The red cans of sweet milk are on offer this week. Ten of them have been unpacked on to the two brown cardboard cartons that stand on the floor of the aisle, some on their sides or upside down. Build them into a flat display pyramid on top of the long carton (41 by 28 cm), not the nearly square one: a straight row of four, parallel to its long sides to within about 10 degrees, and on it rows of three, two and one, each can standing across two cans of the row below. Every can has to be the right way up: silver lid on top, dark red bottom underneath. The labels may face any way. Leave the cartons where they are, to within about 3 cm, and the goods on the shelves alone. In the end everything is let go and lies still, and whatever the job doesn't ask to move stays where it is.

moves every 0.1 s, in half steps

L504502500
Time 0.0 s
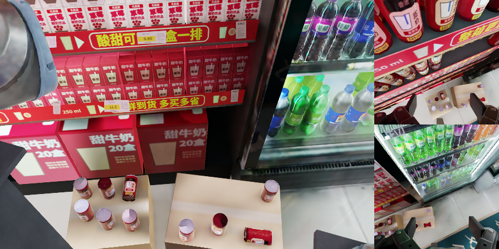C550 R603500348514589544595500470087 L431498399516588544596497471088

L516510495498500498500
L535522489494500496500
L559536481492502495500
L584550472487502493500
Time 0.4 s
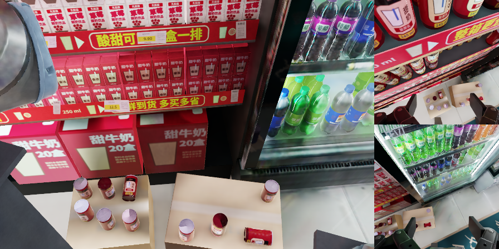C550 R603500348514589544595500470087 L433499398517589543595496471088

L607566458483502493500
L628580442479502494500
L645592425475502494500
L655602406474502496500
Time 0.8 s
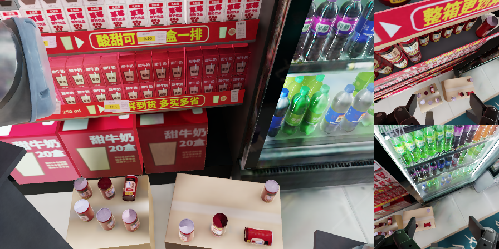C550 R603500348514589544595500470087 L449509392520591535595490470088

L662612387474502498500
L662620367472502500500
L657626348474502504500
L647628328474502506500
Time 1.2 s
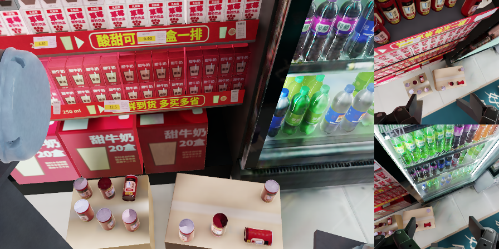C550 R603500348514589544595500470087 L469523377521595524595486471088

L632630311477502510500
L595600350483500509500
L580600341487500511500
L566600335489500513500
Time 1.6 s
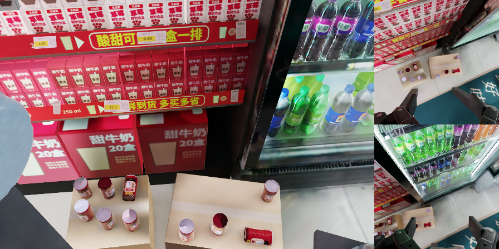C550 R603500348514589544595500470087 L481535359518597516595487471088

L556608317491500513500
L543612306493500515500
L527612303495500514500
L510606309499500514500
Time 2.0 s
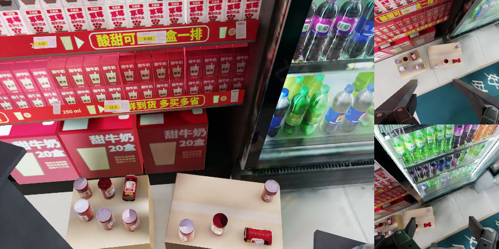C550 R603500348514589544595500470087 L488548338513598513596491472088

L492600322503502514500
L482590337505502512500
L471582358507502510500
L469570378507502508500
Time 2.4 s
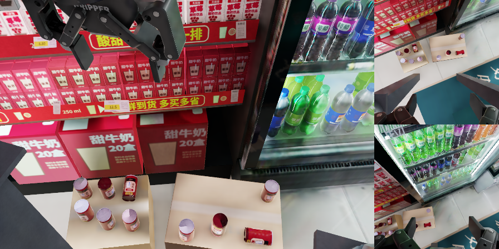C550 R603500348514589544595500470087 L487560314507599514596497471088

L466560400506500506500
L470546422506500504500
L478534446
L485522465
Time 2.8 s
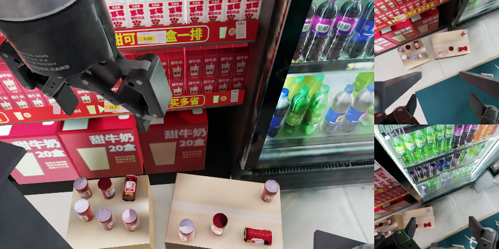C550 R603500348514589544595500470087 L484566304505599516596499471088

L491512481
L495506490
L498502496
hold
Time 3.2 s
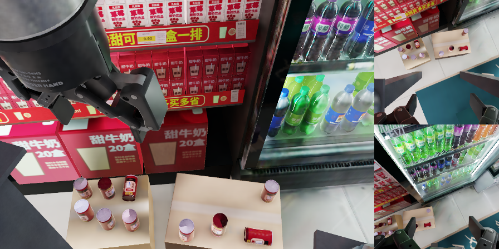C550 R603500348514589544595500470087 L483567302505598517596500471088

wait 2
L502502502
L513510507498494500500
L527520514498486498500
L542534525496476498500
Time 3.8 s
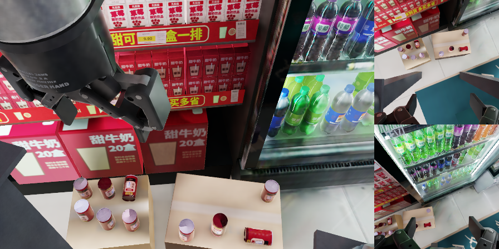C550 R603500348514589544595500470087 L484568303505598517596500473088

L559550538494466496500
L574568549494456496500
L583588560492448497500
L590608569492438495500
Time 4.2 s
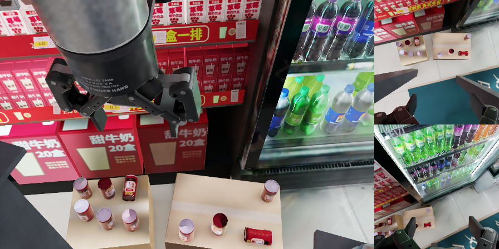C550 R603500348514589544595500470087 L492576308504599515599498489088

L590630577492432495500
L585650584490426495500
L575668589490420495500
L563684589490416495500
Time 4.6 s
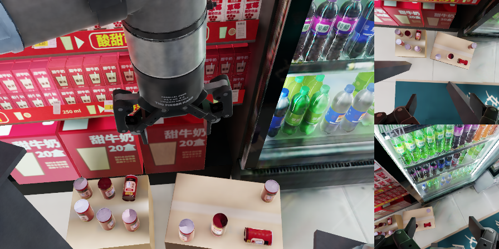C550 R603500348514589544595500470087 L503593318502599512598496519088

L547696587490414495500
L528704582490412495500
L510710573490412495500
L493710563490412495500
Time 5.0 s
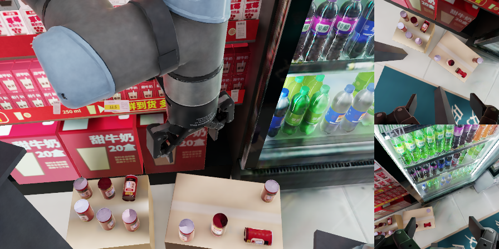C550 R603500348514589544595500470087 L507616328500600508585495553088

L476706550490414495500
L463698537490416497500
L452684524490420497500
L445668514492426497500
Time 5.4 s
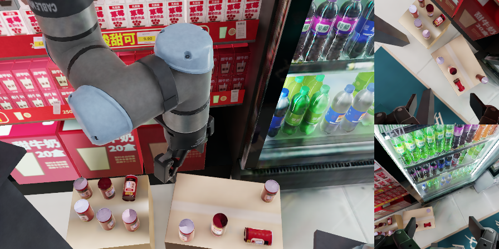C550 R603500348514589544595500470087 L504640334500600504561497579088

L442650504492432499500
L444630496494440498500
L447608492494450498500
L455584489496460498500
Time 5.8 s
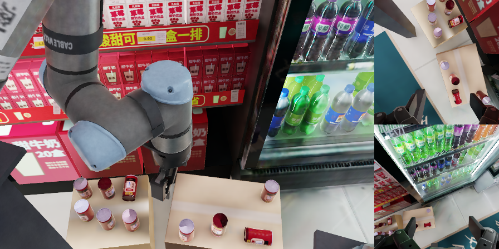C550 R603500348514589544595500470087 L497657334500600502539499592088

L467560490496470498500
L477538494498482500500
L488520497498488500500
L494510498498494500500
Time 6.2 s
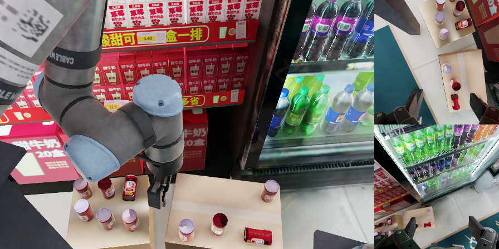C550 R603500348514589544595500470087 L494662333500600501530500595088

L498506500
hold
hold
hold
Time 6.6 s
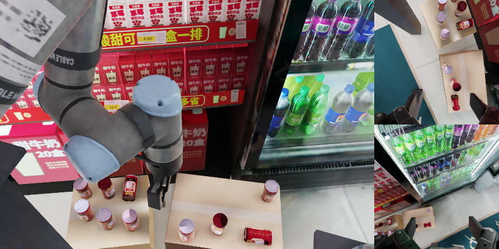C550 R603500348514589544595500470087 L494663333500600500529500596087

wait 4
L502508504502504500500
L513538515504510504500
L529582532506520506500
L544638547509534509500
L557692558511546513500
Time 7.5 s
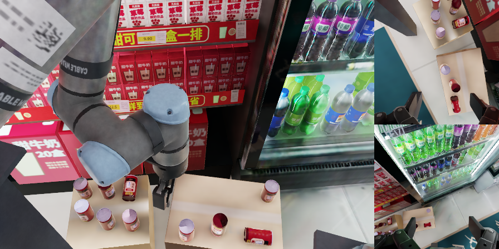C550 R603500348514589544595500470087 L497671336498600502536499593087

L561740560513556517500
L548698545511546515500
L541720537513550517500
L532738526513554519500
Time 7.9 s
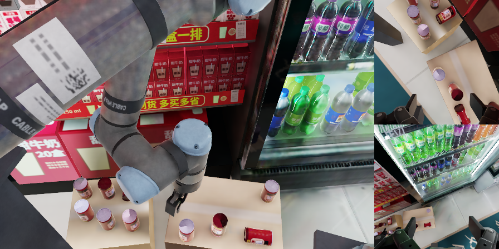C550 R603500348514589544595500470087 L504697343493599508555497584087

L523760518516560521500
L513710509511548517500
L502708502511548517500
L494692494509544515500
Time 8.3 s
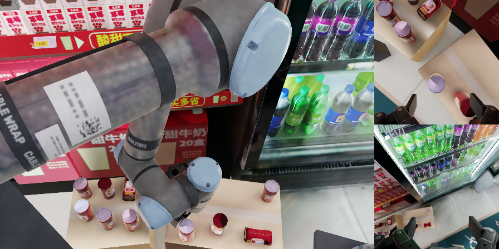C550 R603500348514589544595500470087 L506724345488598516572498570087

L487676491509540515500
L485642489507532512500
L487596491505522508500
L489556493502514506500
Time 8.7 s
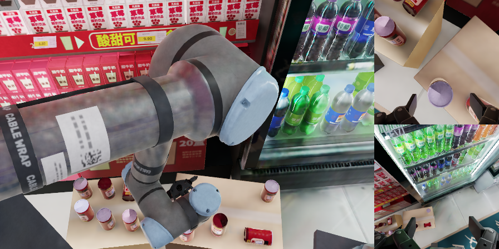C550 R603500348514589544595500470087 L505742344486597520581499559087

L494530494502508504500
L496514496
L498506498
L498504498
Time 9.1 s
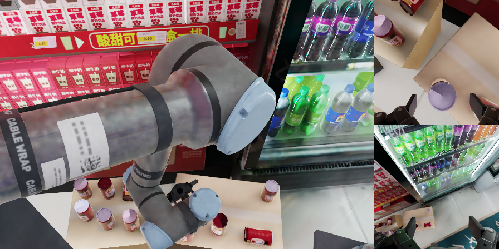C550 R603500348514589544595500470087 L504745343485597521582500557087

hold
hold
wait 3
L502508500500498500490
L502518500500498500490
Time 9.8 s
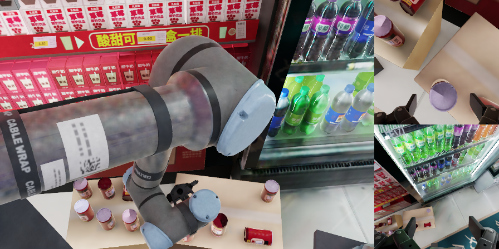C550 R603500348514589544595500470087 L504745343485596522582500557087

L502528500500498500490
L502536500
L502540500
L500540500
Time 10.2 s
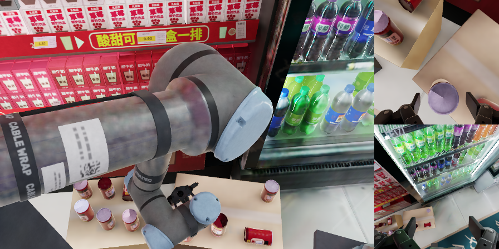C550 R603500348514589544595500470087 L504749343485596521582500557077

L500532500
L500528500
L500524500
L500518500500500498460
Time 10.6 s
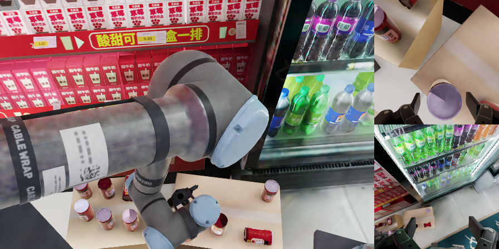C550 R603500348514589544595500470087 L504753343485596521582500557077

L500514500500500498460
L500510500500500498460
L502506500
L502504502500500500460
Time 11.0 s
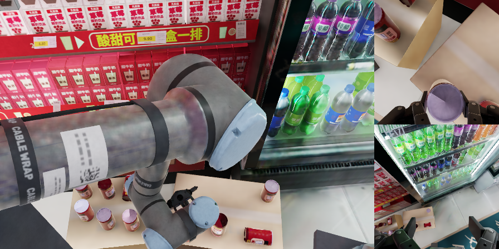C550 R603500348514589544595500470087 L504754343485597522582500557053

L502502502500500500460
L500496500500500500460
L500490500500500500460
L500478500500500500460
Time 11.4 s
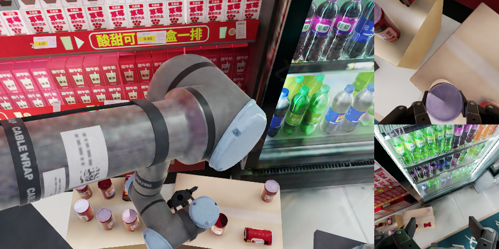C550 R603500348514589544595500470087 L504754343485597522582500557051

L500468500
L504460504
L506456504
L506454504
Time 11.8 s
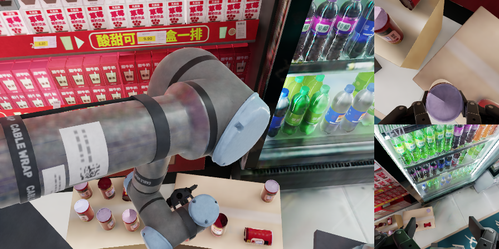C550 R603500348514589544595500470087 L504750343485597521582500557051

L506452504
L504462504
L504472504
L504482504
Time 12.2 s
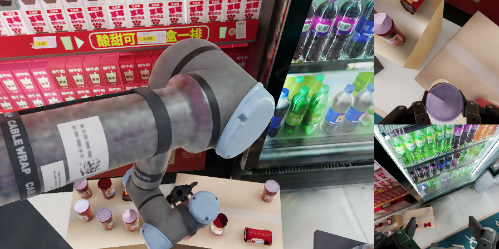C550 R603500348514589544595500470087 L504746343485597521582500557051

L504490504
L504492504
L504494504
L504496504
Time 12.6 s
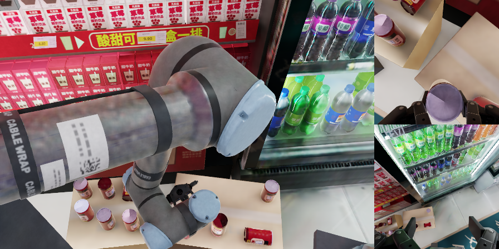C550 R603500348514589544595500470087 L504745343485597521582500557051

hold
hold
hold
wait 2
L490510525
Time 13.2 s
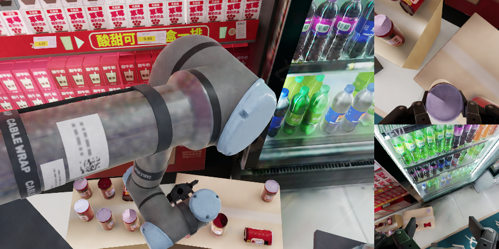C550 R603500348514589544595500470087 L505745343485597522582500557051

L472526574500494500490
L457534598500492500490
L460530585498492500490
L468522561
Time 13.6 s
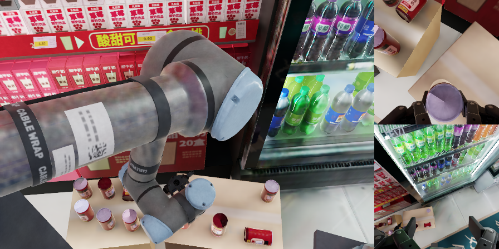C550 R603500348514589544595500470087 L501748353485597521581500559051

L480514534
L489508515
L492504505
L496502500
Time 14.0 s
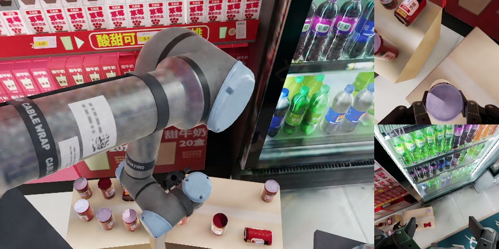C550 R603500348514589544595500470087 L500749356485597520580500560051

hold
hold
L502500496
hold
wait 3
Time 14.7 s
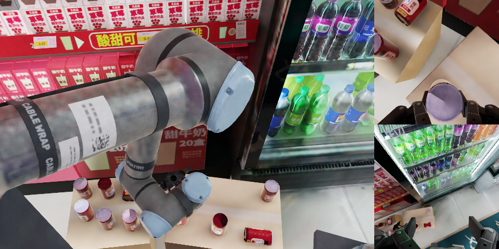C550 R603500348514589544595500470087 L500749356485597520580500560051

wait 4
L500506500
L500514500
L500522500
L500528500
L500528500
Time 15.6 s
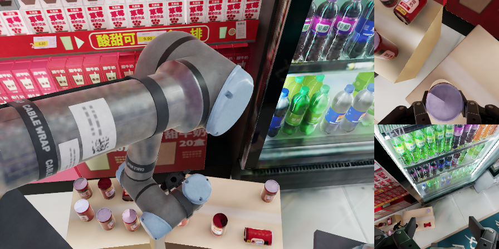C550 R603500348514589544595500470087 L500751356485597520580500560051

L500526500
L500522500
L500518500
L500512500502500500527
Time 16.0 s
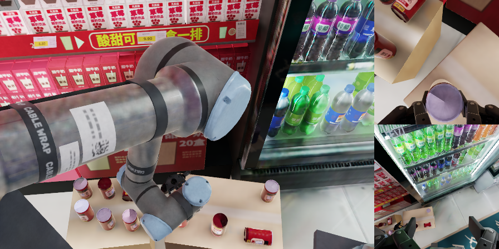C550 R603500348514589544595500470087 L500754356485597520580500560051

L500508500502500500527
L500506500502500500527
L500504500500500500527
L500496500500500500526
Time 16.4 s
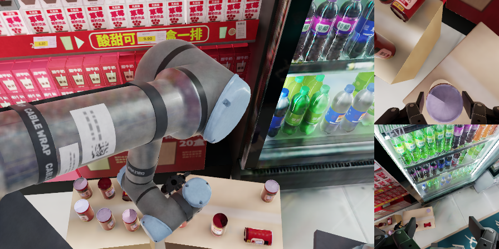C550 R603500348514589544595500470087 L500754356485597521580500560066

L500490498500500500512
L500478498
L502468500
L504460502
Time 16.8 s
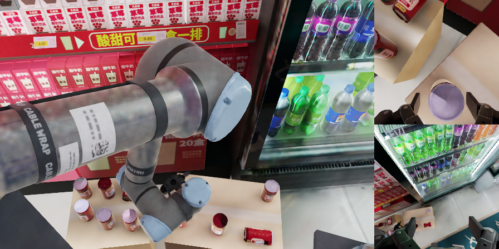C550 R603500348514589544595500470087 L499753355484597521580500560078

L504456502
L504454502
L504454502
L504454504
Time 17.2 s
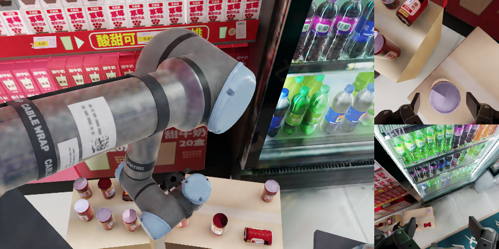C550 R603500348514589544595500470087 L499748355484597521580500560078

L504452504
L502452504
L502452502
L502452502
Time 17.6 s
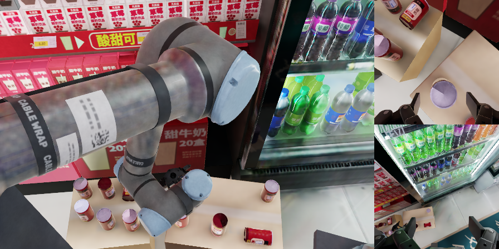C550 R603500348514589544595500470087 L499743355484597521580500560078

L502452502
L502452502
L504452504
L504454504
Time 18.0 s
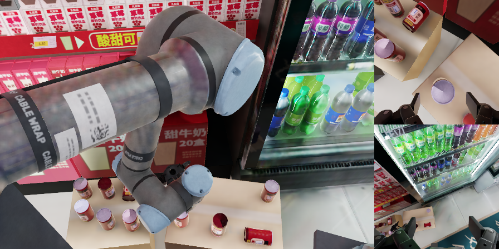C550 R603500348514589544595500470087 L499738355484597521580500560078

L504454504
L502464502
L502474502
L502484502
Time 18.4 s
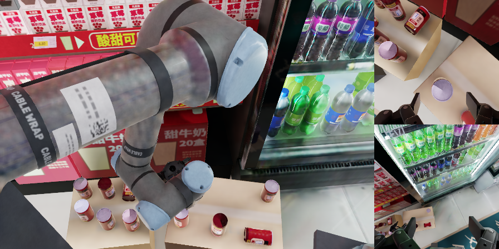C550 R603500348514589544595500470087 L499733355484597521580500560078

L502490502
L502494502
L502496502
L502498502
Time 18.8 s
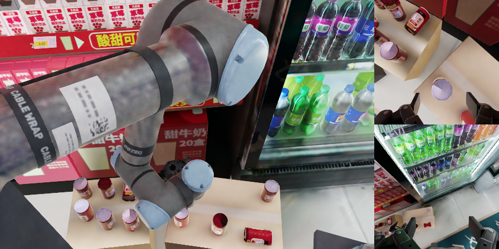C550 R603500348514589544595500470087 L499732355485597521580500560078

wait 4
L508508499504508502500
L532522498515524507500
L566542491529548512500
L602558476545570517500
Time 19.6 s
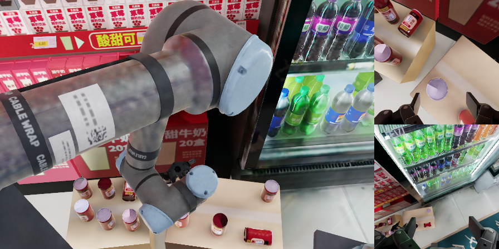C550 R603500348514589544595500470087 L504734356485595528585498553078

L635564454558590520500
L655560426568598521500
L655548402572598519500
L638532389565588515500
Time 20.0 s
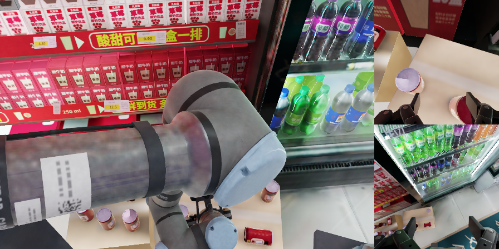C550 R603500348514589544595500470087 L521741349494583555599497516078

L605518400553568510500
L566510425537544507500
L536504451522526504500
L516504473512514503500
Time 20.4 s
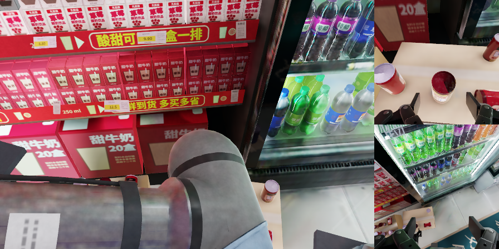C550 R603500348514589544595500470087 L532743339506572569600499493078

L505504486506506502500
L500504494
L496502496
L496502498
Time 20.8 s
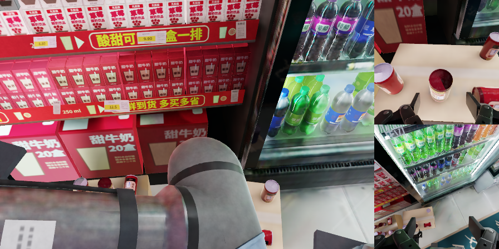C550 R603500348514589544595500470087 L533743338507570571600500491078

L496502498
hold
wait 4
L501508508
L501518516
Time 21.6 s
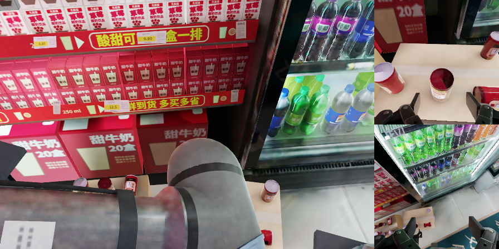C550 R603500348514589544595500470087 L532743338507570571600500491078

L504528522
L504534528
L504538530
L504530524
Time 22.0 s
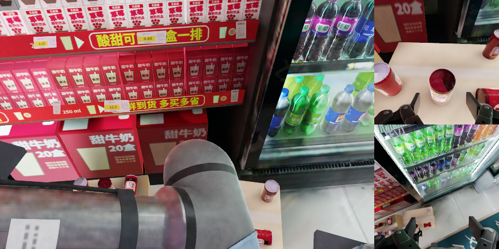C550 R603500348514589544595500470087 L532746341506571571600500491078

L504528522
L504528522
L502530522
L502532524
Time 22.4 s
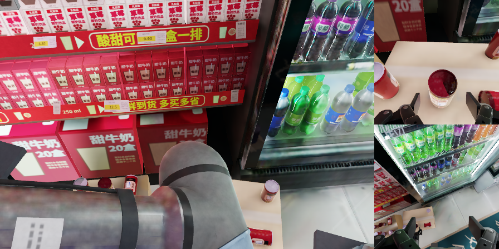C550 R603500348514589544595500470087 L533750343507570571600500491078

L502534524
L502534524
L502534524
L502536524
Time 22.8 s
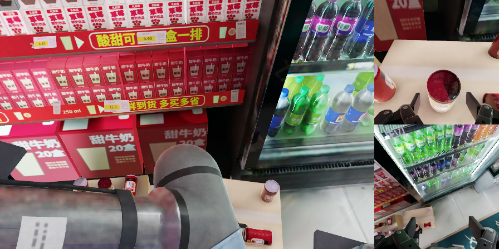C550 R603500348514589544595500470087 L533754346507570571600500491078

L502532522
L502528520
L503520516500500500460
L503514512500500500460
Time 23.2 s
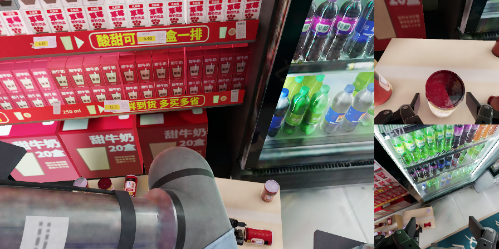C550 R603500348514589544595500470087 L533758349507571571600500491078

L501510508500500500460
L500506504
L500504502500500500460
L500502502500500500460
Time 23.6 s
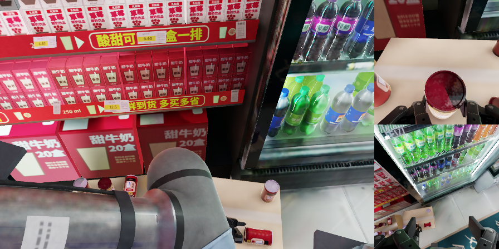C550 R603500348514589544595500470087 L533759349507571571600500491051

L500492500500500500460
L500482500500500500460
L500478500482500501460
L504474498466500503490
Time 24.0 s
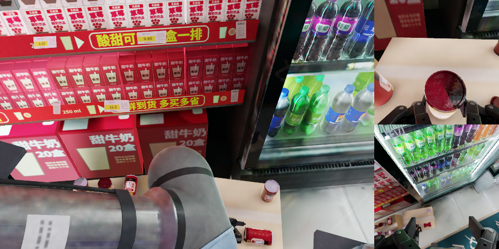C550 R603500348514589544595500470087 L532758349506571570600500491051

L506474496452500504490
L506476494442500504490
L505478490438500505490
L503480488434500505490
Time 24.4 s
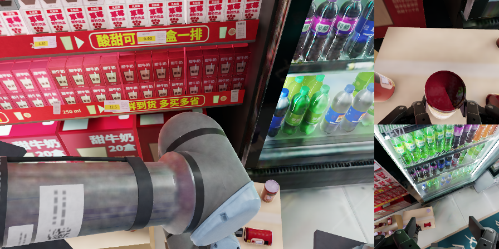C550 R603500348514589544595500470087 L532756348504586551600501491051

L503484486434500505490
L503486484432500505490
L503488484432500505490
L503490482432500505490
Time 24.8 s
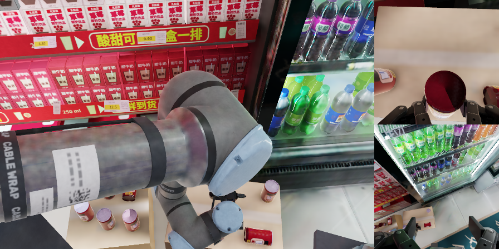C550 R603500348514589544595500470087 L532755346502597525600501491051

L503494482432500505490
L503496482432500503490
L503498482434500503490
L503500482434500503490
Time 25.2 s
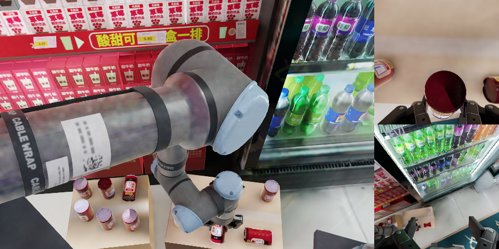C550 R603500348514589544595500470087 L532756343499600497600501490051

L505502484434498505490
L505506484432498505490
L505508486432498505490
L505510488434500505490
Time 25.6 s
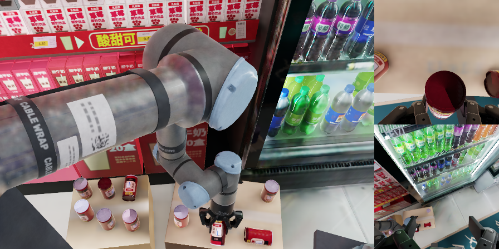C550 R603500348514589544595500470087 L532757341497596473600501491051

L503508490448500504490
L501510490452500504490
L501510492456500503490
L501510492458500503490
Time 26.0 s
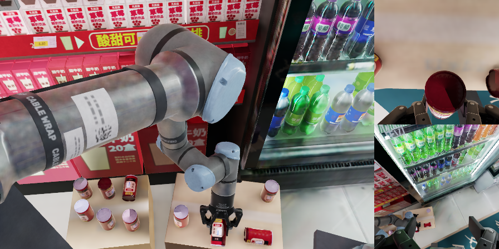C550 R603500348514589544595500470087 L532758340495586450600500490051

L500508494468500502490
L500508496470500502490
L500508496472498502490
L500510496472500502490
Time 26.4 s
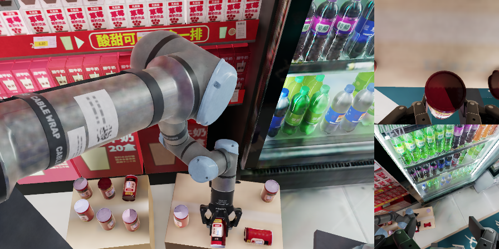C550 R603500348514589544595500470087 L532759339494579439600500491051

L500510498474500502490
L500508498476500502490
L502508498482500501490
L502508498488500501490
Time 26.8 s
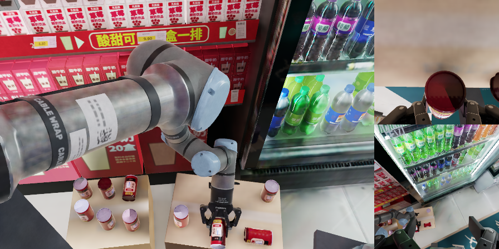C550 R603500348514589544595500470087 L532761339493573432600500491051

L502508500492500501490
L500508500
L500508500
L500506500
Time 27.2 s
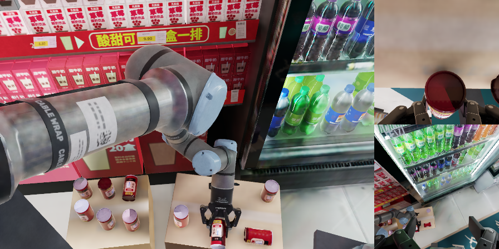C550 R603500348514589544595500470087 L532762339493571429600500491051

L500506500
L500506500
L502508500
L502506500500500500517
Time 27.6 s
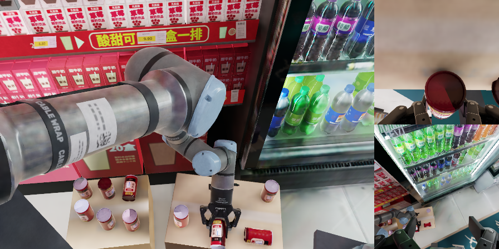C550 R603500348514589544595500470087 L532763339493570429600500491051

L502506500500500500517
L500502500500500500517
L500502500500500500517
L500502500518500499517
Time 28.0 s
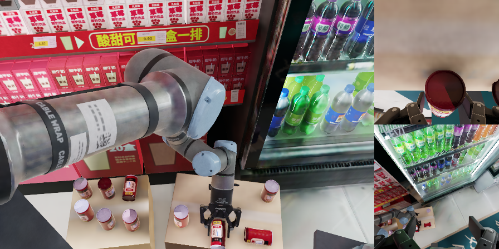C550 R603500348514589544595500470087 L532763339493570429600500491066

L500502502534500495500
L500502504550500494500
L505498508560500493500
L505498508564500493500
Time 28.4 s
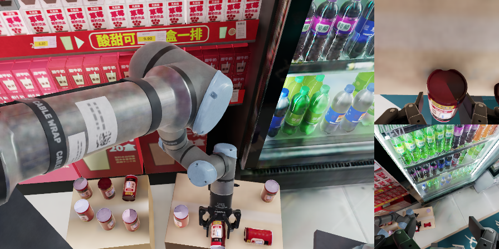C550 R603500348514589544595500470087 L531764339494580440600500491068

L505496508566500493500
L505496510568500493500
L507496510568500493500
L507496510570500493500
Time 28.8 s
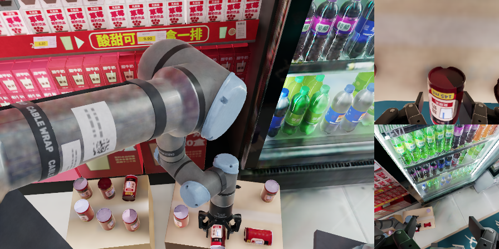C550 R603500348514589544595500470087 L531765339497594467600500490068

L507494510570500493500
L507494510570500493500
L505494508568500493500
L500496504568500493500
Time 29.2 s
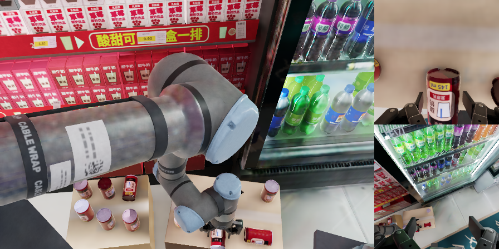C550 R603500348514589544595500470087 L532764341499600495600500490068

L500496504568500493500
L500496504568500493500
L500496504568498493500
L500494506568500493500
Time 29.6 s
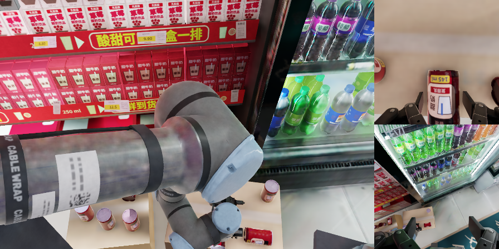C550 R603500348514589544595500470087 L532764341501598520600501490068

L500494504570500493500
L500494504570500493500
L502494504570500493500
L502494504568500493500
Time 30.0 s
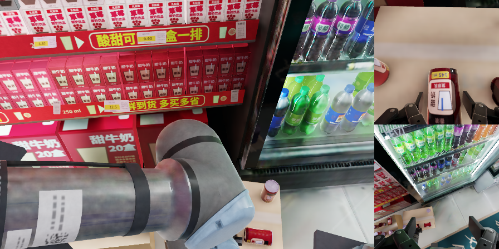C550 R603500348514589544595500470087 L532764342504587550600501491068

L502492502568500491500
L500492502552500494500
L500494500536500495500
L500496498520500496500
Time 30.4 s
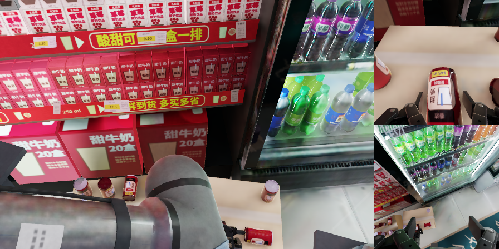C550 R603500348514589544595500470087 L532764343506573568600500491068

L500496498510500499500
hold
hold
hold
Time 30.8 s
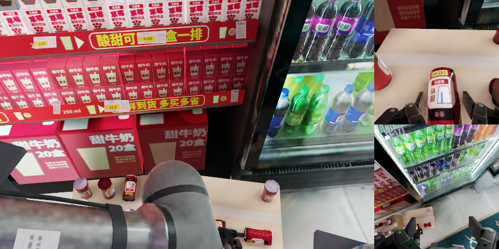C550 R603500348514589544595500470087 L532763342506571570600500491068

hold
hold
hold
hold
L500502500500500500460
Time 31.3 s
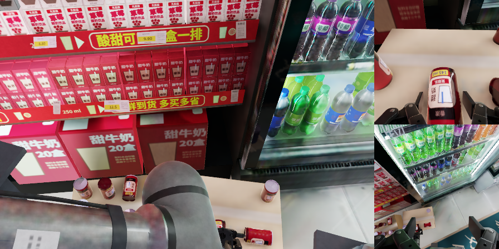C550 R603500348514589544595500470087 L532763342506571570600501491068

L502502502500500498460
L502502502500500498460
hold
L498502500500500500460
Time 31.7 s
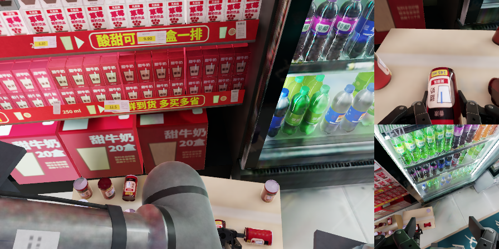C550 R603500348514589544595500470087 L532763342507571570600500491051

L498500500500500500460
L498496500500500500460
L498490500500500500460
L498480500
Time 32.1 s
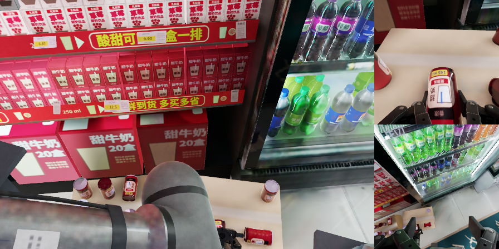C550 R603500348514589544595500470087 L532763342507571570600500491051

L500470500
L504460502
L506454502
L506452502
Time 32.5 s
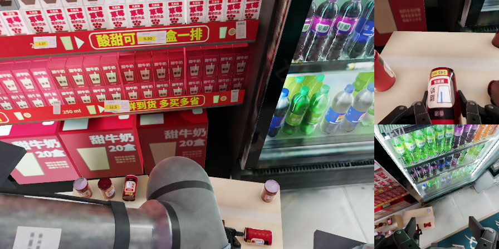C550 R603500348514589544595500470087 L531760342507571570600500491051

L506452502
L506462502
L506472502
L506480502
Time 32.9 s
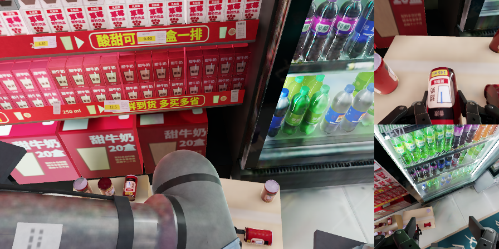C550 R603500348514589544595500470087 L531756342507571570600500491051

L506488502
L506492502
L506496500
hold
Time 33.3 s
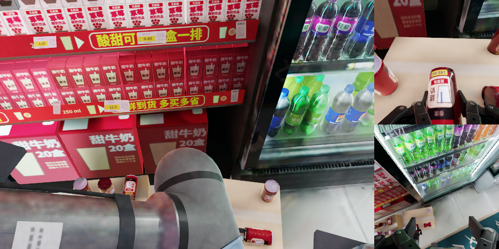C550 R603500348514589544595500470087 L532754342507571570600500491051

hold
hold
hold
hold
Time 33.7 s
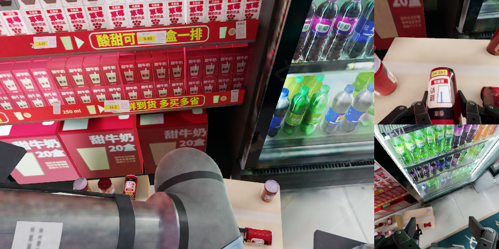C550 R603500348514589544595500470087 L533754342507571570600500491051

L496502500
L496504500
L494504500
L496502500
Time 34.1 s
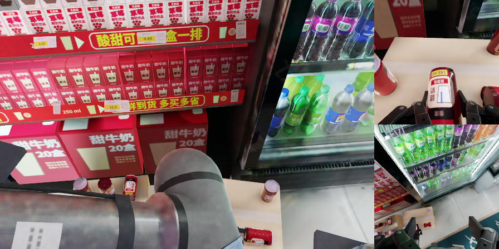C550 R603500348514589544595500470087 L532754342507571570600500491051

hold
L498500500500500502490
L500500502500504506490
L500500504499508514490
L500500506498514522490
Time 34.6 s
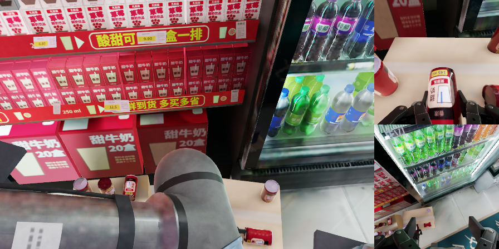C550 R603500348514589544595500470087 L532755342506571570599502489051

L501498510498518532490
L503496512497524540490
L503496514496530548490
L501496516492536557490
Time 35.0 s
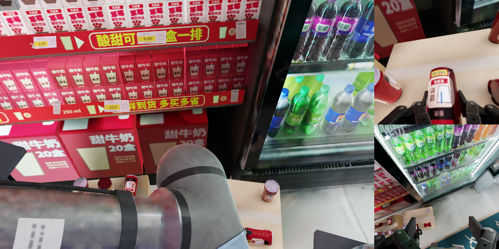C550 R603500348514589544595500470087 L531755343502572569597515482051

L499496518491542563490
L498494520487546569490
L496492520486550575490
L494488523482554580490
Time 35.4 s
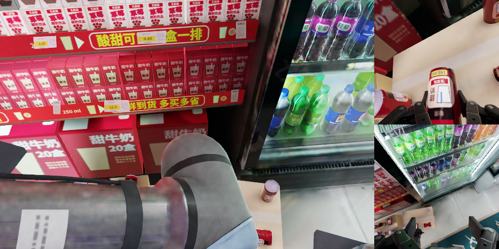C550 R603500348514589544595500470087 L530755346493574566582542462051

L492486523480556582490
L488484523476558584490
L484480521472560586490
L482478521468562587490
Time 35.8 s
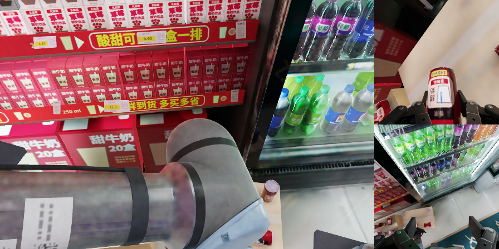C550 R603500348514589544595500470087 L528753348481576562551562440051

L479474520464564587490
L477472520460564587490
L475468518458562585490
L473466518456562582490
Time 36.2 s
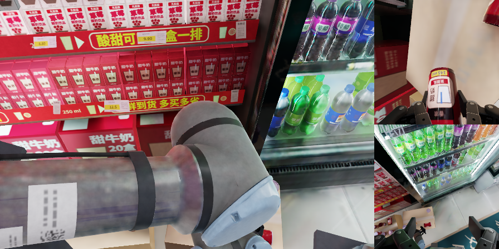C550 R603500348514589544595500470087 L525751350471576558515563424051

L471464516456560578490
L471462514453558574490
L471462512453554570490
L473462512455550566490
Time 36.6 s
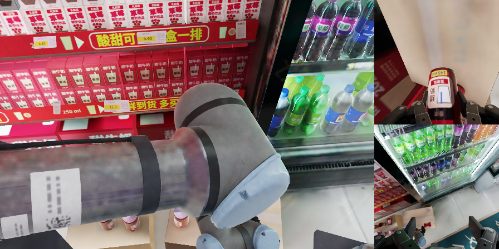C550 R603500348514589544595500470087 L521747352460575552476547415051

L475462510455546562490
L477462510458542555490
L479464508460538549490
L480466506465532541490
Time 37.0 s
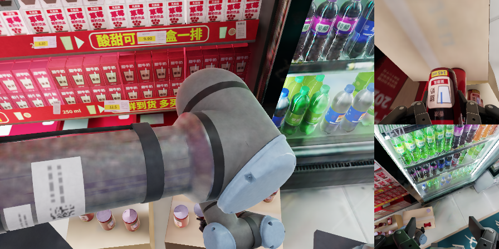C550 R603500348514589544595500470087 L517743353449572547449519416051

L484470505469528534490
L488476505476522526490
L492482505481516519490
L496488502489510511490
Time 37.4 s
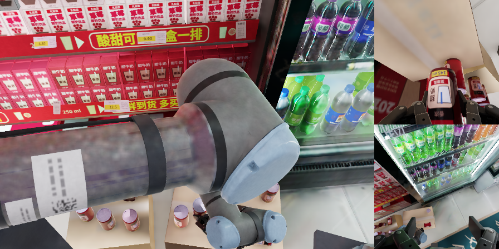C550 R603500348514589544595500470087 L515740353445571544439503421051

L500490502494504506490
L502494502
L504494502
L504496502
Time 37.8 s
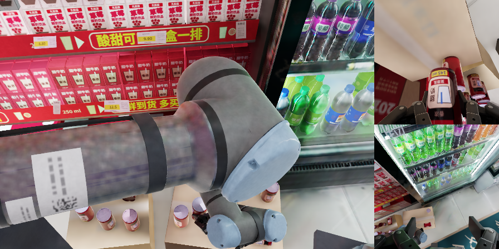C550 R603500348514589544595500470087 L514740353444570544438500421051

L506496502
L506498502
L504498502
hold
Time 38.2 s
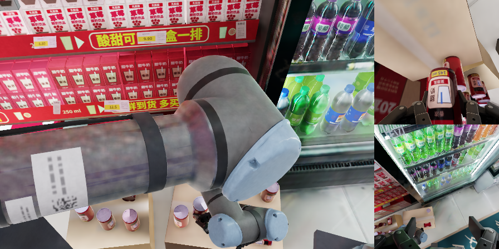C550 R603500348514589544595500470087 L515739353444570544438500421051

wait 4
L494510500
L490520501
L488530501
L484540499
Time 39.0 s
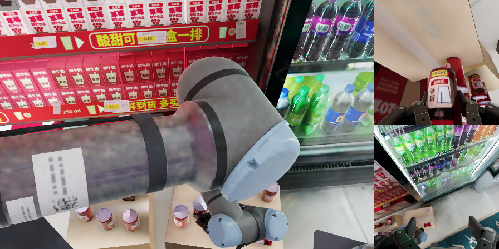C550 R603500348514589544595500470087 L515740354444571544439500421051

L484544499
L486544499
L488546499
L490546499
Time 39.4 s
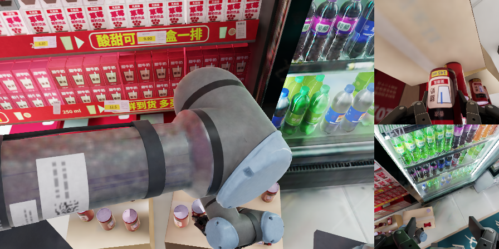C550 R603500348514589544595500470087 L514745354445571544439500421051

L490546499
L490546499
L492546501
L492546501
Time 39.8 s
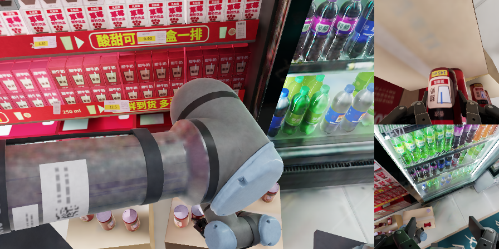C550 R603500348514589544595500470087 L514751354445571544439501421051

L492546499
L492546499
L492540499
L494536498
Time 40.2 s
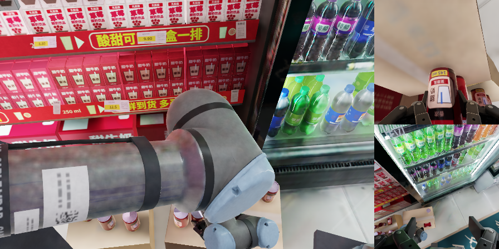C550 R603500348514589544595500470087 L513756354445571544439501421051

L494528498
L494520498
L494514498498502502527
L494510498498502502527
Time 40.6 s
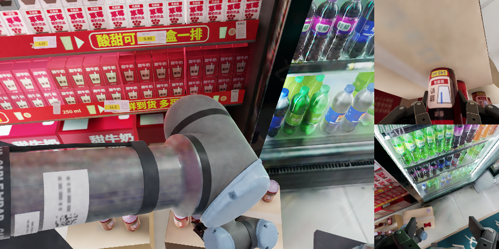C550 R603500348514589544595500470087 L513758354445571544438500421051

L494508498498502502527
L494506498500500502527
L494498498500500500527
L496490498500500500512
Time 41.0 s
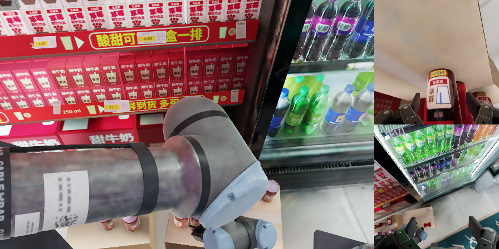C550 R603500348514589544595500470087 L513759354444571544438499422078

L498478500
L502468500
L508460503
L508456501
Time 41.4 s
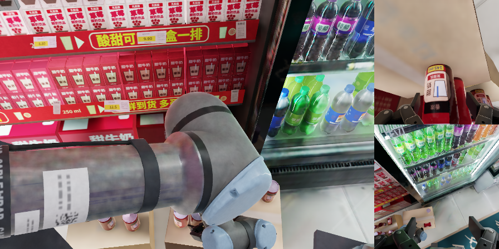C550 R603500348514589544595500470087 L512756354444570544438499422078

L506456502
L506454502
L506454502
L506454502
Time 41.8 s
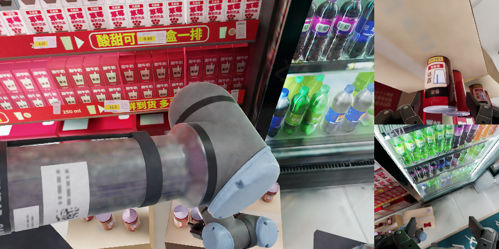C550 R603500348514589544595500470087 L512752354444570544438499422078

L506454502
L508454501
L508454501
L508454501
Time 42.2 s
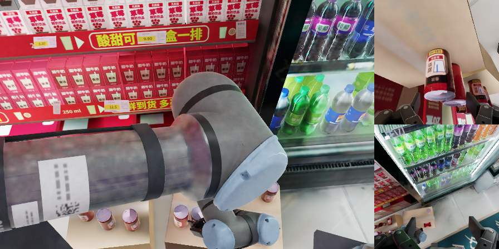C550 R603500348514589544595500470087 L512747354444570544438499422078

L506454502
L506454502
L506454502
L506454502
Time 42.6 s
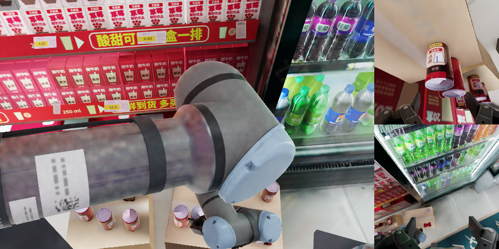C550 R603500348514589544595500470087 L512742354444570544438499422078

L506454502
L506454502
L506454502
L506454502
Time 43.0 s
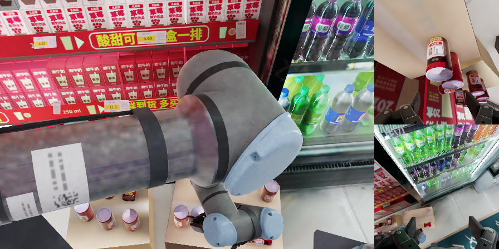C550 R603500348514589544595500470087 L512737354444570544438499422078

L506454502
L506454502
L506464502
L506472502
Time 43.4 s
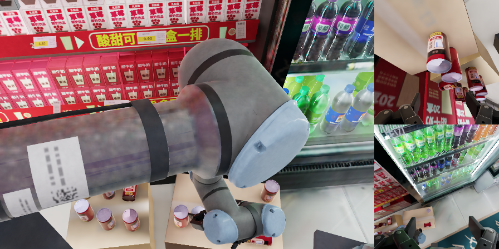C550 R603500348514589544595500470087 L512733354444570544438499422078

L506482502
L506488502
L506492502
L506492502
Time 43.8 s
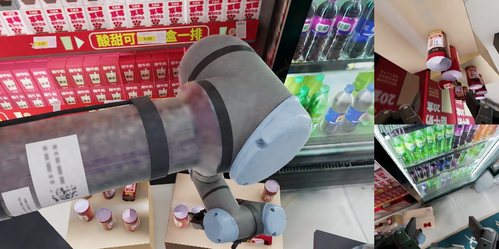C550 R603500348514589544595500470087 L512731354444571544438499422078

L506494502
L504496502
hold
hold
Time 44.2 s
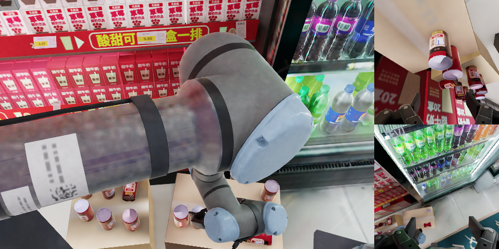C550 R603500348514589544595500470087 L513730354444571544438500422078

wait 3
L488508505500496498500
L459524515498484494500
L414546531493466486500
L361570539490444477500
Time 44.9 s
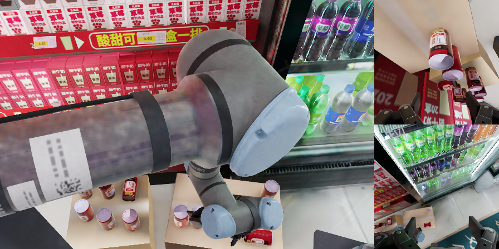C550 R603500348514589544595500470087 L509733356444573540443501418078

L317586540487424467500
L286594532489406459500
L274590513488396451500
L279580493492388446500
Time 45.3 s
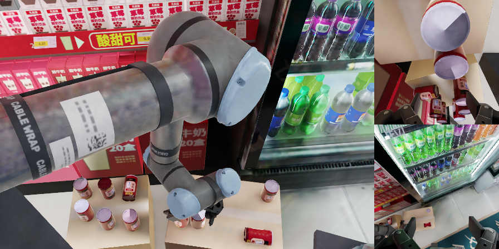C550 R603500348514589544595500470087 L485743361447583516476503403078

L300562475494388446500
L329542463498394448500
L364524456500404452500
L398508458503418460500
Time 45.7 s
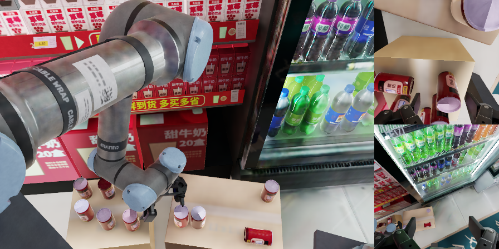C550 R603500348514589544595500470087 L464749358464593494521502402078

L431500465504438470500
L458498475503460482500
L477498484501478490500
L487500489502488494500
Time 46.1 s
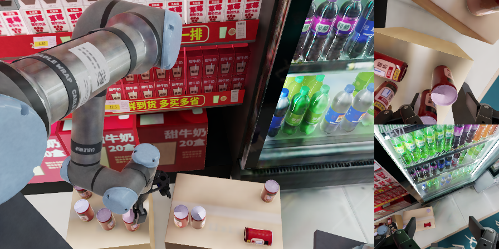C550 R603500348514589544595500470087 L458749355475596489540500408078

L493500492
L495500492
L498502494
L498502494
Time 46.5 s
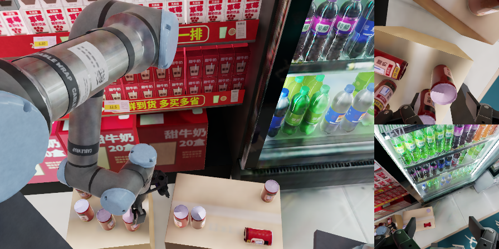C550 R603500348514589544595500470087 L457749355477597489542500409078

L498502496
hold
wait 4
L500508500
L500516500
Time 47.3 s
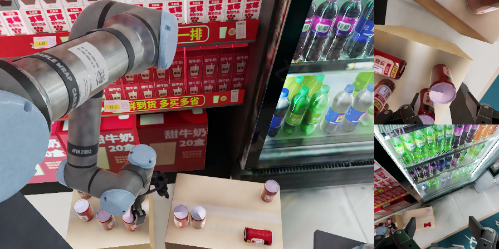C550 R603500348514589544595500470087 L457749354477597489542500409078

L498524498
L498530498
L496532496
L494534496
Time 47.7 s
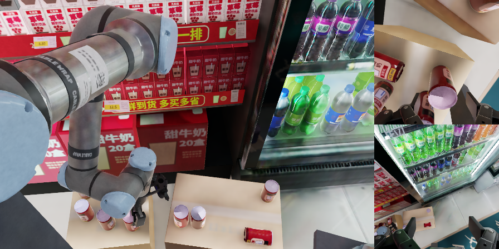C550 R603500348514589544595500470087 L457752354477597489542500409078

L494534496
L492534497
L494532498
L494530498
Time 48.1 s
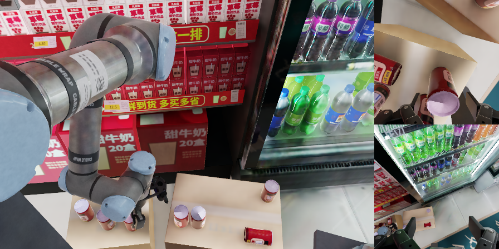C550 R603500348514589544595500470087 L456757353477597489542500409078

L494522498500500500460
L496516498500500500460
L496510500500500500460
L498506500
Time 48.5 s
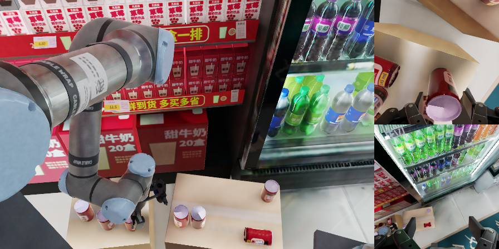C550 R603500348514589544595500470087 L455759353477597489542500409068

L498504500500500502460
L500502500500500502460
L500496500500500502460
L500490500500500500460
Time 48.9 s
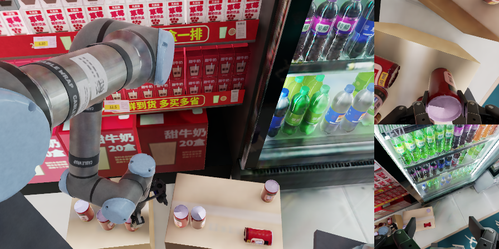C550 R603500348514589544595500470087 L455759353477597489542500409051

L500480500500500500460
L500468502
L502462506
L502456506
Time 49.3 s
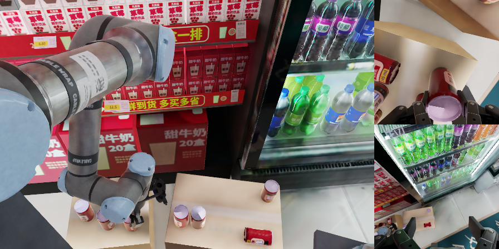C550 R603500348514589544595500470087 L455757353476596489542500409051

L502454506
L502454504
L502464504
L502474504
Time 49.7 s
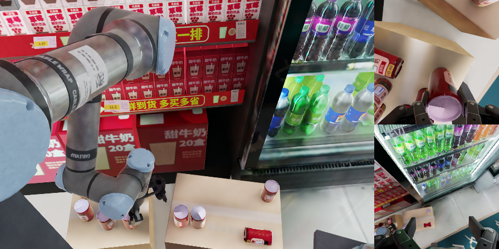C550 R603500348514589544595500470087 L455752353476596489542500409051

L502484504
L502490506
L502494506
L502498504
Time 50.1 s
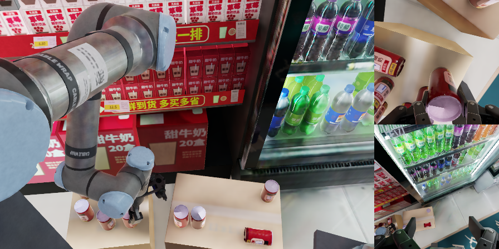C550 R603500348514589544595500470087 L455750353476597489542500409051

hold
hold
hold
hold
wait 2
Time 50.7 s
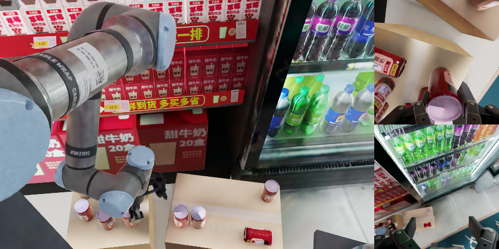C550 R603500348514589544595500470087 L456750354477597489542500409051

L498502496
L498502496
L498500496
hold
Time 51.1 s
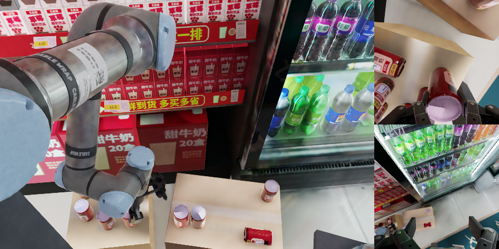C550 R603500348514589544595500470087 L455750353477597489542500409051

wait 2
L525496518502502498490
L597486565503508492490
L705462615509514481490
L697462611509514481490
L792428622508518475490
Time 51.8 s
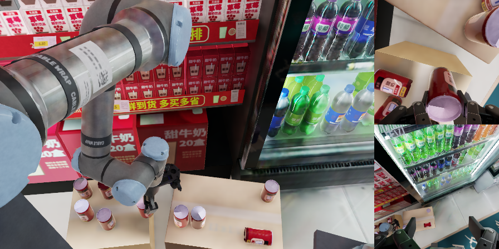C550 R603500348514589544595500470087 L468748361480598491539500408052

L733438587506514479490
L807400575504518476490
L738416548502514480490
L775392529502516478490
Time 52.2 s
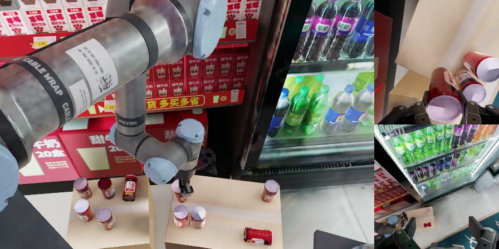C550 R603500348514589544595500470087 L499740372488599495533499406052

L708414514501512484490
L689418502501510486490
L630440498499506490490
L586460497499504492490
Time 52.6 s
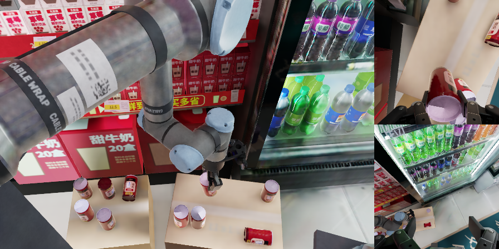C550 R603500348514589544595500470087 L523730373495600495528497404052

L550476500
L528486502
L518490503
L512492503
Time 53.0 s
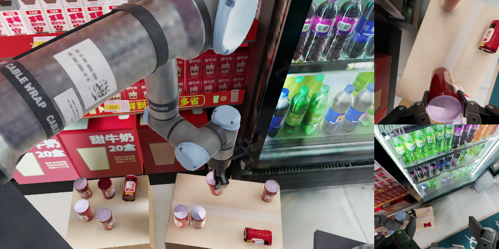C550 R603500348514589544595500470087 L528728373496600495527496404052

L510494503
L506496502
hold
hold
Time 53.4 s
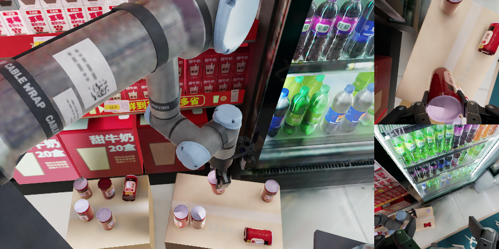C550 R603500348514589544595500470087 L530727373497600495527496404052

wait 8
L502532472497496508490
L509592409494488525490
L508648345491480543490
L503660327494480547490
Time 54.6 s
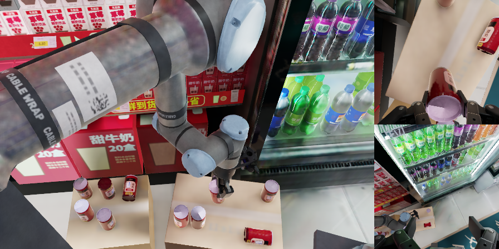C550 R603500348514589544595500470087 L531736365489599493531496405052

L499628360495484538490
L495584404498490526490
L496546446499494514490
L498522472501498508490
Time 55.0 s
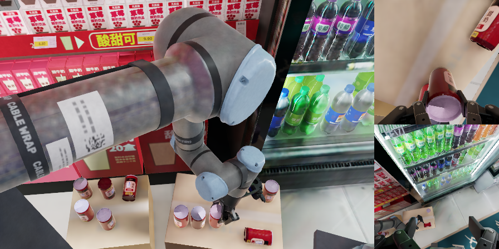C550 R603500348514589544595500470087 L530748352477597490536499407052

L499510486
L499506492
L500502496
hold
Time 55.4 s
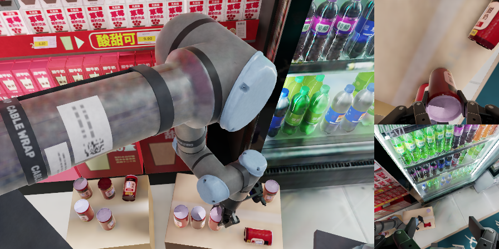C550 R603500348514589544595500470087 L530749350476597491537500407052

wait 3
L496504504
L494508506
L494512506
L492518507
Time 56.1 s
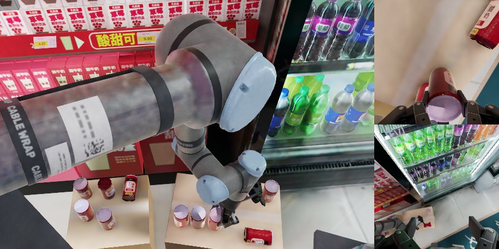C550 R603500348514589544595500470087 L530750350476597491536500407052

L494520506
L496522504
L498518504
L498516502
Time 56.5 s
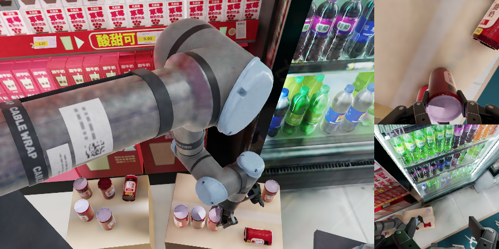C550 R603500348514589544595500470087 L529752351476597491536500407052

L498512502500498500527
L498508502500498500527
L498506502500498500527
L500504502500498500527
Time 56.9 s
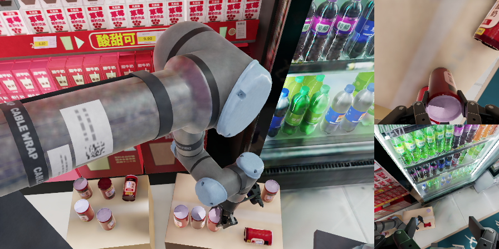C550 R603500348514589544595500470087 L529753351476597491537500407059

L500496502500500500526
L500490500500500500512
L498480500
L500470500
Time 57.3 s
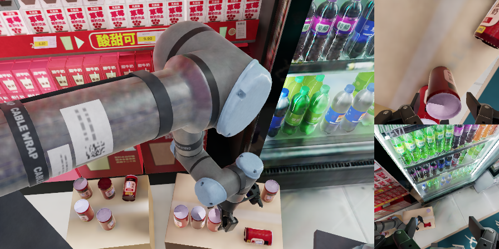C550 R603500348514589544595500470087 L529753350475596490537500407078

L504462504
L504458504
L504456504
L504456504
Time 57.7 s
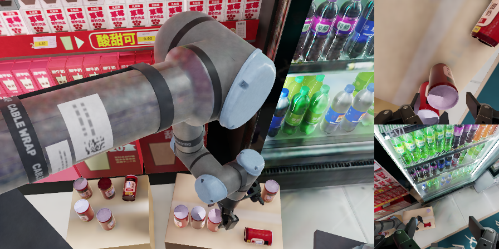C550 R603500348514589544595500470087 L529748350476596490537500407078

L504466504
L504474504
L504484502
L504490502
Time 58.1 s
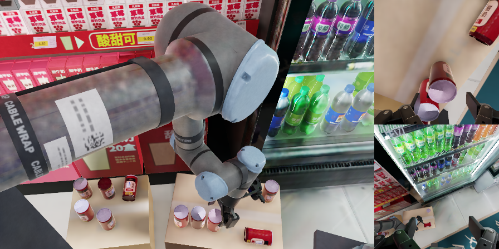C550 R603500348514589544595500470087 L529745350476596490537500407078

L504494502
L504494502
L504496502
L502496502
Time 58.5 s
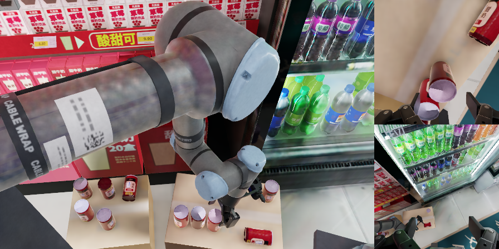C550 R603500348514589544595500470087 L529745351476597491537500407078

hold
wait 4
L523508512502500494500
L586520546504504478500
L669528589513508455500
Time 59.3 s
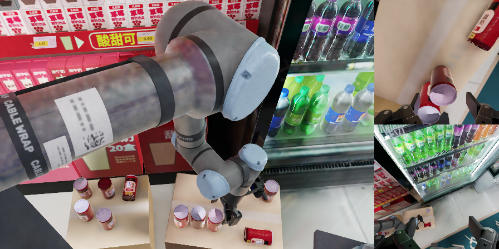C550 R603500348514589544595500470087 L533745353479597492536500407078

L740526628519514434500
L709520610518512442500
L730502623521516434500
L719484616521516436500
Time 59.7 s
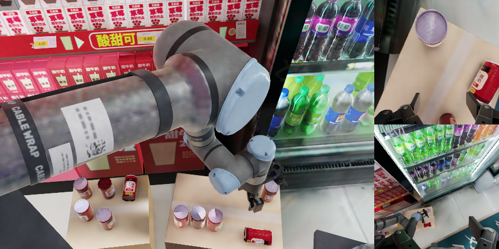C550 R603500348514589544595500470087 L557747365501600499532498405078

L688478600520516444500
L634480572515512461500
L582486544510508475500
L540494523505504488500
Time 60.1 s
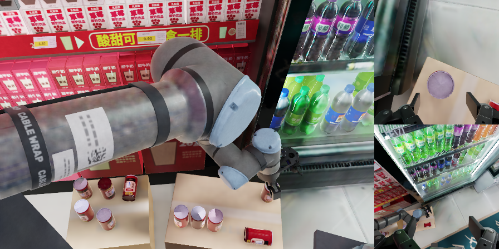C550 R603500348514589544595500470087 L578745377522597506526500403078

L517498511502502494500
L506502504
hold
L498504498
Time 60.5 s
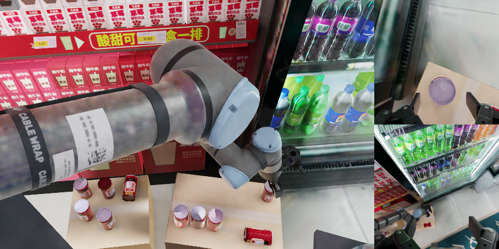C550 R603500348514589544595500470087 L580744378525597506525500403078

L496504498
L496502498
hold
hold
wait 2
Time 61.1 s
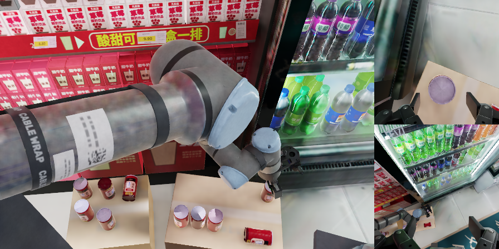C550 R603500348514589544595500470087 L580745378525597506525500403078

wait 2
L504498502
L504498502
L506506504
L506514504
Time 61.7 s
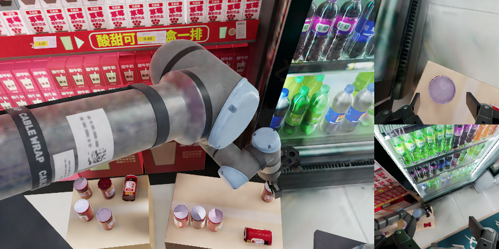C550 R603500348514589544595500470087 L580745378525597506525500403078

L506522502
L502532498
L504536498
L504538498
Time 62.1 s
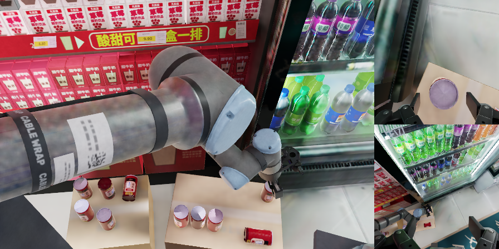C550 R603500348514589544595500470087 L581747379525597506525500403078

L504538498
L504538498
L504536498
L504534496
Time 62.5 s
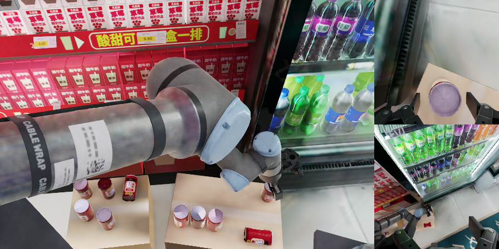C550 R603500348514589544595500470087 L582751379525597506525500403078

L502526496500500500460
L500520496500500500460
L500514494500500500460
L498510494
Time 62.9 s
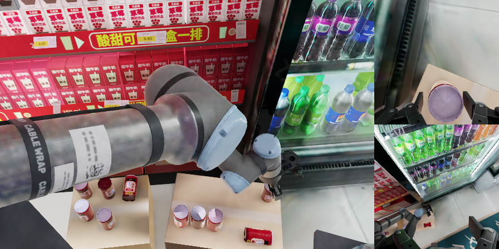C550 R603500348514589544595500470087 L583753379525596507525500403062

L498508494500500502460
L496508494500500502460
L496502496498500502460
L496496496498500500460
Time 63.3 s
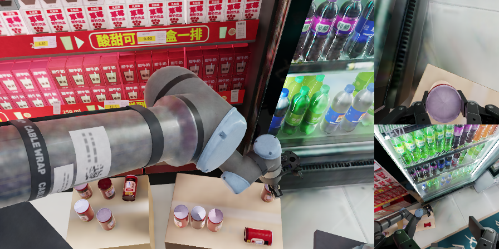C550 R603500348514589544595500470087 L583753379525597507525500403051

L496484496498500500460
L498472496
L500462498
L504454502
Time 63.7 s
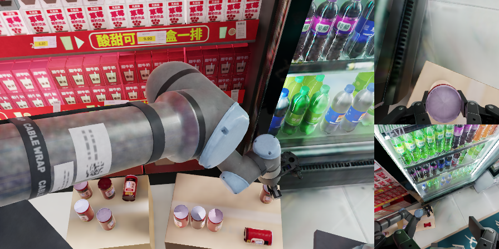C550 R603500348514589544595500470087 L581753378524597506525499403051

L508448505
L509446507
L508458505
L509468507
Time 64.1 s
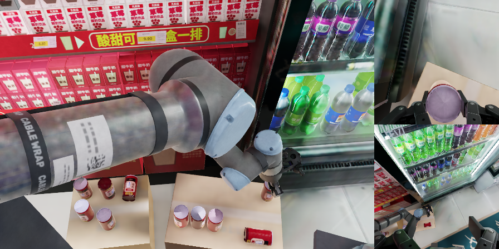C550 R603500348514589544595500470087 L581747378524597506525499403051

L506476506
L506484506
L506486506
L508488505
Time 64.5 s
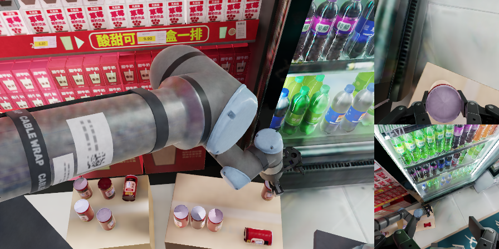C550 R603500348514589544595500470087 L581746378524597506525499403051

L506490506
L506492506
L502496504
hold
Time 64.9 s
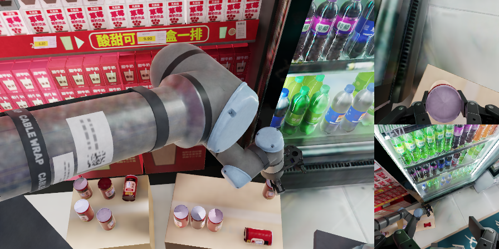C550 R603500348514589544595500470087 L582745378525597506525499403051

hold
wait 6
L485508491
L445520468500506502490
L393530434500512502490
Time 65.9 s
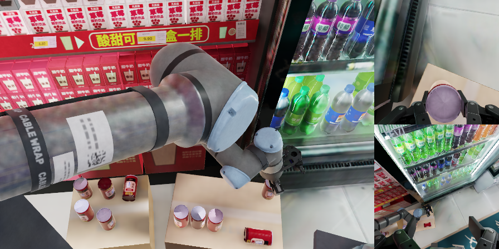C550 R603500348514589544595500470087 L582745378525597506525500403051

L340534402500518500490
L310522378500522500490
L308504374500524498490
L337494392500520498490
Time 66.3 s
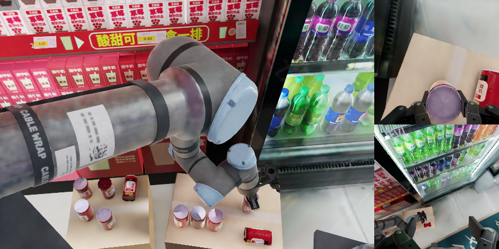C550 R603500348514589544595500470087 L559750364525597504516499401052

L388488424500514498490
L432488455500508500490
L466490476
L485492489
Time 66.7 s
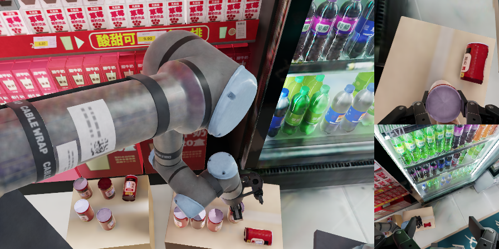C550 R603500348514589544595500470087 L549749357525597502512499401052

L496494496
L500496500
hold
hold
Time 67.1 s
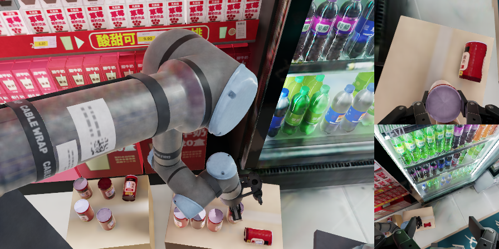C550 R603500348514589544595500470087 L548748357525597502512499401052

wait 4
L495502492
L491504483
L486506473
L483508465
L481512461
L479516459
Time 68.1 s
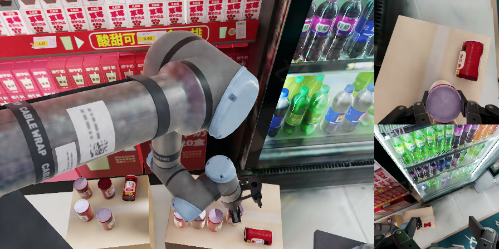C550 R603500348514589544595500470087 L547748354526597503512500401052

L479522461
L481526463
L484522471
L488522477
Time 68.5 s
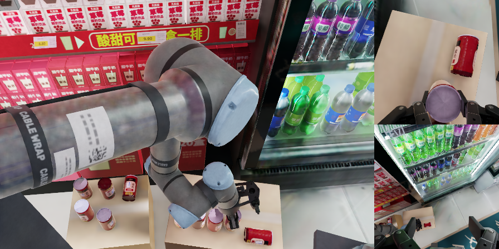C550 R603500348514589544595500470087 L545750350526597503512500401052

L491520483
L491518489
L493518490
L493514492500500500527
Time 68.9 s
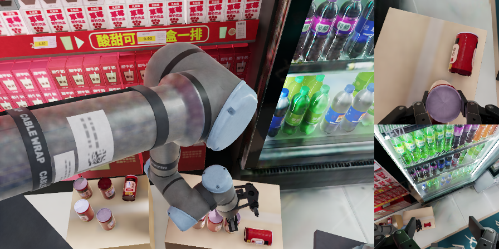C550 R603500348514589544595500470087 L545752349526597503512500401052

L496512494500500500527
L496508494500500500527
L496506494500500500527
L494500494500500500526
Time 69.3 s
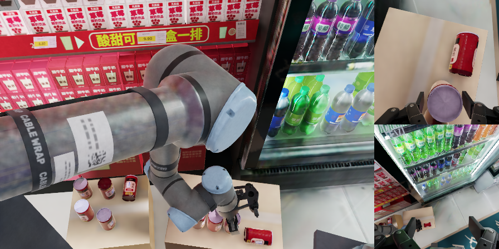C550 R603500348514589544595500470087 L545753349526597503512500401072

L493494492500500500512
L494484494
L494474494
L500464498
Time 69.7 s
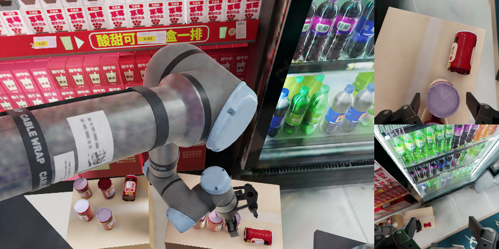C550 R603500348514589544595500470087 L544751349526597503512500401078

L500460500
L500458500
L500458500
L500468500
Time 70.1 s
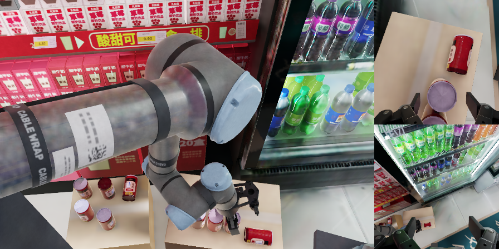C550 R603500348514589544595500470087 L544747349526597503512500401078

L500478500
L500486500
L500492500
L500496500
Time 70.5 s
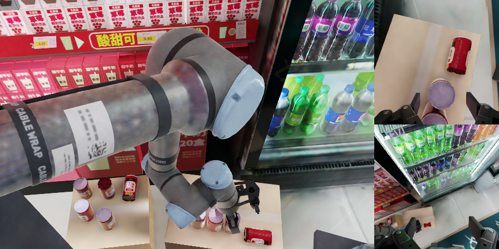C550 R603500348514589544595500470087 L544744349526597503512500401078

hold
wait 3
L477496520502500506500
L419478568507496519500
L331448623515492539500
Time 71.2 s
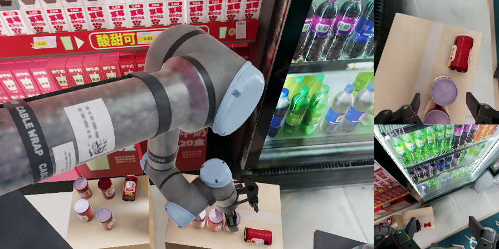C550 R603500348514589544595500470087 L543744350525597504512501401078

L242410666519488559500
L272418640514490551500
L325436598509492539500
L300420585505492544500
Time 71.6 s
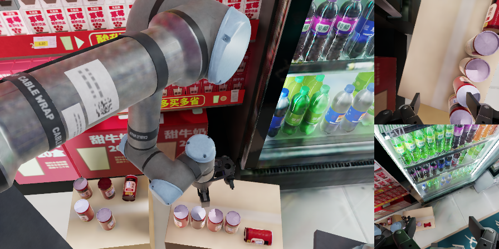C550 R603500348514589544595500470087 L516735368503599511515511402078

L279406575504494548500
L314418560501494540500
L335424545501496536500
L392448526500498524500
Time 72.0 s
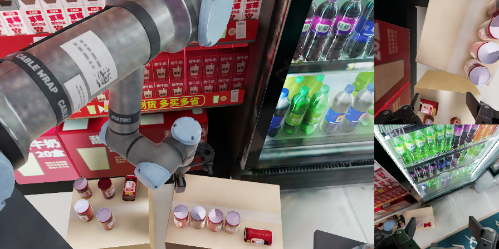C550 R603500348514589544595500470087 L493725376486598512515515402078

L433468513499498514500
L462482507499500508500
L480492504
L490496503
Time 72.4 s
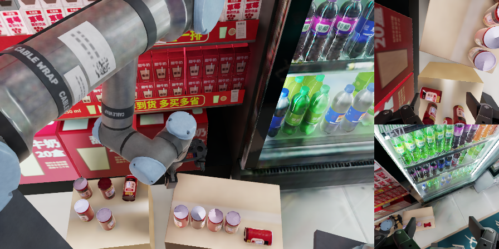C550 R603500348514589544595500470087 L487722377481598512515515402078

L494498500
hold
hold
hold
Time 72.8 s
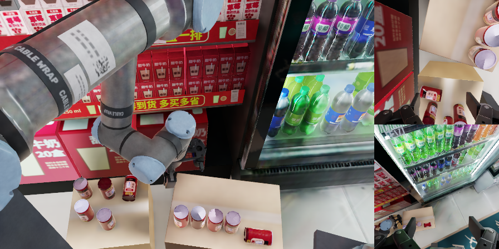C550 R603500348514589544595500470087 L487722377481597512515515402078

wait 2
L475518510501498508500
L404558533496498528500
L310604555490498555500
L319598546488498551500
L253620543479498570500
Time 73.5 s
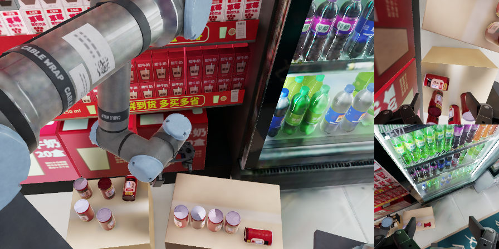C550 R603500348514589544595500470087 L471731383465593509513515402078

L307590527482500554500
L265598516473502566500
L257592500467504569500
L305572495470502554500
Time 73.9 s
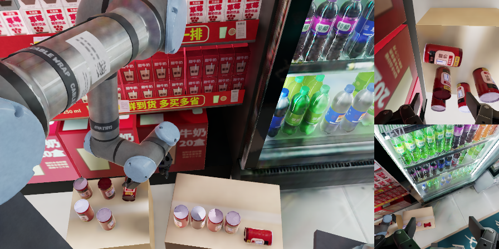C550 R603500348514589544595500470087 L444742386442581501510508401078

L337556488473502546500
L395534488482502529500
L437520491487502517500
L465512493493500509500
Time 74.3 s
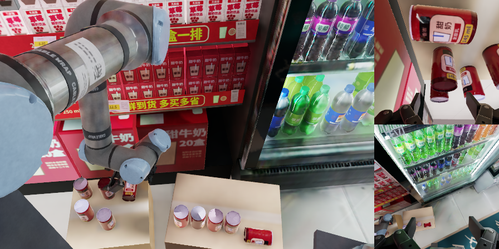C550 R603500348514589544595500470087 L429747385431572495508501400078

L483508493
L492504495
L496504494
L498502496
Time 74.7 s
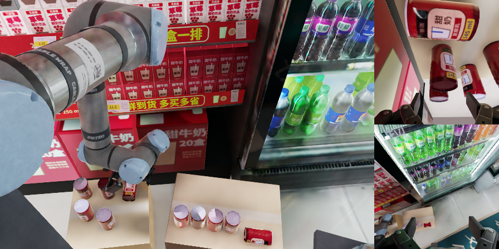C550 R603500348514589544595500470087 L427748385430571494509500400078

hold
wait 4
L500510500
L500518500
L500528500
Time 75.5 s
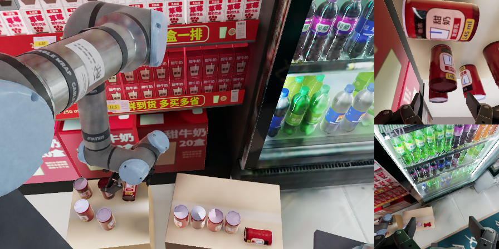C550 R603500348514589544595500470087 L427748385430571493509500400078

L498534498
L498538498
L498538498
L498538498
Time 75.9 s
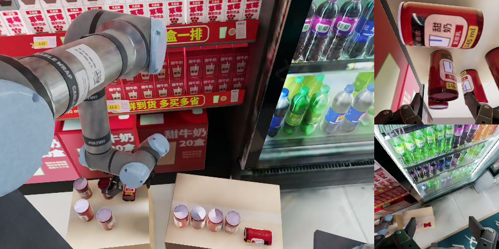C550 R603500348514589544595500470087 L427753384430571494509500400078

L500540500
L500540500
L500540500
L500540500
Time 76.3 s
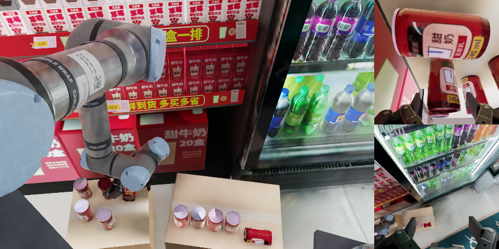C550 R603500348514589544595500470087 L427758384430571494509500400078

L500540500
L500536500
L500532500
L500524500500500500460
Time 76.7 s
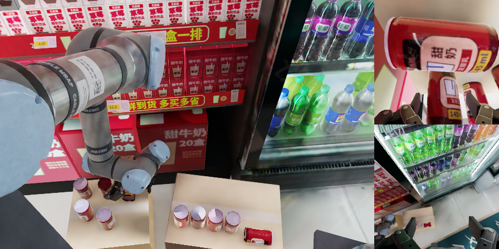C550 R603500348514589544595500470087 L427762384430571494509500400078

L500516500500500500460
L500510500500500500460
L500506500
L500504500500500500460
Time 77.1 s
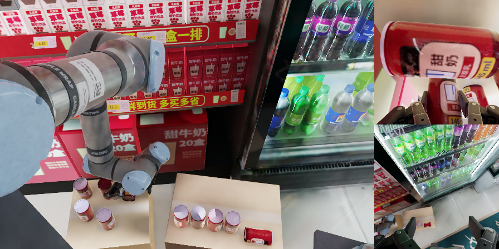C550 R603500348514589544595500470087 L427764384430571494509500400053

L500502500500500500460
L500496500500500500460
L500490500500500500460
L500478500500500500460
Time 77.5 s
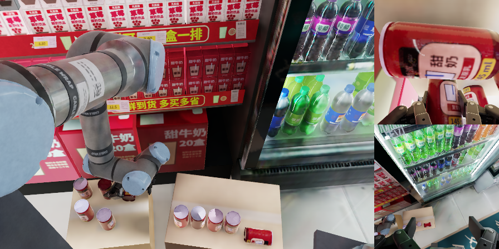C550 R603500348514589544595500470087 L427764384430571493509499400051

L500468500
L500460504
L500456506
L500454506
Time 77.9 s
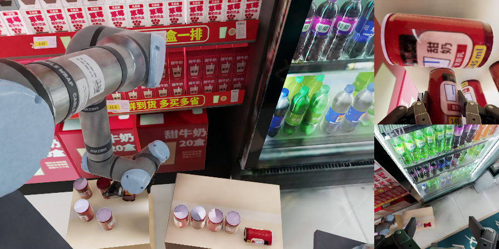C550 R603500348514589544595500470087 L427761383430571493509499400051

L500452506
L502452506
L502452506
L502452506
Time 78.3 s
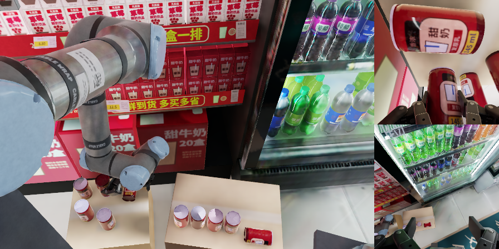C550 R603500348514589544595500470087 L427755383430571493509499400051

L502452506
L502452506
L502450506
L502450506
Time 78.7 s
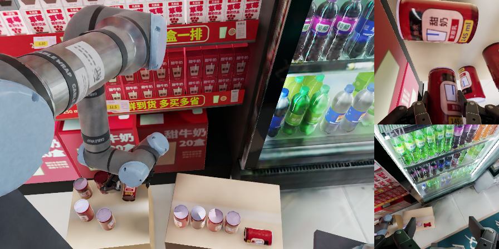C550 R603500348514589544595500470087 L427750384430571493509499400051

L500450506
L500462504
L500472504
L502482504
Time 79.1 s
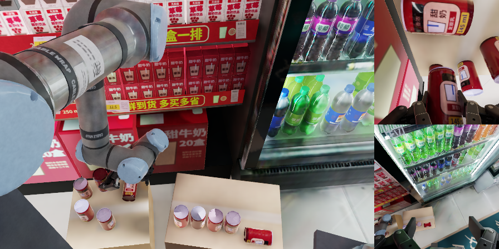C550 R603500348514589544595500470087 L427745384430571493509499400051

L502490506
L502492506
L502494506
L500496504
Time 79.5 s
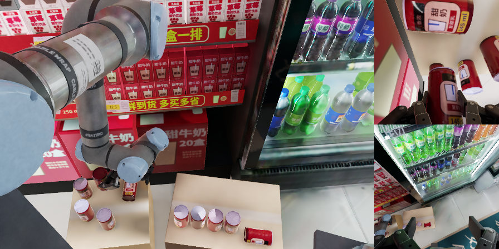C550 R603500348514589544595500470087 L427744384430571493509499400051

L500498504
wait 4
L516500505504500496490
L560500520517496481490
L625496541531490460490
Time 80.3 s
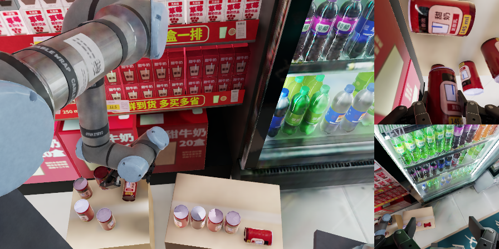C550 R603500348514589544595500470087 L429744385432573495509502400051

L703486559545484436490
L776466571554480414490
L735466558543484427490
L769444552542486417490
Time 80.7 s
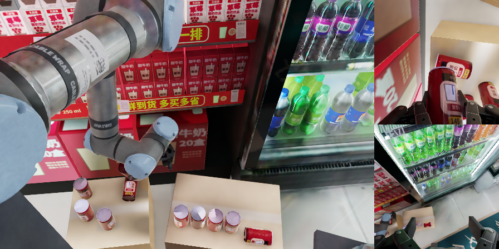C550 R603500348514589544595500470087 L455742393455589507519517403051

L697452533527492438490
L723434527527494432490
L720422517523496432490
L695426511518498440490
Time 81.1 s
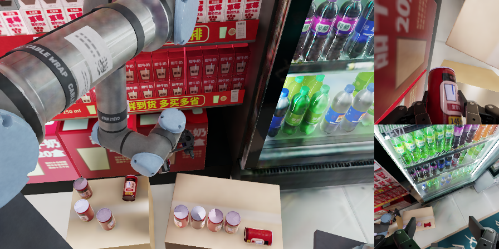C550 R603500348514589544595500470087 L481735397481597517528522407051

L645442505513498455490
L592462501506500471490
L550478498503500484490
L526488498501500492490
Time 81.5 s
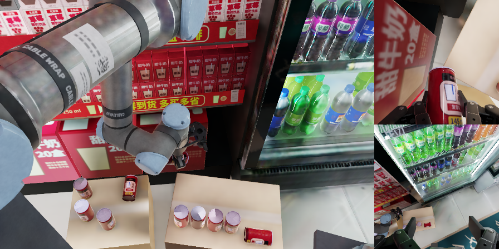C550 R603500348514589544595500470087 L495729398496598521531521407051

L512494497
L506496498
L504498498
hold
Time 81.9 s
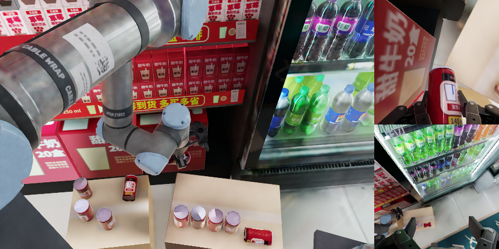C550 R603500348514589544595500470087 L496728397497598521532521408051

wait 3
L500510500498500498490
L510532499495504490490
L522562496490508479490
L533596489483514465490
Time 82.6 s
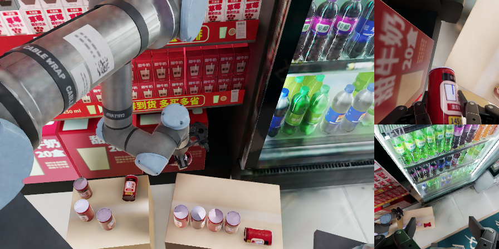C550 R603500348514589544595500470087 L498731397501598520531518407051

L545620485482520451490
L555632480481524437490
L560630475484528427490
L562618469490530421490
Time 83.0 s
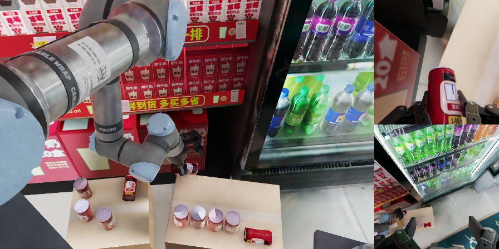C550 R603500348514589544595500470087 L504746396526596511525504403051

L560598465498530418490
L551574464504528419490
L543550463508524425490
L531532466511520435490
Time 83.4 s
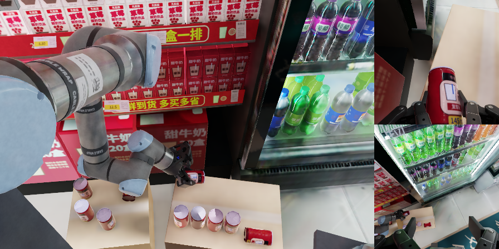C550 R603500348514589544595500470087 L511756392557582506513498401051

L522518470510514451490
L512508479508508467490
L505504486505504482490
L501502492503502490490
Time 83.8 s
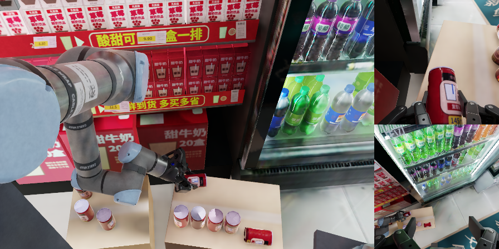C550 R603500348514589544595500470087 L513758389569572506509499400051

L500502494
L500502496
L500502496
hold
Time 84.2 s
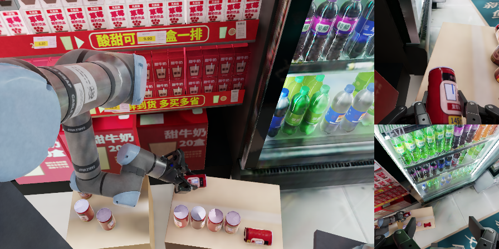C550 R603500348514589544595500470087 L513758389571570506508500400051

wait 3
L500504500
L500508500
L500512502
L500512500
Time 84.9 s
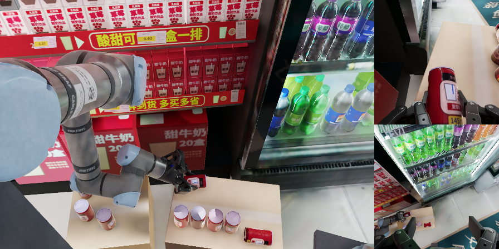C550 R603500348514589544595500470087 L513759389571570506508500400051

L500512500
L500512500
L500512498
L500512498
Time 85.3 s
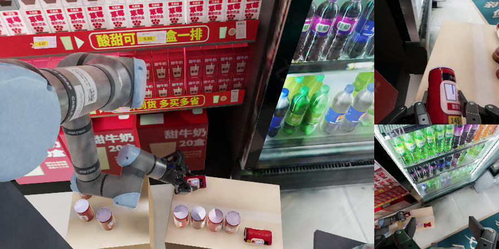C550 R603500348514589544595500470087 L513760389571570506508500400051

L500510498
L500510500
L500510500
L500510500
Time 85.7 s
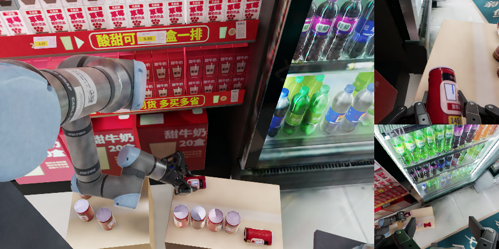C550 R603500348514589544595500470087 L513761389571570506508500400051

L500510500
L500510500
L500508500
L500508500
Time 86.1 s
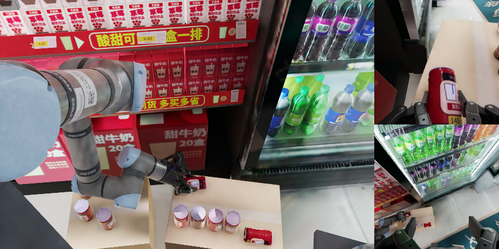C550 R603500348514589544595500470087 L513762389571570506508500400051

L500508498500500500517
L500506498500500500517
L500504498500500500517
L500504500500500500517
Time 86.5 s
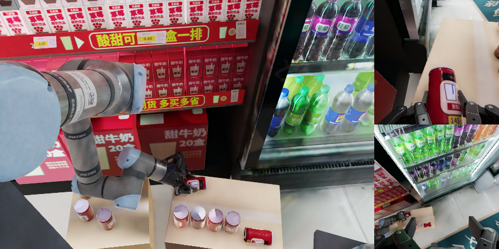C550 R603500348514589544595500470087 L513763389571570506508500400058

L498504500497500518517
L498504498497500534500
L496504498496500550500
L496500502495500561500
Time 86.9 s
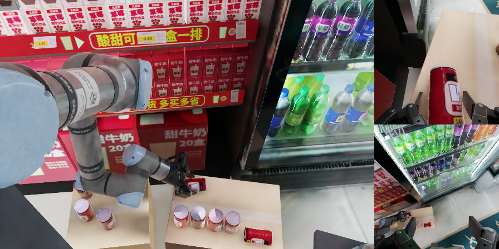C550 R603500348514589544595500470087 L513764388562578505508500400068

L496500502495500565500
L496498502495500567500
L494498502495500569500
L494498502495500569500
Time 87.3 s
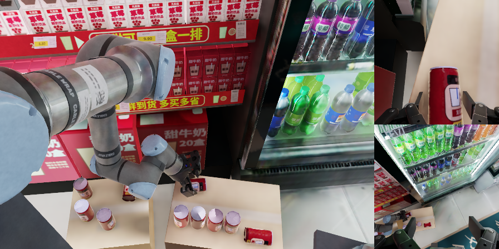C550 R603500348514589544595500470087 L512764388539592503509499400068

L494496502495500571500
L496496502495502571500
L496496502495502571500
L496494502495502569500
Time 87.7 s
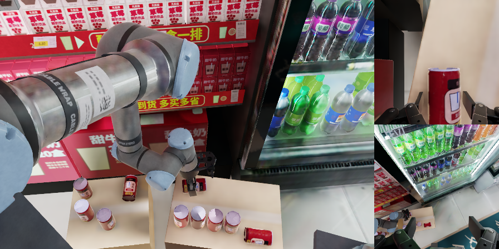C550 R603500348514589544595500470087 L511765388510599500509499400068

L496494504495502569500
L496492504495500569500
L498492504497500568500
L498490504497500568500
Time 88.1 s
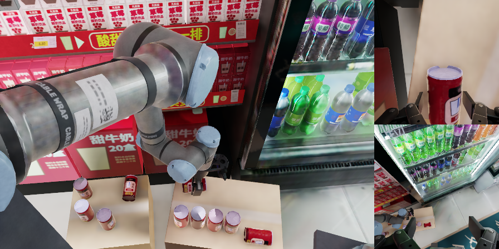C550 R603500348514589544595500470087 L510765388482598497509499400068

L498490504497502570500
L498490504495502571500
L496494498496502554500
L496494498497502536500
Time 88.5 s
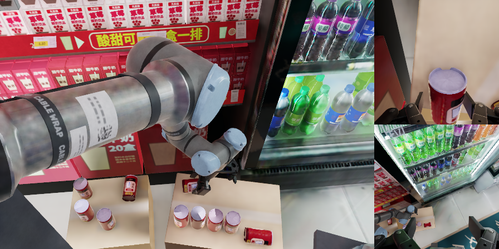C550 R603500348514589544595500470087 L510764389456590496509499400068

L498494498500502520500
L498496498499500510500
hold
hold
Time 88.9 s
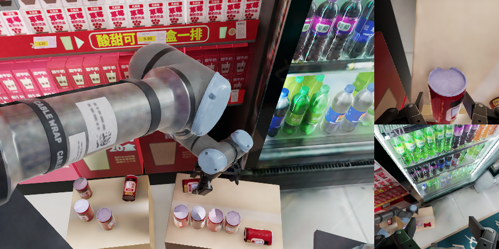C550 R603500348514589544595500470087 L510764389451587495509499400068

hold
hold
hold
hold
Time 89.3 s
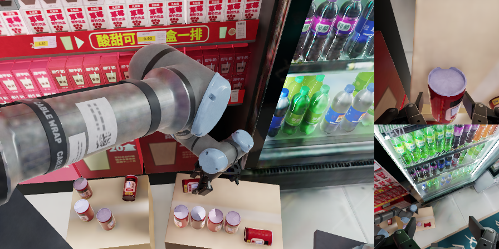C550 R603500348514589544595500470087 L510764388450586495509499400068

L500502500500500500460
L500502500500500500460
L500502500500500500460
hold
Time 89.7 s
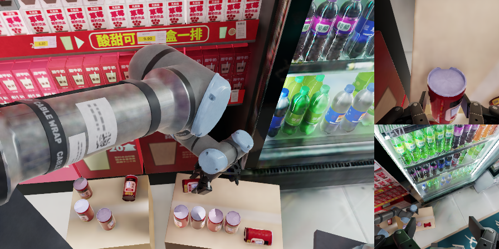C550 R603500348514589544595500470087 L510764388450586495509499400055

L502500500500500500460
L502500502500500500460
L502494502500500500460
L500490500500500500460
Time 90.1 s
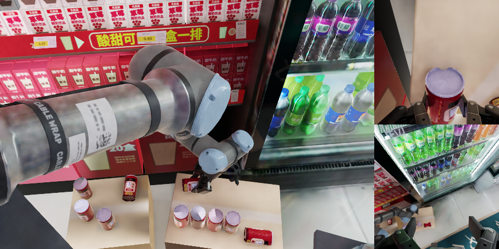C550 R603500348514589544595500470087 L510764388450586495509499400051

L500478500
L500468500
L504460504
L504454506
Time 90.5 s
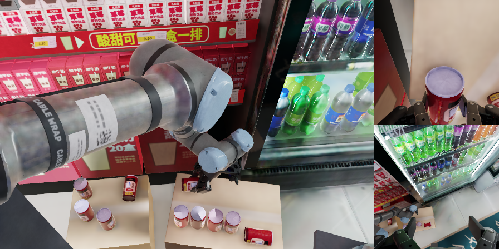C550 R603500348514589544595500470087 L509762388450586495509499400051

L504452506
L504452504
L504452504
L504452504
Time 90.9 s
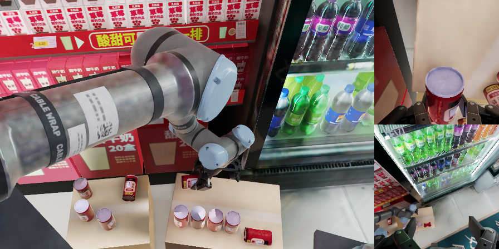C550 R603500348514589544595500470087 L509757388450586495509499400051

L504450504
L504450504
L504450504
L504450504
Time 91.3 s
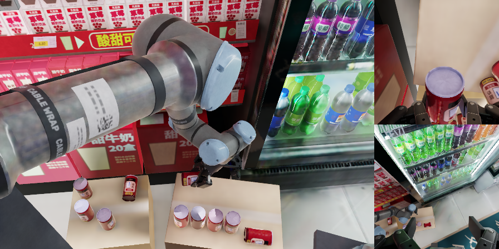C550 R603500348514589544595500470087 L509752388450586495509499400051

L504450504
L504452504
L504452504
L504452504
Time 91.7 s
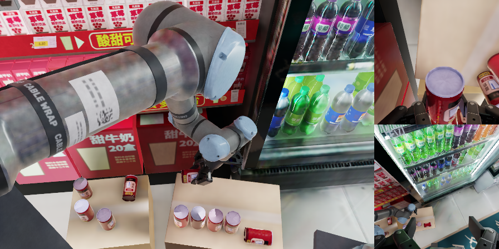C550 R603500348514589544595500470087 L509746388450586495509499400051

L504450504
L504450504
L504450504
L504450504
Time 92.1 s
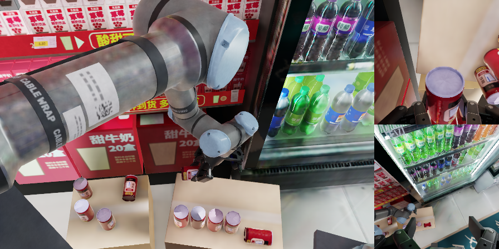C550 R603500348514589544595500470087 L510741388450586495509499400051

L502462504512482499490
L502472504522466500490
L502482504542430503490
L502488504558402504490
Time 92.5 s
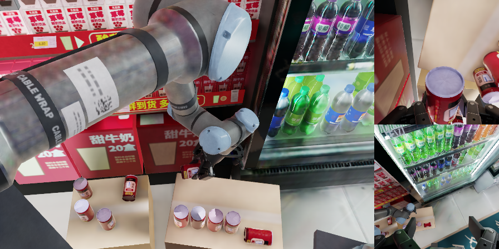C550 R603500348514589544595500470087 L509737388450586495522507403051

L504492504571378505490
L504494504579364506490
L504494504583358508490
L504494504585354508490
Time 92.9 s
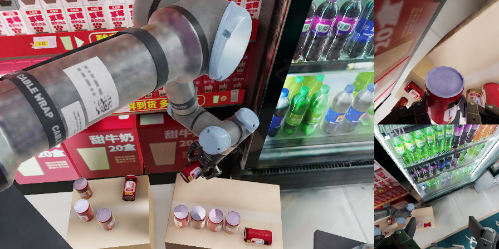C550 R603500348514589544595500470087 L510737388450587495567535434051

L504494504585354508490
L504494504587352507490
L502496504587352507490
L502496504587350507490
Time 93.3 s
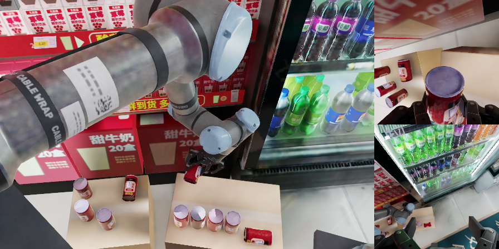C550 R603500348514589544595500470087 L510737388450586495587550498051

L502496504587350507490
L502496504587350507490
L502496504577366506490
L502496502569384505490
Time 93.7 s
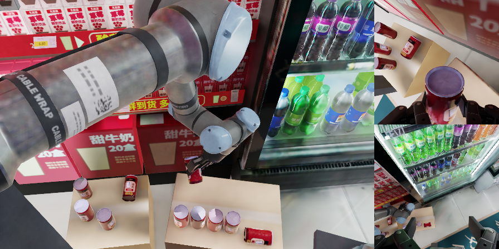C550 R603500348514589544595500470087 L510737389450586496566542562051

L502496502548418502490
L502496502530448502490
L500496502516472501490
L502496504508486499490
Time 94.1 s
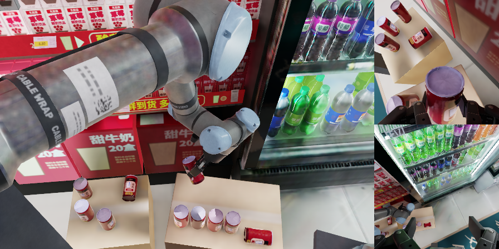C550 R603500348514589544595500470087 L510737388450586496546531583051

L502496504504494500490
L502496504
L502496504
L502496504
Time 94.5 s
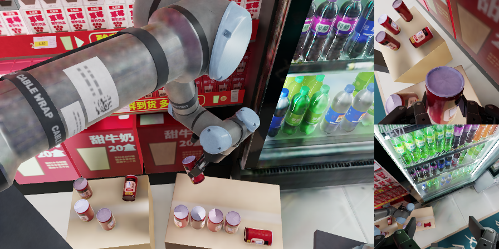C550 R603500348514589544595500470087 L510736389450587496544530585051

hold
hold
hold
hold
hold
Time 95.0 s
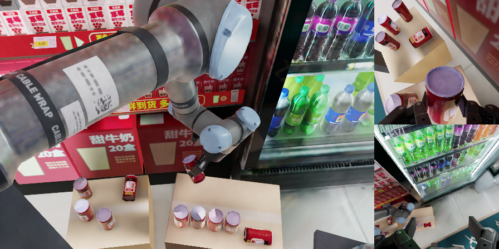C550 R603500348514589544595500470087 L510736389450587496544529585051

L498502496500498502490
L499504490502494506490
L500506478503486512490
L501510464505478518490
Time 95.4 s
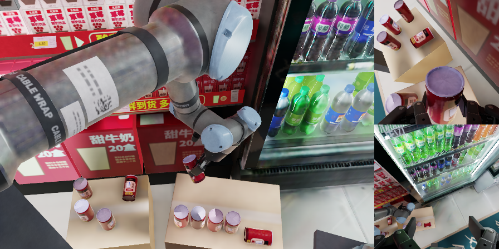C550 R603500348514589544595500470087 L510736389449586495542530586051

L500512446510470525490
L499510434513464533490
L496506424519460539490
L496500418523458544490
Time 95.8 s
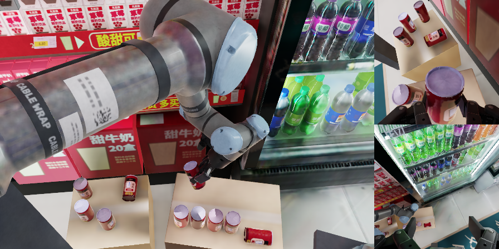C550 R603500348514589544595500470087 L510737382440579492526529592051

L493492414528458548490
L493484414532458552490
L492476416536462551490
L492472420538466551490
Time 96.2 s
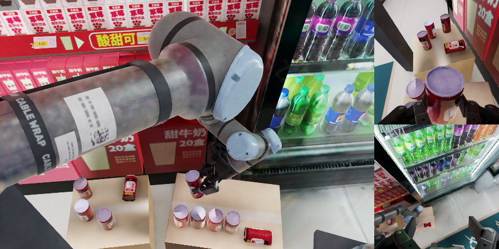C550 R603500348514589544595500470087 L510735372426567489504520598051

L492468426538472547490
L493468436533478542490
L492472446529482534490
L493478460522488526490
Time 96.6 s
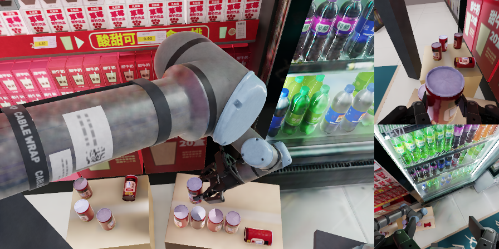C550 R603500348514589544595500470087 L509731365417555489491506599051

L494486472515492517490
L495494482509496511490
L495498488504498506490
L495502492
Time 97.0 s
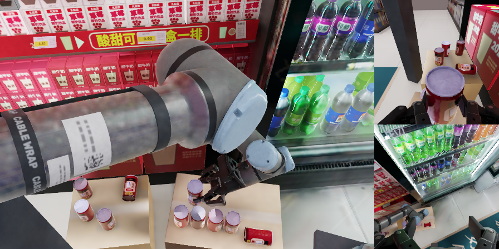C550 R603500348514589544595500470087 L509729363414551490489501599051

L495502492
L498502494
L498502496
hold
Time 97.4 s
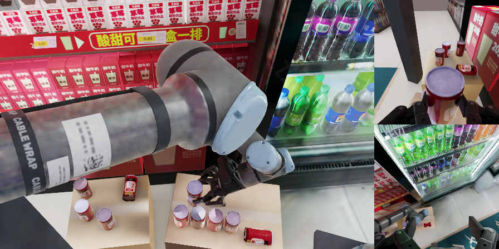C550 R603500348514589544595500470087 L509729362414550490488500599051

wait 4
L497502492
L493502485
L488504477
L488504473
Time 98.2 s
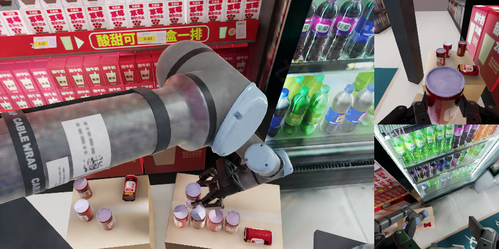C550 R603500348514589544595500470087 L507730360414550490488500599051

L490504473
L490506473
L490510473
L490512473
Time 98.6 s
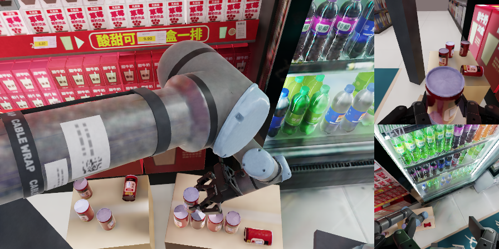C550 R603500348514589544595500470087 L506731357414550490488501599051

L492516477
L492520479
L493524483
L491524487
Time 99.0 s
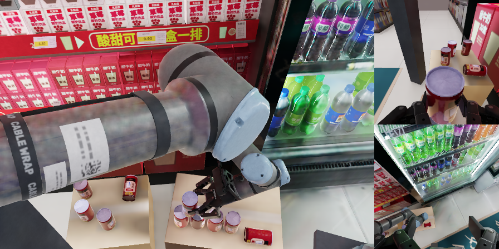C550 R603500348514589544595500470087 L505733354414550490488500599051

L495520492
L498516494
L500512496500500500527
L500508498500500500527
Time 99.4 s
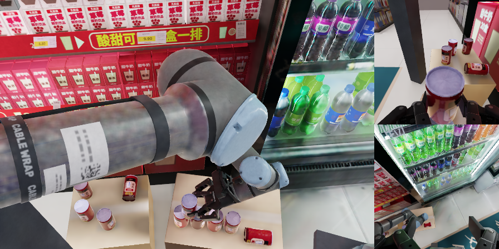C550 R603500348514589544595500470087 L505736354414550490488500599051

L500504498500500500527
L500502500500500500527
L500494500500500500527
L500488500500500500512
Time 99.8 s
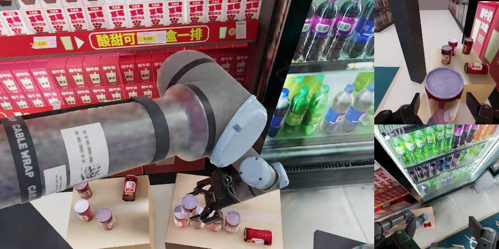C550 R603500348514589544595500470087 L504736353414550490488500599078

L500478500
L502468500
L504462502
L504458502
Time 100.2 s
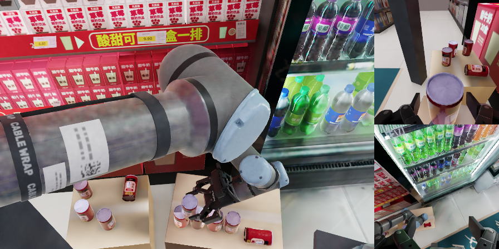C550 R603500348514589544595500470087 L504733353414550490488501599078

L504456502
L504454504
L504454504
L504454504
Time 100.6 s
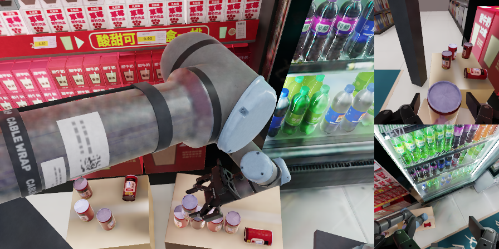C550 R603500348514589544595500470087 L504728353414550490488501599078

L504454502
L502454502
L502454502
L502454502
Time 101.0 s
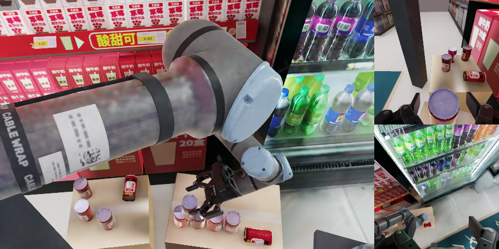C550 R603500348514589544595500470087 L504724353414550490488501599078

L504464504
L504474504
L504484504
L504490504
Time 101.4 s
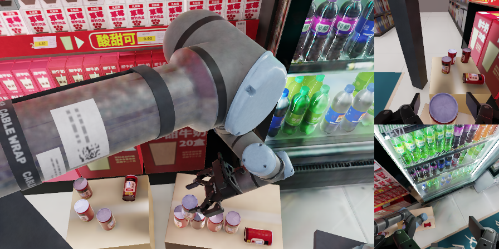C550 R603500348514589544595500470087 L504720353414550490488501599078

L504494502
L502496502
hold
hold
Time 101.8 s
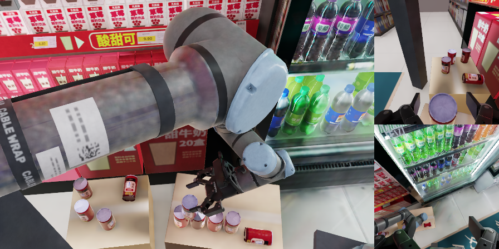C550 R603500348514589544595500470087 L504719353414550490488500599078

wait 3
L514512499502500496500
L550540494503502482500
L605578486503506464500
L666618471504512442500
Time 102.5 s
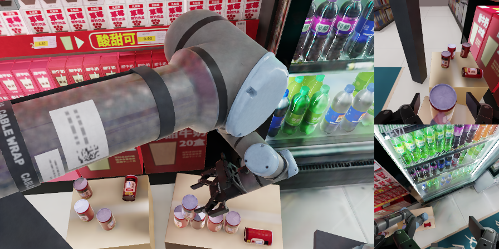C550 R603500348514589544595500470087 L510723353418556491489500599078

L726644459502520422500
L692618463501518434500
L723616451500524424500
L742602439498528420500
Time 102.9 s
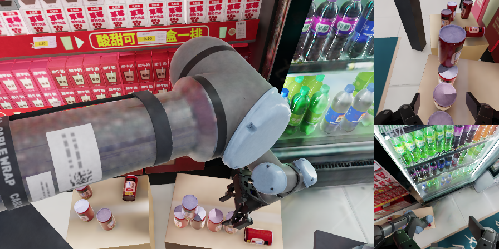C550 R603500348514589544595500470087 L532737350435576496496501600078

L695576449499524436500
L704564440499526434500
L688548438497526440500
L656536444498522450500
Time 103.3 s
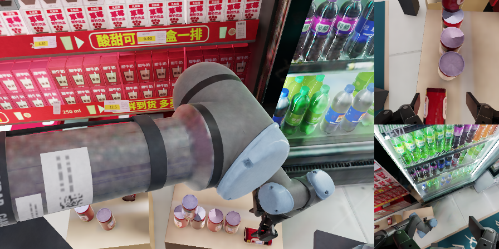C550 R603500348514589544595500470087 L560746343462592502508501600078

L611524457497518464500
L568516471498512478500
L533510483499506488500
L513508489500504494500
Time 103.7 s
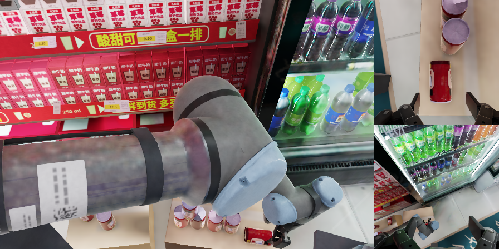C550 R603500348514589544595500470087 L571748339473596504514500599078

L504506494
L500506494
L498504496
L496504496
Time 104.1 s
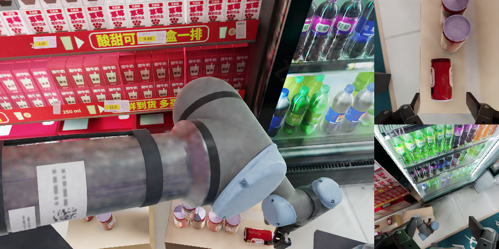C550 R603500348514589544595500470087 L572749339475597504514500599078

hold
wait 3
L498508502
L496518504
L494526504
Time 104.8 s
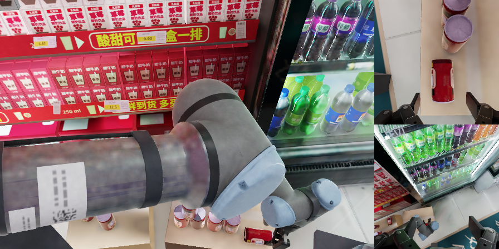C550 R603500348514589544595500470087 L571750338474597504515500599078

L494532506
L492534507
L492536507
L492536507
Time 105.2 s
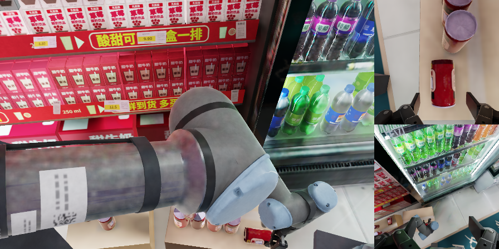C550 R603500348514589544595500470087 L570753338474597504515500599078

L490536507
L490538507
L490538507
L490538507
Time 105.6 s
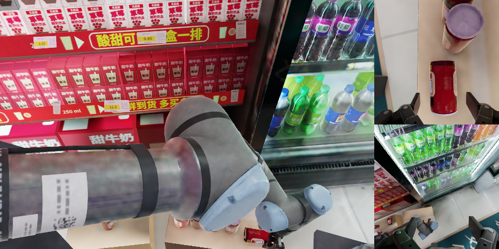C550 R603500348514589544595500470087 L569759339474597504515500599078

L490538507
L492534507
L492530507
L494522504500498500460
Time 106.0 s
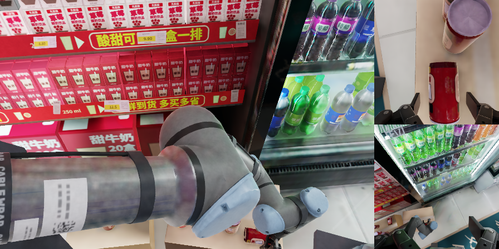C550 R603500348514589544595500470087 L568763339474597504514500599078

L496514504500498500460
L498508504500498500460
L500504504
L502502504500500500460
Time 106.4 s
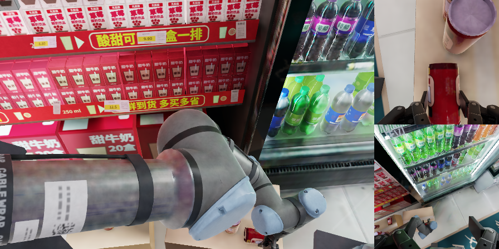C550 R603500348514589544595500470087 L567764339474597503514500599053

L502500504500500500460
L502494502500500500460
L500490502500500500460
L500478502500500500460
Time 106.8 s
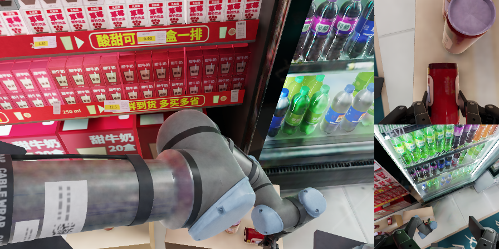C550 R603500348514589544595500470087 L568764339474597503514500599051

L500468500
L504458502
L508452501
L508450501
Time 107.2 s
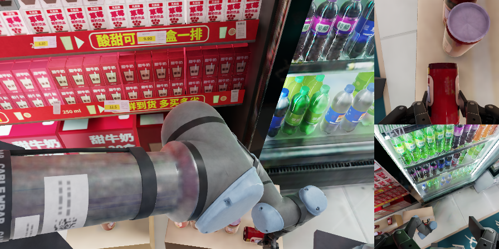C550 R603500348514589544595500470087 L567761339474596503514501599051

L506450502
L506460502496520498490
L506470502490540501490
L506480502480576502490
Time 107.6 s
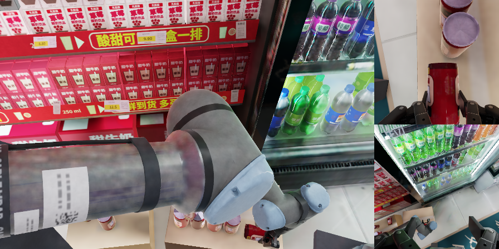C550 R603500348514589544595500470087 L567757339474596503520502598051

L506486502472608502490
L506490502466632503490
L508492501462648503490
L508492501460656505490
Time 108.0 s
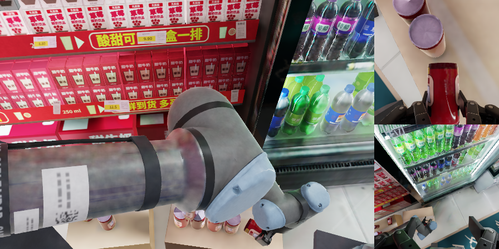C550 R603500348514589544595500470087 L567756339474597503565515575051

L508492501458658505490
L506492502458660505490
L506492502458660505490
L506492502458662505490
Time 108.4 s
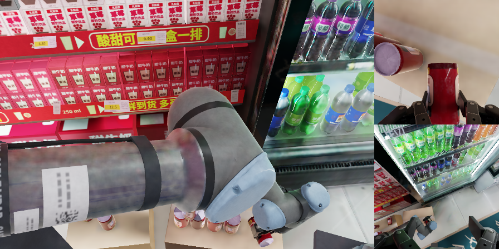C550 R603500348514589544595500470087 L567756339474596503595525516051

L506492502458662505490
L508492501462642505490
L508492501468624504490
L508492499478586502490
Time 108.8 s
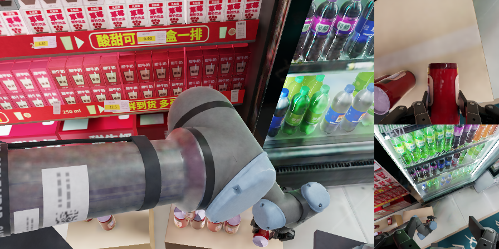C550 R603500348514589544595500470087 L567756339474596503586525455051

L508492501486554501490
L506494500492530501490
L506494500496514500490
L506494500498508498490
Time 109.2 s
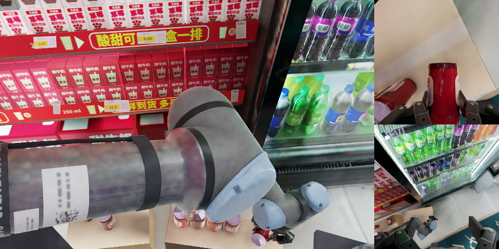C550 R603500348514589544595500470087 L567756339474596503577523440051

L508494499
L506494500
L506494502
L504496500
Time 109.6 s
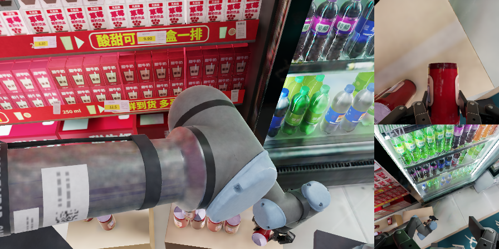C550 R603500348514589544595500470087 L568755339475597503576522438051

hold
hold
hold
hold
hold
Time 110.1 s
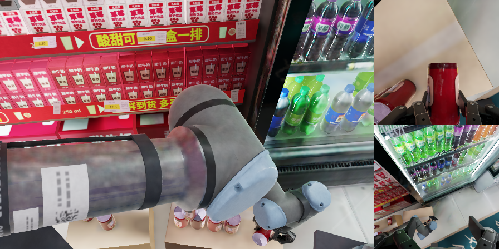C550 R603500348514589544595500470087 L568755339475597503576522439051

hold
L490490507502506506490
L470458526506522520490
L440412551509544535490
L413360575510568553490
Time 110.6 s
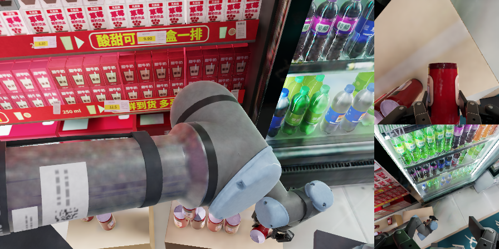C550 R603500348514589544595500470087 L566753340471596506572526436051

L394320588507582566490
L392306588505584570490
L409328573501570562490
L438376551499550544490
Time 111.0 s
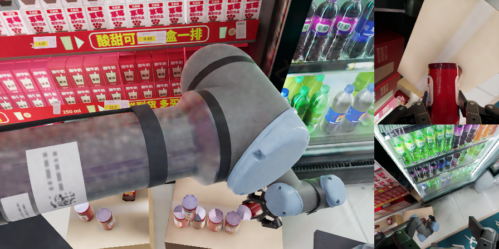C550 R603500348514589544595500470087 L553730351450583523535544417051

L462422531500530528490
L481458515499516514490
L491478509501508508490
L496490504
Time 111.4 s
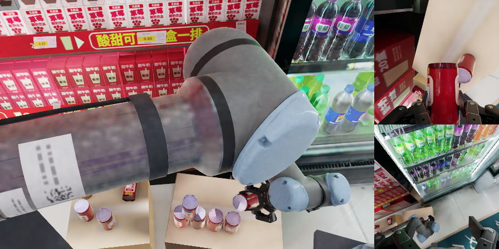C550 R603500348514589544595500470087 L550724354445579527524546414051

L498494502
hold
hold
hold
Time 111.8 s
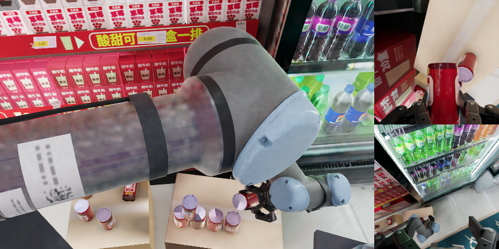C550 R603500348514589544595500470087 L549723354445578528522547414051

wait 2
L490504499498506504490
L466512497498522520490
L429520495495546542490
L393526494491572569490
L369528494487594593490
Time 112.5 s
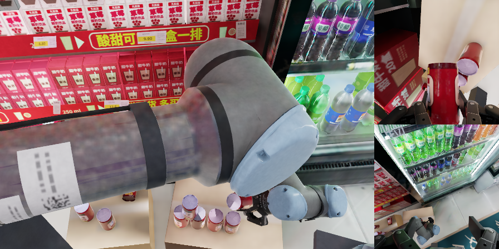C550 R603500348514589544595500470087 L545724354440573534507547412051

L363524496482608612490
L373520498479614624490
L394514500479610624490
L420512500481596614490
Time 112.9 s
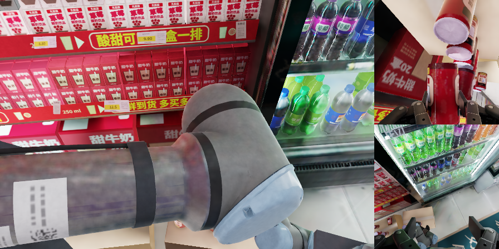C550 R603500348514589544595500470087 L527726354434543562443527422051

L446510498485574589490
L466508499491550561490
L480506498495530537490
L488506499498516520490
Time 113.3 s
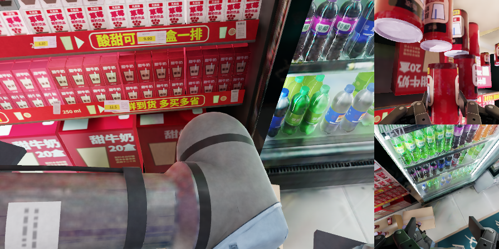C550 R603500348514589544595500470087 L523727354441528576422504438051

L492504499499506510490
L494504498498502506490
L496504498
L496504498
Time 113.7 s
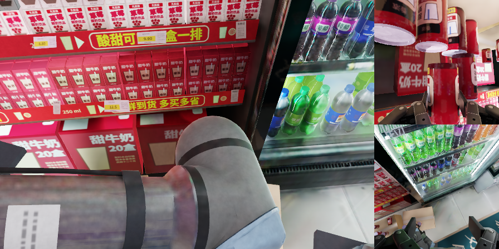C550 R603500348514589544595500470087 L522727353442526577420499440051

L498502500
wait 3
L496506500
L492510501
L492518501
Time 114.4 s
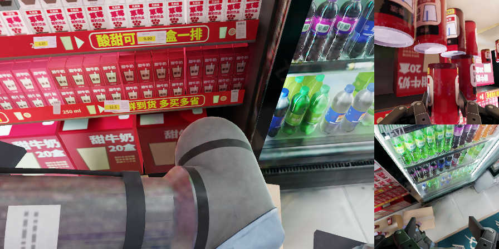C550 R603500348514589544595500470087 L521728353442526577420499440051

L490524501
L492524503
L494524502
L496520502
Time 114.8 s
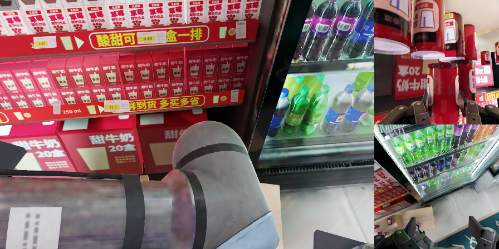C550 R603500348514589544595500470087 L520731353442526577420500440051

L498516502
L500510500500502500527
L500506500500502500527
L500504500500502500527
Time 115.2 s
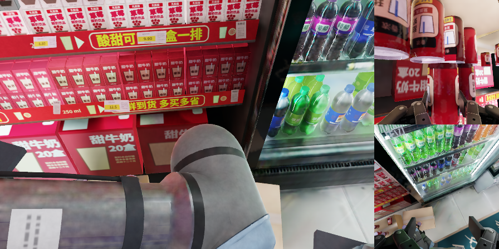C550 R603500348514589544595500470087 L520732353442526577420500440051

L500502500500502500527
L500496500500500500527
L500490500500500502512
L500478500
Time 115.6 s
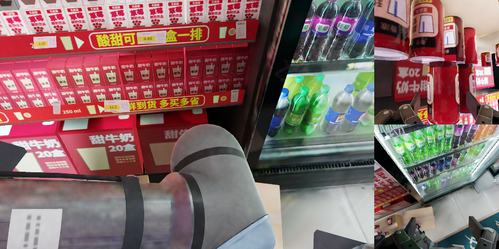C550 R603500348514589544595500470087 L520732353442526577420500440078

L502468500
L504460502
L504456502
L504456502
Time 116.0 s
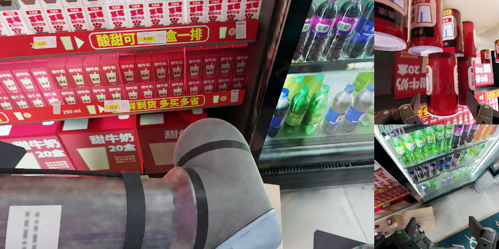C550 R603500348514589544595500470087 L519728353442526577420499440078

L504454502
L504454500
L506454500
L506454500
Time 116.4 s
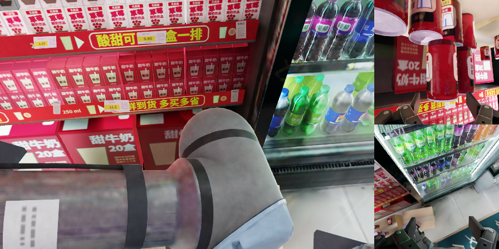C550 R603500348514589544595500470087 L519723353442526577420499440078

L506454500
L504464500
L504474500
L504484500
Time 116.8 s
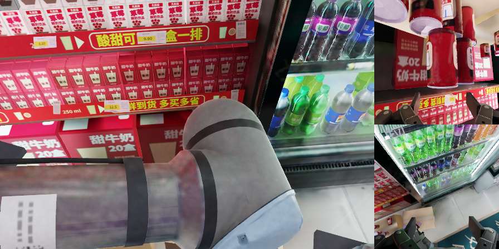C550 R603500348514589544595500470087 L520719353442526577420499440078

L504490500
L504494502
L504496500
hold
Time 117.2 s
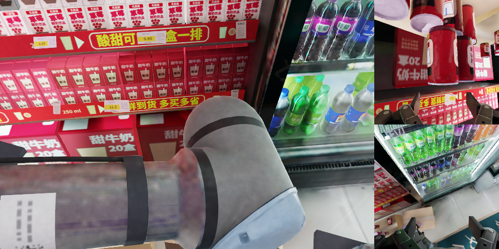C550 R603500348514589544595500470087 L520718353442526577420499440078

hold
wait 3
L487498511500494498500
L453486540496478494500
L401466574493456486500
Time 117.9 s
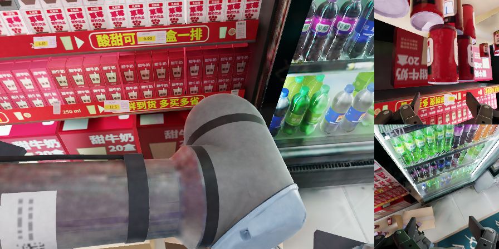C550 R603500348514589544595500470087 L518718355440527575422500438078

L345444602488430479500
L296426612486410473500
L328436587488424477500
L309428573488418473500
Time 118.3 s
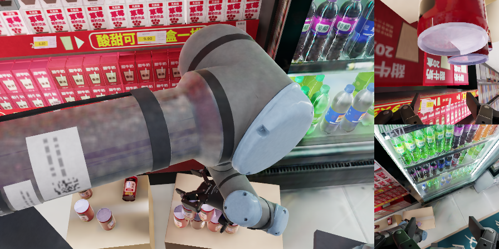C550 R603500348514589544595500470087 L499711367423536552445502417078

L309424553490418473500
L314424536490422473500
L347434522492434477500
L392454510495454482500
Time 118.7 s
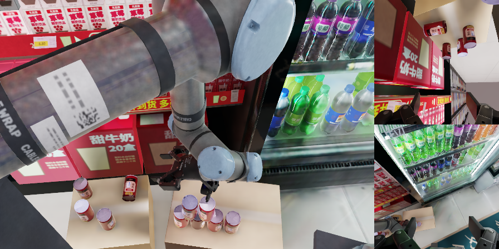C550 R603500348514589544595500470087 L478702372415547525474503404078

L436472503497472490500
L466486501498486494500
L482492501500494498500
L492496501
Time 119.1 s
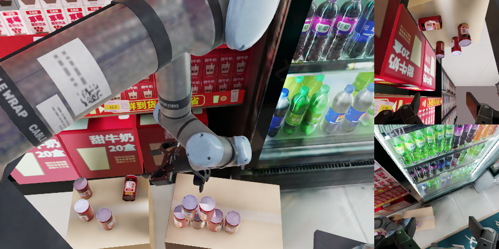C550 R603500348514589544595500470087 L472700372415550517482503402078

L494498500
hold
hold
hold
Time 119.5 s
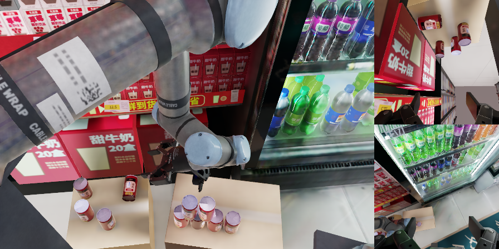C550 R603500348514589544595500470087 L472699372415550517483503402078

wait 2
L490516501500494498500
L458556497497482492500
L413612491497462484500
L366670472496444476500
L332714449498428470500
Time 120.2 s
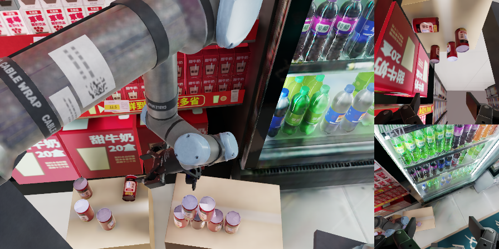C550 R603500348514589544595500470087 L463710372416555505496503400078

L362678452498440474500
L358688431500434472500
L369682416500436470500
L381672407502436472500
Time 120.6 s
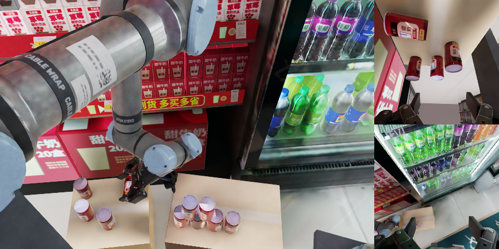C550 R603500348514589544595500470087 L448730367424563486520502402078

L405642415502448476500
L437598437503464482500
L463558459501478490500
L482532475500488494500
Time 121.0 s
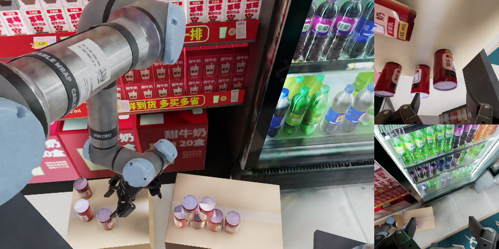C550 R603500348514589544595500470087 L437746358435570472540500408078

L491516487500494498500
L495508490
L498504494
L500502494
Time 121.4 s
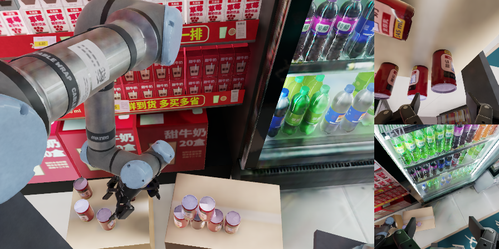C550 R603500348514589544595500470087 L436748356436571471542500409078

hold
hold
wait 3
L496508498
L494516496
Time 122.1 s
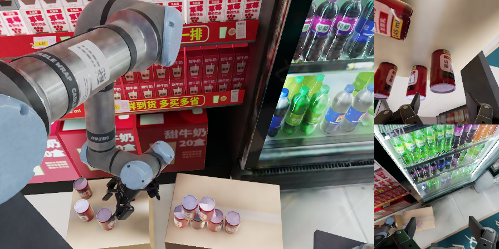C550 R603500348514589544595500470087 L436748356436570470542500409078

L490526495
L487530493
L485534493
L485536493
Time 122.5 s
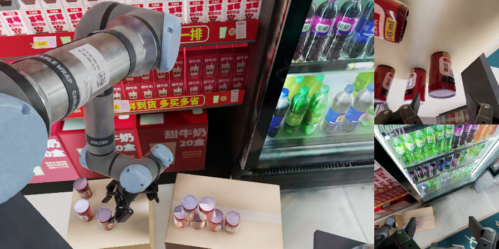C550 R603500348514589544595500470087 L435751355436570470542500409078

L486536495
L484536495
L484536495
L484536495
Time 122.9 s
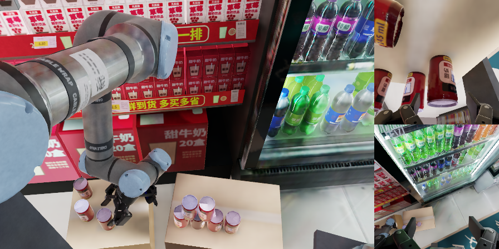C550 R603500348514589544595500470087 L433756354436570470542500409078

L486534495
L488530497
L490522497500500500460
L492516499500500500460
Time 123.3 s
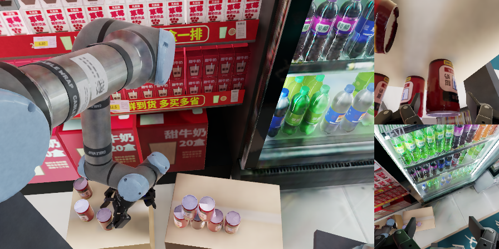C550 R603500348514589544595500470087 L432759353436570470542500409078

L494510500500500500460
L496506500
L498502502500500500460
L498502502500500500460
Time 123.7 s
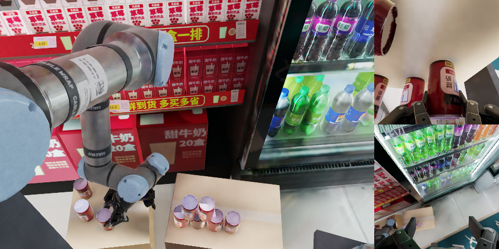C550 R603500348514589544595500470087 L431760353436570470542500409051

L498496500500500500460
L500490500500500500460
L500480500500500500460
L500470500
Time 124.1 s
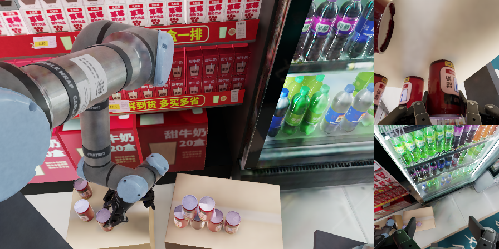C550 R603500348514589544595500470087 L431760353436570470542500409051

L502462506
L502456506
L502454506
L500454504
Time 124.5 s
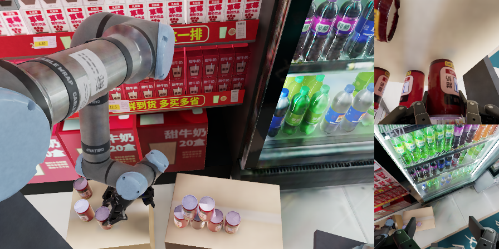C550 R603500348514589544595500470087 L431755353436570470542500409051

L500464504
L500474504
L502484504
L502490504
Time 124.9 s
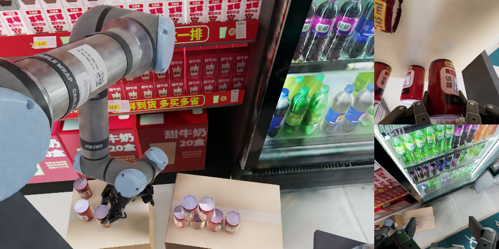C550 R603500348514589544595500470087 L431752353436570470542500409051

L502494504
L502498504
hold
hold
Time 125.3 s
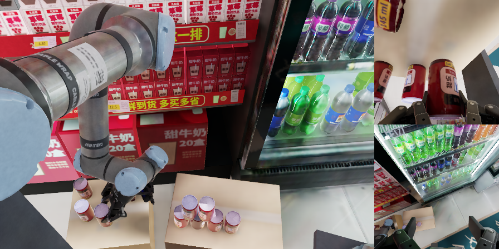C550 R603500348514589544595500470087 L431751353436570470542500409051

hold
hold
hold
hold
L498502496
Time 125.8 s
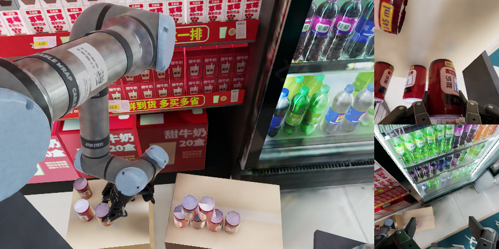C550 R603500348514589544595500470087 L431751354436571470542500409051

L498500494
L498500496
hold
L517490517502504498490
L571464563504512496490
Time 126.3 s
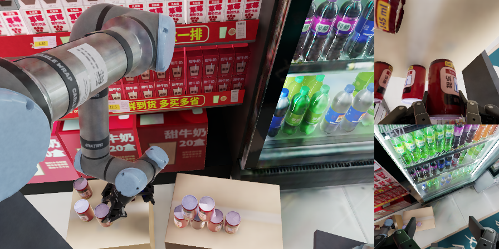C550 R603500348514589544595500470087 L431751353436570470542500409051

L657420618509526489490
L651424615509524489490
L737376638513536485490
L692398602509528487490
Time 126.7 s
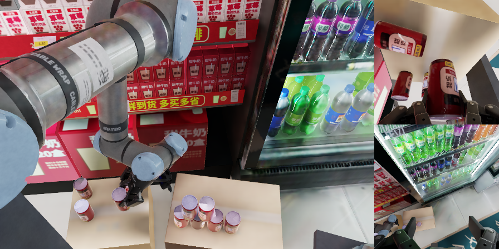C550 R603500348514589544595500470087 L446744365436573478533501406051

L774346596511538483490
L720374566509530487490
L790324544509540483490
L729360525507530485490
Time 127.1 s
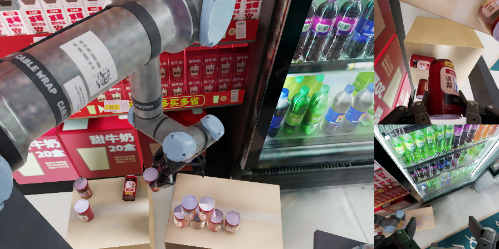C550 R603500348514589544595500470087 L478726376438578492518504402051

L671392511505522490490
L708362486505528486490
L724340461505530486490
L692362463505526486490
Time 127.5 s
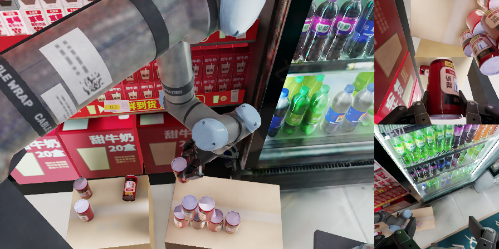C550 R603500348514589544595500470087 L502710375442581500507505400051

L667374459503522488490
L610416470501514492490
L569446479502510494490
L539468489502506496490
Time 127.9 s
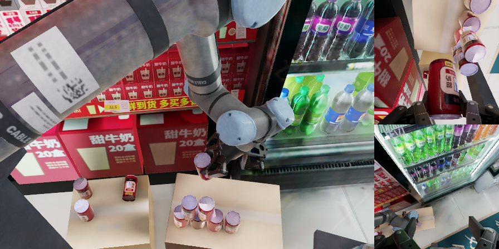C550 R603500348514589544595500470087 L517699371445583505499506400051

L524482496
L514488499
L510492501
L506494502
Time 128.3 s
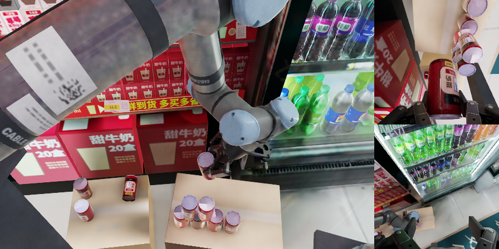C550 R603500348514589544595500470087 L519697371446584506498506400051

L504496502
hold
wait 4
L508516497500508504490
L533550489499528510490
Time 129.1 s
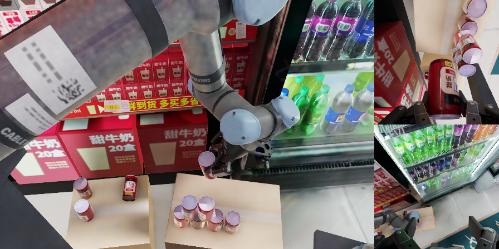C550 R603500348514589544595500470087 L520697371446584507497507400051

L566596477500558520490
L595642455500586530490
L609668436501604536490
L606668422503606538490
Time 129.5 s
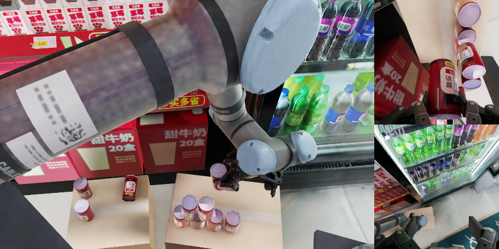C550 R603500348514589544595500470087 L530711367443578524467505406051

L585640425503588534490
L556598444502562524490
L531560464501538516490
L514534479501520508490
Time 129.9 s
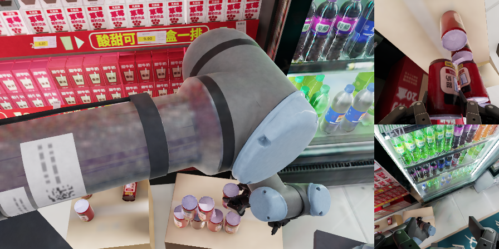C550 R603500348514589544595500470087 L538724360444572542441500420051

L503518490500510504490
L500510494
L498506496
L498504498
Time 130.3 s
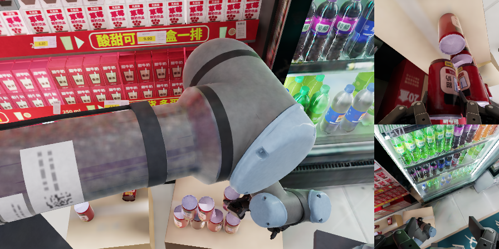C550 R603500348514589544595500470087 L539726359445571543438500421051

hold
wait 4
L495500492
L491500483
L488504475
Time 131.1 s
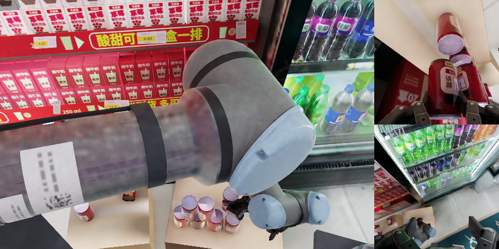C550 R603500348514589544595500470087 L538727358444571544438499422051

L487506467
L489508467
L489510467
L490516469
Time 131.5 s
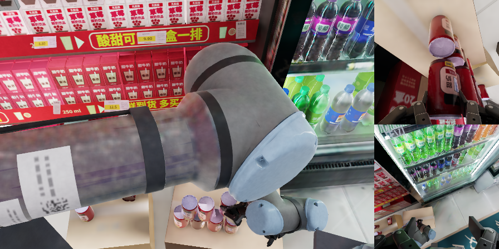C550 R603500348514589544595500470087 L536727355444571544438500422051

L490522471
L490524477
L491526481
L495520488
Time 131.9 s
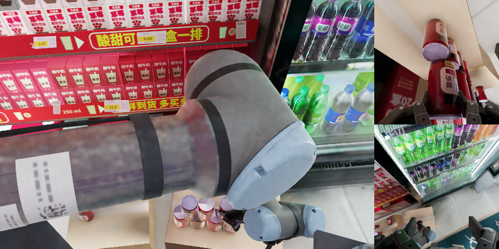C550 R603500348514589544595500470087 L535730352444571544438500422051

L497516492
L500512496500500500527
L500508498500500500527
L500506498500500500527
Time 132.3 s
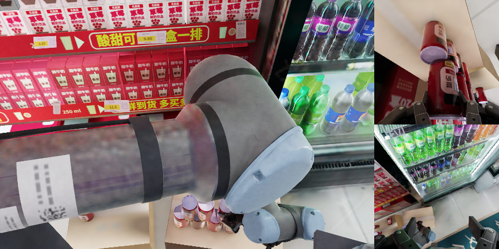C550 R603500348514589544595500470087 L535731351445571544438500421051

L500504498500500500527
L500496498500500500526
L500490498500500500512
L500480498
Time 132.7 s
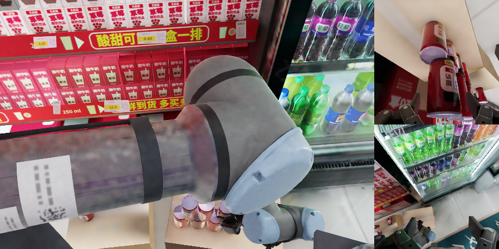C550 R603500348514589544595500470087 L535732351445571544438500421078

L500470500
L504460502
L504458502
L504456502
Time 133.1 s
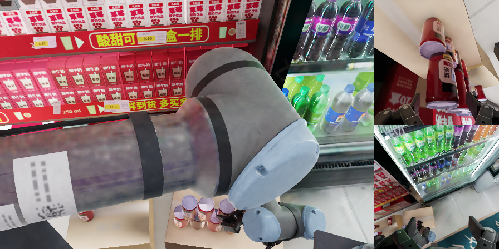C550 R603500348514589544595500470087 L534728351444571544438500421078

L504454502
L504454502
L504454502
L504464502
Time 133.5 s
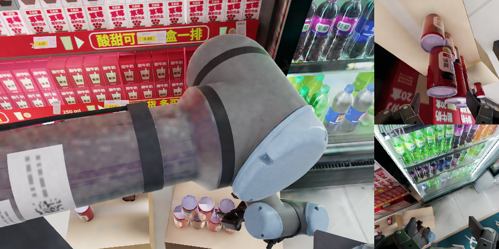C550 R603500348514589544595500470087 L534723351444571544438500421078

L504474502
L504482502
L504490502
L504494502
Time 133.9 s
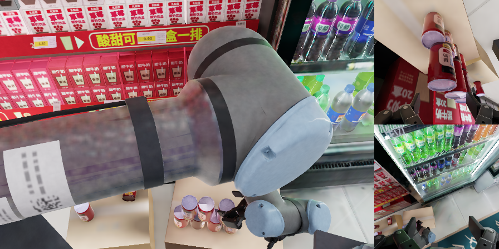C550 R603500348514589544595500470087 L534721351444571544438500421078

L502498500
L502500500
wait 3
L483498517500498500500
L437488563500490500500
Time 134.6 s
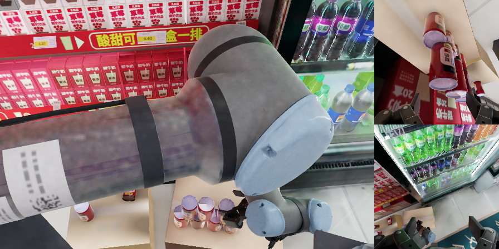C550 R603500348514589544595500470087 L535720351445571544438500421078

L372472616498482500500
L306450659500472500500
L328454635500476500500
L296440636500472500500
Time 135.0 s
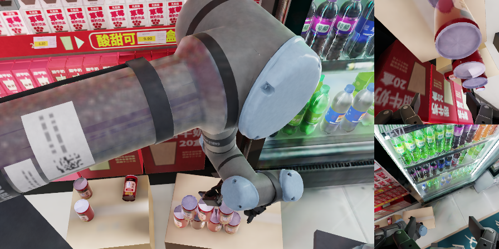C550 R603500348514589544595500470087 L517716367441571538445500416078

L292434616500472500500
L314438592500476500500
L360452563500482500500
L411468537500488500500
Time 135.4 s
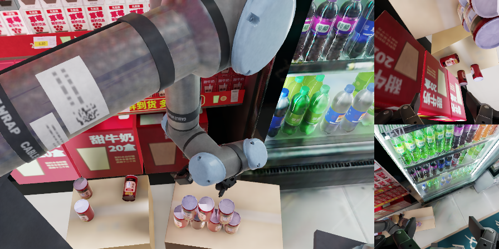C550 R603500348514589544595500470087 L497710378438571532453500411078

L451482520500494500500
L477490510
L488494505
L494496502
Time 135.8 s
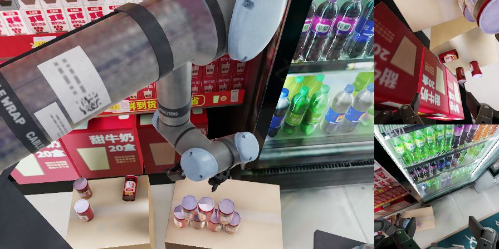C550 R603500348514589544595500470087 L491708380437571531456500410078

L496498502
hold
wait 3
L484512505500496500500
L433544519500488500500
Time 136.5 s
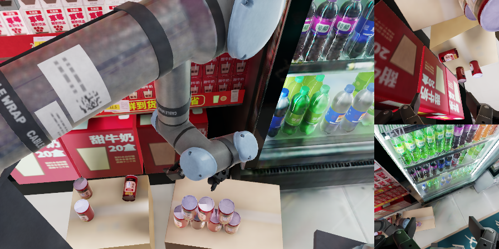C550 R603500348514589544595500470087 L491708380437571531456500410078

L360588531500474500500
L274636529500458500500
L299620521500462500500
L249640497500454502500
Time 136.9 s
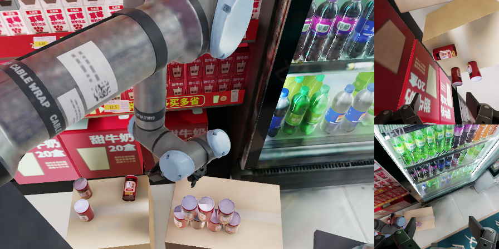C550 R603500348514589544595500470087 L470720385434571522469500405078

L310604486500464502500
L268622453500456502500
L324592455498466500500
L291604420498458500500
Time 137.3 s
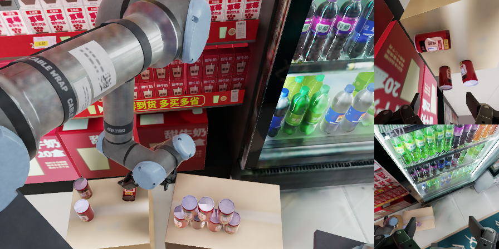C550 R603500348514589544595500470087 L445733382430571511485500401078

L283606388498454500500
L328584401500462500500
L341576388500464502500
L382556403500472502500
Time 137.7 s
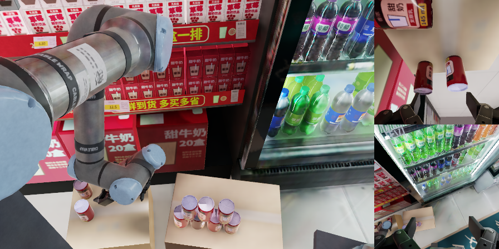C550 R603500348514589544595500470087 L425743372430571500500500400078

L418538426500480502500
L450524450500488500500
L474514470500494500500
L487508483
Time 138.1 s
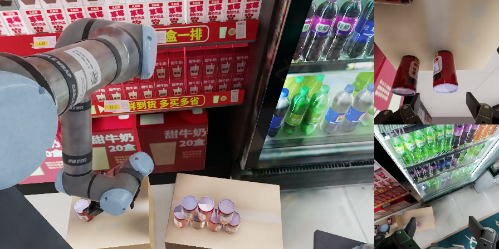C550 R603500348514589544595500470087 L416748364430571495508500400078

L493504490
L497502492
L498502494
hold
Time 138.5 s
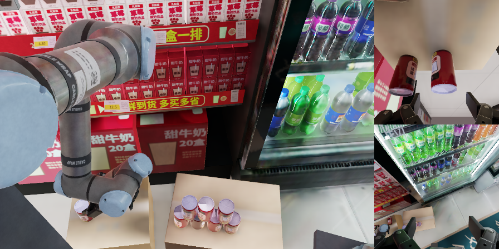C550 R603500348514589544595500470087 L415748363430571495508500400078

hold
hold
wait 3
L498508500
L492516499
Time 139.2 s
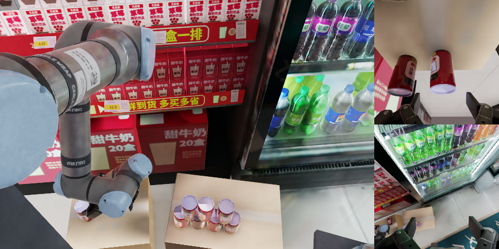C550 R603500348514589544595500470087 L415748363430571494508500400078

L488524499
L486530497
L484532497
L484534497
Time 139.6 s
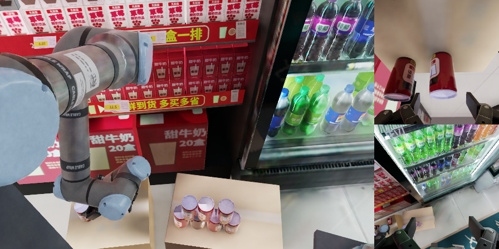C550 R603500348514589544595500470087 L413751363430571494508500400078

L484534497
L484534497
L484536497
L484536497
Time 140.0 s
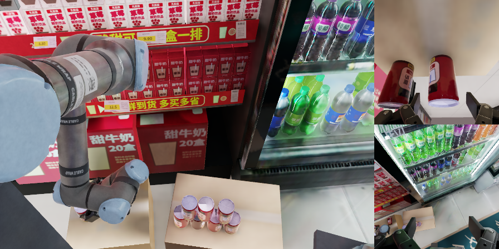C550 R603500348514589544595500470087 L412755362430571494508500400078

L486532499
L488530499
L492522499500498500460
L494516498500498500460
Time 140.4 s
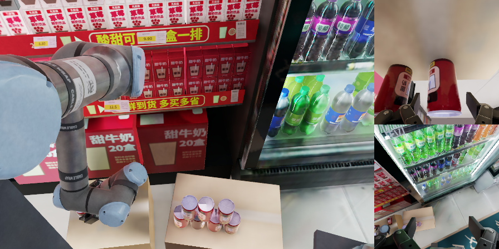C550 R603500348514589544595500470087 L410759362430571494508500400078

L496510498500498500460
L498506498
L498504500500500500460
L498502500500500500460
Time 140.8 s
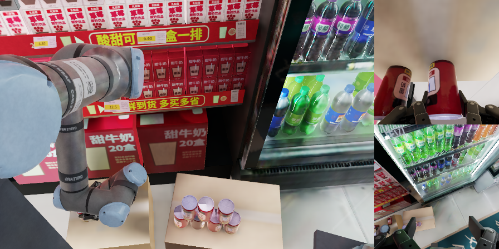C550 R603500348514589544595500470087 L410760362430571494509500400052

L500496500500500500460
L500490500500500500460
L500480500500500500460
L500470500
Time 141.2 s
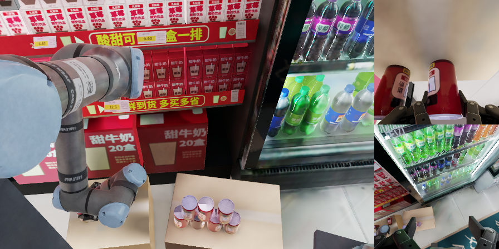C550 R603500348514589544595500470087 L409759362430571494509500400051

L500462504
L500456506
L500454506
L500452506
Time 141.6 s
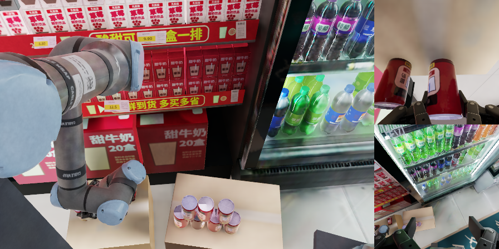C550 R603500348514589544595500470087 L409755362430571494509500400051

L502464504
L502474504
L502484504
L502490504
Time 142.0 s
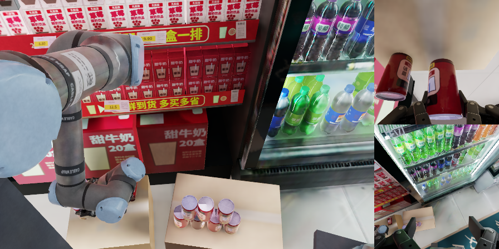C550 R603500348514589544595500470087 L409752362430571494509500400051

L502494506
L502496504
L500498504
hold
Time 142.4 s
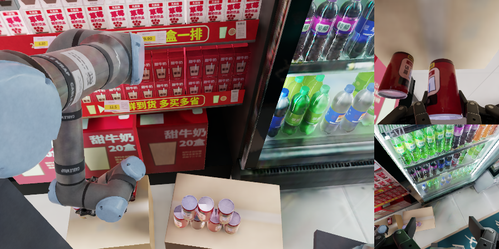C550 R603500348514589544595500470087 L410751362430571494509500400051

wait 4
L507498508500502500490
L528490526500508500490
L562474555500516500490
L609454586500526498490
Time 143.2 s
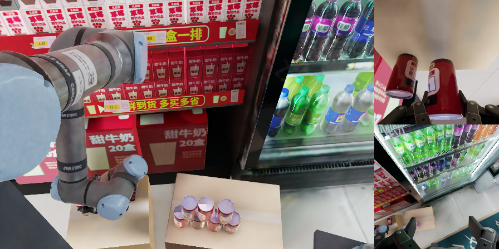C550 R603500348514589544595500470087 L412750365429571496506500400051

L663430608500536498490
L717406614500546498490
L685420586500538498490
L724398569500544500490
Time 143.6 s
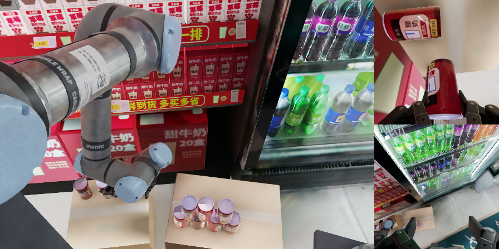C550 R603500348514589544595500470087 L433741378430571507489500401051

L758376543498548500490
L712396524498538500490
L748372495500544500490
L685404486500532500490
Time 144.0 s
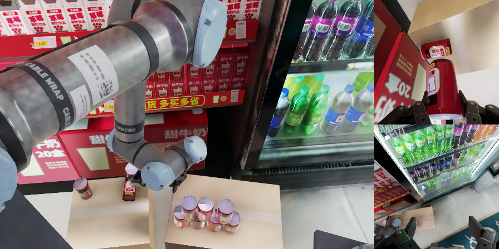C550 R603500348514589544595500470087 L461728383433571519472500404051

L717380455500540500490
L739358420500544500490
L695380425500536500490
L705364396500540500490
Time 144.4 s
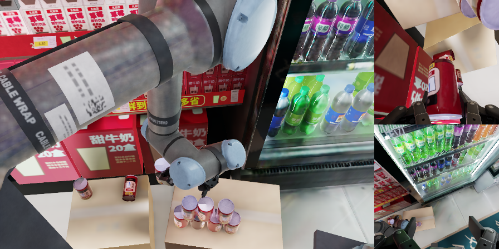C550 R603500348514589544595500470087 L483715378436571529459500409051

L693358373500540502490
L646388395500530502490
L636388383500530502490
L612400389500526502490
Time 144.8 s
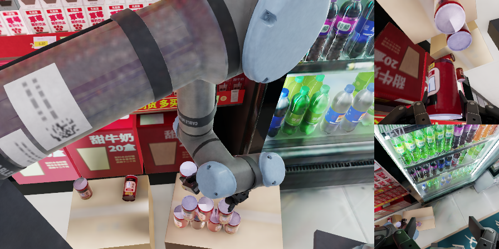C550 R603500348514589544595500470087 L506699364441571539445499417051

L587418405500522500490
L561440431502516500490
L535462455502510500490
L518480475
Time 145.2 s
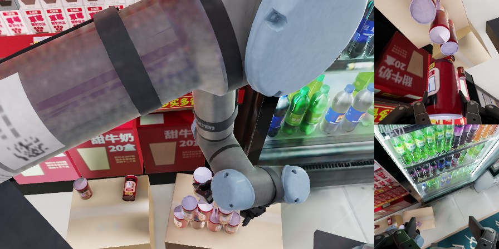C550 R603500348514589544595500470087 L514691355444571543439500421051

L509490487
L504494494
L502496496
hold
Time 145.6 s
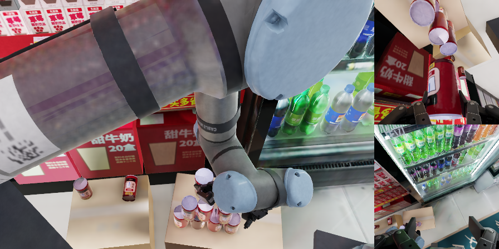C550 R603500348514589544595500470087 L515690354444571544438500422051

hold
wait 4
L494510502
L488518503
L486528501
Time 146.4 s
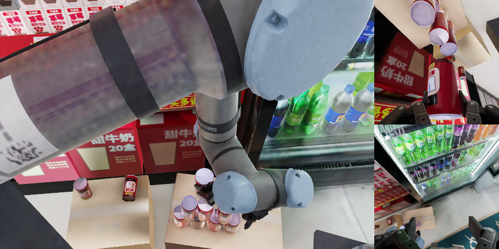C550 R603500348514589544595500470087 L515690353445571544438500422051

L482538501
L482542501
L486544501
L488546501498498500490
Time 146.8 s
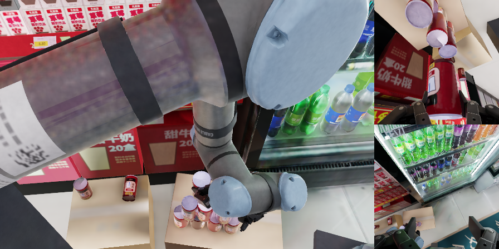C550 R603500348514589544595500470087 L513694353445571544438500422051

L490546501
L490548501
L492548499
L492548499
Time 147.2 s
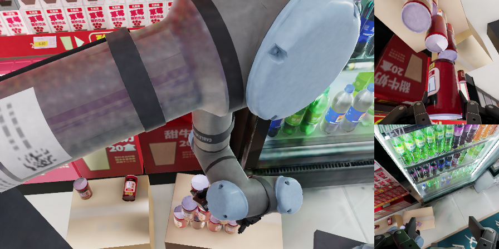C550 R603500348514589544595500470087 L513700354444571544438500421051

L494548498
L494548498
L496548500
L496542500
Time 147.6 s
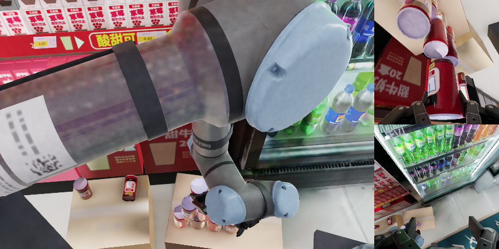C550 R603500348514589544595500470087 L512705354444571544438500421051

L496538500
L496530500
L496524498
L496516498498500498527
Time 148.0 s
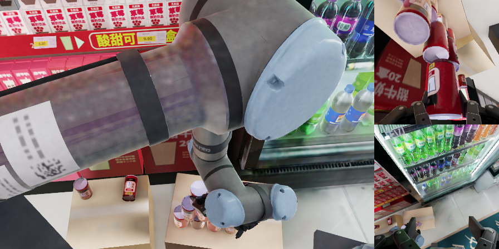C550 R603500348514589544595500470087 L512708354444571543438500421051

L496512498498500498527
L498508498498500500527
L496506498500500500527
L496500498500500500526
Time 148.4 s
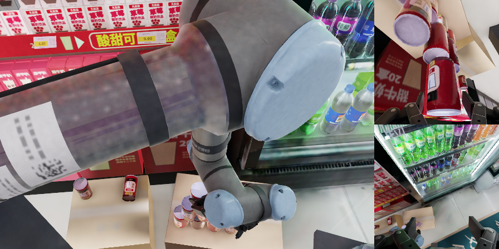C550 R603500348514589544595500470087 L512709354445571543438500421072

L496494498500500500512
L498482500
L498472500
L502464502
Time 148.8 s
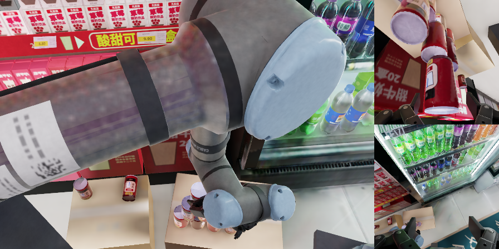C550 R603500348514589544595500470087 L511708353445571543438500421078

L502458502
L502458502
L502456502
L502456502
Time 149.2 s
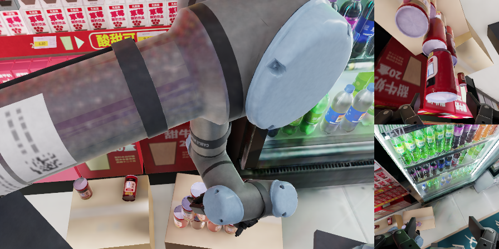C550 R603500348514589544595500470087 L511703353445571543438500421078

L502456502
L502466502
L502476502
L502484502
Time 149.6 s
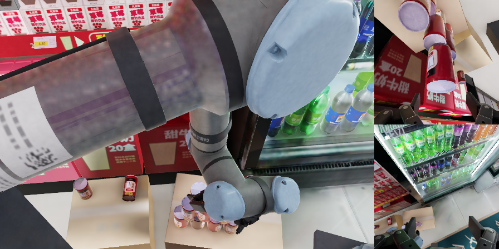C550 R603500348514589544595500470087 L511699353445571543438500421078

L502490502
L502494502
hold
hold
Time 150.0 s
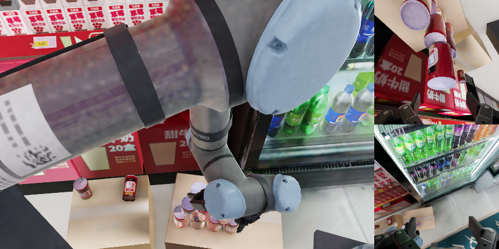C550 R603500348514589544595500470087 L512698354445571543438500421078

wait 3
L496504500504498498500
L484506501513494491500
L468510502530486478500
L446508502545478464500
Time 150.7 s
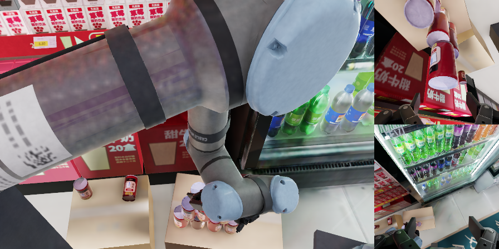C550 R603500348514589544595500470087 L511698354447571546440507420078

L430502501560472451500
L418490500570466441500
L410476499573464436500
L410464499569464435500
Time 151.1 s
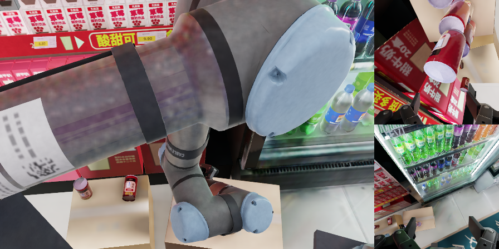C550 R603500348514589544595500470087 L502698355456568558456541420078

L418458498560468439500
L434462497547476452500
L454472498530484468500
L472484496519490481500
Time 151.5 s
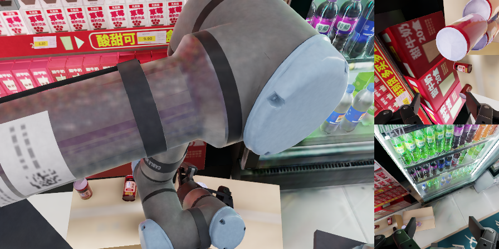C550 R603500348514589544595500470087 L494693355462563568476564427078

L484492497509496491500
L492498497504498496500
L494500496
L496500496
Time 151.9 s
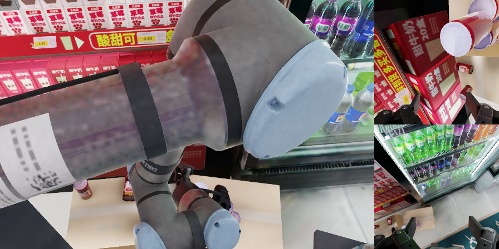C550 R603500348514589544595500470087 L493692355463562569479567429078

L496500496
hold
hold
hold
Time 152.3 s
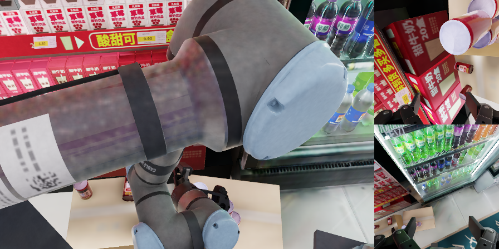C550 R603500348514589544595500470087 L492692354463562569479567429078

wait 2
L498504506500496498500
L489516519501488492500
L473532538505472482500
L453552562508454469500
L430574584511434457500
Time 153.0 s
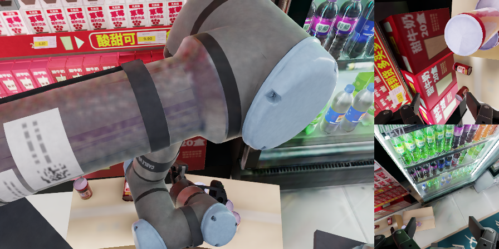C550 R603500348514589544595500470087 L490696358461564566491569428078

L405594601514414447500
L382610613519396436500
L359624619527382430500
L337632619532368425500
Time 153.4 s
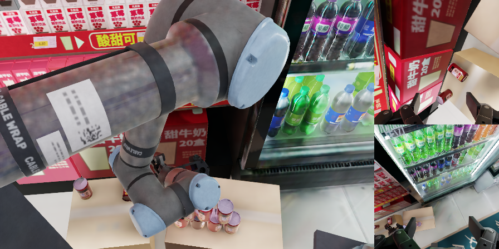C550 R603500348514589544595500470087 L479706369454570555529570435078

L316638612540360423500
L301638599546352422500
L343606570538384441500
L338602554542382445500
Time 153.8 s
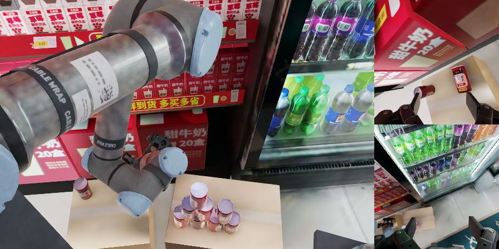C550 R603500348514589544595500470087 L458723382450578539577560478078

L335600541544380447500
L322604530550370444500
L315604518554364446500
L318598504556366448500
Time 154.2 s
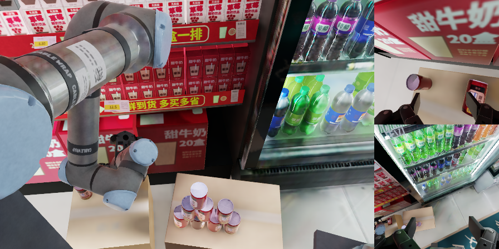C550 R603500348514589544595500470087 L435736387452583528585537537078

L331586491555372454500
L350574483551384462500
L374560477546400468500
L400548478538420475500
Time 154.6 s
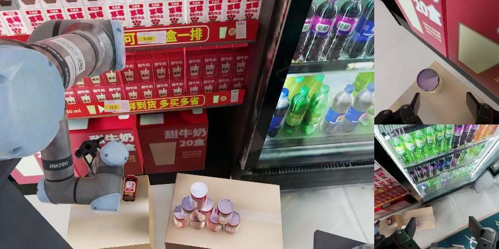C550 R603500348514589544595500470087 L416745386454586522560512579078

L428534481529442484500
L453520488517462491500
L473512494510478495500
L486506497506488498500
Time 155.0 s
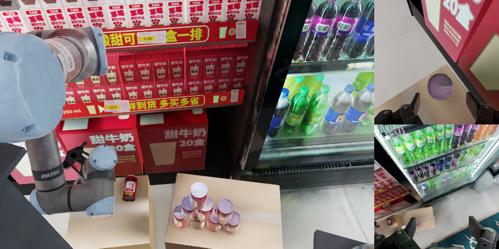C550 R603500348514589544595500470087 L410749384455587521545501589078

L492502501504494498500
L496500502
L496500502
hold
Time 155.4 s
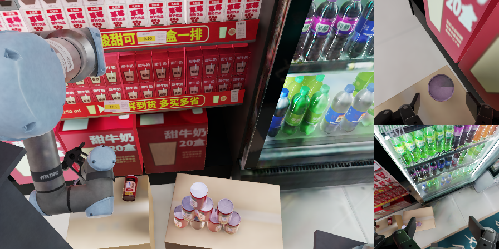C550 R603500348514589544595500470087 L409749384455587522543500590078

hold
hold
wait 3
L496508500
L492516501
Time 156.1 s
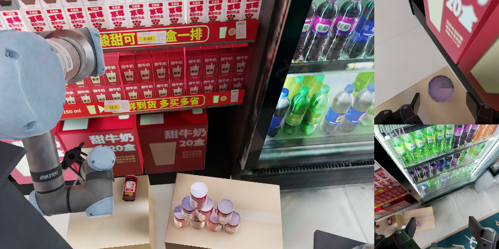C550 R603500348514589544595500470087 L409749384455587522543499590078

L488526503
L486532503
L486536503
L486536503
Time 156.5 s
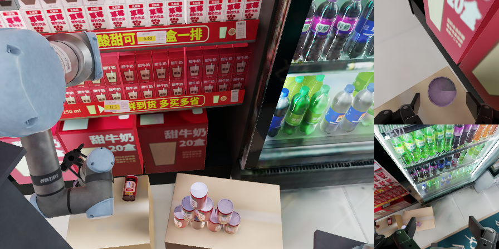C550 R603500348514589544595500470087 L407752385455587522543499590078

L486536505
L486538505
L486534505
L488532505
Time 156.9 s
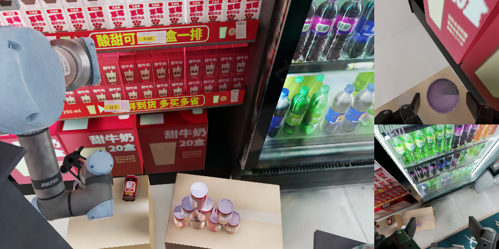C550 R603500348514589544595500470087 L406757385455587522543499590078

L490524503498500500460
L494516502498500500460
L496510500498500500460
L498506500
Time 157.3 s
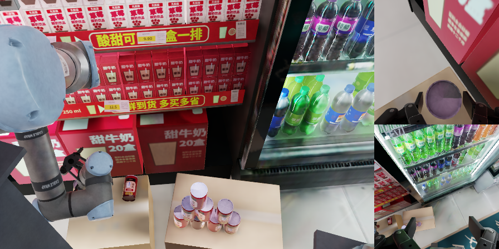C550 R603500348514589544595500470087 L405759386455587521543500590062

L498502500500500500460
L500502500500500500460
L500496500500500500460
L500490500500500500460
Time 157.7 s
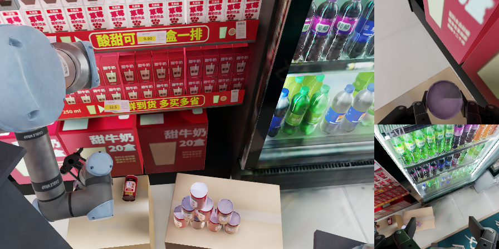C550 R603500348514589544595500470087 L405759386455587521543500590052

L500480500500500500460
L500470500
L498460504
L498456504
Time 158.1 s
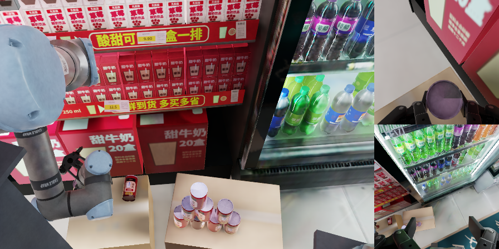C550 R603500348514589544595500470087 L405757385455587521543501590052

L498454504
L500452504
L500462506
L500472506
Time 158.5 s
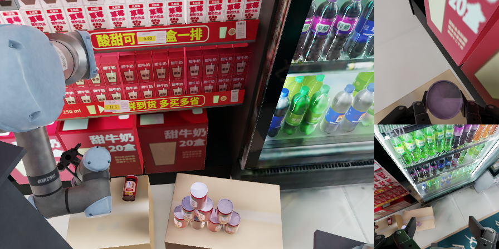C550 R603500348514589544595500470087 L405752385455587521543501590052

L500482506
L500490506
L500492504
L500494504
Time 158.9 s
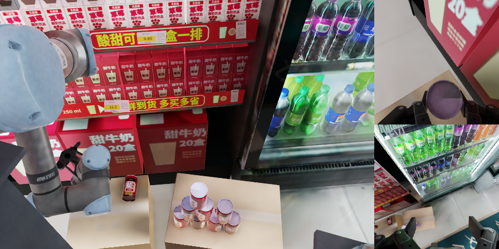C550 R603500348514589544595500470087 L405751385455587521543500590052

L498496504
L498498502
hold
hold
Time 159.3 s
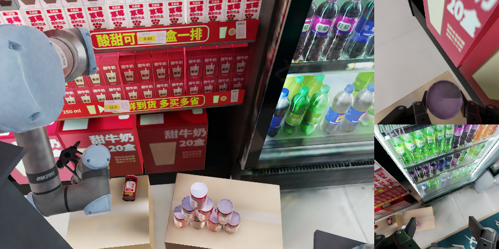C550 R603500348514589544595500470087 L405750386455587521543500590052

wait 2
L508500505500504500490
L536488525498520500490
L580472554498544498490
L637450584496574498490
L702428603496604498490
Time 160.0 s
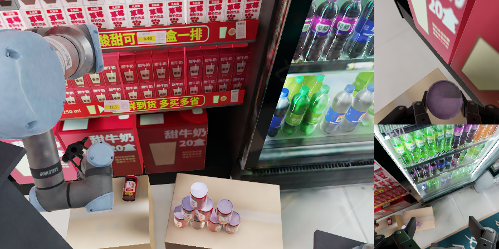C550 R603500348514589544595500470087 L410748390458587525552501585052

L677438585496588498490
L729420581496608500490
L782402563498626502490
L738418544498604502490
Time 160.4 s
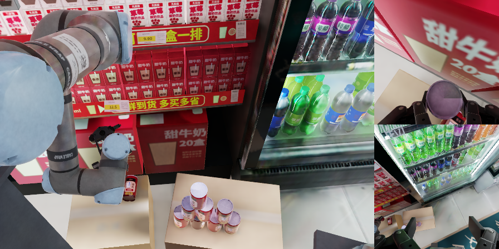C550 R603500348514589544595500470087 L439738402474588541587502550052

L792398520500626504490
L721422505500594504490
L775400473504614504490
L710422470504588504490
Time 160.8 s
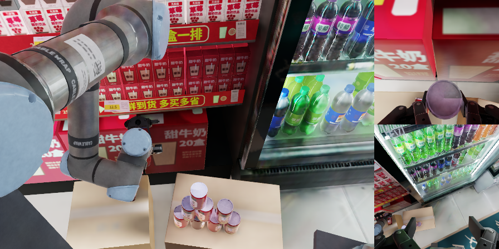C550 R603500348514589544595500470087 L465729404491587548599503513052

L766400434506610504490
L704422440506584504490
L749400401508604503490
L688422416506580504490
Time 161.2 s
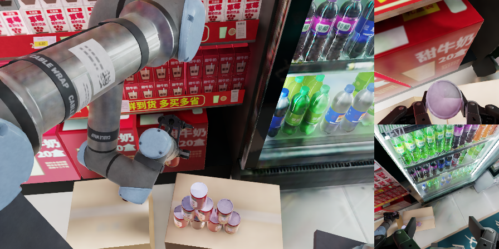C550 R603500348514589544595500470087 L496717396512586550595506468052

L721404377510598503490
L665426399508574501490
L686414365510586501490
L685408346512590501490
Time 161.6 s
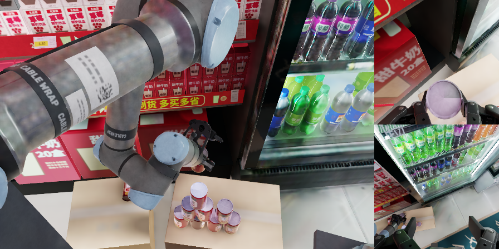C550 R603500348514589544595500470087 L519707383528585546577508437052

L647426373510572501490
L631430372510568501490
L596446396508552499490
L566462425506536500490
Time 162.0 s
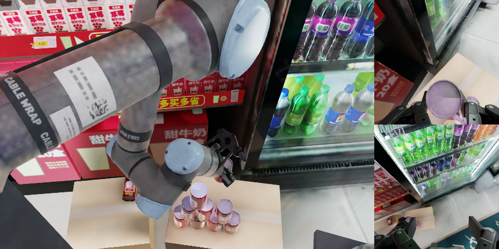C550 R603500348514589544595500470087 L534699370539583540558512420052

L542476451504522500490
L524486472502512500490
L513492485
L507494491
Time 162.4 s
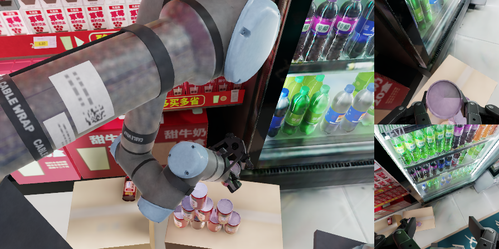C550 R603500348514589544595500470087 L539696364542582538551513415052

L506496494
L504498496
hold
hold
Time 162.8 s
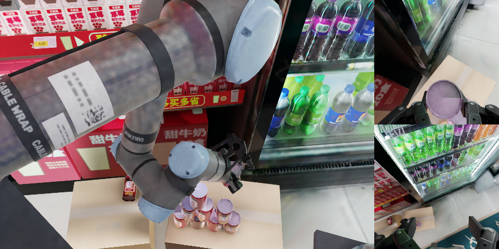C550 R603500348514589544595500470087 L539696363543582537550513414051

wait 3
L494506496498504502490
L485520483492518505490
L473536464485538507490
L462548445479554510490
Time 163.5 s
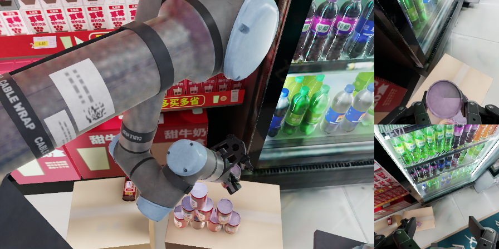C550 R603500348514589544595500470087 L538698362544584532544511411051

L454552427474566506490
L456544423476566502490
L465530432480556498490
L474518450486538497490
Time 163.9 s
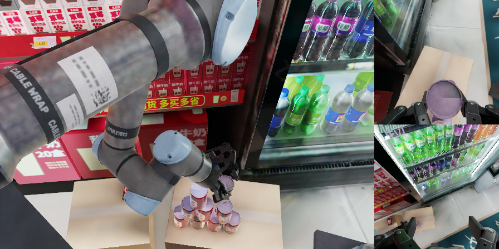C550 R603500348514589544595500470087 L534703354547587514522504402051

L484510469492524497490
L491506483496512498490
L493504490498506498490
L496504494
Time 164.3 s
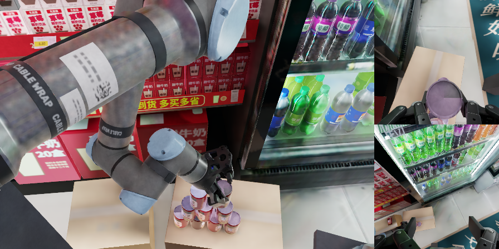C550 R603500348514589544595500470087 L533703351550587506512500401051

L496504496
L496504496
hold
hold
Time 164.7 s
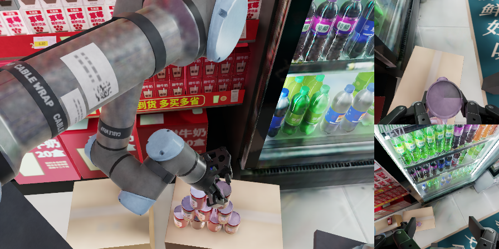C550 R603500348514589544595500470087 L532704350550586506511500401051

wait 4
L496504502
L490508503
L488516503
L486522505
L490522503
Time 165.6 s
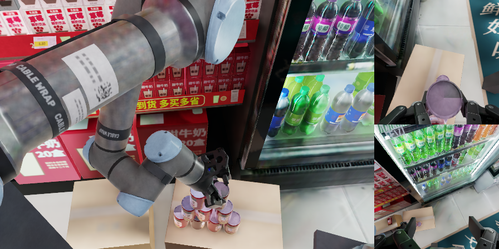C550 R603500348514589544595500470087 L531705351550587506512500401051

L494522502
L496518502
L498516500
L500512500500500500527
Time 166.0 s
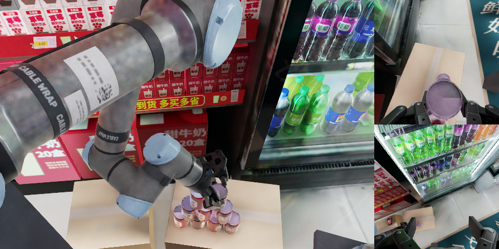C550 R603500348514589544595500470087 L530708351550587506512500401051

L500508500500500500527
L502504500500500500527
L500502500500500500527
L500496500500500500526
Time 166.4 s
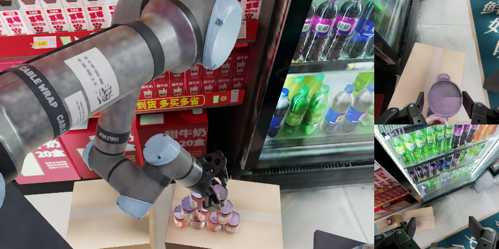C550 R603500348514589544595500470087 L530708351550586506512500401066

L500490500500500500512
L500482500
L500474500
L502466502
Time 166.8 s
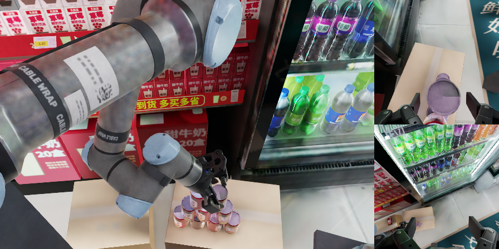C550 R603500348514589544595500470087 L530707351550587506512500401078

L502464502
L502462502
L502462502
L502462502
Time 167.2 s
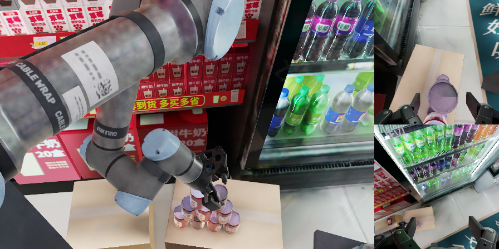C550 R603500348514589544595500470087 L530703351550587506512500401078

L502462502
L502472502
L502480502
L502488502
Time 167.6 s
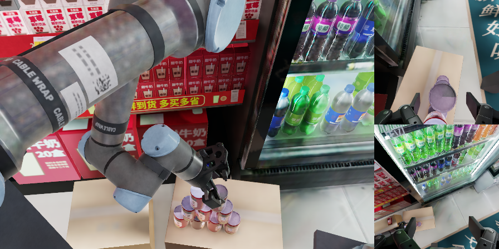C550 R603500348514589544595500470087 L530700351550587506512500401078

L502492502
L502494502
L502496502
hold
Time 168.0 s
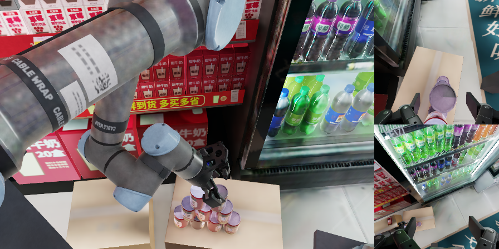C550 R603500348514589544595500470087 L530699351550586506512500401078

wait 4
L500502506500496498500
L508500523499484490500
L514498549496466476500
L518494573493450462500
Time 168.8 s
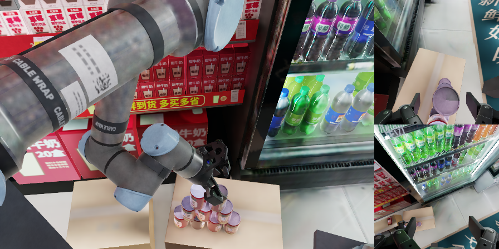C550 R603500348514589544595500470087 L531698354553584509518499402078

L515488589490436451500
L509480596490430443500
L501476592489432441500
L494474577490440445500
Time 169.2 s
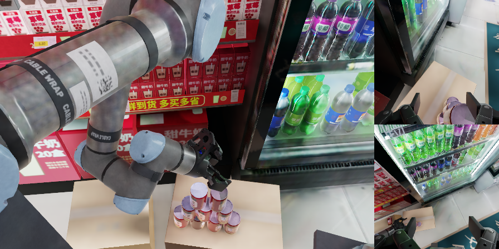C550 R603500348514589544595500470087 L533696365566572522542489410078

L492478557491454455500
L491486535494470468500
L493492519494482480500
L495498508497492490500
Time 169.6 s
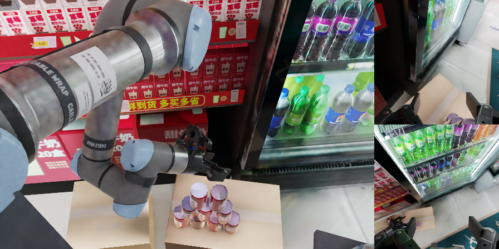C550 R603500348514589544595500470087 L532694370572563530553480417078

L496500504498496496500
hold
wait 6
L481520517498492504500
L431574563489472515500
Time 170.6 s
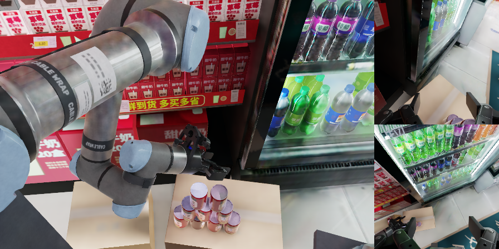C550 R603500348514589544595500470087 L531695371572562531555478419078

L348652616476444530500
L356642607478448528500
L277702627467426541500
L320658592472442532500
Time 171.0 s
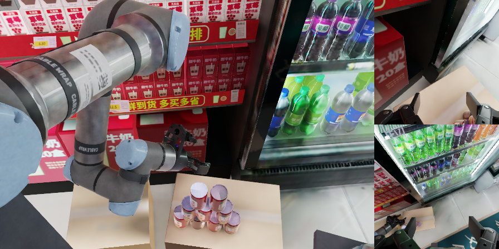C550 R603500348514589544595500470087 L517709383559571538571478433078

L246706588461424543500
L298658559471440534500
L236696538459424543500
L295648520468442532500
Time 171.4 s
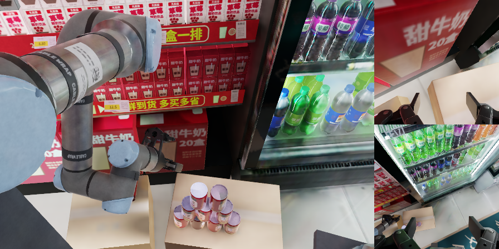C550 R603500348514589544595500470087 L487734393531586540591485462078

L257670492461432537500
L318624486470450528500
L309628466466448531500
L341604462472456524500
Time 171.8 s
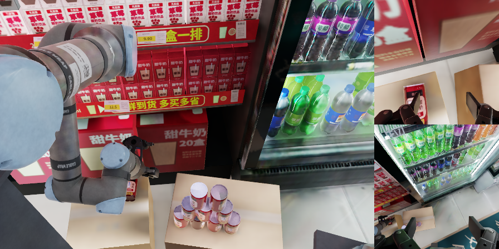C550 R603500348514589544595500470087 L462751392510594533599494486078

L381576469479468518500
L424548478487478511500
L459526487492488507500
L479514494496494504500
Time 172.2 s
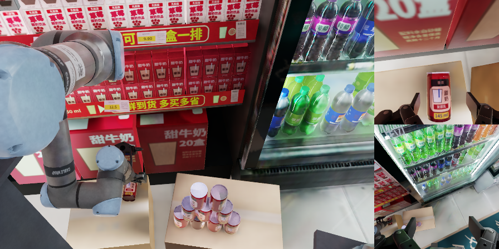C550 R603500348514589544595500470087 L451759389502596527600499498078

L490506497
L494504498
hold
hold
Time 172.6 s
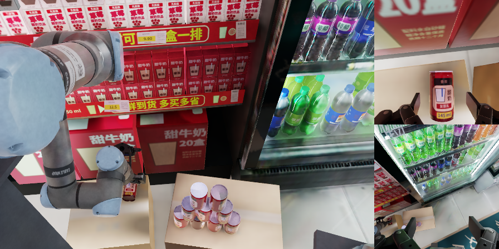C550 R603500348514589544595500470087 L450759389501597526600500499078

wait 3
L502508502
L502516504
L500526504
L500532504
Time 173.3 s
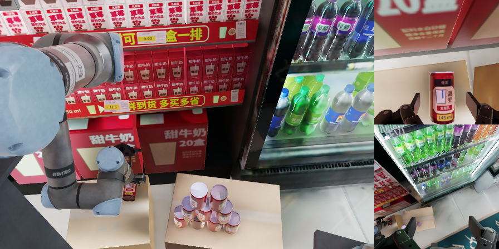C550 R603500348514589544595500470087 L450761389500597526600500499078

L500534502
L500536502
L500538502
L500538502
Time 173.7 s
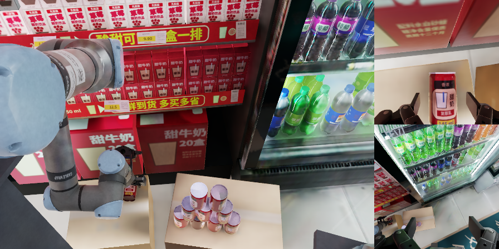C550 R603500348514589544595500470087 L449765390500597526600500499078

L500536500
L502532500
L502524500500500500460
L502518500500500500460
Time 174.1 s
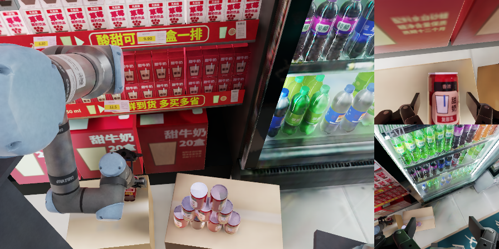C550 R603500348514589544595500470087 L449769390500597526600500499078

L502510500500500500460
L502506500
L500502500500500500460
L500502498500500500460
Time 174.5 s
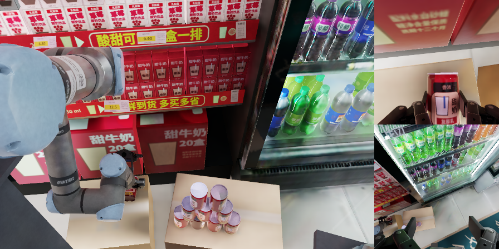C550 R603500348514589544595500470087 L449770390500597526600500499051

L500496498500500500460
L500490498500500500460
L500480500500500500460
L500470500
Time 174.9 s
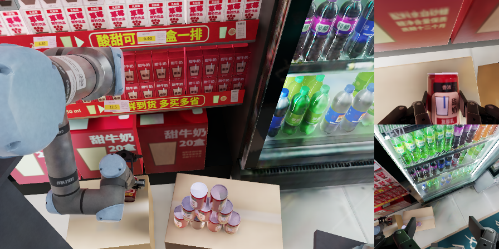C550 R603500348514589544595500470087 L449769389500597526600500499051

L500460506
L501456508
L500452506
L500452506
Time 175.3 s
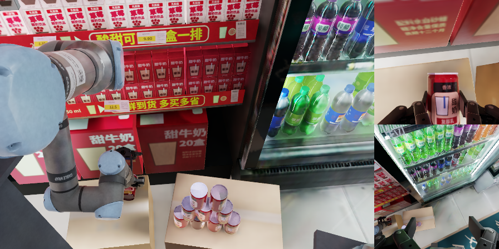C550 R603500348514589544595500470087 L450766389500597526600500499051

L500462506
L500472506
L500482506
L500488506
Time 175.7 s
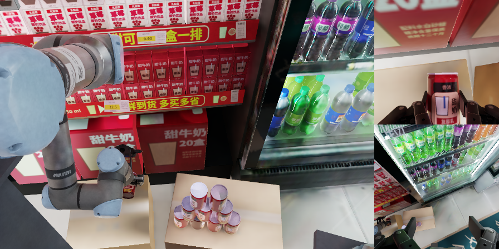C550 R603500348514589544595500470087 L450762389500597526600500499051

L500492506
L500494506
L500496506
L500498504
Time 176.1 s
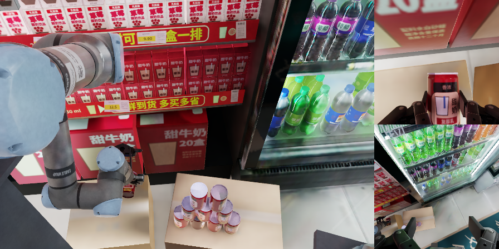C550 R603500348514589544595500470087 L450761389500597526600500499051

hold
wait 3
L504496504502502500490
L519480515510508501490
L542454531522516504490
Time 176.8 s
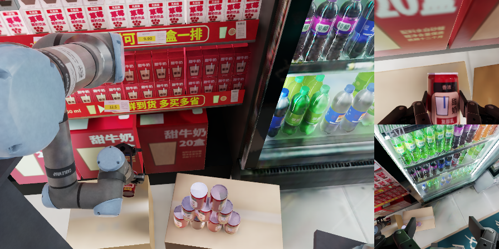C550 R603500348514589544595500470087 L450760390500596528600500498051

L574420545537524505490
L606382554553534506490
L642344553566540503490
L674310543578546498490
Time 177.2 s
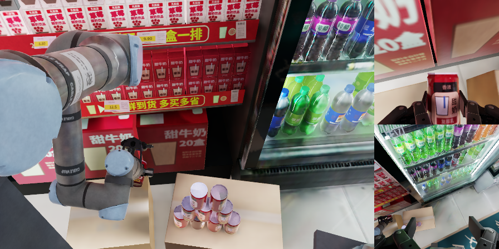C550 R603500348514589544595500470087 L462748397503589546599504485051

L642344527562536497490
L659322506566538491490
L669306481569540485490
L637342478555532488490
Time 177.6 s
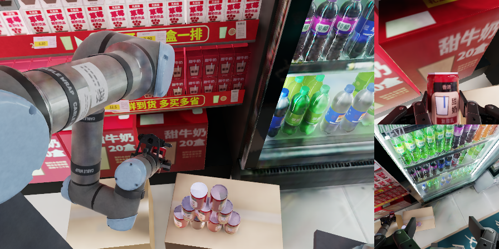C550 R603500348514589544595500470087 L481726399514572567595508471051

L647322455559534481490
L647312433558534476490
L648300415560536471490
L615340425546528474490
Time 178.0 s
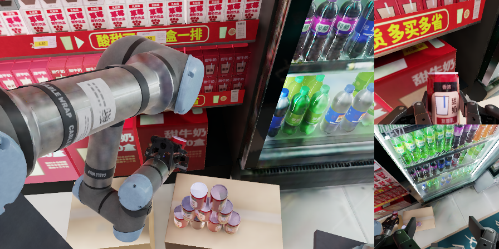C550 R603500348514589544595500470087 L496708393528555578592509461051

L600350420542526475490
L578374424534522477490
L559398437527518480490
L539430455517512487490
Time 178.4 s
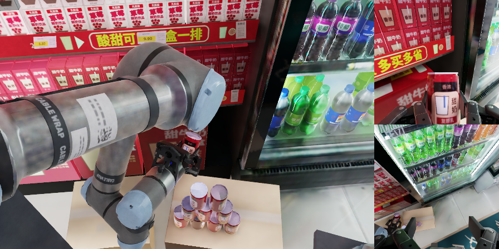C550 R603500348514589544595500470087 L509689383543536583587507452051

L522456472509506491490
L511476485506504496490
L505488492
L504494496
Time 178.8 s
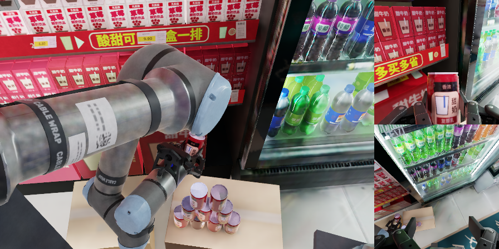C550 R603500348514589544595500470087 L511685381545533583587506450051

hold
hold
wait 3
L506502498502502498490
L521504488509506491490
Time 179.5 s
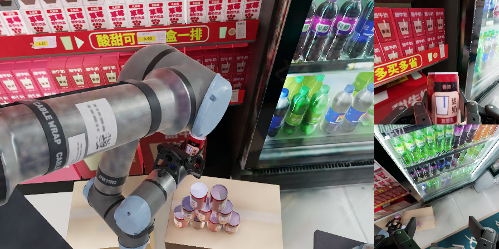C550 R603500348514589544595500470087 L511684380546531583586506450051

L544506473521514480490
L564508447534524469490
L574506418543532459490
L574502392551536452490
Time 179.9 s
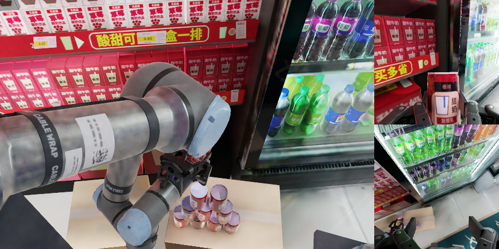C550 R603500348514589544595500470087 L518685376556516582582503443051

L563496373554538448490
L546492362554536450490
L528490369547532454490
L514492393537524463490
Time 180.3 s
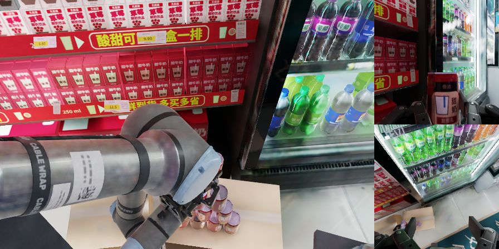C550 R603500348514589544595500470087 L525684361567486573573500432051

L504496425524516476490
L499498454513510487490
L498500474508506493490
L497502486
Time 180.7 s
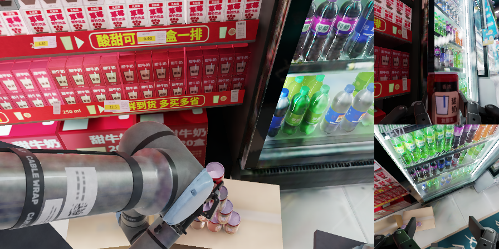C550 R603500348514589544595500470087 L526683354569475568570500429051

L497502492
L498504494
L498504496
hold
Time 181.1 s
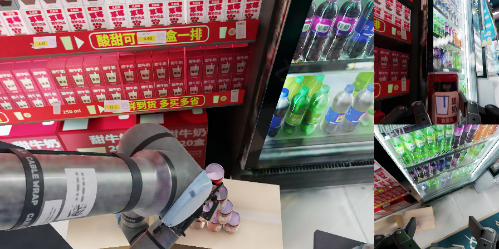C550 R603500348514589544595500470087 L525683353570474567569500428051

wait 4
L496504502
L492510503
L490516503
L490520503
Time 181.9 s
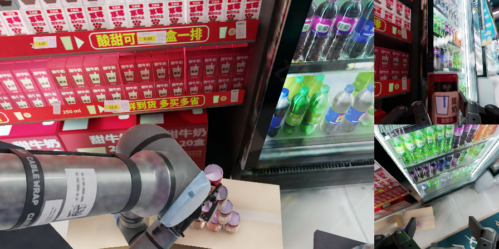C550 R603500348514589544595500470087 L525685353570474567569501428051

L492522503
L496522502
L498518502
L498516502
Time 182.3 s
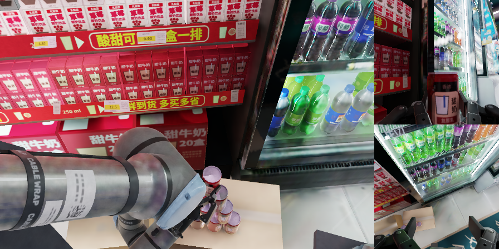C550 R603500348514589544595500470087 L524687353570474567569501428051

L500510500498500500527
L500508500498500500527
L500504500500500500527
L500502500500500500527
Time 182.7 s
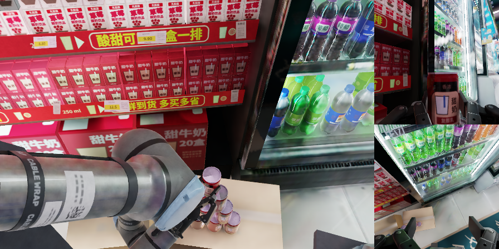C550 R603500348514589544595500470087 L524688353570474567569500428051

L496498496500500500526
L491496493500500500512
L485492485
L481490481
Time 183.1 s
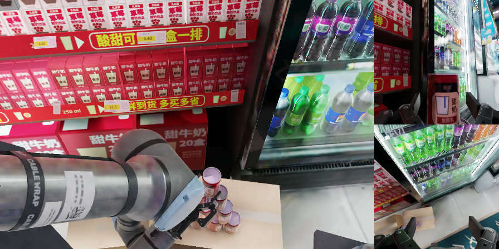C550 R603500348514589544595500470087 L523688353570474567569500428078

L485490483
L485488483
L485488485
L485488485
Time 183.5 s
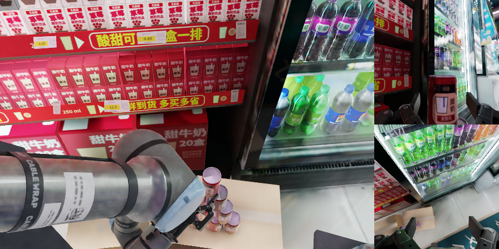C550 R603500348514589544595500470087 L521687350570475567569500428078

L485488485
L485488485
L487488487
L487488487
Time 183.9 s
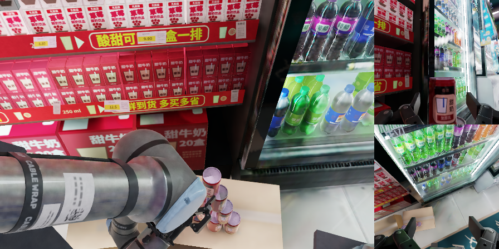C550 R603500348514589544595500470087 L519686348570475567569500428078

L489490489
L489490491
L491492491
L491492493
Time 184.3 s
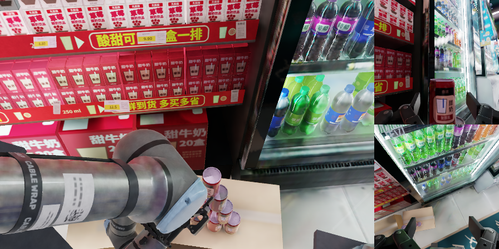C550 R603500348514589544595500470087 L517685347570475567569500428078

L493492492
L493492492
L496494494
L496494496
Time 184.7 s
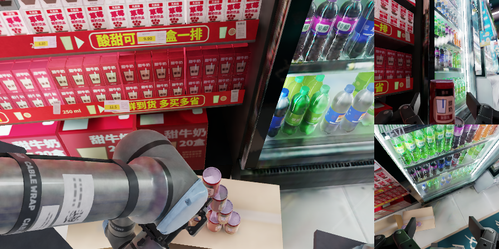C550 R603500348514589544595500470087 L516684346570475567569500428078

L496494496
L496494496
L496494496
L498494496
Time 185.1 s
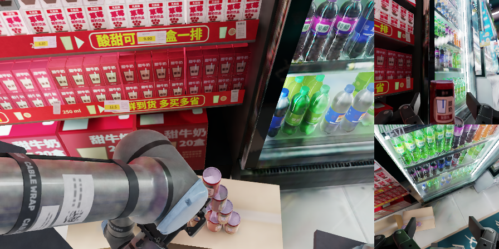C550 R603500348514589544595500470087 L515684345570475567569500428078

L498494496
L498494496
L496494496
L496494496
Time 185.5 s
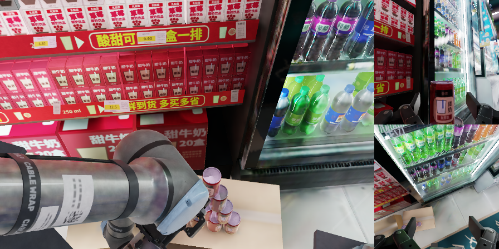C550 R603500348514589544595500470087 L515683345570475567569500428078

L496494494
L498496496
L500496498
hold
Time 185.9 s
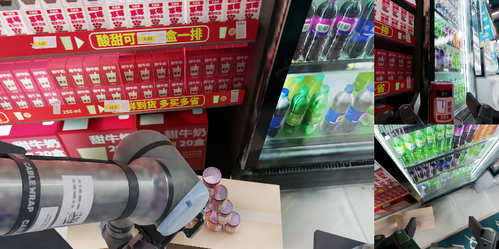C550 R603500348514589544595500470087 L514683344570474567569500428078

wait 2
L500488500
L500478500
L500470500
L500464500
L500462500
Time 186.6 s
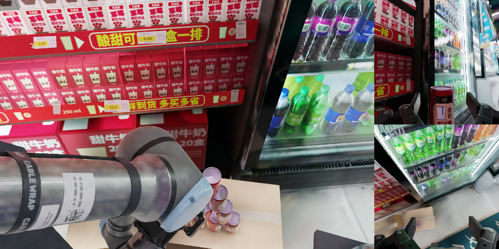C550 R603500348514589544595500470087 L514680344570474567569500428078

L500460500
L500458500
L500458500
L500458500
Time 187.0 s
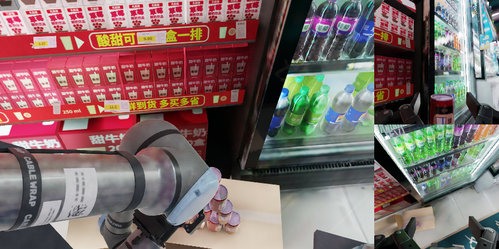C550 R603500348514589544595500470087 L514675344570474567569500428078

L500458500
L500458500
L500458500
L500458500
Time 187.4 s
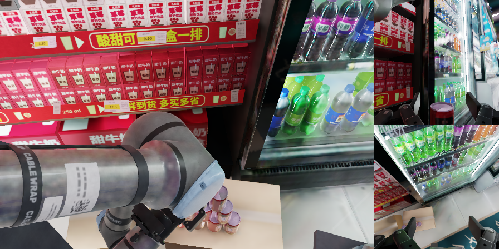C550 R603500348514589544595500470087 L514670344570474567569500428078

L500458500
L500458500
L500458500
L500468500
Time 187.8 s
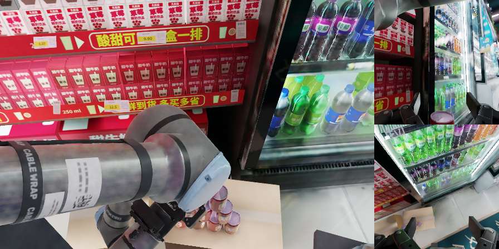C550 R603500348514589544595500470087 L514665344570474567569500428078

L500480500
L500488500
L500494502
hold
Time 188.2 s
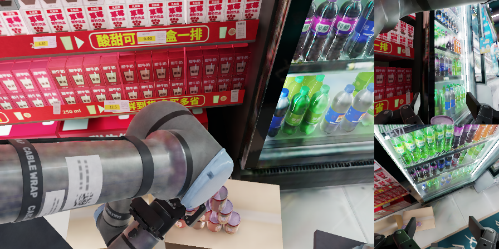C550 R603500348514589544595500470087 L514663344570474567569500428078

hold
hold
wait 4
L506502500498500502500
L520502504494502506500
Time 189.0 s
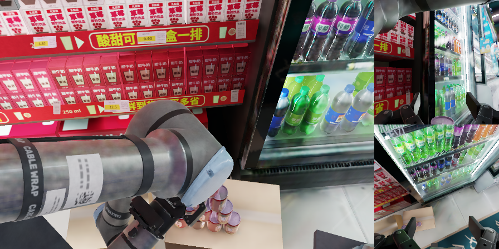C550 R603500348514589544595500470087 L515663345570475567569500428078

L543504513489504515500
L570508519484506525500
L594510523477510538500
L612516524470512548500
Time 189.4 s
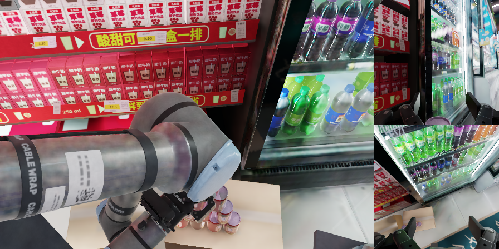C550 R603500348514589544595500470087 L522663347573485567568502426078

L620520517464516557500
L619524507457518565500
L608528492453520572500
L588530473450520576500
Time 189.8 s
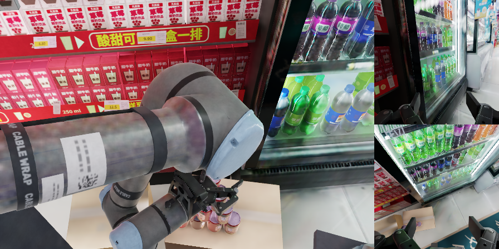C550 R603500348514589544595500470087 L536666349577516561561506421078

L561532453448520580500
L529528432446520582500
L493524412444520582500
L460516397446518582500
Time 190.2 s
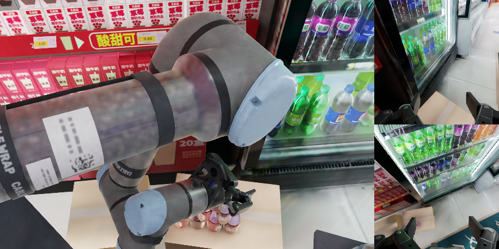C550 R603500348514589544595500470087 L542670342570553547552507415078

L429508383448518580500
L404498377450516576500
L386490376453514570500
L379482381459512563500
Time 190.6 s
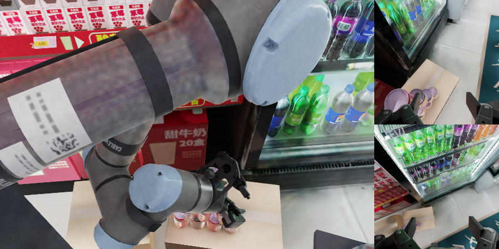C550 R603500348514589544595500470087 L534670331554579531545504411078

L382480393464510555500
L395480410471508544500
L419482432480504532500
L446488454488504521500
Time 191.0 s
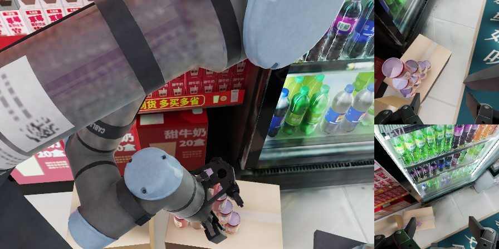C550 R603500348514589544595500470087 L520668318535592516541500409078

L468492472493502511500
L483496483496502506500
L491498491
L496500494
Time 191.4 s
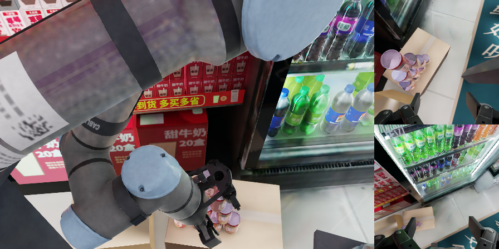C550 R603500348514589544595500470087 L517667315531594514541500409078

hold
hold
hold
hold
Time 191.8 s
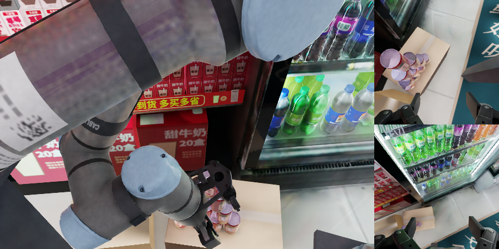C550 R603500348514589544595500470087 L517667315531594514540500409078

hold
hold
hold
hold
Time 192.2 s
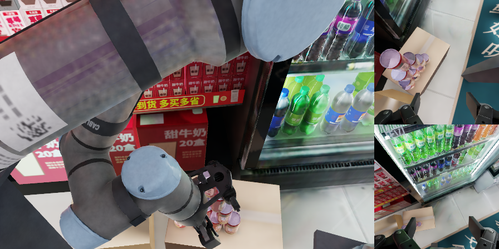C550 R603500348514589544595500470087 L517667315531594514540500408078

hold
hold
hold
hold
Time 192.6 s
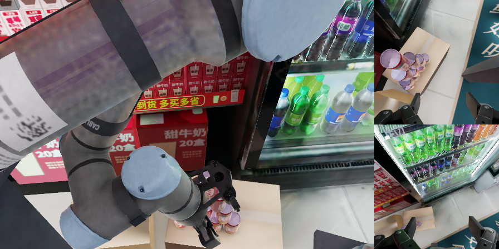C550 R603500348514589544595500470087 L517667315531594514540500408078

hold
hold
hold
hold
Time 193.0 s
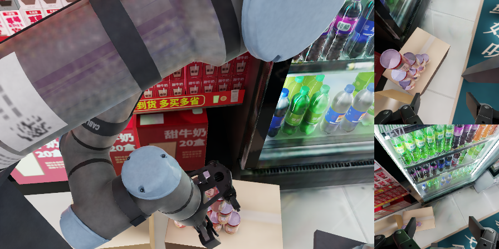C550 R603500348514589544595500470087 L517667315531594514540500408078

done
